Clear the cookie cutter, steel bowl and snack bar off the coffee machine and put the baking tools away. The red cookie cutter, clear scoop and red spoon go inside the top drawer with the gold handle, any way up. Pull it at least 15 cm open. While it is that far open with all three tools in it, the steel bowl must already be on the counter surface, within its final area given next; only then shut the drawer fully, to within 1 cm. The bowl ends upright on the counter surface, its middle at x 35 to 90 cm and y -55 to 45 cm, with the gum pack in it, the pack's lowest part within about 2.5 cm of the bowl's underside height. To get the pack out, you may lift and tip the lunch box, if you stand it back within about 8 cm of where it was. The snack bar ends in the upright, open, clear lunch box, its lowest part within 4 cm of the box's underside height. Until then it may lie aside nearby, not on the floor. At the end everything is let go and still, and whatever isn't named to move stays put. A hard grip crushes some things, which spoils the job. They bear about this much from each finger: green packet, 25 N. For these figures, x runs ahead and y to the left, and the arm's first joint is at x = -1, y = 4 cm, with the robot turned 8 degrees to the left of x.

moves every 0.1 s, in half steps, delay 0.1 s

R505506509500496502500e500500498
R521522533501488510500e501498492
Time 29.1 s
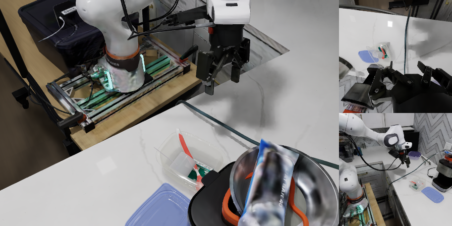C548 R532624379502597474576515563088e454532484

R542546569501474520500e502498484
R559570609500458532500e504496473
R569588646498446541500e510496466
R566596675492436547500e515496464
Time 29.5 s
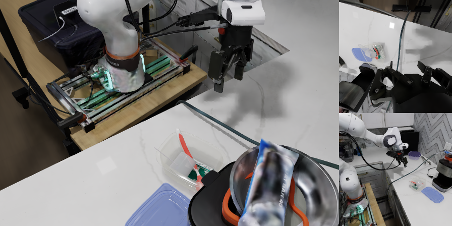C548 R539630390496597475564522574088e454532481

R556598688485428553500e521496463
R543594692477420554500e528496466
R528586688471416550500e532498471
R514574674466416545500e535498479
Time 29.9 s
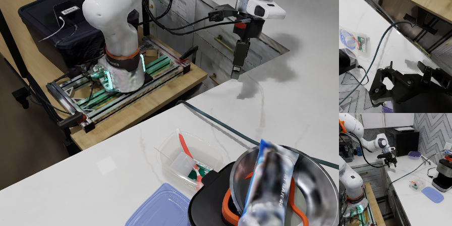C548 R549646420484592463522539589088e457531476

R505560657463418537500e537500487
R500546633464424531500e534500495
R497532609467434523500e530500500
R495520581472448516500e523500503
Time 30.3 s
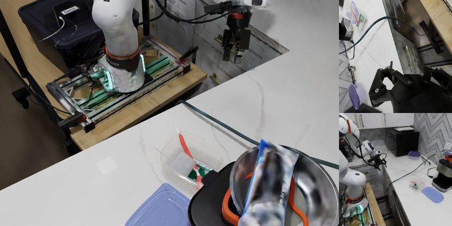C548 R550656446488581442474554580088e462531474

R497510551477466509500e517500504
R497500521484482504500e508500503
R500496502490492501500
R499494492494498499500
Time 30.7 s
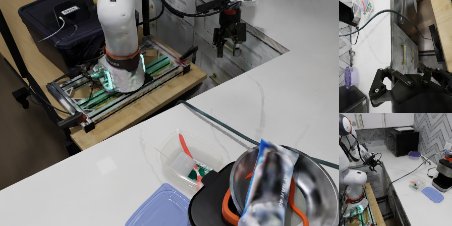C548 R550659455496575434456558568088e465531474

R499492492
R499492492
R497492492
R497494494
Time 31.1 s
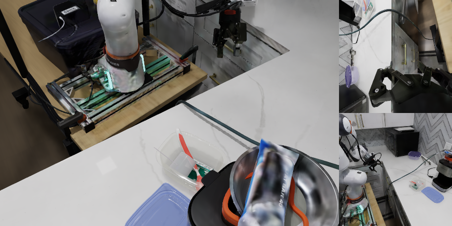C548 R550659455497574433455559567088e465531474

R497494496
R498496498
hold
hold
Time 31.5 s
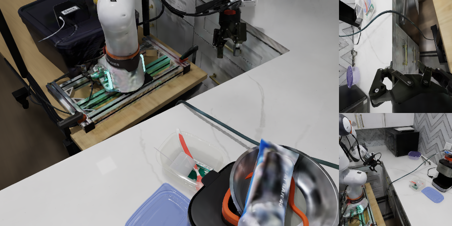C548 R550659454497573432456560567088e465531474

hold
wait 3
R497520492500500500490
R496542484500500500490
R494570475500500500476
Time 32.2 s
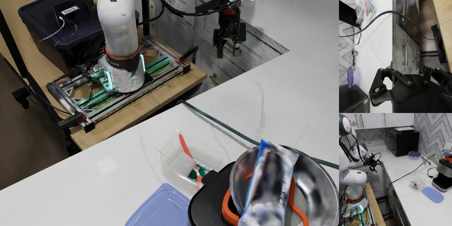C548 R549659454497572431456561566082e465531474

R496594468504500501485
R500596470506502503487
R500602470506504503479
R502606469506504503482
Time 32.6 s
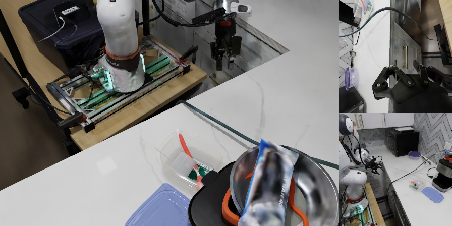C548 R548667449498571430456562564061e471532474

R502608471506502501485
R501612465506502503484
R501614462506502503489
R503606463506504503489
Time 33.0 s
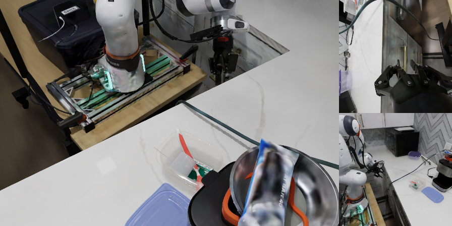C548 R546680444499571429455563564041e483534473

R506600459506504503494
R510596454508504503500
R510584456508504501500
R509574460508504501500
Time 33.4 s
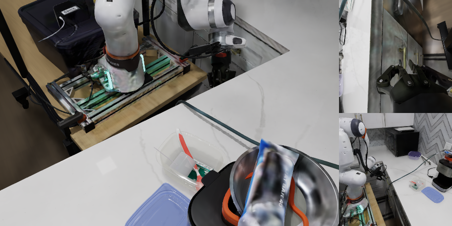C548 R546690438498571429455563564033e494538470

R506560473506504501500
R508548483506504503500
R507538493506502503500
R508530497506502501500
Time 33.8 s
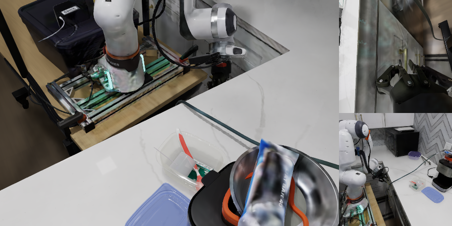C548 R546696433498571429455562564033e500541468

R506526497506502501467
R504524497506502501467
R504524497508502501470
R504524497508502501480
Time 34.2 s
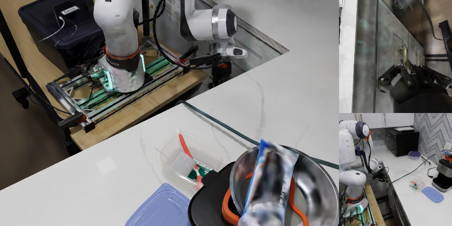C548 R546697433498571430455562564015e501542468

R509518491504504501489
R509518491504504501491
R509518491504504501491
R509518491504504501491
R509518491
R509518491
R509518491
R509518491
R495518511
R484518528
R467518553
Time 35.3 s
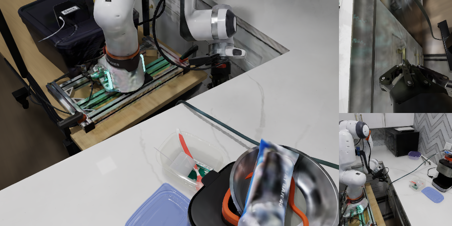C548 R545697434498572430455562565008e501542469

R450518578504502501492
R446520580506502503500
R439516583
R440508579
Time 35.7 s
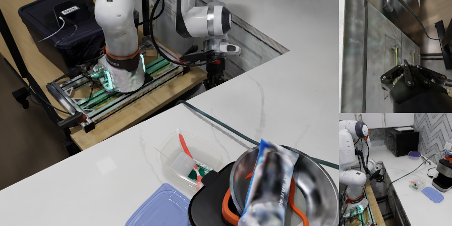C548 R541699443498572431455561565000e501542471

R448502566
R446496566
R443492568
R450490559
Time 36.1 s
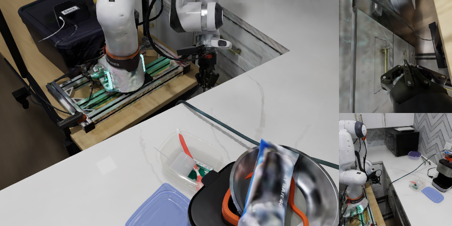C548 R534701453497574433455559567000e501541475

R446488564
R445486566
R451486557
R448486560
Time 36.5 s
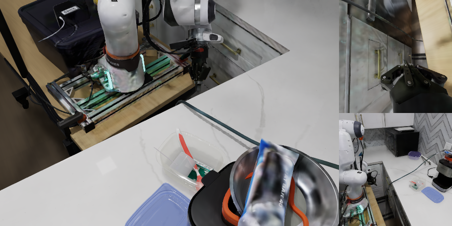C548 R527701464497574433455559567000e499541479

R446488562
R449488557
R454488551
R466488535
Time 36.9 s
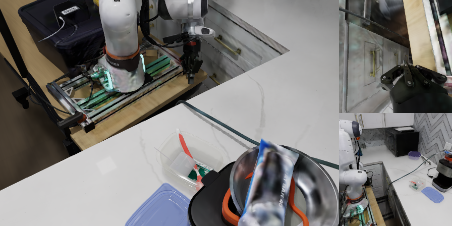C548 R521701473497574433455559567000e498541483

R473490524
R482490513
R484490504
R488492502
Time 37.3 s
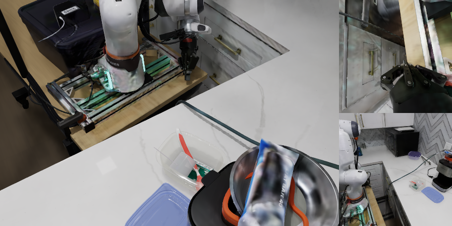C548 R518700477497574432455559567000e497541485

R488492500
R488492502498504500532
R488490502498504500532
R492492501498502500530
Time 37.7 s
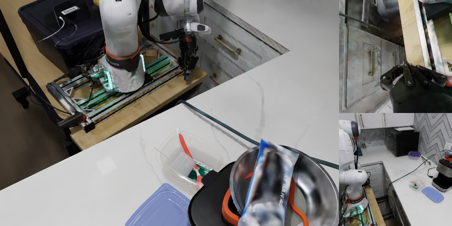C548 R518700477497573432455560567007e497541485

R494494503498500500520
R498476516500500500511
R502460530
R507438533
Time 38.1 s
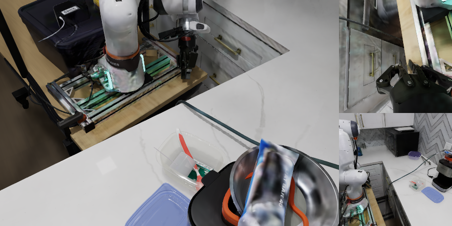C548 R516699478495573432457560567032e494540485

R514420526
R521396517500494500500
R523376507500494500500
R527360494500494500500
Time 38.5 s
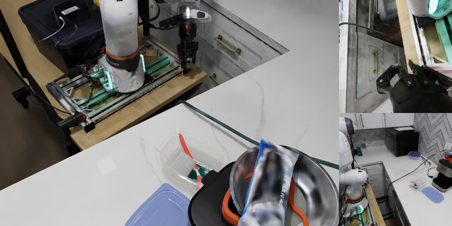C548 R517688483494572431458561567032e482535484

R532348483502492500500
R540348466504492499513
R546350451504492499513
R552360434504494501522
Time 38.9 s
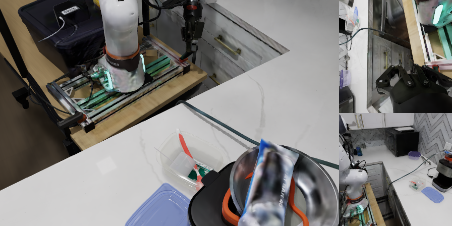C548 R521667482496572430458562566039e459531479

R554368426504496501512
R558376421505498503522
R563376419505498503514
R554410438503496504512
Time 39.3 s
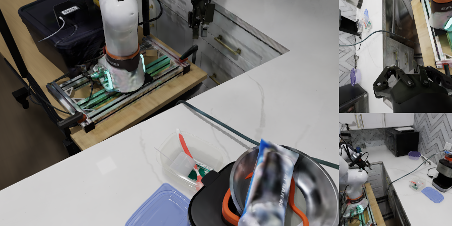C548 R528648472496572431458561567060e441533472

R541444458
R527474476
R522488483
R522492485
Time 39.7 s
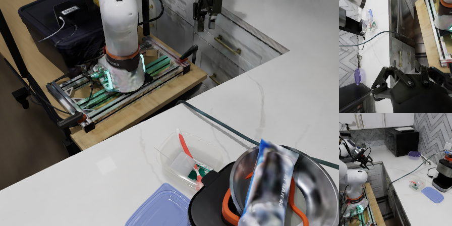C548 R531640468497573432458560567068e435535471

R518494487
R515496494
R510500499
R506502501
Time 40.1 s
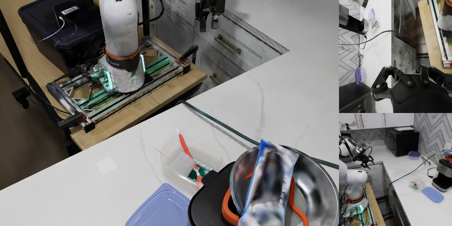C548 R533638466497573432456560566068e435535471

R502502502
hold
hold
hold
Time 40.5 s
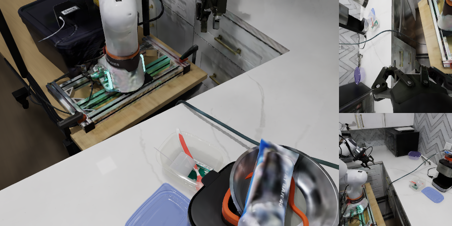C548 R534639466496573432455560566068e437534471

hold
R505522489
R509544481
R516570470500500498490
R519592465502502498490
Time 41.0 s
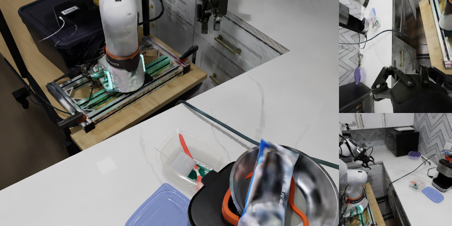C548 R535640464496572431454560566067e439534472

R518594467502502498492
R518598467504502497493
R518598469503502495493
R518600469503502495494
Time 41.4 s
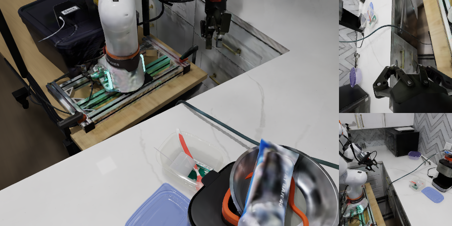C548 R538652458496572431454560565054e449532474

R518604469503504495493
R518606469504504497493
R518606471504504497495
R520606471504504497494
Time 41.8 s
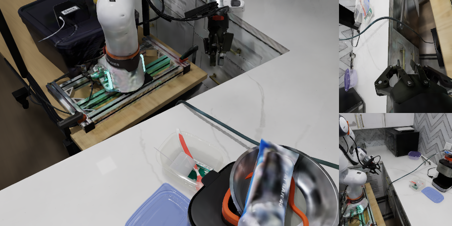C548 R541664451497572430454561565044e462531475

R524606472504504497493
R525606474506504497494
R522606473506504497496
R520606471506504497495
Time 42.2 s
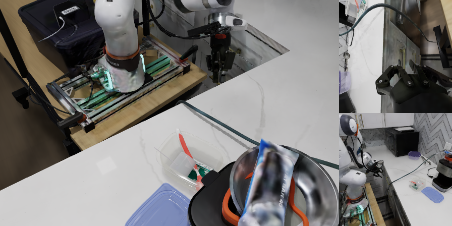C548 R544677445496571430454561564037e479533473

R518600471506502497500
R514580484506502497500
R508568487506504497500
R505556489505504495500
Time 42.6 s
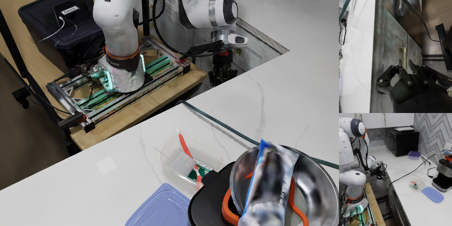C548 R546689438496571430454561564032e493538470

R503548490505502495500
R499544492507502495500
R497538496507502495500
R498534500507502495500
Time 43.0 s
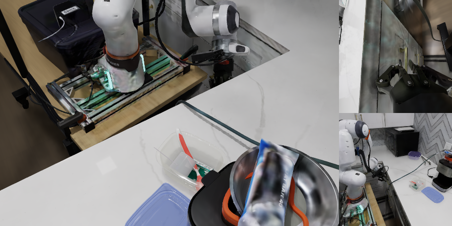C548 R547695434496571430454561564032e500541468

R496530503505502495500
R497528505505502495500
R497528505507502495500
R497526505507502495500
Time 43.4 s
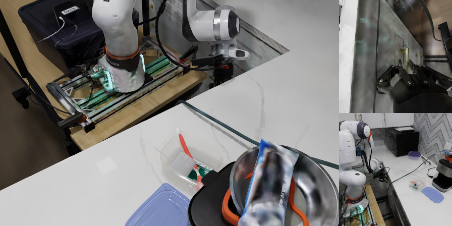C548 R547697432496571429454561564032e502543467

R497520505507504495500
R499516506505504495500
R501512508505502495500
R501510508505502495500
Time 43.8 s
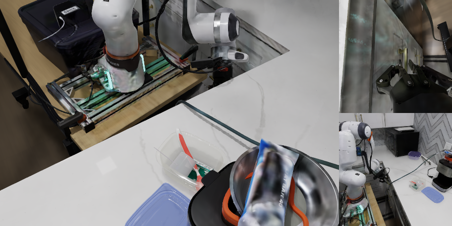C548 R546699432496571430454561565032e504544466

R501508508505502495500
R501508508505502495500
R501506508503502495500
R499506506
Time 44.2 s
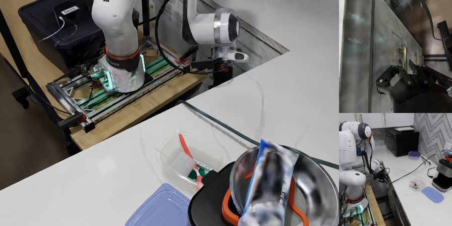C548 R547700432496572431455560566032e504544466

R499504506
R497502505
R497502505
R496500503
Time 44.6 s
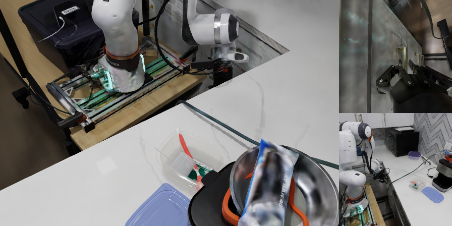C548 R546700432496573431456560566032e504544466

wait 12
R502502500
R502504500
R504504499500500500492
R504504499500500500492
R504504499500500500494
R504504499
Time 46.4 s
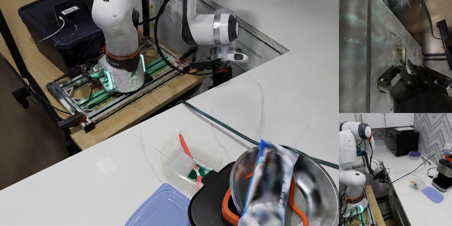C548 R546701432496573432456560566024e504544466

R504504499
R504504499
R504504499
R504502499
R504502499
R504502499
R502500500500500500476
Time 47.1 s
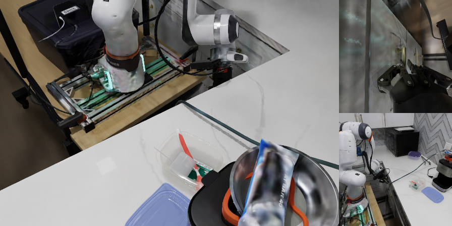C548 R546701432496573432456560566024e505544466

R502500500500500500476
R500500500500500500479
R498502502502500500487
R498502502502500500487
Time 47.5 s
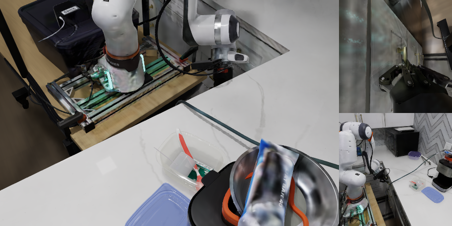C548 R547701432496573431456561566013e505544466

R496502503502500500487
R496502503
R496502503
R496502503
R496502503
R493502509
R488502518
R481502527
R477502536
R463500554
R450500574
R436500594
R426500607
R433500598
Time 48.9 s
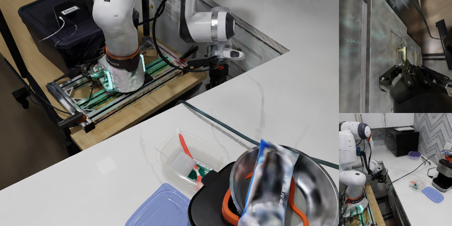C548 R543701438497572431456561566013e504543468

R433498598
R433498598
R441498585
R440498589
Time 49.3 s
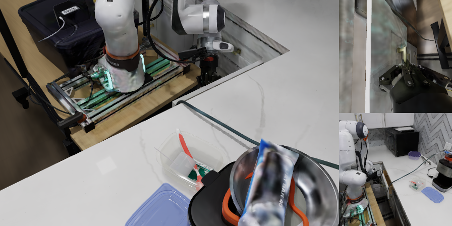C548 R535701450497572431456561566013e502542473

R438496591
R443496583
R439496587
R438496589
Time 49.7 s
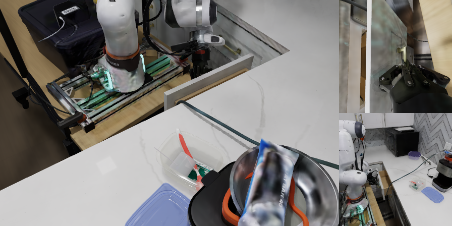C548 R528701460497572431456561566013e500541477

R446496578
R450496574
R453494569
R461494556
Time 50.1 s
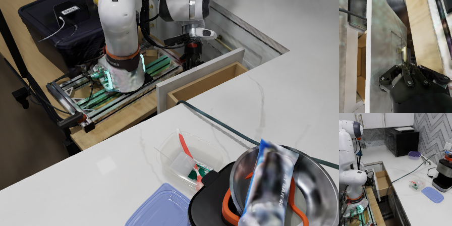C548 R522701470497572431456561566013e499541482

R468494547
R476494532
R485494520
R488494514
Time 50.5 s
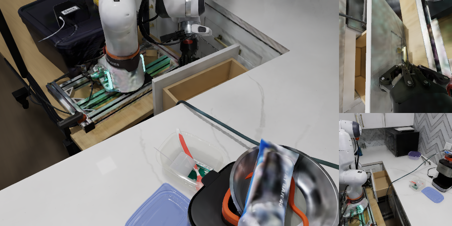C548 R519701475497573432456560566013e498541484

R489494512
R493494507
R498492500
R498492500500500500519
R498492500500500500519
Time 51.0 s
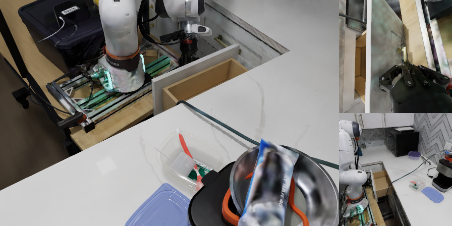C548 R518701475497573432456560566013e498541484

R498492500500500500519
R498492498500500500511
R498474514
R498456531
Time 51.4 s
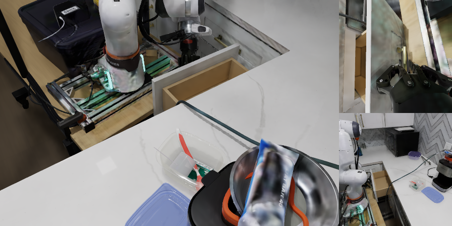C548 R519701475497573432456560567032e497541484

R501430534
R505410536
R511380519496494501500
R512358502494494501500
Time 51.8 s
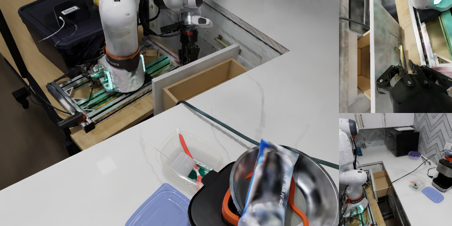C548 R518694482495574433458559569032e488537484

R516342486494494501500
R519332473496494499500
R524334452496494499513
R528340438498494500513
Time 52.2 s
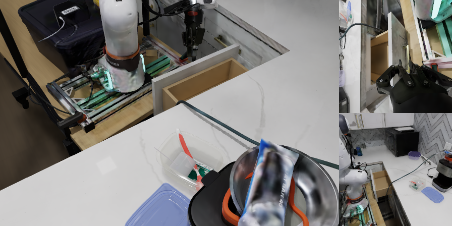C548 R523674484495573432457560568033e466532481

R533350421498496502522
R536362412501498504513
R538368410501500504522
R542370407501500504514
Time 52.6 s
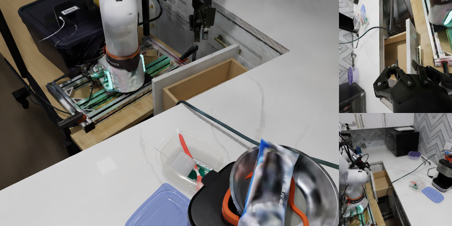C548 R529653475498573432457561567055e445532475

R531404429499498504511
R516440451497498506505
R504470469495498507500
R499484478495500507500
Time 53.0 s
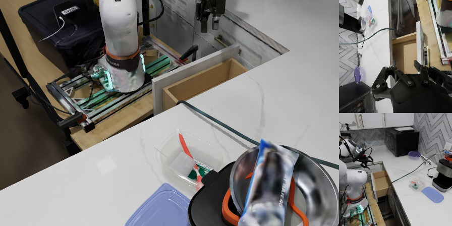C548 R534640468499575433458560568068e436535472

R499488478495500507500
R499488478495500507500
R502490482497500506500
R503494490
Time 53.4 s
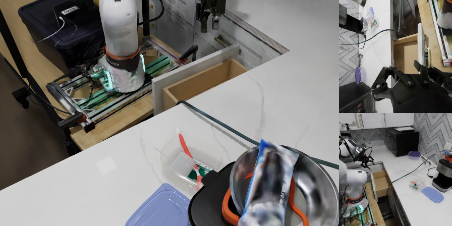C548 R534639466497573432457560567068e435535472

R501496496
hold
hold
hold
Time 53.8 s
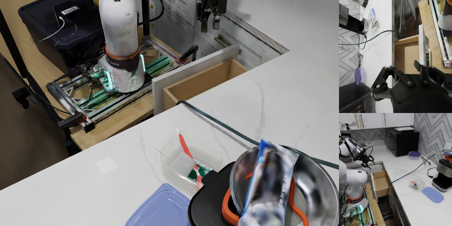C548 R534638465496573432456560567068e436535472

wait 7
R500500500e500500500
R500502498502500502500e502500500
R501504496505502507500e506498501
R501504492510502513500e514496502
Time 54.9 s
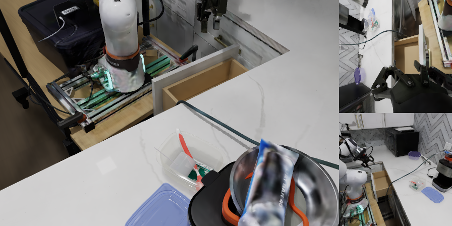C548 R534639465496573432455560567068e436534472

R502506488515504518500e521494503
R500508486519506524500e527492504
R500510484526506527500e533492506
R502510482530506530500e539490505
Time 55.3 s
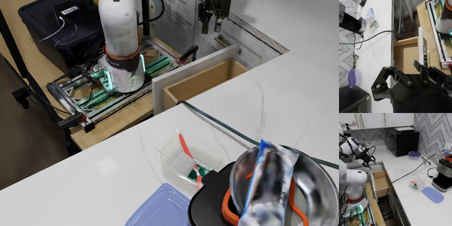C548 R534639462489576436452552570068e439534472

R505510479535506532500e545490504
R507508475539506533500e551488503
R510508470543506532500e557488500
R513508466549506532500e560490498
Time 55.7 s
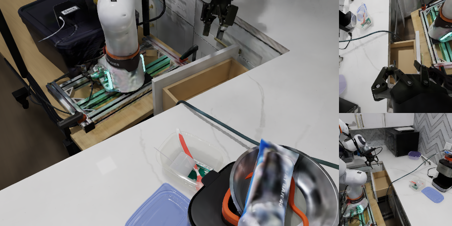C548 R535640458476583450447532579068e444533472

R515506460552506529500e564490493
R518506453556504525500e565492491
R521504447557504518500e565494487
R522502438558502512500e564496483
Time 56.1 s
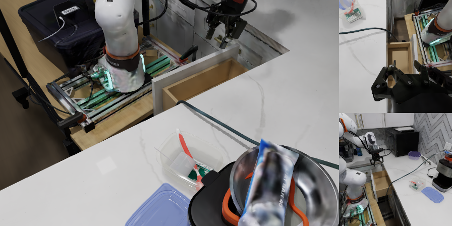C548 R536641450463589472447504585068e452531471

R523500430559502506500e565498477
R523498420561502500500e565500473
R522496412560502494500e564502469
R519494401557502488500e562504467
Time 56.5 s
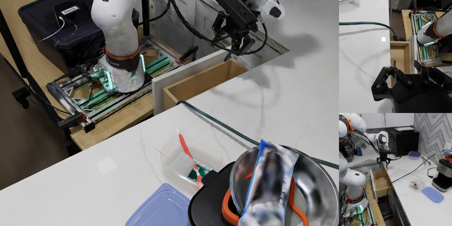C548 R538641437460592499448478583068e459531468

R516494393554502480500e560506464
R510494384549500475500e557508460
R503492376544500470500e553510456
R496490369539500464500e548512455
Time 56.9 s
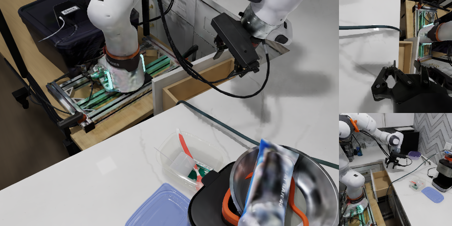C548 R538640419469592524446462576068e466532463

R489488364533500461500e544512454
R481488361527500460500e540514454
R473486360521498459500e538514452
R465486362514498458500e534516453
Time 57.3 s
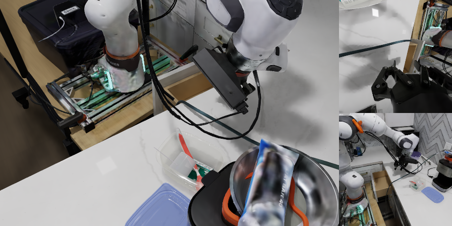C548 R533639397487591539440462570068e471533456

R457484365508498458500e528516454
R451484367502498459500e524516454
R446482374499498462500e520516457
R443482383495496464500e518516457
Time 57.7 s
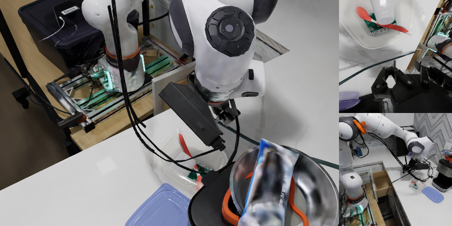C548 R524637375505591541433472569068e474535450

R443480391491496467500e515516462
R446482400490496469500e513516464
R450482412490496473500e511514466
R453482424491496477500e510514468
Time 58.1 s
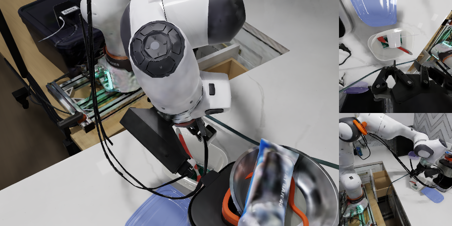C548 R512634359519591537430487570068e475537445

R461484435491496481500e508512473
R468488446492496483500e507510477
R480490458492496487500e507508481
R492492473494496489500e506506487
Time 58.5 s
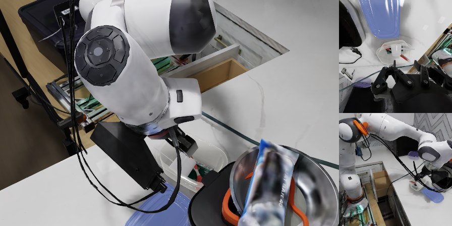C548 R504632349525591532428496569068e475538442

R502494486497498492500e505504491
R509496493499498492500
R514498496501500494500
R514498498501500494500
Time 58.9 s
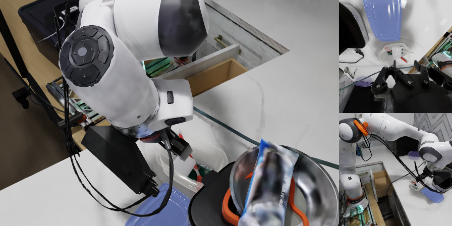C548 R502632346526592531427498568068e476539441

R514498498501500494500
R512498498501500494500
R510498499
R504498499
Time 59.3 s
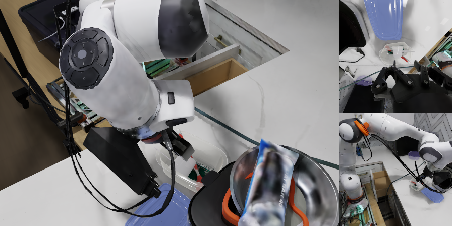C548 R503631346528591531427499568068e476539440

hold
hold
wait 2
R509518495
R517538490500498500500
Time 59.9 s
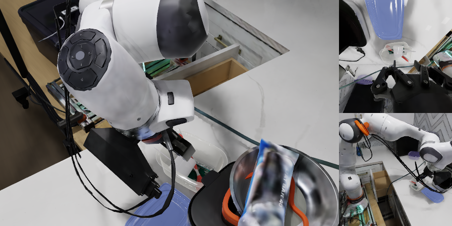C548 R503631346529590531427500568068e477539440

R525564489
R530586486498496502500
R524572487
R524570497
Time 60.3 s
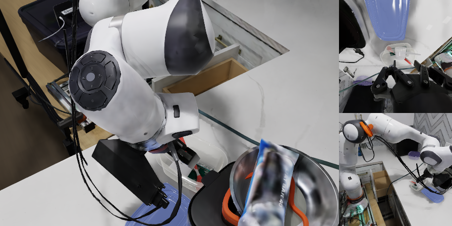C548 R506638346529590533426499567068e480541437

R523566505
R520556511
R518548514
R514536514
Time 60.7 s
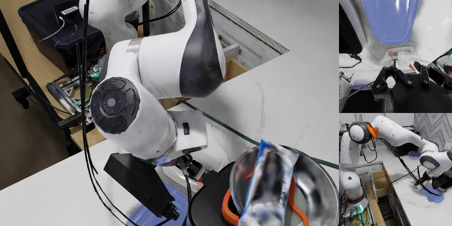C548 R509647346527590533425498566068e484544435

R512526511
R509518509
R507512505
R507510505
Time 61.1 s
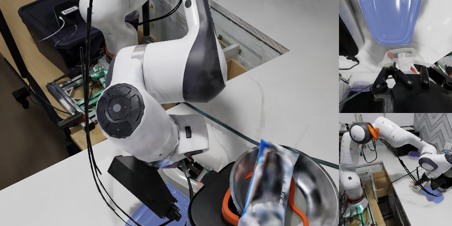C548 R510650347527590533425498566068e485544434

R507508505
R507508505496500499460
R507508505496500499460
R507506505496500499460
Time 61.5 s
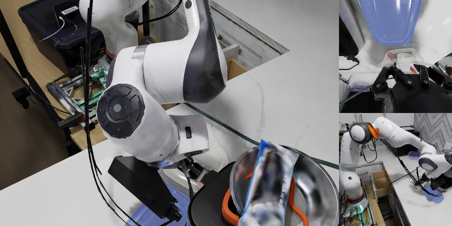C548 R510651347527590533425498566060e485544435

R505500505498500498460
R503496506498500498460
R499496506500500498460
R499496506500500498460
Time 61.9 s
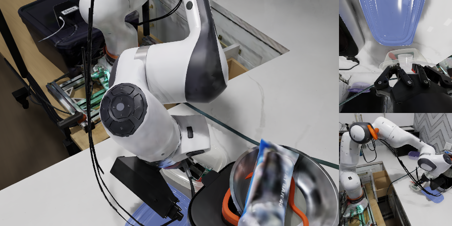C548 R511652347528591532425500566047e484544435

R499496504
hold
hold
hold
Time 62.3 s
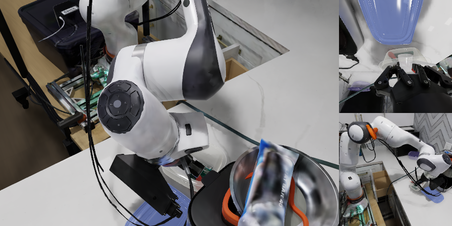C548 R511651348529590531425501567047e483543436

R500484498
R500468500
R502442502
R503422504
R503400508
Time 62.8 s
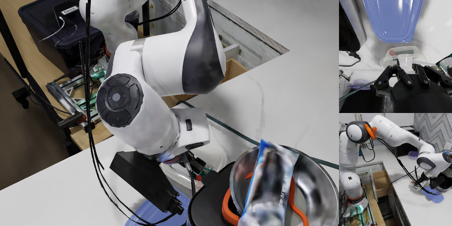C548 R512648347530591530425503566047e482542437

R501388510505502505490
R497414508505504505490
R495446507505504507490
R491478505507504507490
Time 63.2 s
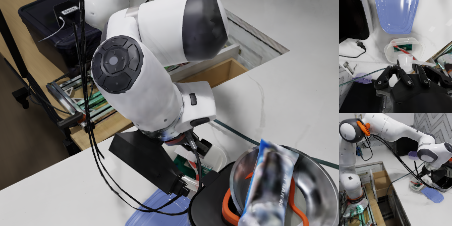C548 R513634348531590529424505565047e477539441

R490494503507504509490
R490500503507504509490
R490500501507504509490
R492498499505502507490
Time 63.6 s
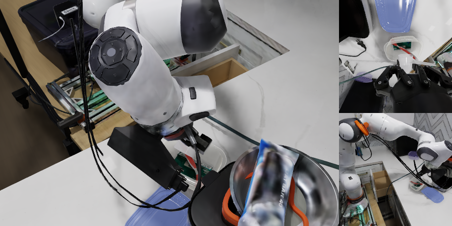C548 R513633349530590530425503566047e476538442

R495498495503502506490
R497500492
R499502494
R499502496
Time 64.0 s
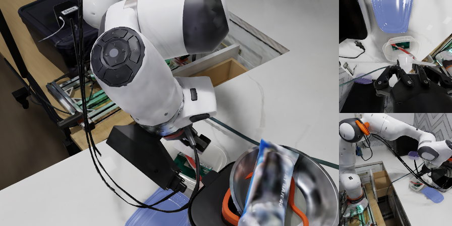C548 R512632349528591531426500567047e477538442

hold
hold
hold
hold
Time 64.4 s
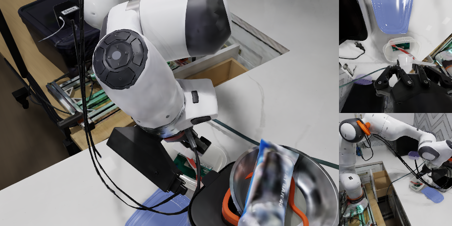C548 R512633348528591532426500567047e478539441

R508498527498508502490
R515496552495518507490
R525494579491526509490
R532490601489532508490
R533488608488530504490
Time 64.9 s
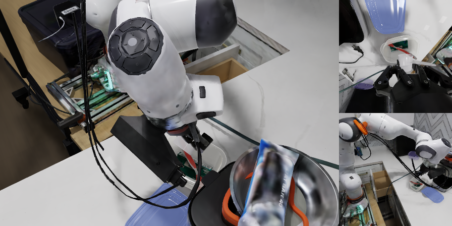C548 R513633352523593528431495573047e474537446

R532488615486532502490
R532490617486532502490
R532490615486532502490
R534490614484532504490
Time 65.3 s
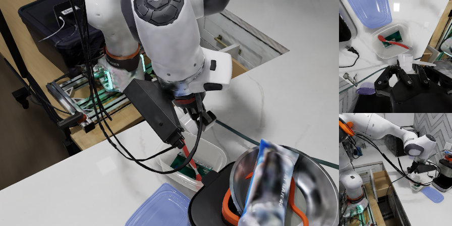C548 R517632366520596521444493583047e460532457

R532492613483534506490
R527492605483532506490
R522494604483532506490
R520494602483534506490
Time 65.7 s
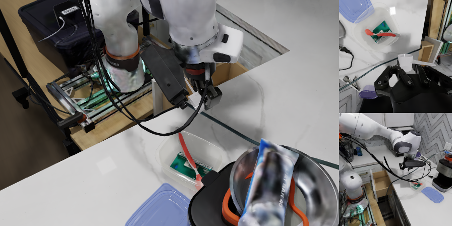C548 R522631381516598514459494591046e448532468

R517496597483534506490
R517496597483534508490
R515498597481534509490
R515498591481532509490
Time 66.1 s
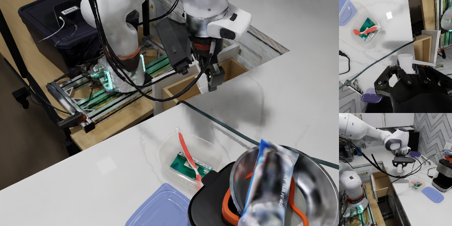C548 R527630395511599507475496597046e442533477

R515498591481532511490
R512498589481534511490
R510500585483532510490
R506500586484534512490
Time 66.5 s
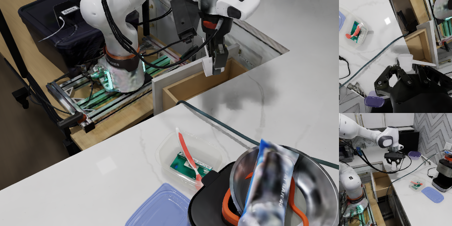C548 R531629409505600500491500600046e438535485

R506500588484534514490
R506500584484534514490
R506502586484534514490
R506504588486534514490
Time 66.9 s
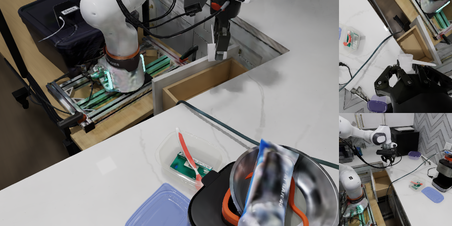C548 R535628423497600494507506600046e437536491

R508504584487532512490
R509516583487534512490
R509526583489534512490
R509534582489534512490
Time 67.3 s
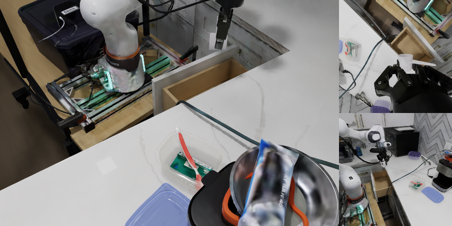C548 R537629435488599489522514596046e438537494

R504558560493528509490
R498578541495522509490
R489598526497518506490
R494582513499512504490
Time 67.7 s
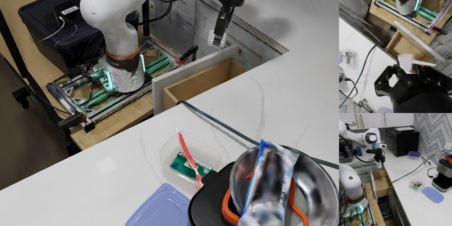C548 R537635445481597487534519592046e441537496

R490586501498508500490
R489590491
R484600486
R484582488
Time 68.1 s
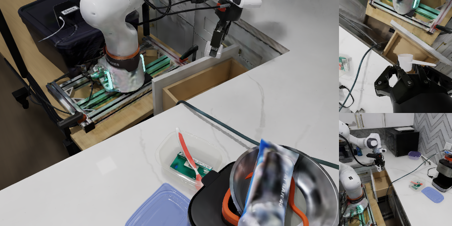C548 R536647446479597487537520591046e446535494

R482586488
R484590486
R482592484
R479600483
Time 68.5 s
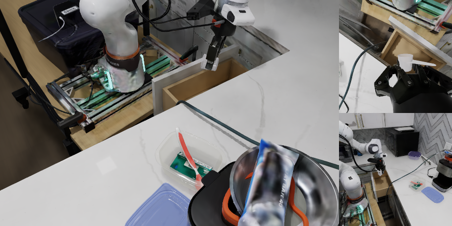C548 R534658445479597488537519591046e451534491

R477602481
R481586482
R480588485
R480592485
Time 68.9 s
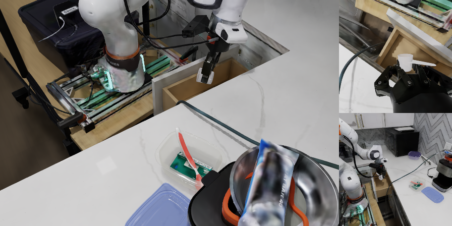C548 R531671443479597488538519590046e459532487

R482578486
R480584489
R480590489
R485576492
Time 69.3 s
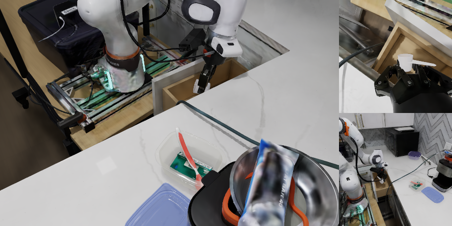C548 R529682440479597486538521590046e468532480

R484584498
R484590500
R488574504
R493570511508500497490
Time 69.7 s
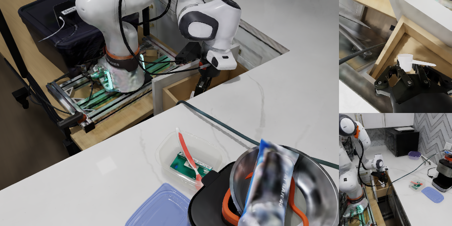C548 R525692437478596483537524590046e477533468

R500564512507500495490
R504552512505500495490
R502544512507502495490
R504530514507502495490
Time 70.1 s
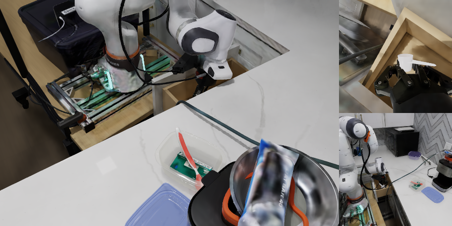C548 R523700436478596484537524590046e484536455

R506516513505500495490
R506508513505500495514
R506504513503498495511
R504502514503498495511
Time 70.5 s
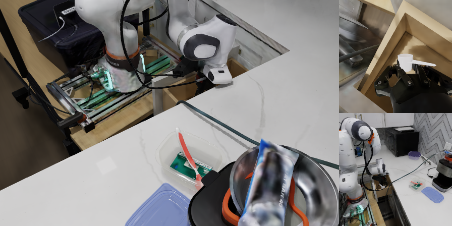C548 R524703436478596485538522590049e486538451

R502502514503498495506
R504478516
R506454517
R508424517
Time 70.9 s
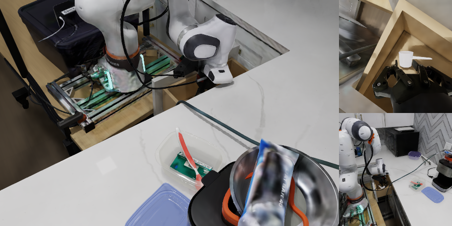C548 R525703438479597488539520590058e485537452

R509400509496496499500
R502384502490492499500
R496378501488492502500
R497376505488490502500
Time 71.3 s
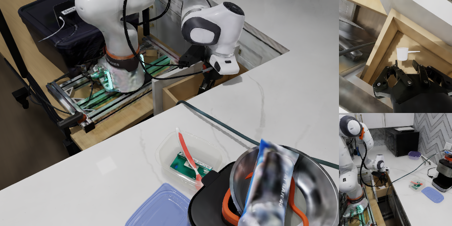C548 R530692441480598492541516590058e479533467

R497378506492492501500
R499376508494494501500
R504374512498494500500
R510366517
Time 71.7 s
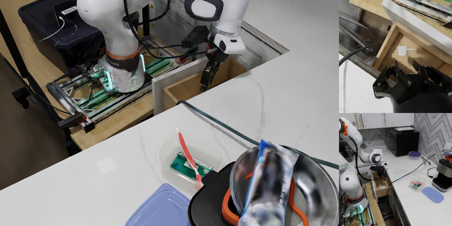C548 R532676442479597487540521589058e465532485

R515358522
R520352528502494500500
R520346531504494499500
R512388531506494499500
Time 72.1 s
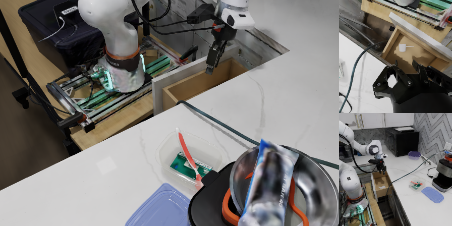C548 R535657443479597484539523589058e452534494

R504432526506496499500
R495470521508496501500
R493490519508496503500
R493496519508496503500
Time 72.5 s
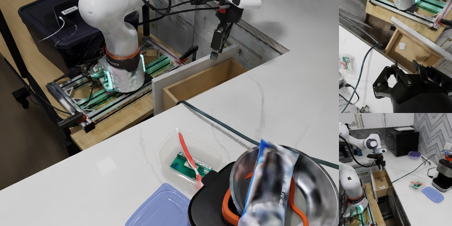C548 R537646444480597483540524589058e447536498

R495494519508494503500
R496494515508496501500
R499494510
R499494506
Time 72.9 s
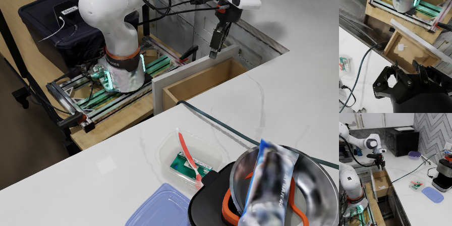C548 R536646446479597486538521590058e446536498

R498496502
hold
hold
hold
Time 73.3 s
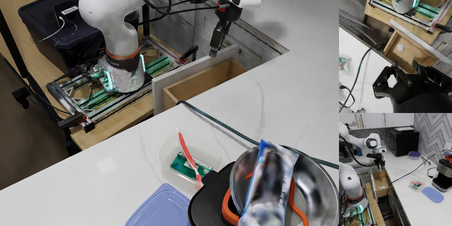C548 R536645446480597487538520591058e446536498

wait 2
R504498497e503498495
R516488488508504497500e515490480
R536472471518510496500e532482455
R555456444529516492500e554472424
R570446408539524491500e580464392
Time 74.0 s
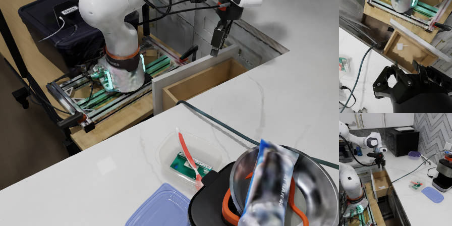C548 R538642444482598491540516590058e446536496

R572448361545530490500e604464361
R559458312547538491500e621470338
R534474265544544496500e633482322
R499494230538548501500e638498317
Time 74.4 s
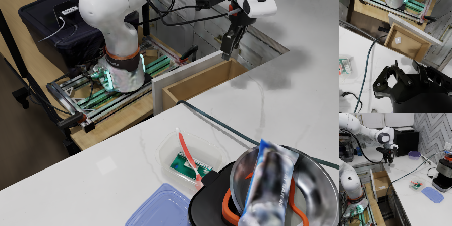C548 R544632424491599513554494584058e454532482

R496510297525534505500e610506362
R469522288519534507500e606520364
R438524282514536510500e597532370
R401522263510540513500e593540368
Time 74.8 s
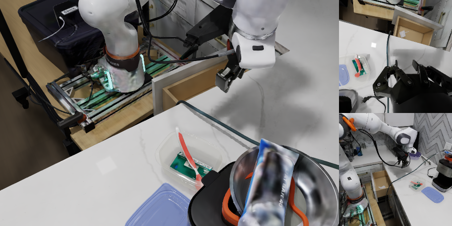C548 R539631391497596527570483569058e467532462

R377522265506538515500e587548371
R375522293502532518500e581552384
R397520337500524518500e571548403
R434518388500516516500e557540428
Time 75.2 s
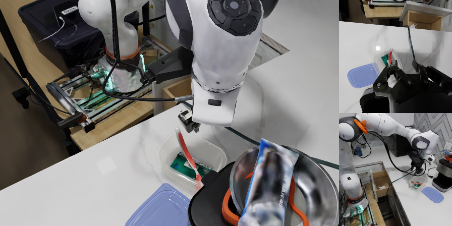C548 R519631359499595530583484554058e475536447

R473516433500508514500e544530452
R497516464499504510500
R505514479501502508500
R504514485501502506500
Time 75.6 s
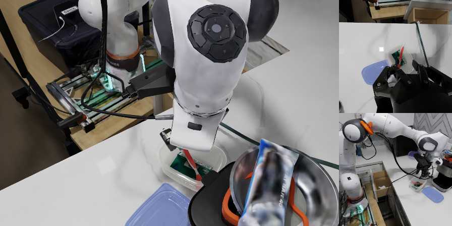C548 R512632350496595530586487550058e480539441

R502514486501502506500
R502514486501502506500
R502514488501502506500
R501512490
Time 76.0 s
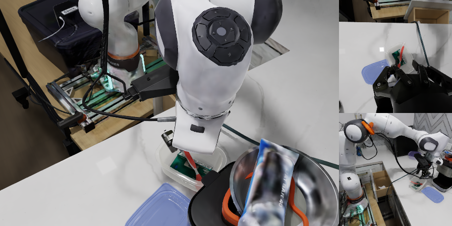C548 R513632349495595531586488550058e481540440

R499506494
hold
R498496500
R498494502
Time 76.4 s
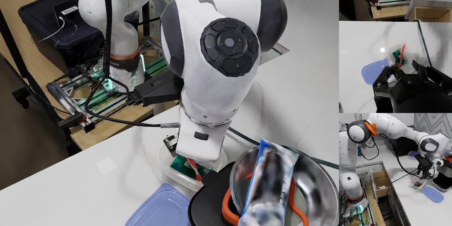C548 R513634348493595531586490550058e483541439

R498496502
R499498504
R499498504
R499498504
R499498504
R499498504
R501498504
R498518512495498497488
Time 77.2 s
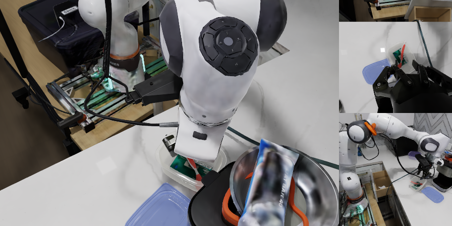C548 R513633348494595531587490549058e482541439

R495538521493494495488
R494564531491490493475
R493584539487486494485
R496566533489486495485
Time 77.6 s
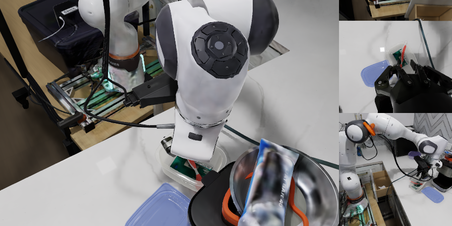C548 R512638350495595529586489549040e481540440

R496562531491488495492
R496558527491488495500
R495554519492490497500
R496548517494490497500
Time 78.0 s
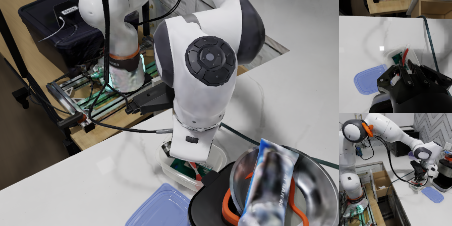C548 R512648354496596527585489551027e480539442

R497536510494490499500
R501526506495490497500
R500516502495490497500
R502510500495492497500
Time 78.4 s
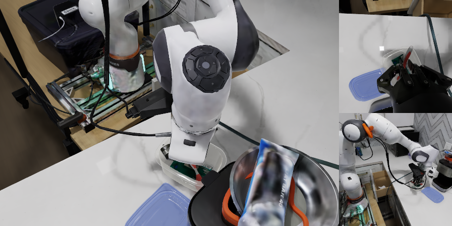C548 R511652356496596527585489552027e479539443

R502508498494492497500
R504508497494492497500
R502506498496492499473
R502506500496492499473
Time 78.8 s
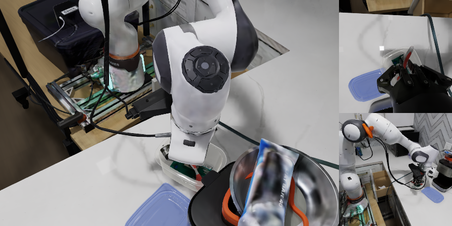C548 R511653356496596526585489552025e479538443

R502504500496494499476
R500504500498496498486
R498504500498498500487
R498504500498498500487
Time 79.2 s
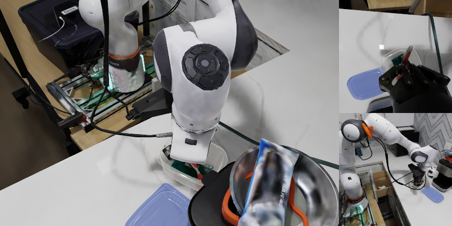C548 R512653356496597525583489554013e479538443

R498504500500500502487
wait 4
R498484500
R498466500
R498436500
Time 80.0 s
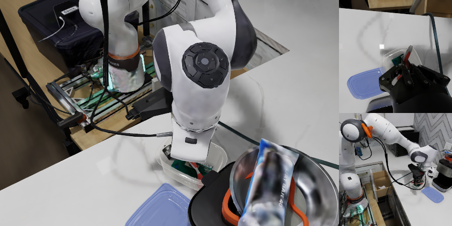C548 R511653356496597524583490555013e478538444

R500408500
R502378500
R502362500
R502392500
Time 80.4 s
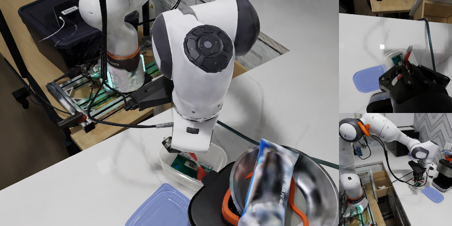C548 R511644356495597524582490557013e476537446

R500428500
R500462500
R500482500
R500486500
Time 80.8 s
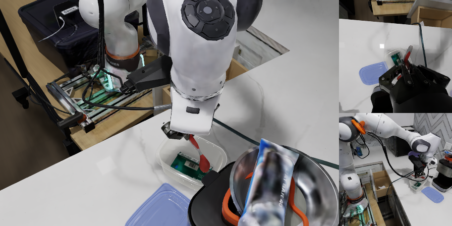C548 R511634356497597524582489556013e473535449

R502486498
R501488496
R499494494
R499500494
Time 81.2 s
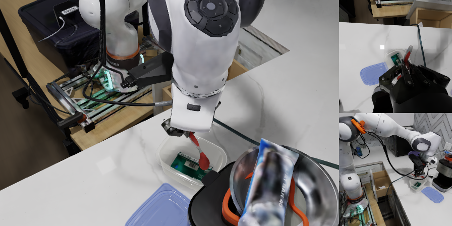C548 R511632356496597525583489555013e473535449

R499504496
R500504498
hold
hold
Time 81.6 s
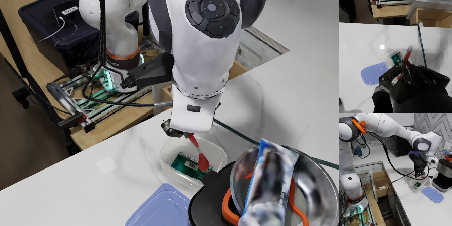C548 R511632356495597525583490554013e474535448

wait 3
R508498525498502498490
R515496550494508501490
R523494578492512501490
R528492599490516499490
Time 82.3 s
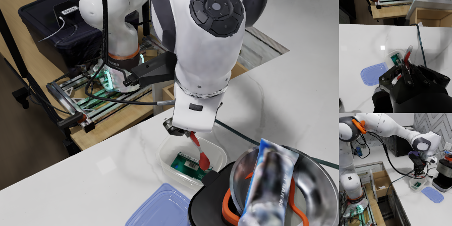C548 R512632358494597525585491553013e473535449

R526492601488514498490
R525494606485516496490
R523494608485516496490
R525496610485516496490
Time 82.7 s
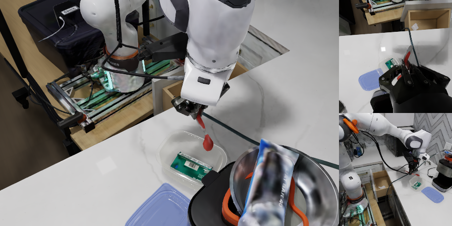C548 R517631370494597522589495546013e466532457

R518498584487512496490
R517500582485512496490
R518500584486514498490
R521500596486516498490
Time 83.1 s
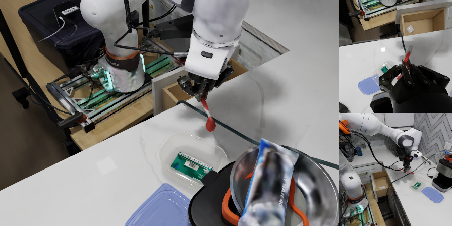C548 R520630382494598519592497540013e457531465

R517500576488512498490
R517500578486512498490
R517500582486514498490
R521500594484516498490
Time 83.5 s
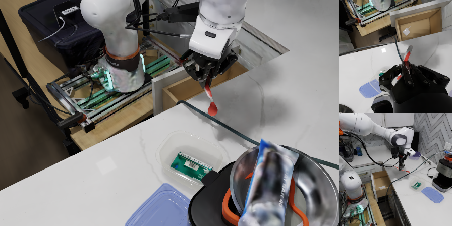C548 R524629393494599516594500534013e451531471

R514500575485512496490
R514500575485512496490
R513500579486514498490
R519502590486516498490
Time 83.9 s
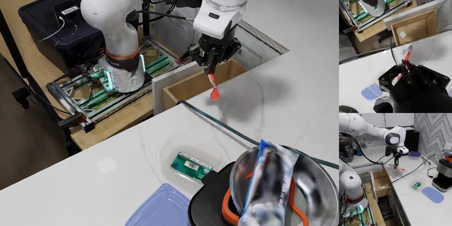C548 R527628405494599513596502528013e446532477

R516504571488512498490
R516502574488514498490
R517502580487516496490
R523502592487518496490
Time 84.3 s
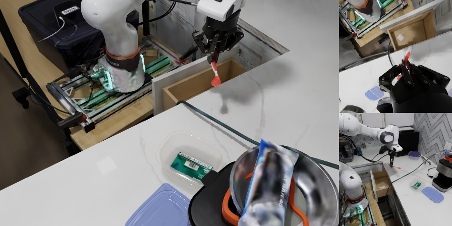C548 R530627415493599508598505521013e441534481

R516504574489512495490
R517504578489514495490
R515504583491516495490
R521504594490518497490
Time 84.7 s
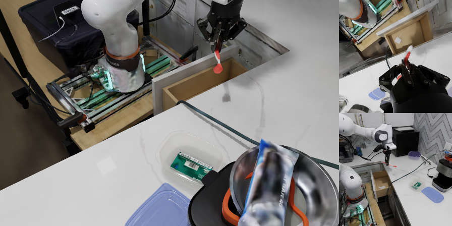C548 R534626426492600504599507515013e438535485

R514504573492514497490
R512508575492514499490
R511512579492516499490
R513516593492518499490
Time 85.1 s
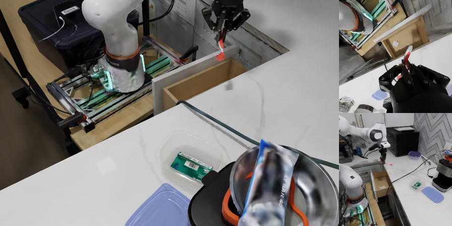C548 R538626437492600500599508508013e436536488

R506516574494514499490
R503534566494514499490
R502552560494514499490
R507568564492516499490
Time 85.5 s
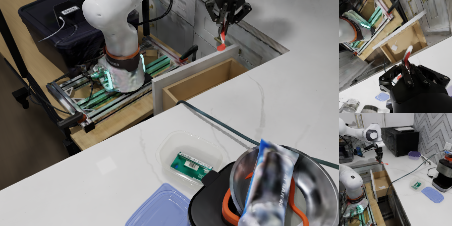C548 R540628448491600497600509501013e435537490

R507586548494512499490
R504600530496510499490
R500610512498506498490
R499586504500506498490
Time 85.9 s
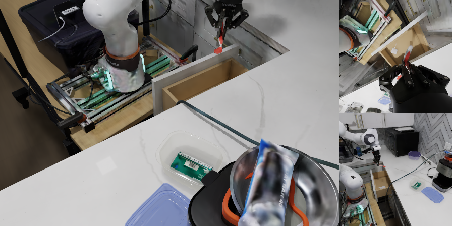C548 R541638454490599494599510496013e437537491

R498588498
R497590496
R495600493
R493610491
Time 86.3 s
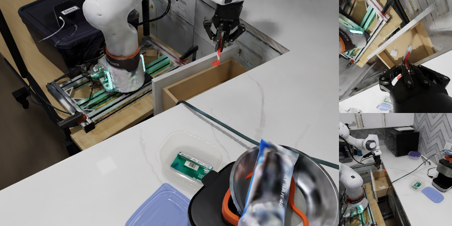C548 R541650454490599495599510495013e442535489

R492612489
R492600487
R492598485
R492600483
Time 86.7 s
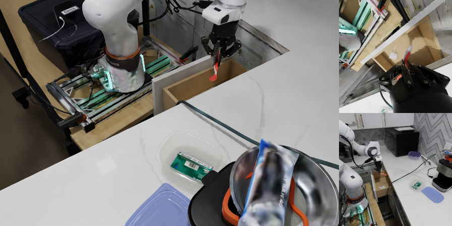C548 R540664454490599496599509495013e451533485

R492580485
R490586485
R492590485
R492574487
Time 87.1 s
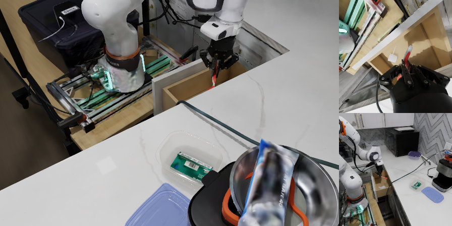C548 R540675452490599495599509494013e461531480

R490582489
R490590489
R491574493
R490582497
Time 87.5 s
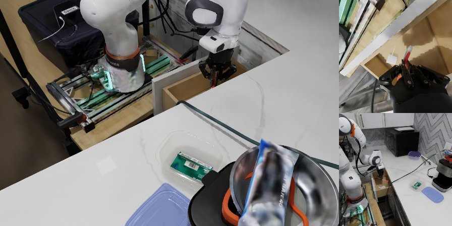C548 R539686450490599494599510494013e473532473

R492588499
R496584499
R500580502506502497490
R503562506508502497490
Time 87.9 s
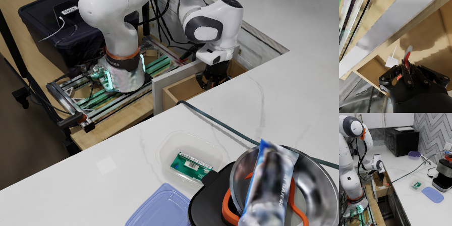C548 R537697448490599491599510495013e483535463

R505546507506502497490
R505528509505502495490
R506514511503502495490
R506506513503500495514
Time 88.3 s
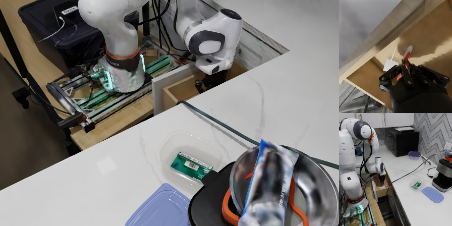C548 R537703447489599493599511494013e490539454

R504500514503500495513
R502500514501500496513
R502500514501500496505
R500476514
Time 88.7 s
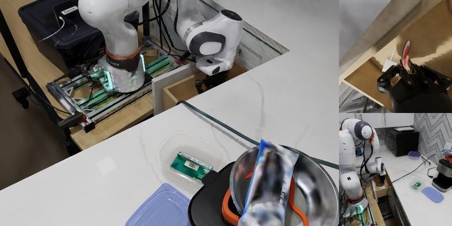C548 R538704447490599493599510494026e491539454

R498452514
R498420512
R493396505
R484380498494494501500
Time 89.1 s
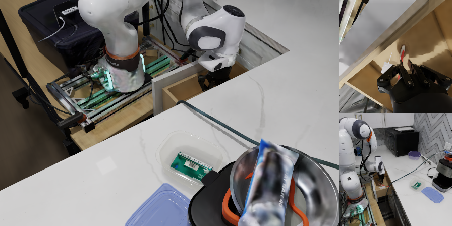C548 R541699451491600498599508491025e487537459

R477376495492492501500
R476376499492492501500
R476378503494494501500
R479376507496494501505
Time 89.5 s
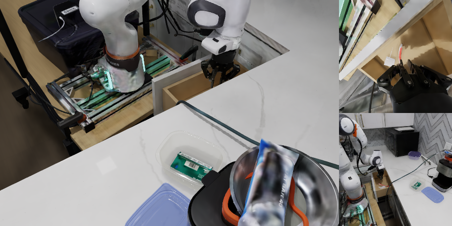C548 R542684452491600496599508492025e472532475

R481374507498496500505
R483364510500496500516
R488356514500496500512
R492346517502496500527
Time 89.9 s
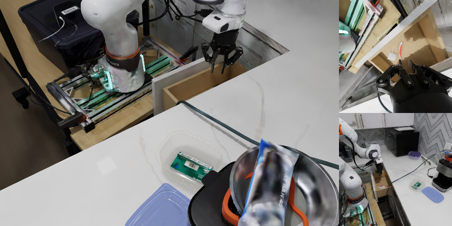C548 R542666453491599493599508492037e455532486

R493342521504496499518
R492386517504496499517e428528548
R490432516506494501508e457520536
R487472512506494503500
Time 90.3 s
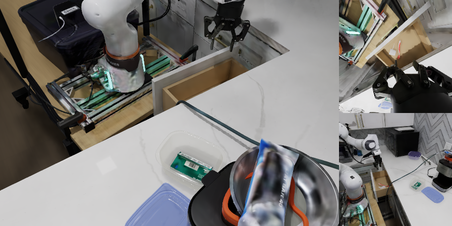C548 R543646454493599492599507492060e441536492

R487492508507496505500
R489498506507496505500
R489498506505496503500
R492496503
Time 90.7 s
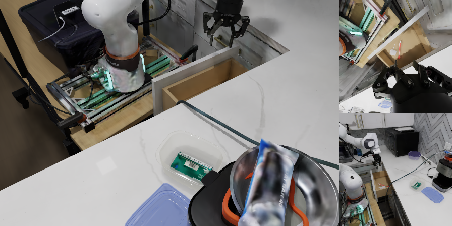C548 R542645455492599493599507493060e439537494

R496496503
R498494500
R498496500
hold
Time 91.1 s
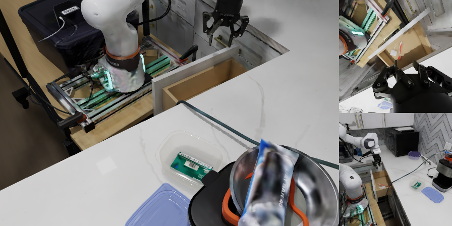C548 R541644455491599494599509494060e439537495

hold
hold
hold
hold
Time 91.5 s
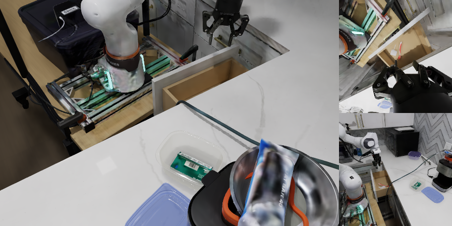C548 R541644455491599494599508494060e439537495

hold
R504498497e503498495
R517488492502500498500e511494492
R537470479e524488483
R562446463503498494500e539482472
R585424442503496492500e557476458
R601408413505496491500e575468441
R611398382503498492500e593466425
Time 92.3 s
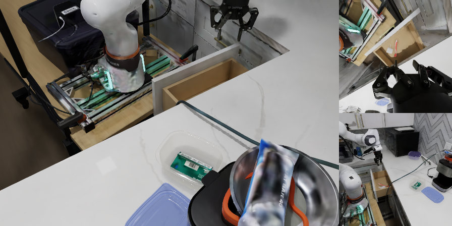C548 R549635451497600494600502495060e442536494

R615390351501500494500e607464411
R614386317499504494500e615468397
R605384284495506495500e622474386
R591386253491508495500e624482378
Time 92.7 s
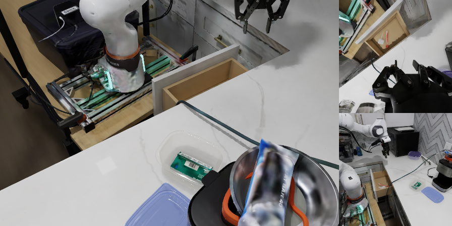C548 R563616430505600492600494495060e452533486

R563428314494506501500e598490402
R547432298492510501500e597498398
R529428272486512504500e596506392
R505412227480516505500e598516379
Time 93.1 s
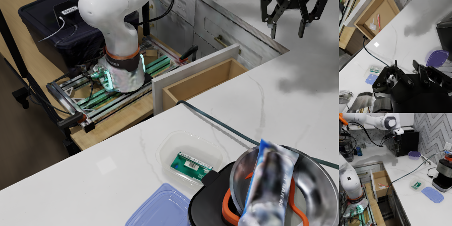C548 R571601400509599488599490490060e463531474

R501438286485512506500e579516402
R483444276483516508500e581522398
R466444266479518511500e582530394
R438434242474520516500e583540386
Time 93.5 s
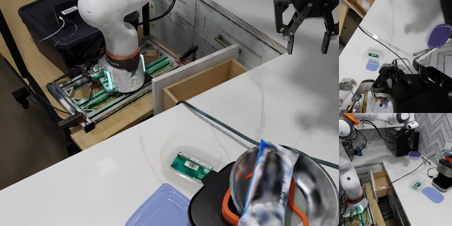C548 R567588367508597478598489484060e472532462

R453456305482516513500e568534408
R441460308482516517500e566542404
R432458314478518519500e561546403
R415450308475518522500e561552401
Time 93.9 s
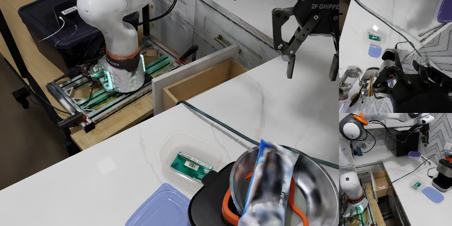C548 R555579337501595468597491476060e479536451

R408452315475518522500e555556402
R413458338479518523500e552556408
R429466368481514521500e547554419
R452476398484512518500e541548432
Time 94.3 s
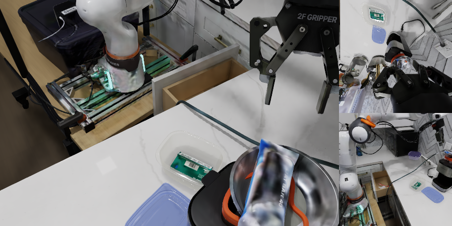C548 R539570314491591459594495467060e483540441

R474488427488508516500e535540447
R493496452492504513500e531532461
R506504467493502511500
R509506477495502509500
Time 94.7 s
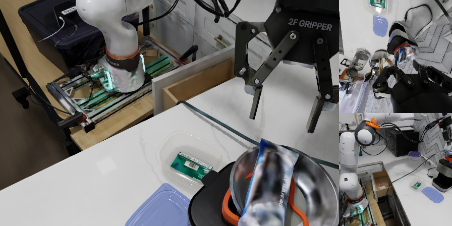C548 R533566305486588455593497464060e485544435

R509508481495502509500
R508510483497502508500
R508512483497500508500
R510512484497500508500
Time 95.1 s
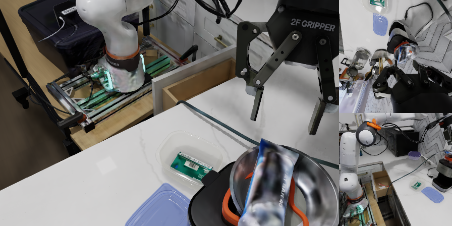C548 R533566304485588455593498464060e486545434

R509508489497500506500
R505502495
hold
R496496503
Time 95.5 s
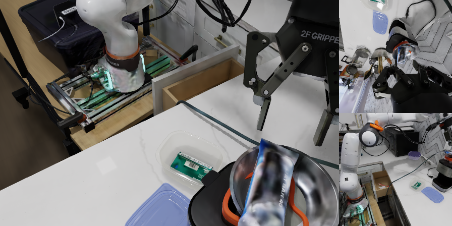C548 R534568302481587454593501464060e488547432

R494496503
R497500505
R499500504
R499502504
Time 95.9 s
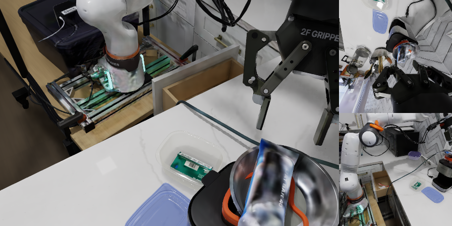C548 R534567302481586453593501464060e488547432

R499502504
R499502504
R499502504
R499502504
R497524494498504500500
R496546482496506501500
R491570467494508501500
R490582455492508501500
R491564461494506499500
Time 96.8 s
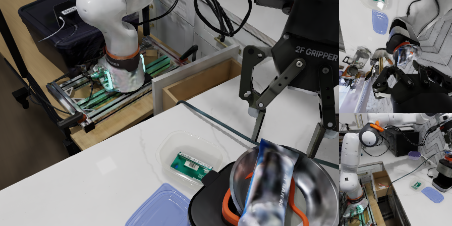C548 R533573300479586454592502461060e488547432

R491552463494504499500
R493540465494502499500
R496530468494500499500
R498524472494500499500
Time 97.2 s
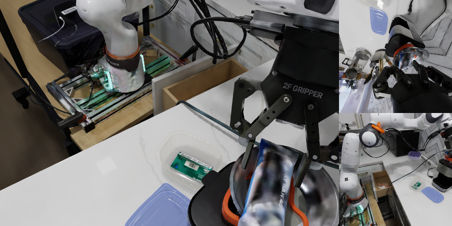C548 R531581297478586454591502460060e488547431

R501520478
R503520481
R504520483
R504520483
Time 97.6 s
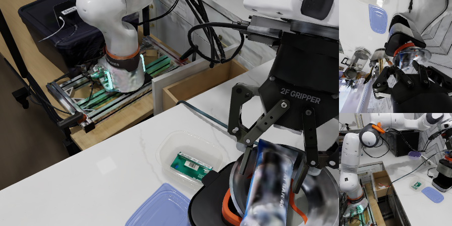C548 R530582296478585453592502460060e488547431

R504518483498500498460
R504518485498500498460
R504518487498502498460
R505512489498500498460
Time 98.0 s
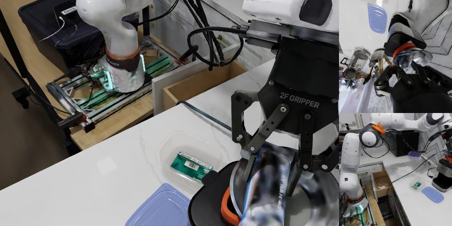C548 R531583294478585452592501460046e488547431

R499506496500500500460
R500506498500500500460
R500506498502500500460
R498506500
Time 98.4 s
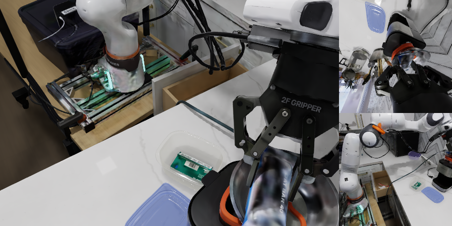C548 R531583294479585451592500460045e488547431

R498506500
R500506500
R500506500
R503486508
R506468517
R513438533
R520410546
R522412541
R519426534
R511448525
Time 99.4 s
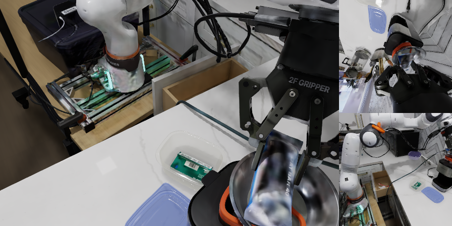C548 R532578297478585452591500459045e489547431

R506462517
R504466516
R504466516
R506470515
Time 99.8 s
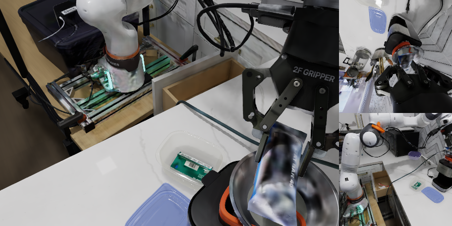C548 R533575298478585452591500458045e489547431

R506478511
R503488510
R501496504
hold
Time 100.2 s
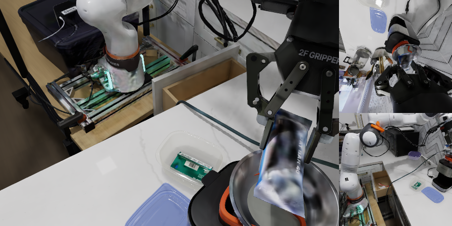C548 R534572299479585452591500459045e489547432

R498504500
R498504500
hold
hold
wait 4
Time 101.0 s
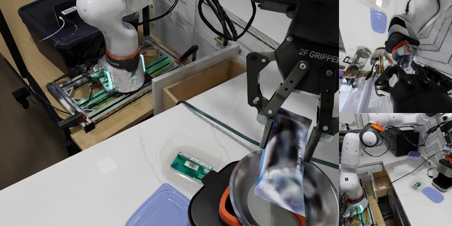C548 R534572299479585452592500460045e489547432

hold
hold
hold
hold
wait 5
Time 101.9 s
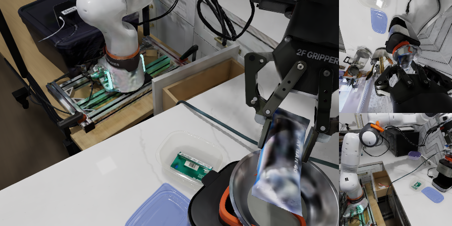C548 R533572300479585452592500460045e488547432

R484500516498504500490
R469502537498506500490
R449502557498510500490
R435500574498512500490
R432500580496514501490
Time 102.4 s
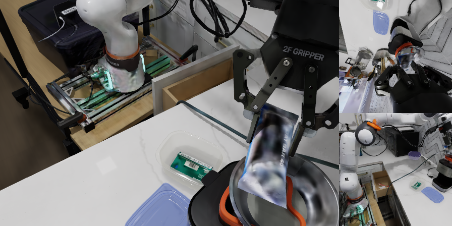C548 R529573303478586453591500458045e485543436

R431502584496514503490
R431504586496514503490
R431506586496514503490
R448506564496510501490
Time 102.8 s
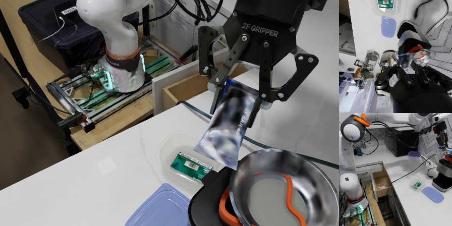C548 R519572314475586455588501453045e477537447

R448504564494510501490
R446504564494512501490
R439504569494512501490
R453500555494510501490
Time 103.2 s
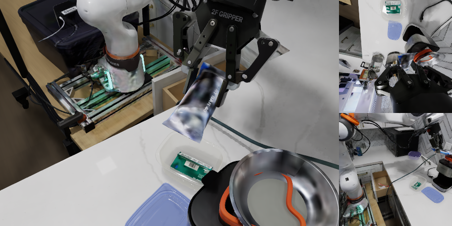C548 R511574324474586457586501449045e469533456

R449502557494510501490
R448504560494512503490
R441510567492512503490
R454506551492510503490
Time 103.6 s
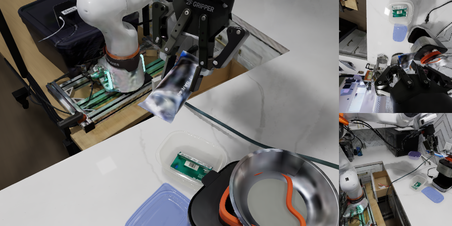C548 R504575333472586458584501446045e462531464

R453512553494510503490
R451520555494510501490
R445528558492512503490
R456520544492510503490
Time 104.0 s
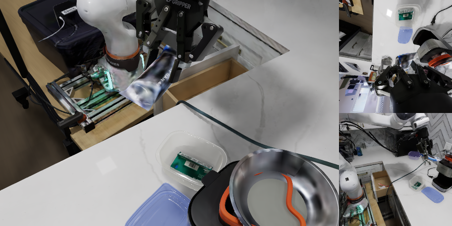C548 R497579341471587460582501443045e455531472

R457528540492508501490
R459538536492508501490
R453550539490508503490
R461536526490508503490
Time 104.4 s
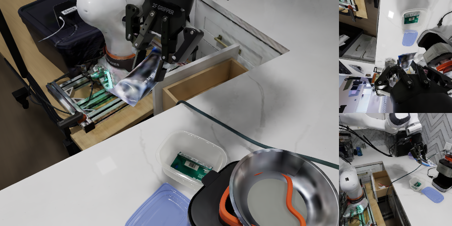C548 R491586349470587461581502441045e450532479

R465542523490506503490
R469548520490506501490
R467560521492506501490
R471544512492506501490
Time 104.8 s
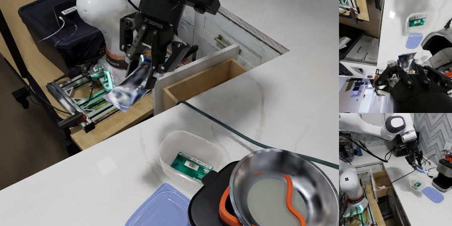C548 R487596355469587461580502440045e446533484

R471546510492504501490
R473552506490504501490
R471564508490504503490
R474546504492504503490
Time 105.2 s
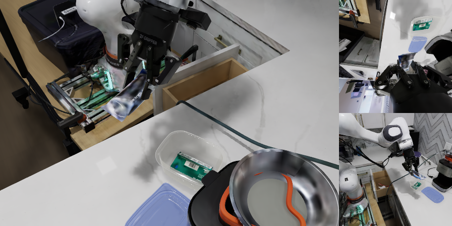C548 R484606358469587461579501439045e444534487

R474548504492504501490
R474550502492504501490
R470562504492504501490
R474544500492504501490
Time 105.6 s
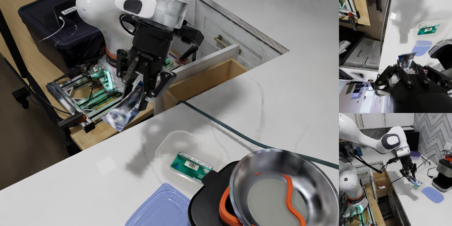C548 R481618361468587461579502439045e443535489

R474546502492504501490
R474550500492504501490
R472562502492504501490
R475544497492504501490
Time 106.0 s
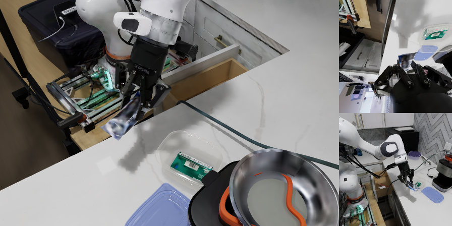C548 R479629365468587461579501439045e443535489

R477550495492504501490
R480556489492502503490
R480570489492504503490
R482552484494504503490
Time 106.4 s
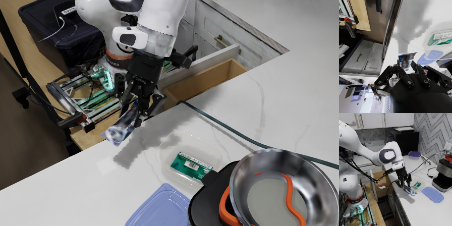C548 R477639368469586460579500439045e444534489

R485558480496504503490
R488562473494504503490
R490550469494504503490
R490548469496504503490
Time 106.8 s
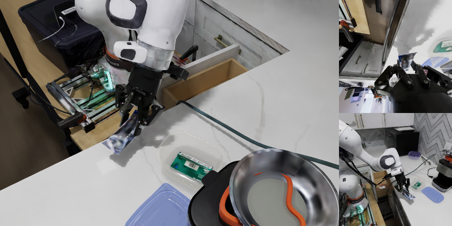C548 R476649369469586460579500439045e447533485

R492542469496504503490
R491530467494504503490
R492522469494504503490
R492510469494502503490
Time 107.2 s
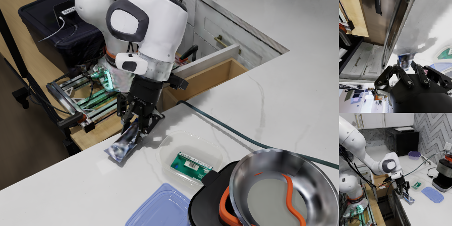C548 R476657369469586460579500439045e451532479

R492500469494502503490
R492494469494502503521
R492494471496502503521
R492494471496502503521
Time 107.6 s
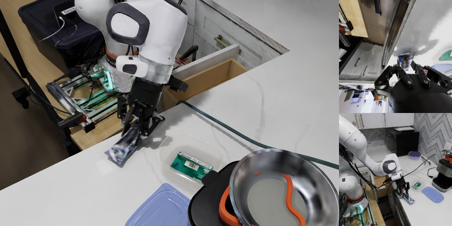C548 R476658369469586460579500439048e452531478

R492494471496502503515
R492472471496502503506
R495454476
R498426484
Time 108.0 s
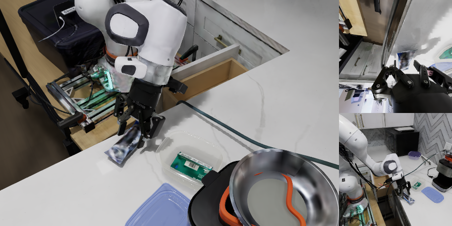C548 R475657367468585459579499438066e453531478

R495404497
R497378505501500504487
R502364512502498502487
R502358518502496502474
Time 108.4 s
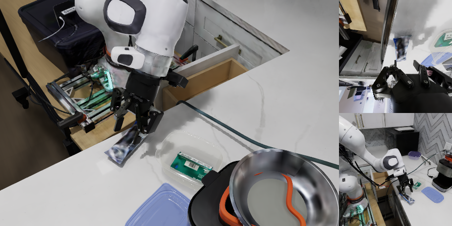C548 R474645363467585458577499437059e449532483

R503356522504496501484
R505398524504496501485
R506438525506496501495
R508476525506496503500
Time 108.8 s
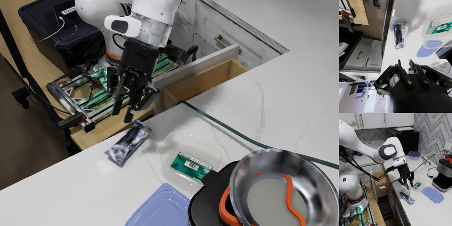C548 R474627362467584456577497437038e443535492

R507492523508496503500
R507496521508496503500
R507496521508498503500
R506494515506498501500
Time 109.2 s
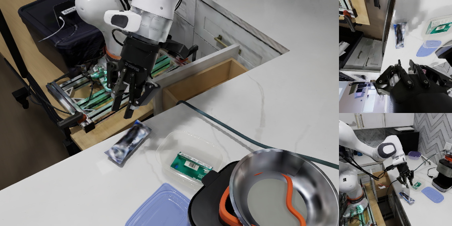C548 R474626364467584457578498437038e442536493

R503492510
R501492504
R498496502
hold
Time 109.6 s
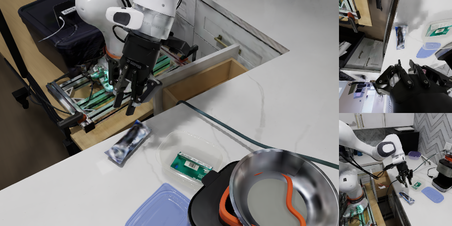C548 R475625365467585459578500438038e441536494

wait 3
R501498496500498502500e503498495
R508486483501494504500e509494489
R515468466501486508500e517490477
R529448444502480514500e527484462
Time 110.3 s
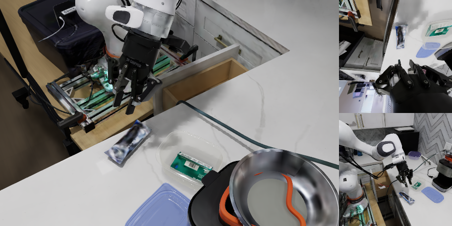C548 R475623365467585458580501439038e441536494

R542430424505472520500e541476444
R558418405508464527500e556472424
R574408391508458531500e568470408
R591402381511454535500e579470396
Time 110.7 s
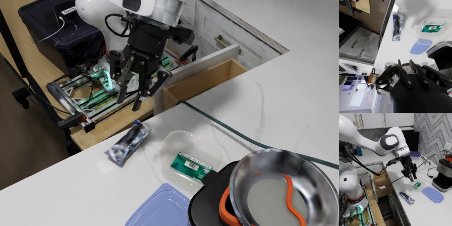C548 R480612356467582453588508453038e444535489

R608400374511450537500e587474387
R624400372514446541500e596480380
R636404372514444542500e602488377
R647412377514442542500e606498376
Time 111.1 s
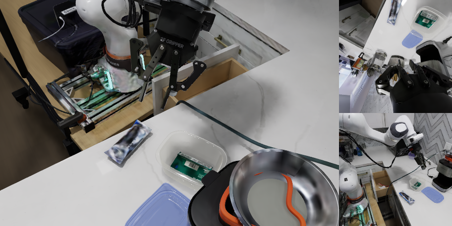C548 R496595342467578448594526479038e453532478

R653420382514442541500e606506378
R656430390514442541500e607516380
R656438400513442539500e603524385
R651448411513446537500e600530391
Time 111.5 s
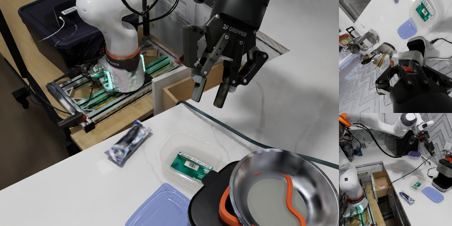C548 R518581329469575442589545511038e466532464

R643458422513450535500e593536398
R630466430512454531500e586538407
R615476440510460527500e578540419
R596482446507466521500e567538430
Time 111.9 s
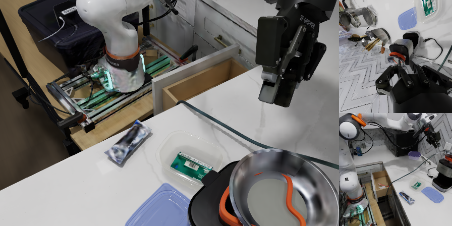C548 R539574321474574438573557537038e477535453

R575490455506474515500e555534444
R551496463504484512500e542528456
R528498470503492508500e530520468
R515502474
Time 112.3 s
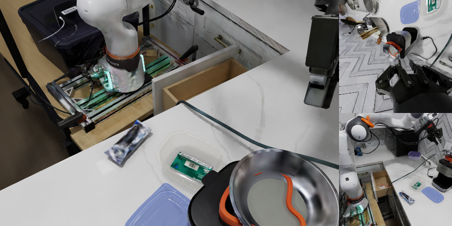C548 R550572318477574437563561549038e483538447

R507504477
R503506479
R502506482
R502508484
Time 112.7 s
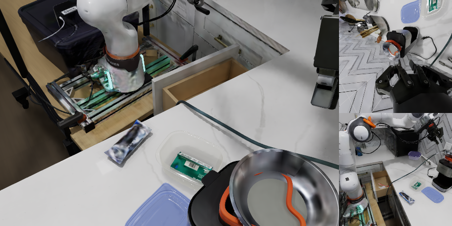C548 R551571317476575438561561550038e485539445

R502506484
R498504486
R497502490
R495498495
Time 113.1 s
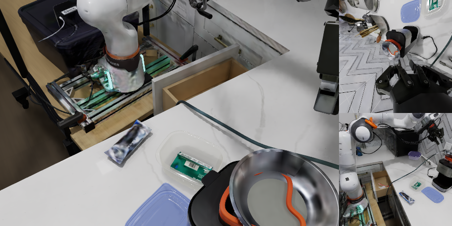C548 R551572315476575438561561550038e486540444

R496496499
R498496500
hold
hold
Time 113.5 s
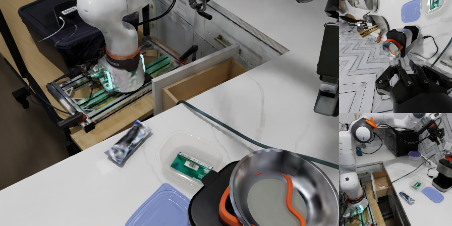C548 R551572315476575438562561550038e486540443

hold
R492514487
R486528472
R481546450
R479562434
R489550447
R491550453
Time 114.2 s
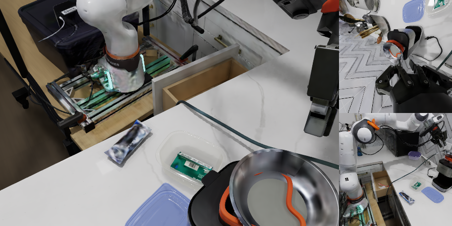C548 R547577308474575439561562549038e486542441

R494546458
R497540464
R496536468
R499528478
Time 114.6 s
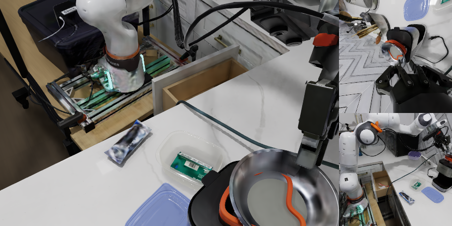C548 R545584302474575439561562549038e487543437

R502520484
R505512491
R505508495
R506506497
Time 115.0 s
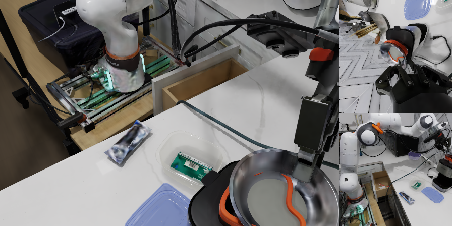C548 R544586300474575439561562549038e488544436

R506506497
R506506497497496496462
R506506497497496496462
R504506499498498498465
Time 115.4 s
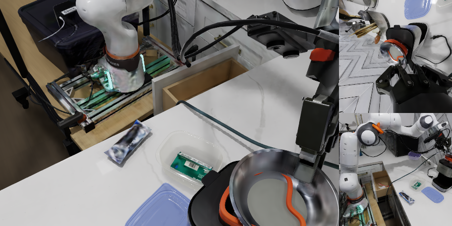C548 R545586300475574438561562549030e488544436

R500504502500500498475
R499502504500500498484
R499500504500500498489
R499502506500500500490
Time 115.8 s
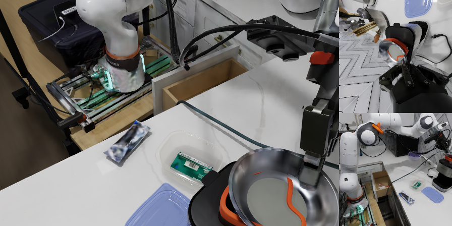C548 R545587299476574437561562549010e488544436

R497502506500502500490
R497502506
R499502506
R499502504
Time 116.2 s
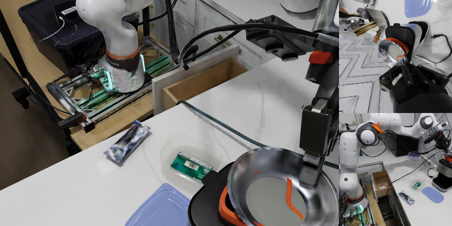C548 R545587299476574437561562550010e487544436

R501502504
R497486506
R495468511
R492444515
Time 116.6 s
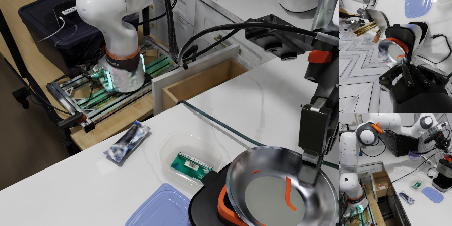C548 R545586300476574437561562549009e487544437

R489422522
R493432519
R498448512
R503470506
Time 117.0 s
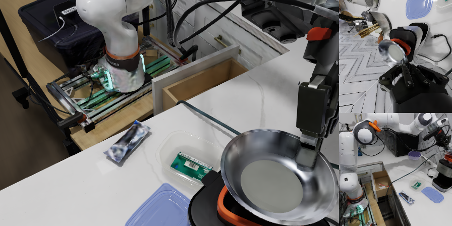C548 R543579302476573436563562547009e486542439

R506484501
R508488499504496501490
R508488499504496501490
R508488497
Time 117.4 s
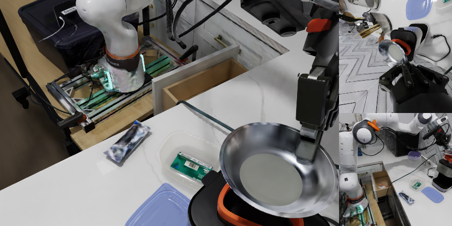C548 R543578303476574437562562548009e485542439

R505490495
R505496493
R503500492
R503504492
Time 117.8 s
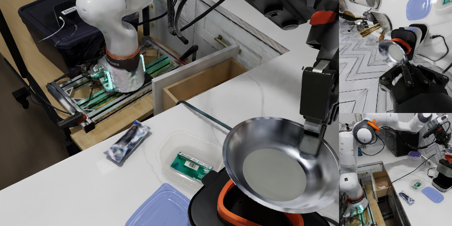C548 R543576303476574437562561549009e486542439

R501504494
hold
hold
R496498501
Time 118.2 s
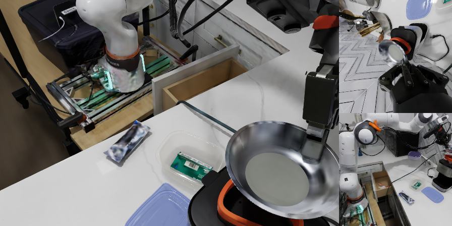C548 R544577302476574437561562549009e486543438

R496498501
hold
hold
hold
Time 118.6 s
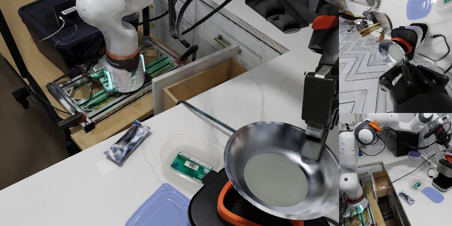C548 R543577302476574437562561549009e486542438

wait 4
R475500511500504500490
R452500519500506500491
R425502528500510500491
R406504537500512500491
R407506541498514500491
R403508544498514498491
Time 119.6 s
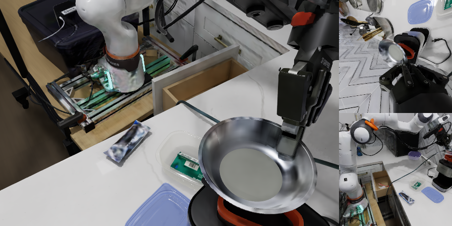C548 R535576304473575439563561548009e482540441

R401510544496514499491
R397510542496516499491
R395510541494516499491
R396510539494514499491
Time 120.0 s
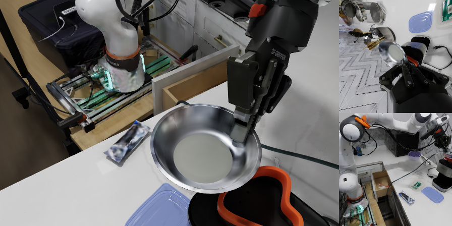C548 R521577309469576443566561545009e476536448

R396510539492514499491
R425508528492510499491
R425512528492510499491
R423516529492512499491
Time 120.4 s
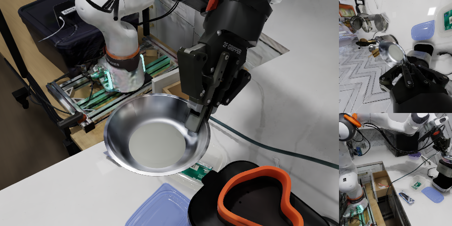C548 R508577313465576444568561540009e470533455

R411520530492512499491
R405530531494512497491
R403536531494512497491
R406542533492512497491
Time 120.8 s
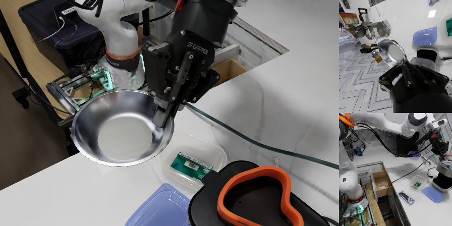C548 R496580317462576447570561537009e466532460

R414554532492510499491
R420564531492508499491
R425570528494508497491
R433578525494506497491
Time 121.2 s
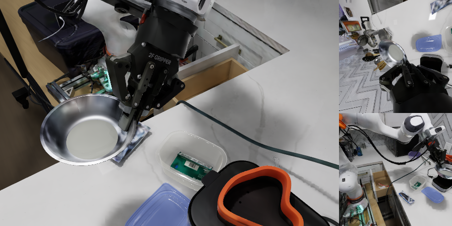C548 R484587321459575448572562533009e462531465

R440582522494504497491
R446586522492502497490
R454590520492502497491
R458592520494502497491
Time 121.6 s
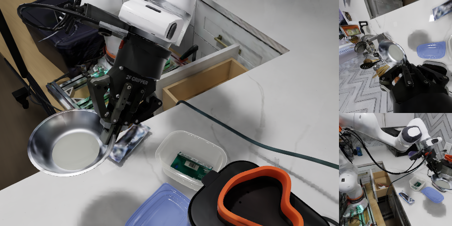C548 R475599323458575449572562531009e460531467

R462594519494502497491
R464594517494500497491
R466594515494500497491
R467596513494500497491
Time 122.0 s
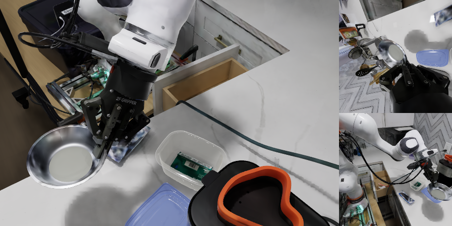C548 R469613326458575449572562531009e459531467

R469598510495500497491
R471602508
R471602506
R480574503495500497491
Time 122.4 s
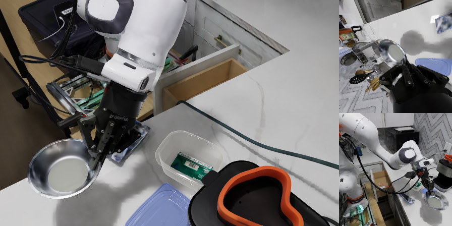C548 R464626328458574448572562530009e459531465

R486576502495500497491
R488580500495500495491
R488592502495500495491
R490602501
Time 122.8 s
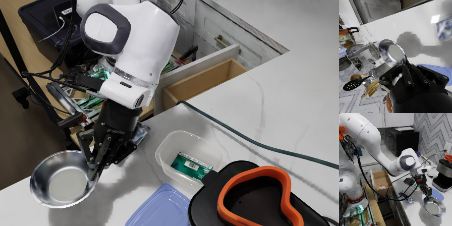C548 R461637329458574448572563530009e461532460

R494608501
R500580498
R502566498
R501554494
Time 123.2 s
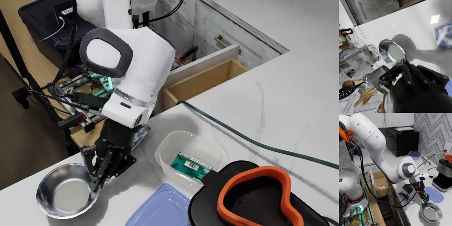C548 R460650330458574448572562530009e463533453

R501540492
R501532490
R501522490
R501514490
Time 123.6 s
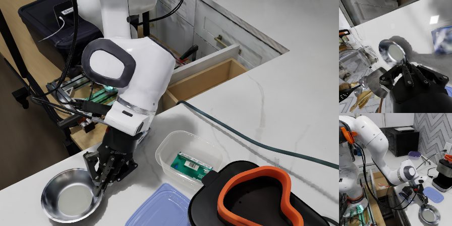C548 R460655330458574448572562530009e464534449

R501508490497500496514
R501506492497500496514
R499506492497500496514
R499506494497500496506
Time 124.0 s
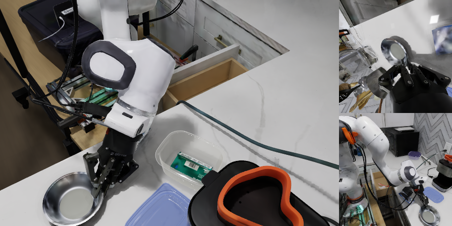C548 R460656329458574448573562530020e465534449

R512490511
R524470525
R529440532
R530414542
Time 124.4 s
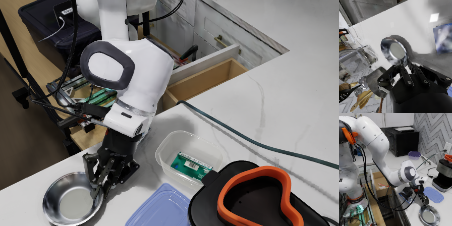C548 R462655329460574447574561529023e464534449

R516388544503500504508
R506372546503500506508
R500360544505500505513
R498354543507500505507
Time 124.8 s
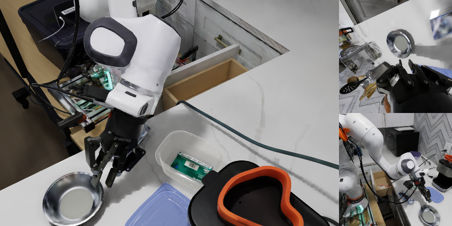C548 R465640329460573445574561527032e461532459

R500396542506498503505
R501440538506498503500
R501480534508498503500
R502504532511500505500
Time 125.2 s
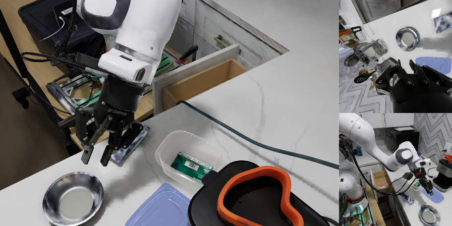C548 R464624330460572444574562526038e457531470

R502510532511500505500
R504508530508500503500
R503502524506498503500
R500498518
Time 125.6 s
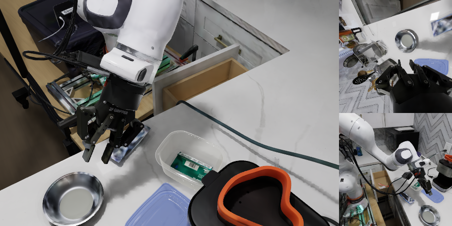C548 R465625332459574446574562528038e457531470

R498494512
R499496506
hold
hold
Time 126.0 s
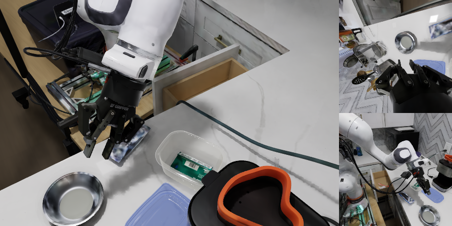C548 R464624334459574447573562529038e456531472

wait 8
R501496492500502498500e503500494
R501486480495508497500e506500485
R503468461493516495500e513500474
R506446439489526491500e521500459
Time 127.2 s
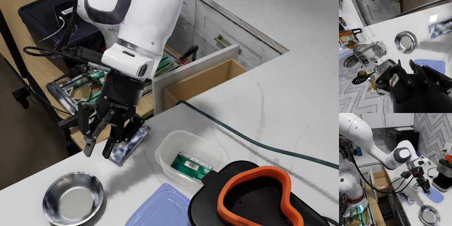C548 R464623334459574447574561528038e456531472

R515428419484536488500e528502442
R527416401480544485500e538504424
R538408392477550481500e546508411
R551404386475556477500e555512402
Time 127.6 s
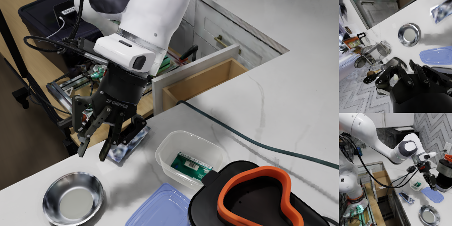C548 R466612326455573449581558512038e459531467

R567402386474558473500e564518394
R582404392474560469500e570524389
R597410400475560467500e573532387
R609418408477560465500e576538389
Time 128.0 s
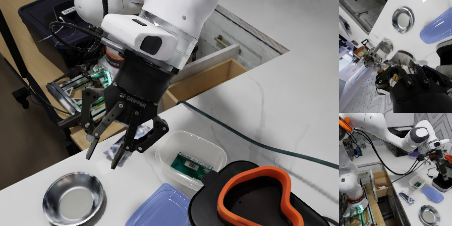C548 R476597313452574453588545483038e466533456

R618428421479558463500e580546390
R630436434481556462500e582552394
R634444449485552464500e581556402
R634452461487548465500e580560408
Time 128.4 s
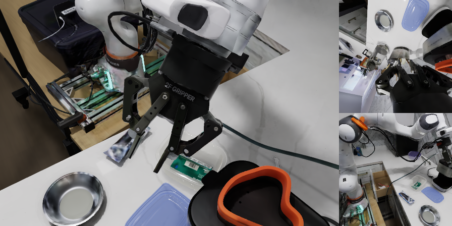C548 R495586306456580458586525456038e475537444

R629460472489544467500e575562417
R623468481492540469500e570562424
R610474489494534473500e563560433
R594480491495528478500e555554442
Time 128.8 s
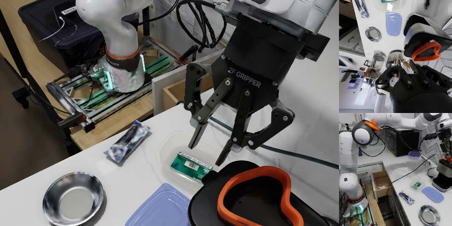C548 R515581306463586464580509440038e484543436

R572486492496524482500e544548452
R547490489496518488500e533538461
R522494485497514492500e522528471
R508496483495510497500
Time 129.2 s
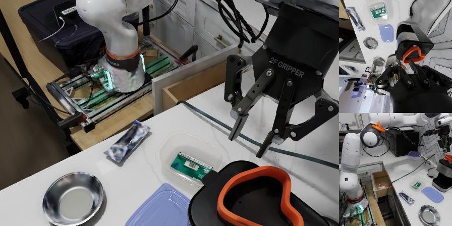C548 R526579307468589466575502434038e489548431

R500496484496510499500
R496496486496508499500
R494496489496508499500
R494496489496508499500
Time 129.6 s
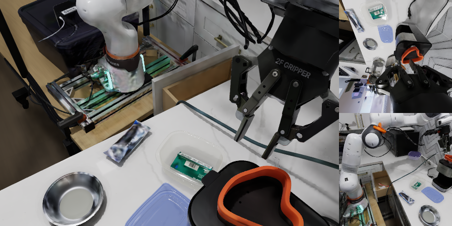C548 R528579307468589466574501433038e490549430

R494498489498506498500
R495500491
R497500494
hold
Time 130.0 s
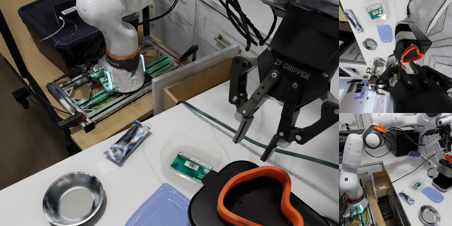C548 R527579306468588466572500431038e491550429

hold
hold
hold
hold
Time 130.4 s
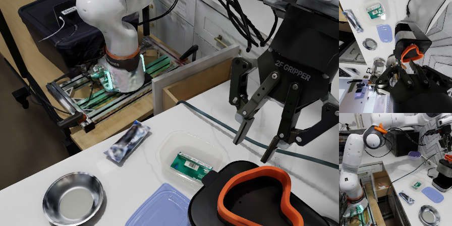C548 R527579305468588466572500431038e491550428

hold
R489522493
R480542485
R470568476
R465584466
R470578472498498500495
R475566479498498498495
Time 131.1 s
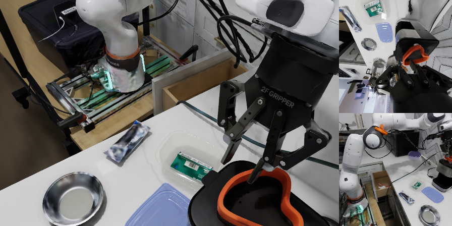C548 R523587301467589468572501430038e490550428

R486544490
R493530495
R498516500
R501508504
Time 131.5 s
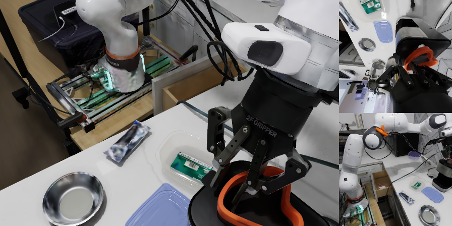C548 R520594299466589468571502430033e489550427

R501504504
R501502504
R501502506498496498467
R501502506498496498467
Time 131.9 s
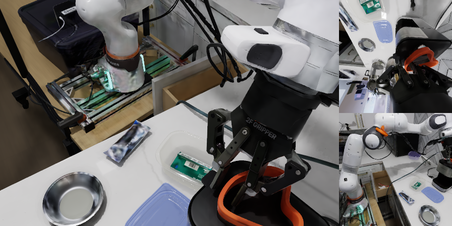C548 R520595298467588468572501430032e489550427

R499502506498498498469
R497504508500498500479
R497504508500500500489
R499504506500500502492
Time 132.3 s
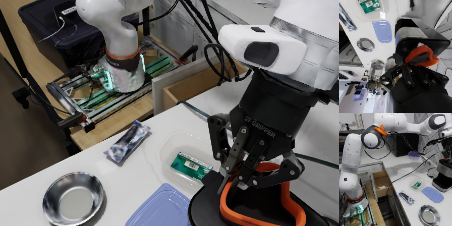C548 R520594299468589466572500431008e488549428

R501504504500500502492
R502502502500500502492
hold
hold
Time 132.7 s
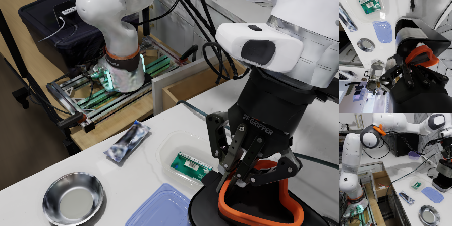C548 R520594300468589466572500431008e487548429

hold
hold
R499486506
R496470517
R494444531
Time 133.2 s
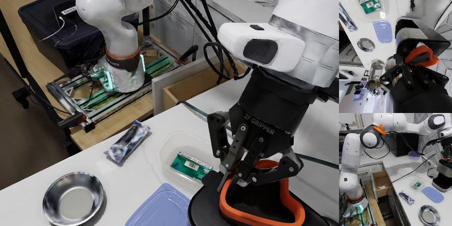C548 R520594300468588466573500431008e487548430

R490420544
R491428538
R491446525
R494470513
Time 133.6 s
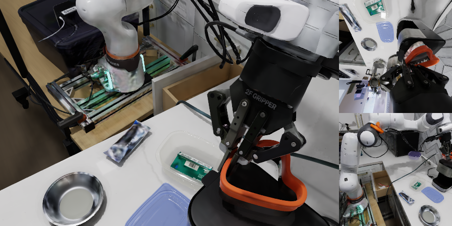C548 R520587304468588466572500431008e486546432

R493486505
R494492503
R496492501
R498492500
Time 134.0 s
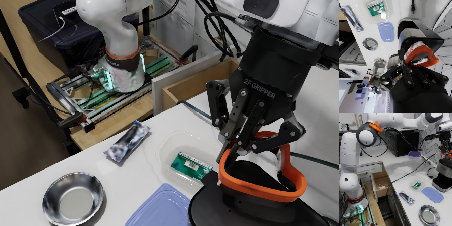C548 R519585305468588466572500430008e486545433

R498490498
R500492498
R500492498
R500496498
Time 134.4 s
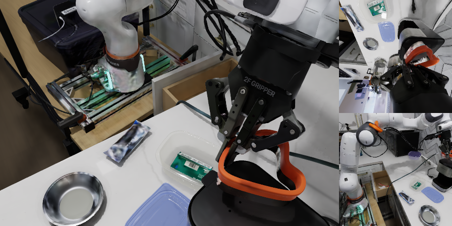C548 R519585305467588466572500431008e486545433

hold
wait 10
R508502525
R511502551
R517502578
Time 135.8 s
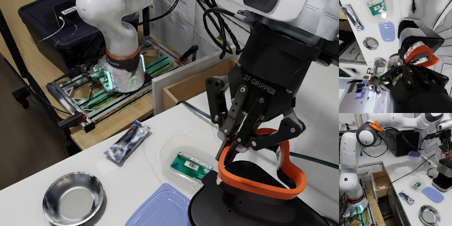C548 R519584306467588466573500431008e486545434

R516500605
R514498615
R511498624
R507502624
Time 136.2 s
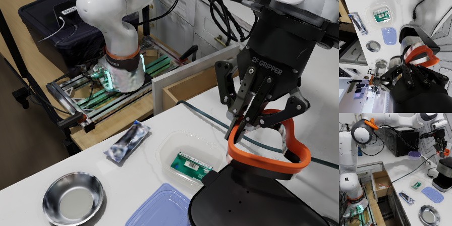C548 R524584316468589467574501432008e483541440

R505504624
R500506599
R499508597
R500510599498502498492
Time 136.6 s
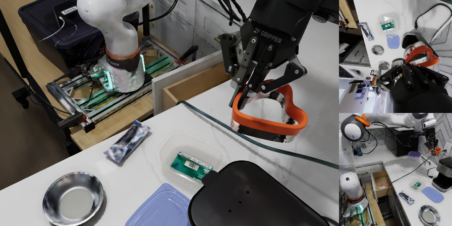C548 R527583330468589467574502432008e478536450

R503512609
R500510591
R501510593498502498492
R501512597498500498492
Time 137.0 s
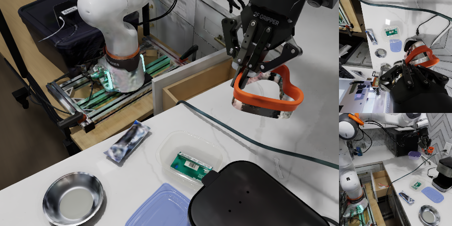C548 R529584342469589468574502433008e474533456

R502516605500500500492
R500514589
R502516591500500498492
R503518593501498496492
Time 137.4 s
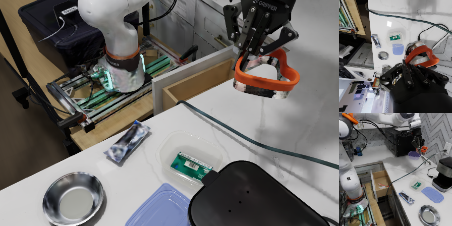C548 R531585354469590468576503435008e470532462

R506522604501496496492
R502520589
R505522592503496494492
R505526596507494493492
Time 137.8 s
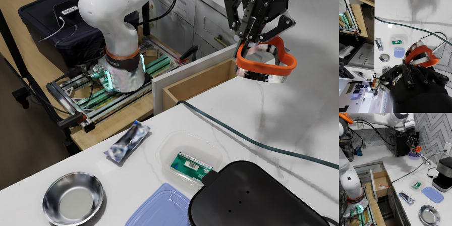C548 R533586365470590468579504438008e465531467

R509530606509494493492
R504526588507496495492
R504528590507494495492
R507530594507492493492
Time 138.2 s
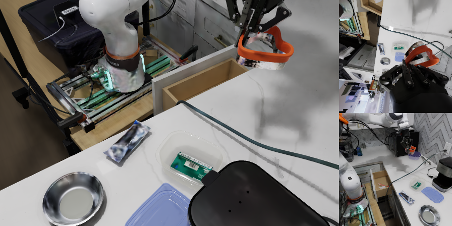C548 R536589376473591470582506443008e461531472

R508534604509490493492
R504528584507492493492
R504528586507492493492
R506530590509492493492
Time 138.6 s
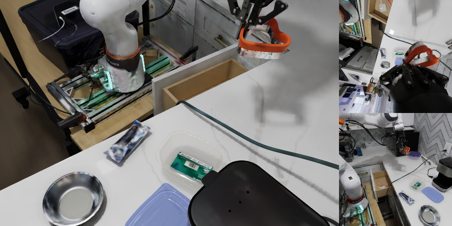C548 R539592388475593472585507448008e457531476

R510534600511488492492
R507528582507490493492
R505528582507490493492
R506530586509490493492
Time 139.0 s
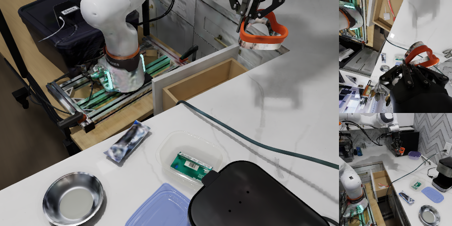C548 R541595399478594475588509454008e454531478

R509534596511488492492
R507528578509490493492
R507528580509488493492
R508530584509488493492
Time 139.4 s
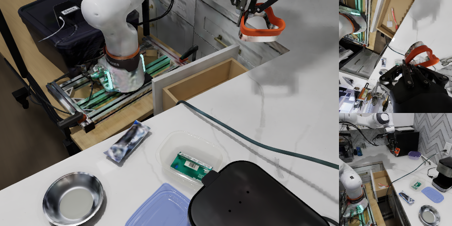C548 R544599411480596478591510459008e450532480

R511532593511486492492
R508528576507488493492
R508528576509488493492
R511530579509488491492
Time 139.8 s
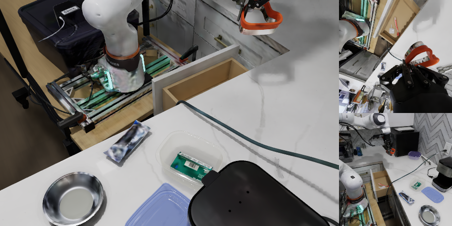C548 R546602423482597482593511466008e448532482

R515534591511486490492
R510528573509490491492
R510530573509488491492
R511534577509488491492
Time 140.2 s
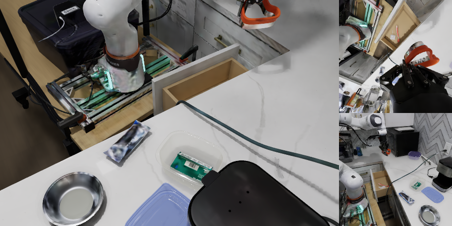C548 R549605434484598485595512473008e446533482

R514538587511486490492
R510532571509490491492
R507542568509490491492
R507552566509492491492
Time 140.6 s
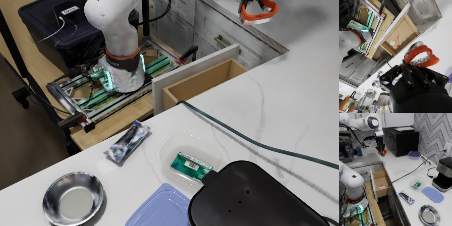C548 R551609445486598488597511480008e444533482

R508564572509490491492
R504554556507492493492
R500564546507494493492
R499576538507496493492
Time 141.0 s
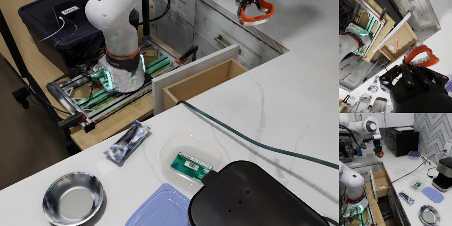C548 R553616454488599491598511486008e444533482

R497592539507496493492
R496576531505498493492
R495582521505498495492
R494586513503500495492
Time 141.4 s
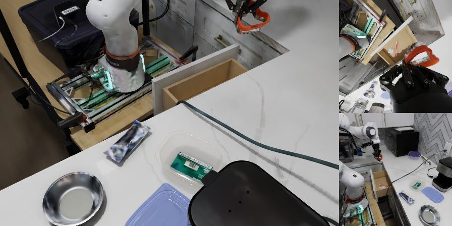C548 R553626458489599493599510489008e444533482

R493598509503502495492
R493582509503502495492
R493584507503502495492
R493588505503504495492
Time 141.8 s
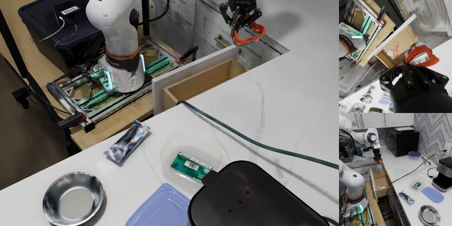C548 R552638458489599493599510490008e447533481

R490598503501504496492
R490580503501504496492
R490584501501504496492
R492586499499506496492
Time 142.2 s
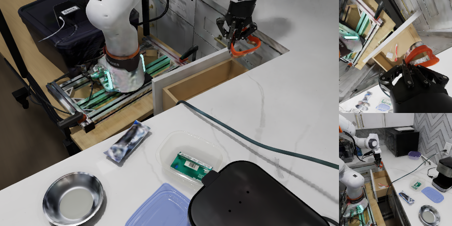C548 R551650458489599494599510491008e451532480

R492588497499506496492
R489596493499506496492
R489602491497506496492
R489584491498506498492
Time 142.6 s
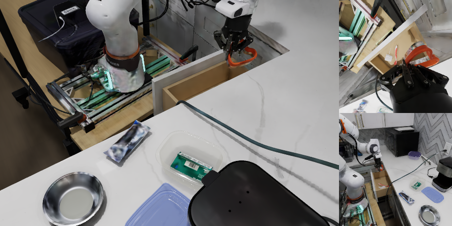C548 R550662459490599495599509492008e457531478

R489586491498508498492
R489590491497508496492
R491574493495508497492
R487582494496506499492
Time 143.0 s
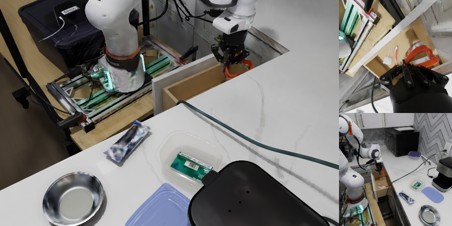C548 R549674457490599496599509492008e467531474

R489586495498506498492
R490572497497506496492
R488580498500508498492
R488588498500508498492
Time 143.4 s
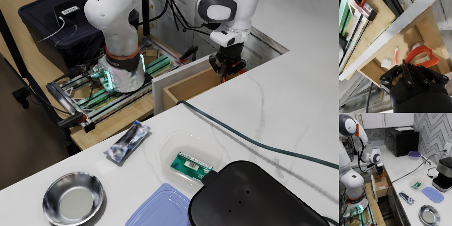C548 R548684456490599495599509492008e477533470

R490570499499506496492
R490566501500506498492
R490560501500506498492
R494548499499508496492
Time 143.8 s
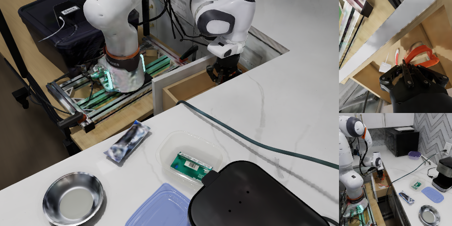C548 R547695456490599494599510492008e486535465

R497540496499508496492
R500526498499508496492
R500514498499508496492
R500506500499506496518
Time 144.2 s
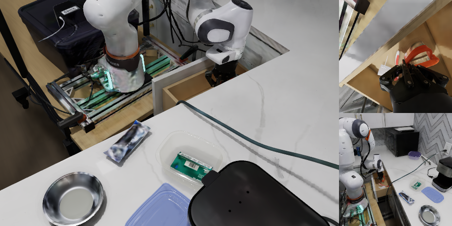C548 R546700456490599494599510491008e492538462

R500502500499506496518
R498502500499506496517
R496502501499506496509
R496480503
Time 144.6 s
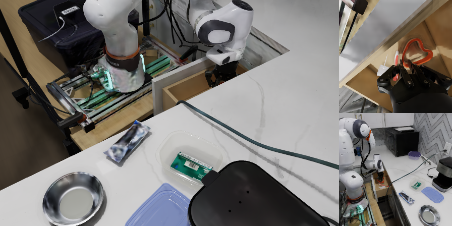C548 R547700455490599494599509490026e492538461

R497458506
R499428508
R497404510
R491388507
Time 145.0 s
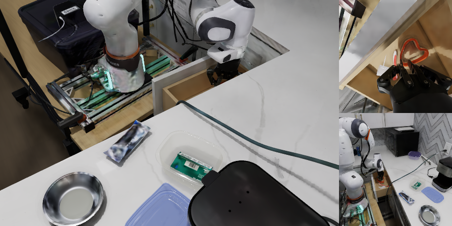C548 R549697456492600496599508487026e489537463

R487382508
R485382510
R484384512
R484384514
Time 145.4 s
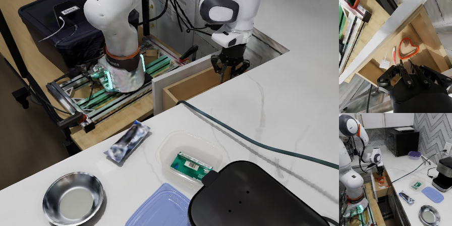C548 R551682456492600494599507486026e476532471

R486384516
R492376517
R495370519504496501500
R497360521504496501500
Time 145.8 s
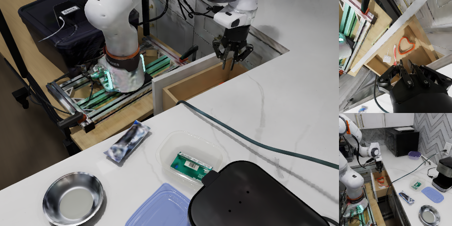C548 R551666456492599493599507486026e461531477

R497354521506496501500
R495392519506494501500
R491434519506494501500
R488472518506494503500
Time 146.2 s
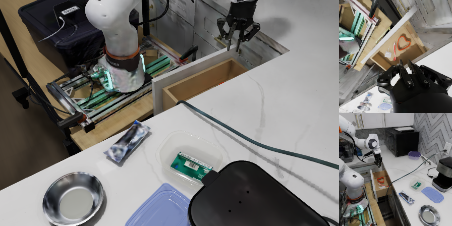C548 R553648457493599491599506486026e450532481

R486492518509496505500
R488496518509496505500
R488496518509496505500
R492494513506496503500
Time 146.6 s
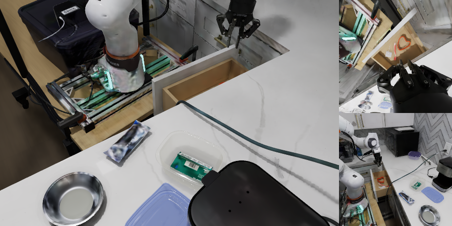C548 R552646458492599492599507487026e448532482

R495494509
R499494504
R498494502
hold
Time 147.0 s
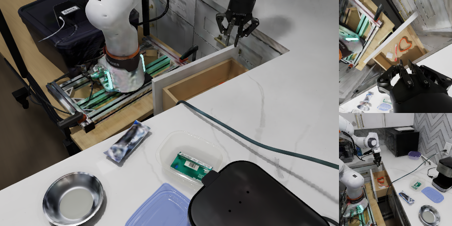C548 R551646459491599495599508489026e448532481

hold
hold
hold
hold
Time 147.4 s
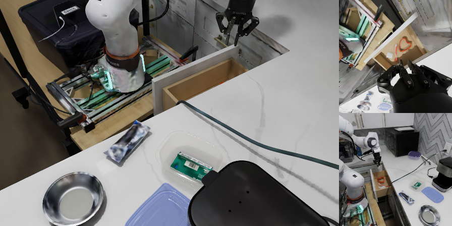C548 R551645459491599494599508489026e448532482

hold
R487512520492492503500
R475520538485482508500
R462530558477472511491
R452536565470468514491
R460528548473476510493
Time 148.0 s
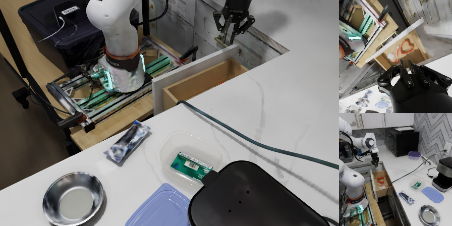C548 R548648466488599490599512498020e447533482

R458528546471476508495
R458528546471474508495
R466522535473478506500
R463528541473476508495
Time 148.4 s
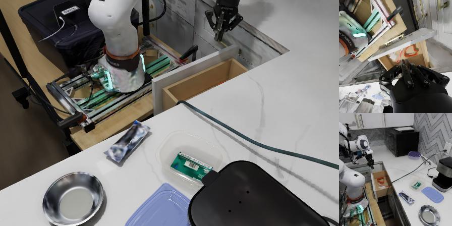C548 R542652475484596477597519512011e446533484

R462532544471474508495
R469530537475478508500
R467544539475480506495
R465556539475480508495
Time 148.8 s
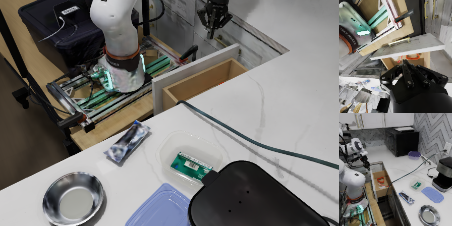C548 R536655482483592465594525522006e445533485

R463566539477478507500
R462580533481482507500
R467590525484486504500
R470600518488488502500
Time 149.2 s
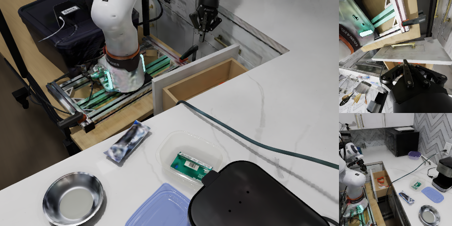C548 R529663487483587453590533528001e450533486

R482580515494492501498
R483584510
R486590504
R484602498
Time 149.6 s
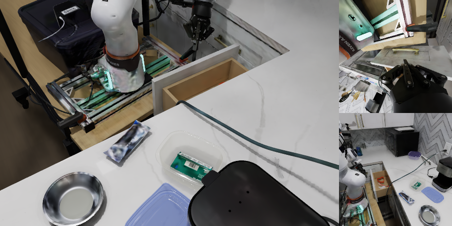C548 R525673488483584449588536530001e460532485

R486586502
R481590507
R481594509
R479590511506500497498
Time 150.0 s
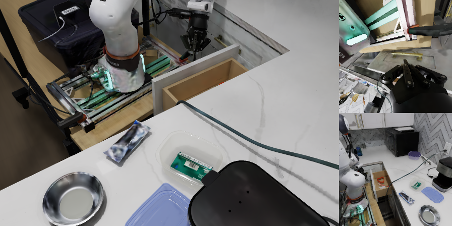C548 R522684485484583447588536530001e473533483

R476590515508500499498
R474588518508502499498
R484576514508502499498
R489566512510504499498
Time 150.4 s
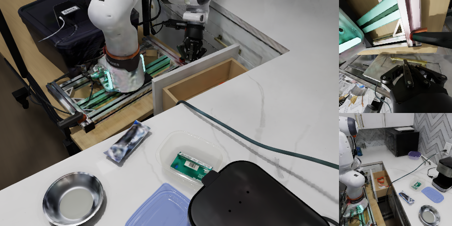C548 R519694483486582445588536531001e486535479

R505548505510504499498
R516534500510502499498
R530524484510502499498
R540520470510502497498
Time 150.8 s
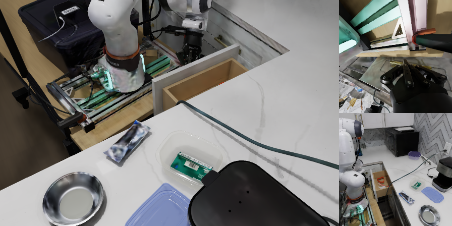C548 R519699481484583446588537530001e495538476

R553516448508500497498
R563514433508498497498
R555512444508498499498
R557512442508498499498
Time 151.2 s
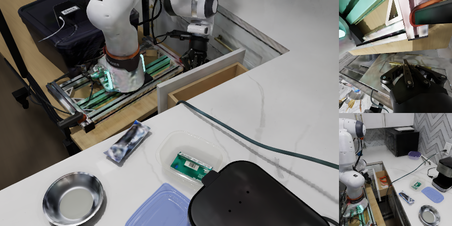C548 R524700473484583447589536529001e496539472

R557512442508496499498
R552512450506496499498
R555512444506496499498
R560512437506496499498
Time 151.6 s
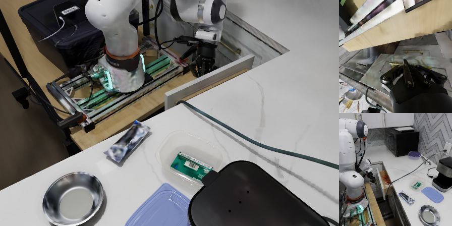C548 R531700463484583447589536528001e497539468

R555512444508494499498
R558512439508494499498
R562512435508496499498
R557514444506496499498
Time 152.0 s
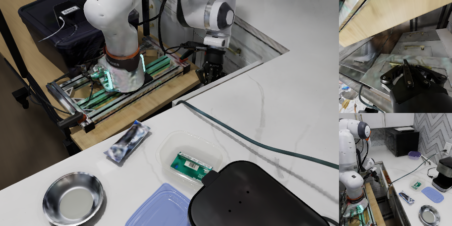C548 R537700454483583447589536528001e498540465

R560514439506496499498
R562514435506494499498
R559514441506494499498
R554514450506494497498
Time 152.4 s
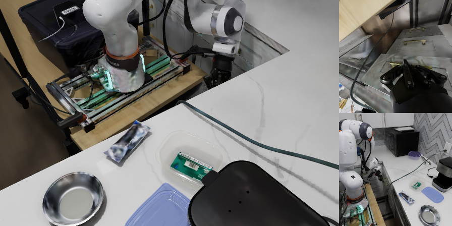C548 R543699444483583447589536528001e499542461

R545514461506494497498
R540516470506494497498
R534516481506494497498
R535514479506494497498
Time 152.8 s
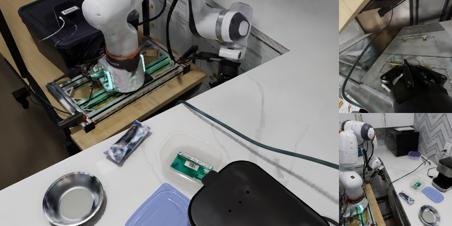C548 R547700438482583447589536528001e501543458

R535510479506494497498
R535510479505494495498
R524500499503496495498
R515490520503496495498
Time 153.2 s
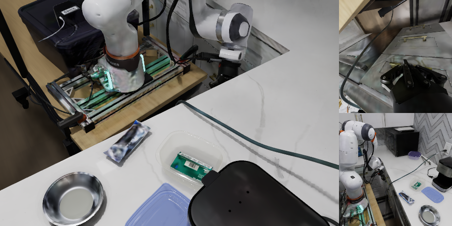C548 R547700438482583448588537529001e501543458

R505478536503496495498
R497468551503496495498
R493452553504496497498
R486440546504494497498
R487420534502494498498
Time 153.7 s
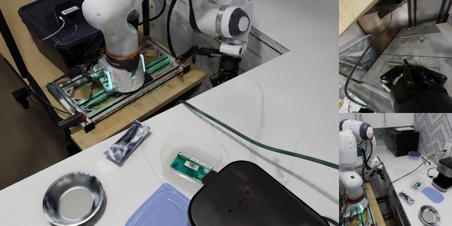C548 R548697443483584449589535528001e498541461

R487402522500494498498
R490376517500494498498
R490356514498494498498
R491342509497492496498
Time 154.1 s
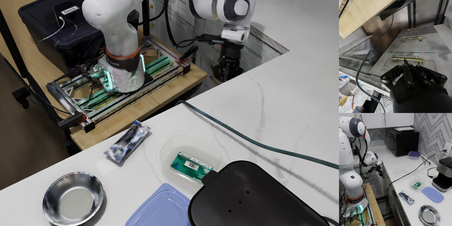C548 R548684446482585451589535528001e485535469

R491336507497492496498
R491336495497492496516
R492340483497492496516
R496344470497494496534
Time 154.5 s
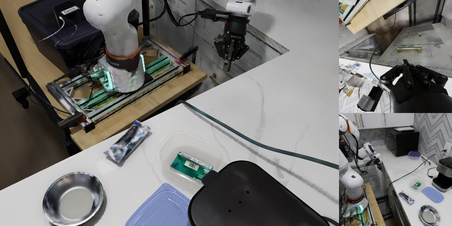C548 R548660446482585450589535529009e464532480

R501348464500494498524
R505396475500496498520
R505442489500496498515
R504482499500496500506
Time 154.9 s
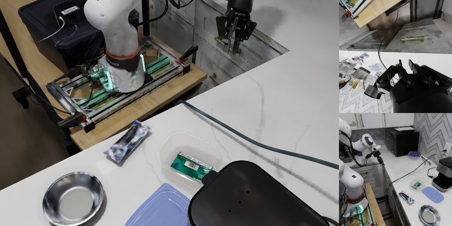C548 R548639441485585449589534529035e449533485

R503502506
R503506506
R505506503
R505506503
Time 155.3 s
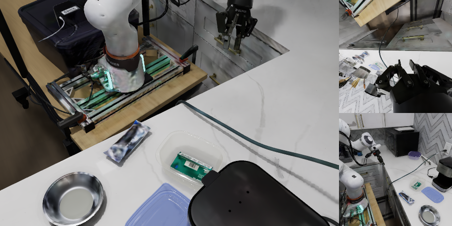C548 R548637440485584449589534530038e447533486

R505506503
R504506501
R504504501
R504502501
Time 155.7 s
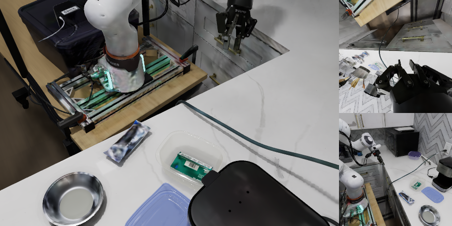C548 R547638441485584449589535531038e448533486

R504500499
R504498499
R504498499
R506498499e502500500
R505498495504500501500e506498499
R506496487506498503500e512498496
R509496479511498507500e517496494
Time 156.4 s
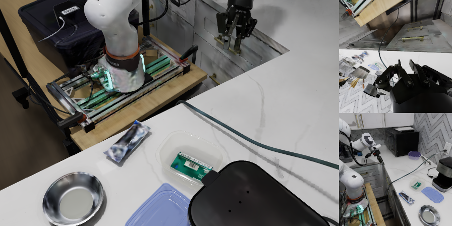C548 R548638441485585449588535531038e448533485

R509496464516498510500e527494490
R510496454520498511500e534494485
R510496444524498513500e542492480
R511496436526496515500e547492475
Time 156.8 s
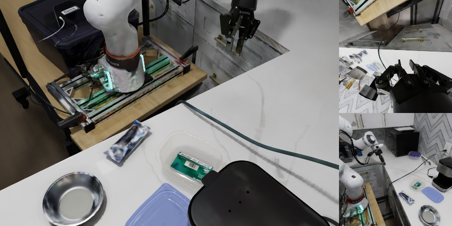C548 R549637437483588455586536536038e451532484

R510494426530494514500e551492473
R509492418532492514500e554492468
R506490408534492513500e555494462
R500490401536490511500e557496458
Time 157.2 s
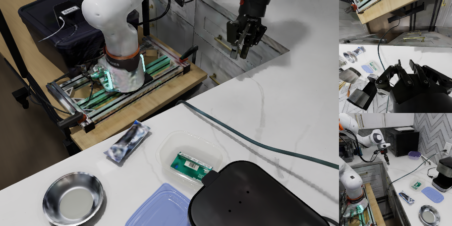C548 R551636426480592467583534545038e456531481

R495490392538490509500e556496452
R490490384537488507500e555498448
R483490375537488503500e553500442
R476490370536486499500e550502439
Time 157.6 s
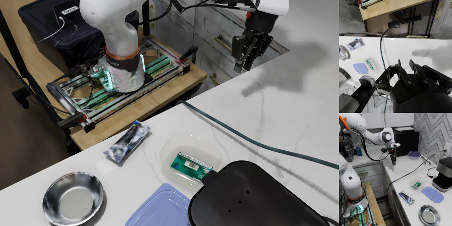C548 R550634410479596483579527555038e463531475

R467490365534486497500e546504437
R459488362533484493500e541506434
R451488361531484492500e537508432
R442490361527484488500e533510431
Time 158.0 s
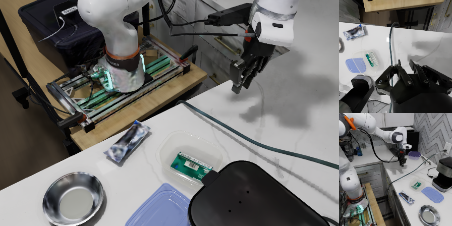C548 R545633389484599497575514565038e468531467

R435490362524484487500e529512431
R427492365520482485500e525514432
R421492370518482485500e519516433
R416492376514484486500e515516435
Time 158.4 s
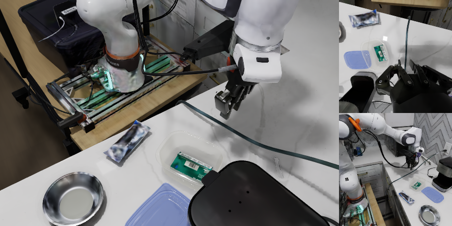C548 R534631367492599507569500572038e471533458

R415492382512484484500e512516438
R415492393508486485500e508518440
R414494403506486487500e503516445
R418494414505486489500e501516449
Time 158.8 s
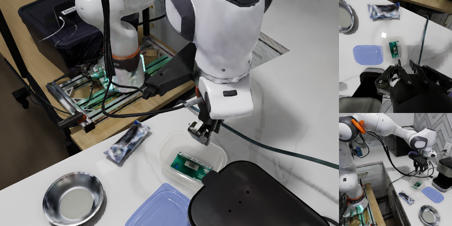C548 R521630349500599510563492578038e472535450

R425494428505488489500e500516454
R437494440505490491500e499514460
R447494451503492492500e499512466
R459496463503494494500e500510474
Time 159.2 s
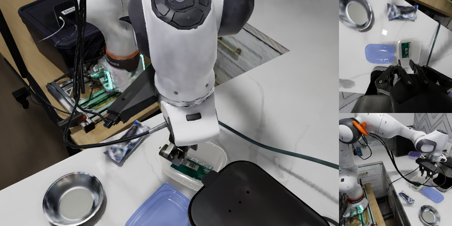C548 R509629338506599510557488581038e472536444

R471498478503496495500e499508480
R484498490e500506488
R492498497
R496498501
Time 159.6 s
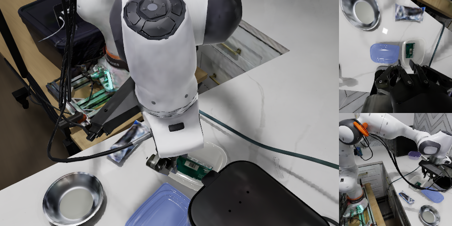C548 R505629334508599510555487583038e471537442

R494498503
R494498503
R494498503
R494498501
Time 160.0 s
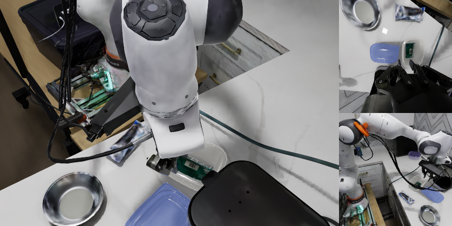C548 R505629334508599511554487583038e472538441

R496500499
R496500499
hold
hold
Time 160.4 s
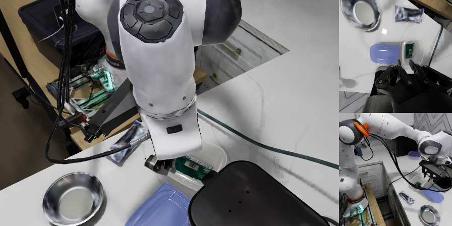C548 R504629334508599512555486582038e472538441

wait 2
R505520505500496500500
R507540509500494500500
R512568514500490500500
R515590518498490500500
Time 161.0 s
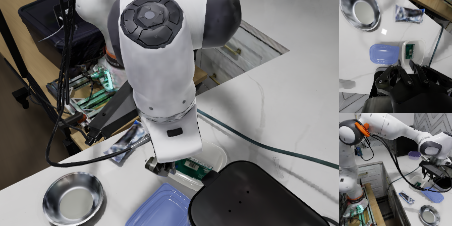C548 R504631334508599513553485583038e472538440

R516574514496492501500
R516568514496494501500
R514562512494496499500
R512554511494498499500
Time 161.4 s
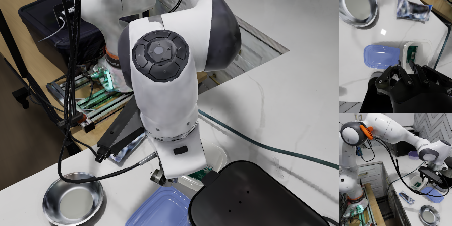C548 R505642336506599515550484585038e473539438

R510550511494498499500
R510538511
R509528509
R509516507
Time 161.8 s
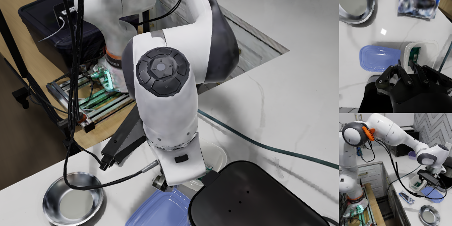C548 R506649337506599514550484585038e474540436

R509510505
R509506505
R509506505
R509506505496500499462
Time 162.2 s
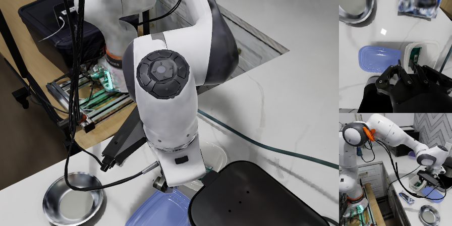C548 R506649337506599514549484586038e474540436

R509506505496500499462
R509506507496500499465
R505502507496500501475
R503498508498500500484
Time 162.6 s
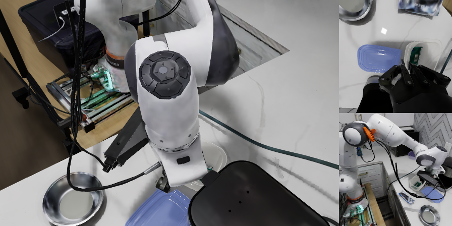C548 R507651337507599513549485586011e474540436

R499494506498500500493
R497496505500500500493
R496498503500500500493
hold
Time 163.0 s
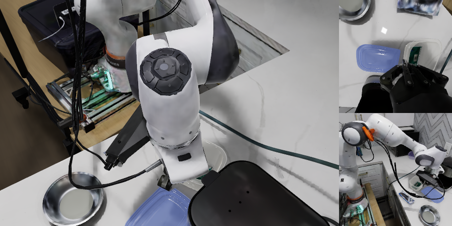C548 R507651337507599512549486586007e474540437

hold
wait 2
R498476498
R498456498
R498424498
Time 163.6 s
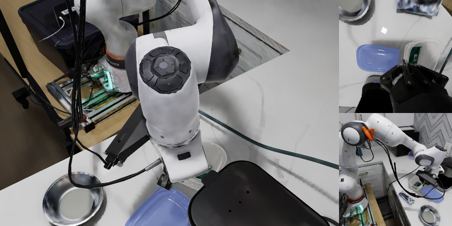C548 R507650337507599512549486586007e474539438

R498400500
R496418501
R492448499503502506493
R488478500505504505493
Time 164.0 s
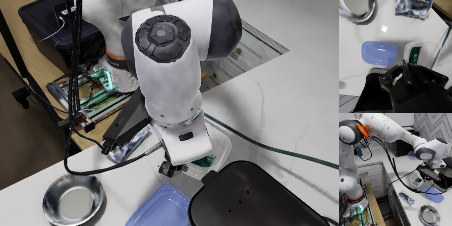C548 R508638338509599510548487587007e472537442

R488498500505504507493
R490502497505504507493
R490502497505504505493
R493500495505502503493
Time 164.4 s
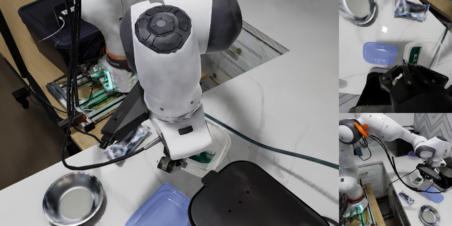C548 R508636338508599511548487587007e472537443

R497500492
R499502490
R501502492
R501502496
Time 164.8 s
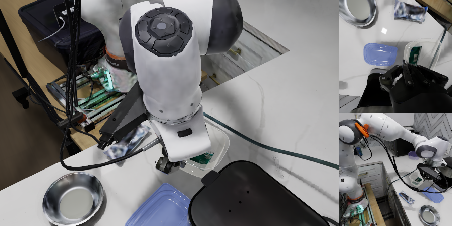C548 R507636338507599512549486586007e472537442

hold
hold
hold
hold
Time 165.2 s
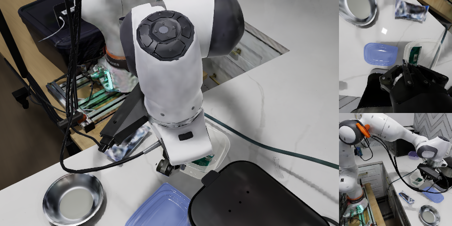C548 R507637337507599512549486586007e472538441

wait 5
R474498500498508502493
R449496497497514506493
R422494493495522509493
R408492494493526509493
R411492498491526509493
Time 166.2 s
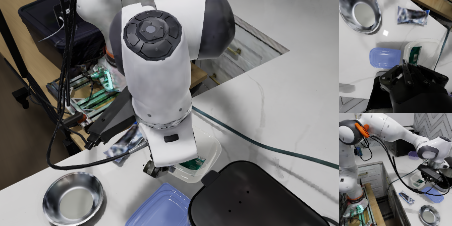C548 R500636335504599511555488583007e471538441

R411494500491526509493
R413496500489526510493
R413498496489528510493
R439500498491520505493
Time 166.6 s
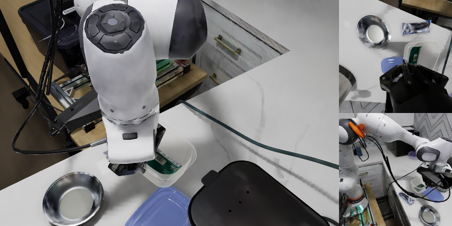C548 R485635334500600509566494575007e468536443

R437500497489520506493
R433500495489522508493
R418498493487524510493
R439500496489518506493
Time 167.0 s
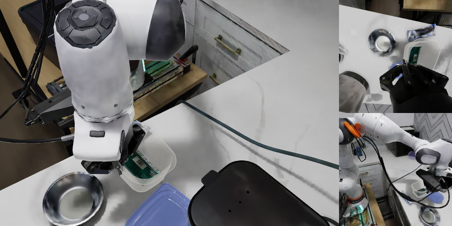C548 R474634333496600506575499567007e466536444

R437498497489520506493
R431498495489522508493
R418498493489526510493
R439500494491518507493
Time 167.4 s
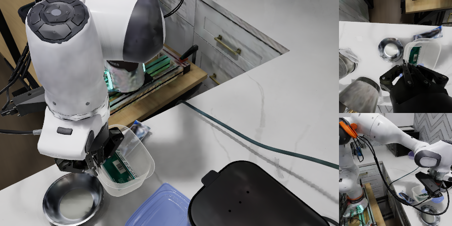C548 R462633331492600504581504558007e464535445

R438500492489518506493
R434500491489520508493
R420498489487524510493
R440500492491518507493
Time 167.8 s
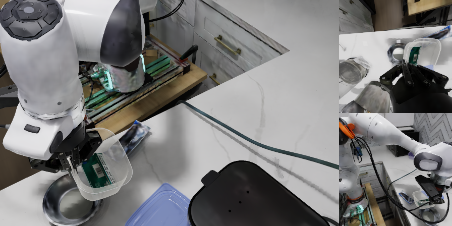C548 R451632330488599502587510548007e463535445

R436500491491520507493
R432500487489522508493
R419500483487524510493
R437502484489518508493
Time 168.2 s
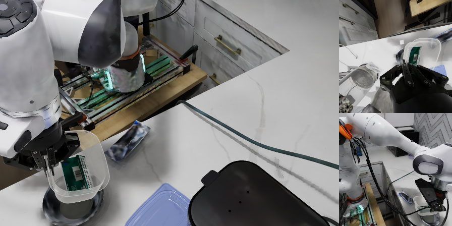C548 R439631330484599501591515538007e462535445

R435504483491518507493
R431504479491520509493
R424504476491522511493
R413502472488524516493
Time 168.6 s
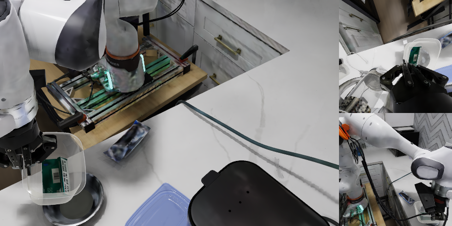C548 R428630330480598500594519527007e460535445

R409500468489526520493
R421498468488524530493
R437496470487522538493
R468496472486516546493
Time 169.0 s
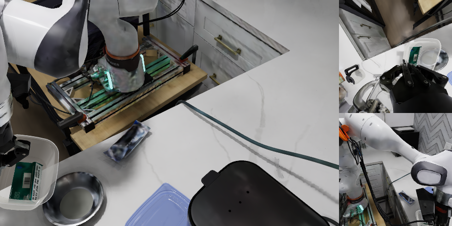C548 R414629328469595500594531514007e460536443

R494496475488510548493
R519498479489504550493
R533500487491500550493
R540502497493500549493
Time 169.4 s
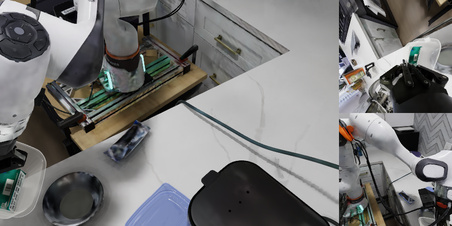C548 R411626325445583498583555506007e462537442

R542502500495500549493
R545502502497498549493
R547502502497498549493
R547506502497498549493
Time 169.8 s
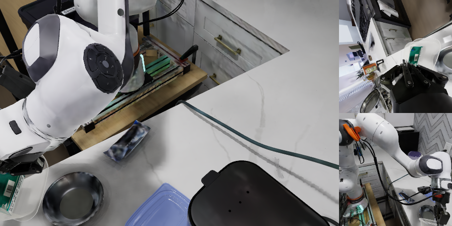C548 R416624325425566496566575504007e466537440

R549508501497498549493
R551516501497498551493
R555520501499498551493
R542522500499498536493
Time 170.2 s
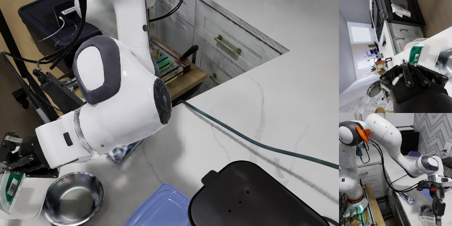C548 R422623326410544495544590502007e472540437

R536518497500498528493
R528508496500498526493
R524500495499498522493
R527500494501498520493
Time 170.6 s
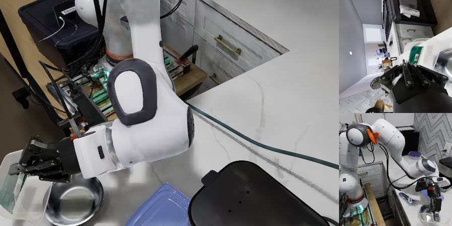C548 R426625327404529495529596501007e477543433

R527504494500496518493
R525506492500496516493
R524508495500498514493
R524508495502498514493
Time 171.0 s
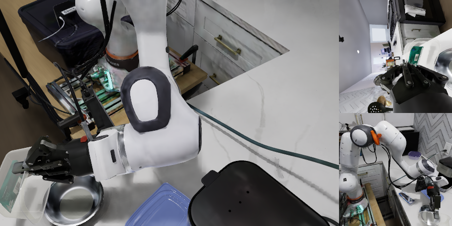C548 R428624327402520495520598500007e480544431

R524508495502498512493
R524508495502498512493
R524510495502498514493
R524510495502498514493
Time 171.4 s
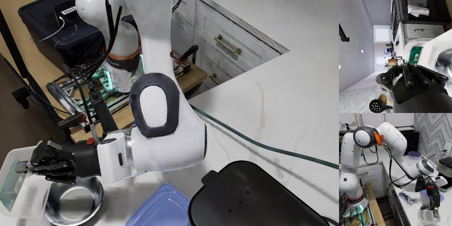C548 R430623327401515495515599500007e482546429

R525512494502498516493
R527512494500496516493
R524512495502496512493
R520512495501498508493
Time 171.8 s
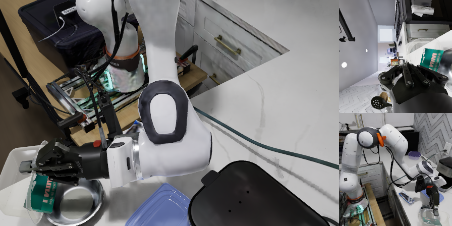C548 R431623327400508495508600500007e484548428

R515510494
R511510494
R511512494
R512514496
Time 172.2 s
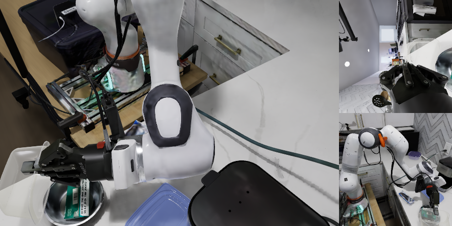C548 R432623327400505495505600499007e485549427

R510512497
R508510497
R504504499
hold
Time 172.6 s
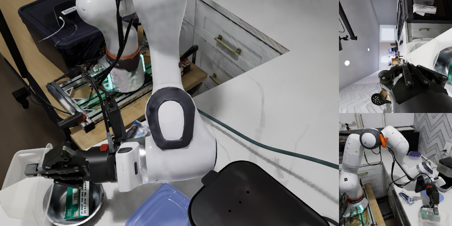C548 R434624326400505494505600500007e486550426

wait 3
R480488501502500484493
R462478499502500469493
R443468500504498453493
R432462501506498441493
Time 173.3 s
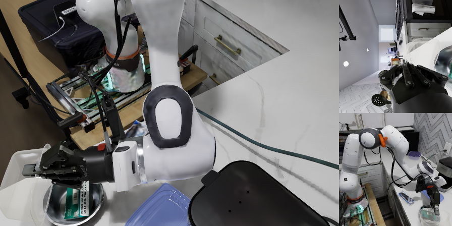C548 R432623325401509494509600499007e484548427

R442464506509496436493
R457470512513492436493
R494488517516484439493
R523502521518478443493
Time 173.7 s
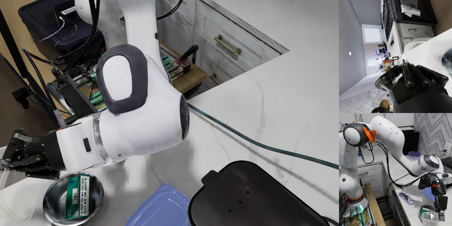C548 R423616324407536495536593501007e474541435

R556518525521474449493
R576528526524470454493
R590532526524468456493
R600534525525466458493
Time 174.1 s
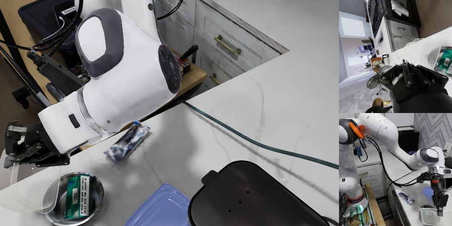C548 R430617325418557491555582514007e469537443

R578526522520472467493
R578524522520472467493
R582526521519470465493
R567522519516474470493
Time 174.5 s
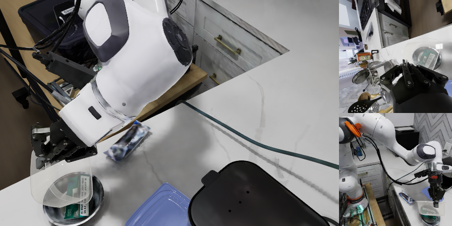C548 R442620327429570489565571528007e468535447

R575520520516474470493
R584522521517470465493
R571518516516474470493
R575518518516472468493
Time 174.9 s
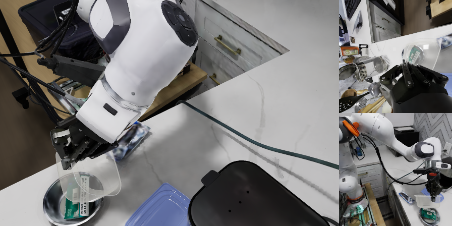C548 R453623329441580488570558541007e467534449

R581520519517472465493
R569516515514476472493
R575516514514474470493
R583516513516472468493
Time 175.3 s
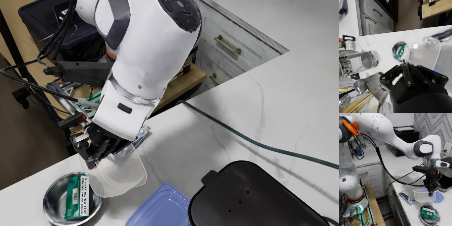C548 R464626331453588491572544553007e467534450

R570512511512476470493
R574510508512474470493
R582510507513472466493
R569506503510476472493
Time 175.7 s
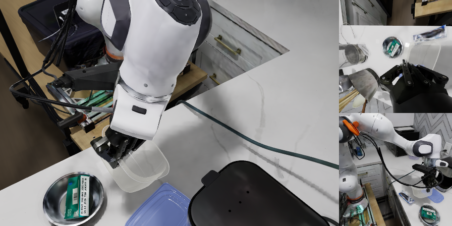C548 R474629334466594494571530563007e467534450

R575508502512474470493
R581512501514472468493
R568512497512476472493
R572514496512476472493
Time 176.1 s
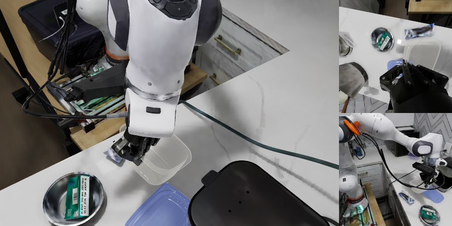C548 R486631336481598498567514573007e468534450

R580518497516474470493
R566514497513478476493
R568522497515478476493
R572530498515476474493
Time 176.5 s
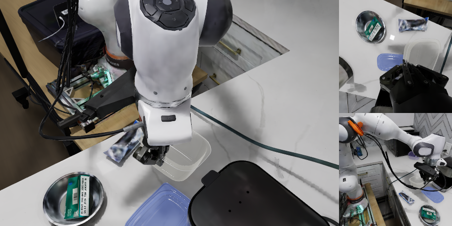C548 R496634337494600504560500580007e470535447

R560528498513480476493
R544548494509484481493
R531564492506488485493
R519552489505492489493
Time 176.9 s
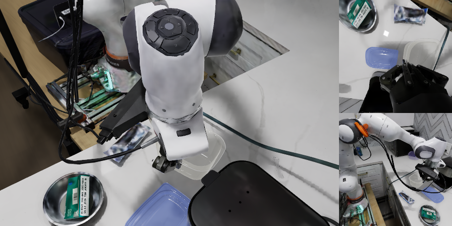C548 R505639339503599511552489585007e473537443

R510550484499494492493
R503546481497496494493
R502536482495498493493
R500528484495498493493
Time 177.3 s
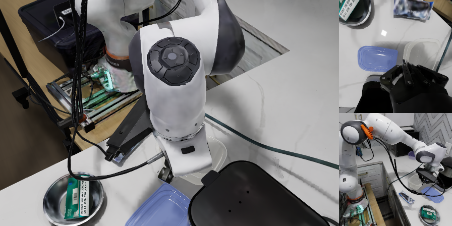C548 R507647339504599514550486585007e475539439

R498518486495498493493
R499510490495498495493
R499504490495500495525
R499502490493500495525
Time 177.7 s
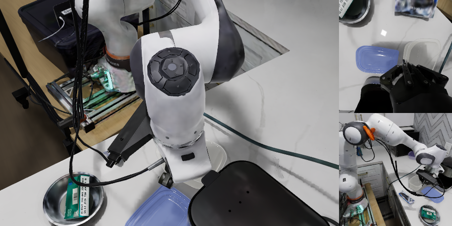C548 R507650339504599515550485585007e476540438

R499502490493500495525
R497502490493500495516
R495484493495500495506
R495466495
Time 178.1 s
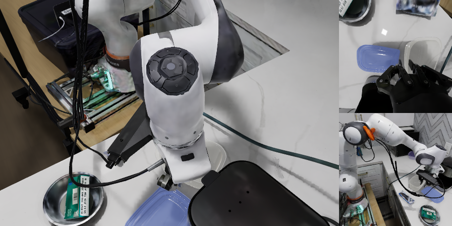C548 R507650337505599513550486586032e476540438

R495440497499498496509
R500420498500498498509
R501400506502498498538
R502388512502498500529
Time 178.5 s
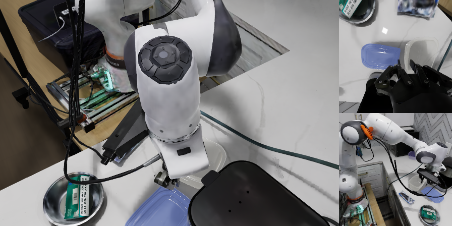C548 R507644336507599511550487586041e474539439

R500414512502500502528
R495444511503500504519
R493474507503502506510
R491492505503502506500
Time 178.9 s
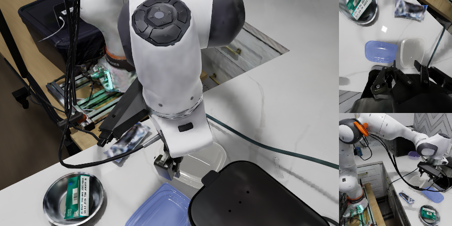C548 R508632337509599511548486587070e472537443

R491496505503502508500
R491496505503502508500
R492494503503502506500
R498494500
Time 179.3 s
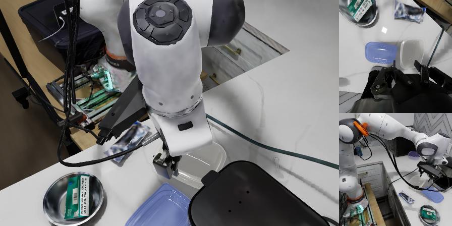C548 R507632338508599512548486586070e472537443

R500496498
hold
hold
hold
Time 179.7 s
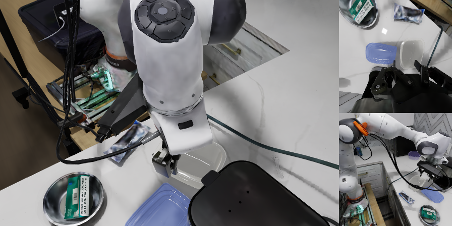C548 R507631338507599512549486586070e472537443

hold
R500502500500502500500e500500498
R496500503500508500500e498498502
R489500506500516502500e493496509
R478498513500526502500e486492516
R469498520500536502500e480488527
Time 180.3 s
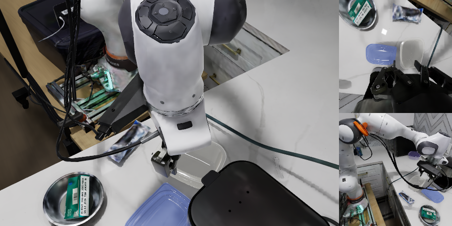C548 R507631338506599512554486583070e472537443

R460498532500544502500e471484538
R453496543501552504500e465478551
R451494551499560504500e460476564
R449494555497566505500e460474574
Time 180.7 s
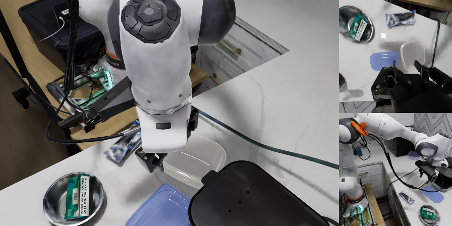C548 R501632339506599513572487569070e470536445

R448496560495570505500e459474582
R446498564495574505500e460476588
R446502566493576505500e462478592
R445504568493578505500e465480596
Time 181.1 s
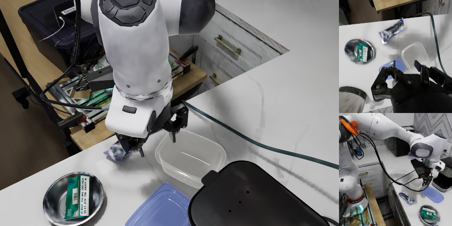C548 R494631345506599512592490538070e466533452

R445506570491578507500e469484599
R447510570491578507500e475486600
R449512570491576507500e479490600
R451512567489572508500e483494597
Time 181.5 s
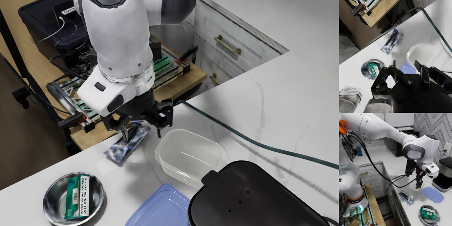C548 R486631353505599509600495499070e463532461

R452514565489568508500e487496595
R456514561489564506500e490498590
R459516556489558506500e493502584
R465514551489550506500e496502575
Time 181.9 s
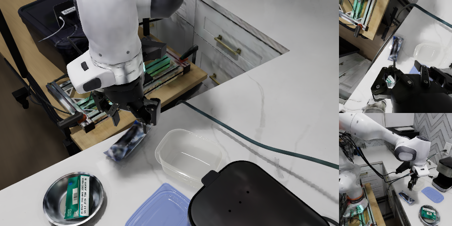C548 R479633360502600506594500465070e461531471

R470514545491542505500e499504567
R477512538490532503500e500504559
R482510529490522501500e500504546
R489508520492512501500e499504538
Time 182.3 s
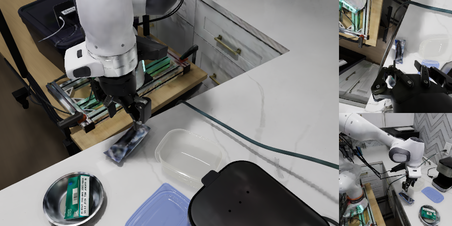C548 R475634365500600504584502446070e461531477

R492506515494506501500
R493506511494504499500
R495506511494502499500
R495506511494502499500
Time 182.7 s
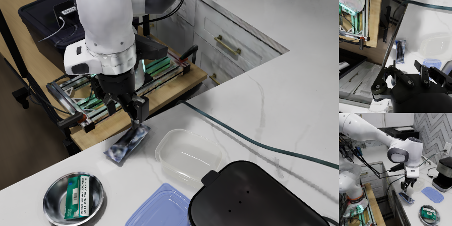C548 R475634366500600503582502443070e461531479

R497504510
R499502508
R501500504
hold
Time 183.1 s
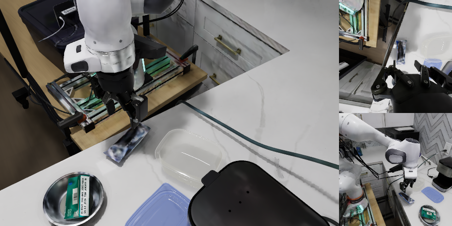C548 R474635367500600500582500442070e461531481

hold
hold
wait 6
R502522500
R502544502
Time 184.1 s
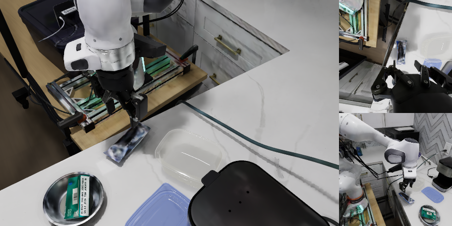C548 R474635367500600500582500442070e461531481

R501572504
R501592508
R501578508
R501574508
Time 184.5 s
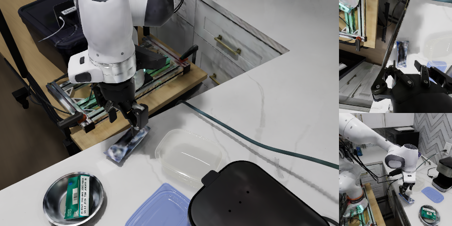C548 R474644368500600500581500442070e461531478

R503570506
R503560504
R503554504
R502538502
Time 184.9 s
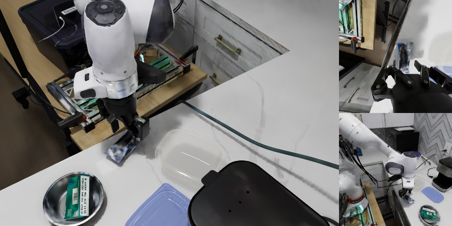C548 R474654368500600500581500442070e462531473

R502526502
R502514502
R502506502
R502502502
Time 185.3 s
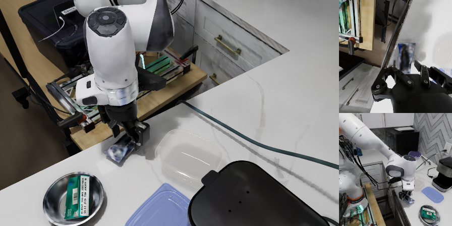C548 R474658368500600500581500442070e463531470

R503502504
R503502504500498500460
R503502504500498500460
R502500502500498500460
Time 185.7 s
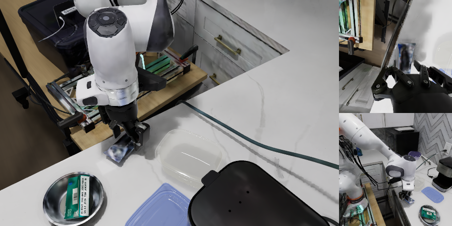C548 R474659368500600500581500442062e463531470

R502500502500498500460
R500498500500498500460
R500500500500498500460
R500500500500498500460
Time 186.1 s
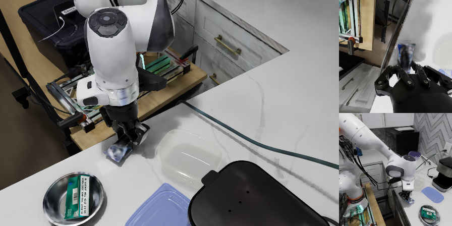C548 R474659368500600500582500442045e463531470

R500500500500498500460
R500500500
hold
R500500500
hold
R500478500
R500456500
R500424500
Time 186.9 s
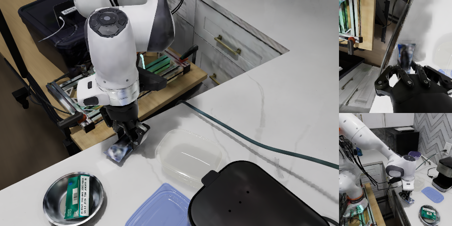C548 R474658368500600500582500443045e463531470

R498394502
R499370504
R497356506
R495392509
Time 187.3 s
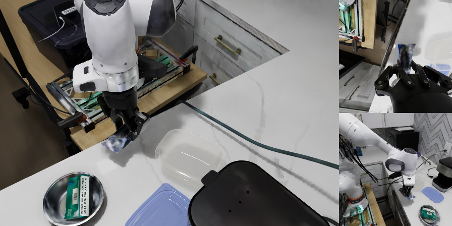C548 R475646367500600499582499443045e462531477

R495432509
R493470509
R493490507
R493494505
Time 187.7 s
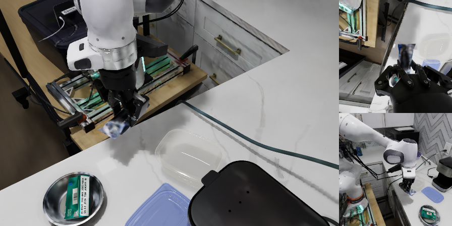C548 R475636368500600498582499443045e461532483

R494492501
R494492497
R495494497
R495498497
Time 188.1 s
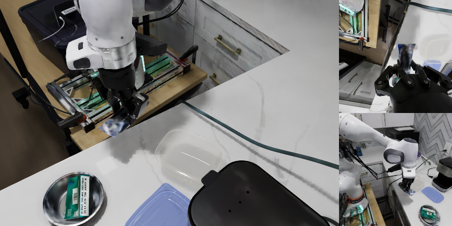C548 R475635369500600500582500443045e461532483

R497502496
R498504498
R498504498
hold
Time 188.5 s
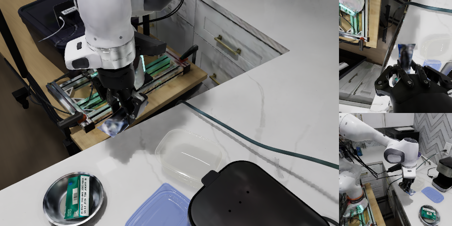C548 R474635369501600500582500443045e461532483

hold
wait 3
R509498495498486500490
R521496489498470500490
R530494486500456500490
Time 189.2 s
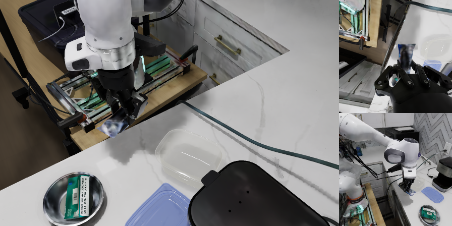C548 R474635368500600501584500446045e461531482

R536494483500450500490
R538496483500448500490
R536496483500448500490
R536496483500448500490
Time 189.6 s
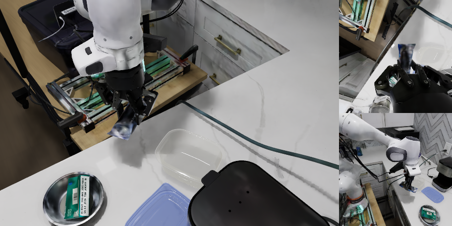C548 R479634366500600500595500468045e461531480

R536496483500448500490
R536494483500448500490
R536494483502446500490
R536494483502446500490
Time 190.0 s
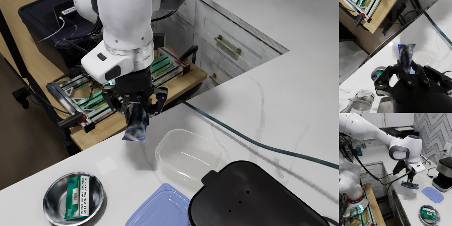C548 R484633364500600500600500494045e460531477

R536494483502446500490
R536494485502448500490
R538494485502448500490
R538494485502448500490
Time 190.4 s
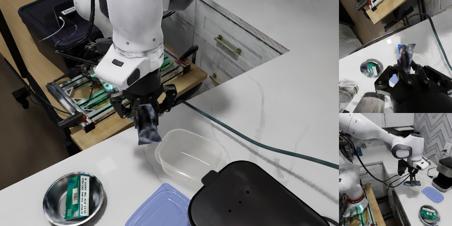C548 R488632361500600499598500522045e461531474

R538494485502446500490
R536494485502446500490
R536494485502446500490
R538494485502448500490
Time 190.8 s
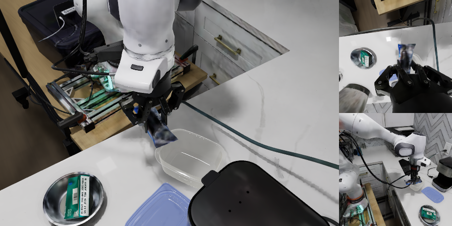C548 R493631359500600499588501548045e461531471

R540494484502448500490
R542492484502448500490
R544492484502446500490
R554492478502446500490
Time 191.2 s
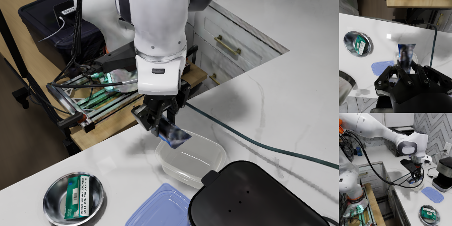C548 R498630357499600499572501570045e462531467

R561494475502448498490
R569498472502462498490
R573504470502476498490
R565520475504488497490
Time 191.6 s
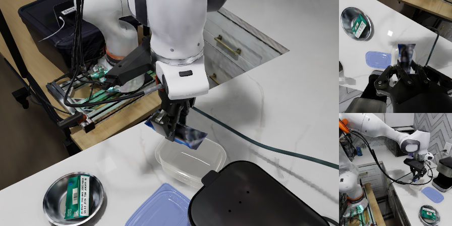C548 R505629353499600499553502585045e465531463

R556536480504494497490
R541554488
R531564492
R525570494
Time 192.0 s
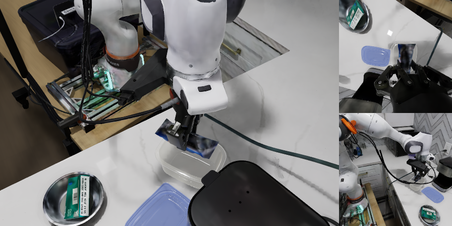C548 R510635350498600501550500587045e468533456

R522576499
R521572503497500494490
R521564507497500494490
R519546509497500494490
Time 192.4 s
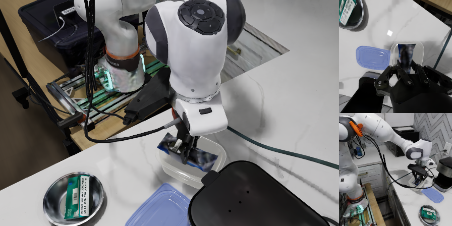C548 R511645349497600501550500587045e470534451

R519532509497500492490
R519518507497500492490
R517508510497502492490
R517504510497502492515
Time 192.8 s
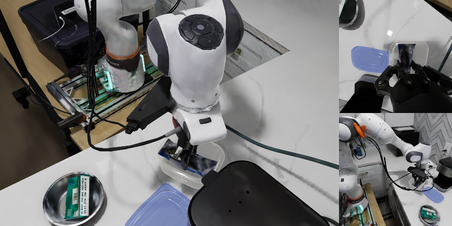C548 R511650349497600502550500587045e471535449

R517502510497502494515
R517502510497502494515
R517502510497502494510
R514482510497502494500
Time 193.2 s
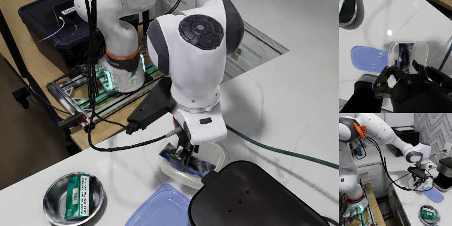C548 R512650349498600501550500587059e471535449

R507460509
R503426508
R499402508
R497378510502500500515
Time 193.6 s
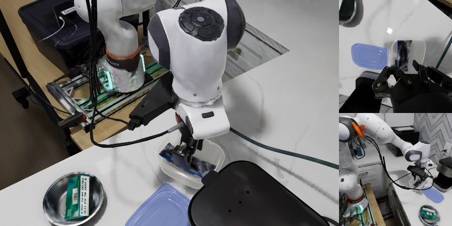C548 R514646349500600499550501587060e470534452

R497366508502500500515
R497360506502500502526
R495360507504502501516
R495402505504502501513
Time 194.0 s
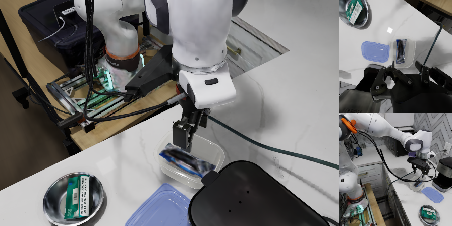C548 R514628349501600498549501587078e468532458

R494442503504502501507
R494478503
R492494503505502503500
R494498501505502503500
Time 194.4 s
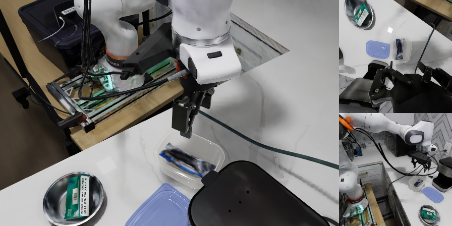C548 R514618350501600498549501587088e466532460

R494498501
R494496499
R497496496
R499498496
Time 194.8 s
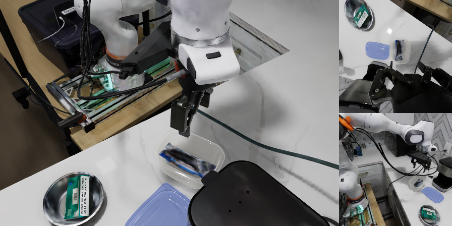C548 R513618350501600500550500587088e466532460

R501500496
hold
hold
hold
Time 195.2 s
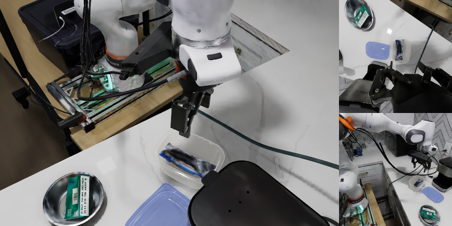C548 R514618350500600500550500587088e467532459

hold
hold
hold
hold
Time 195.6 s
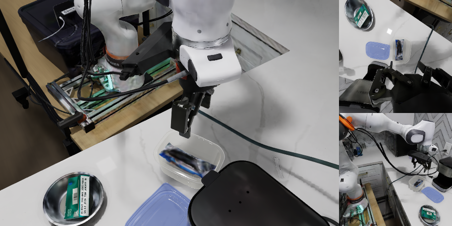C548 R514618350500600500550500587088e467532459

hold
hold
hold
hold
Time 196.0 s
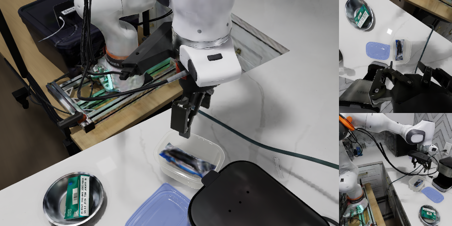C548 R514618350500600500550500587088e467532459

hold
hold
hold
hold
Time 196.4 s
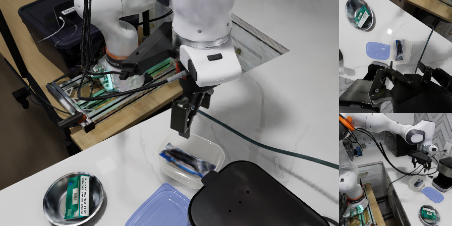C548 R514618350500600500550500587088e467532459

hold
hold
hold
hold
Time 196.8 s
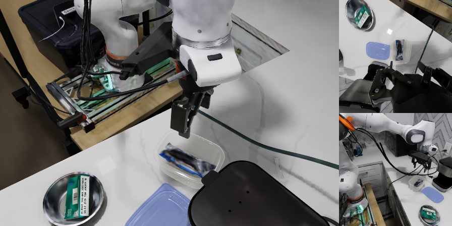C548 R514618350500600500550500587088e467532459

done
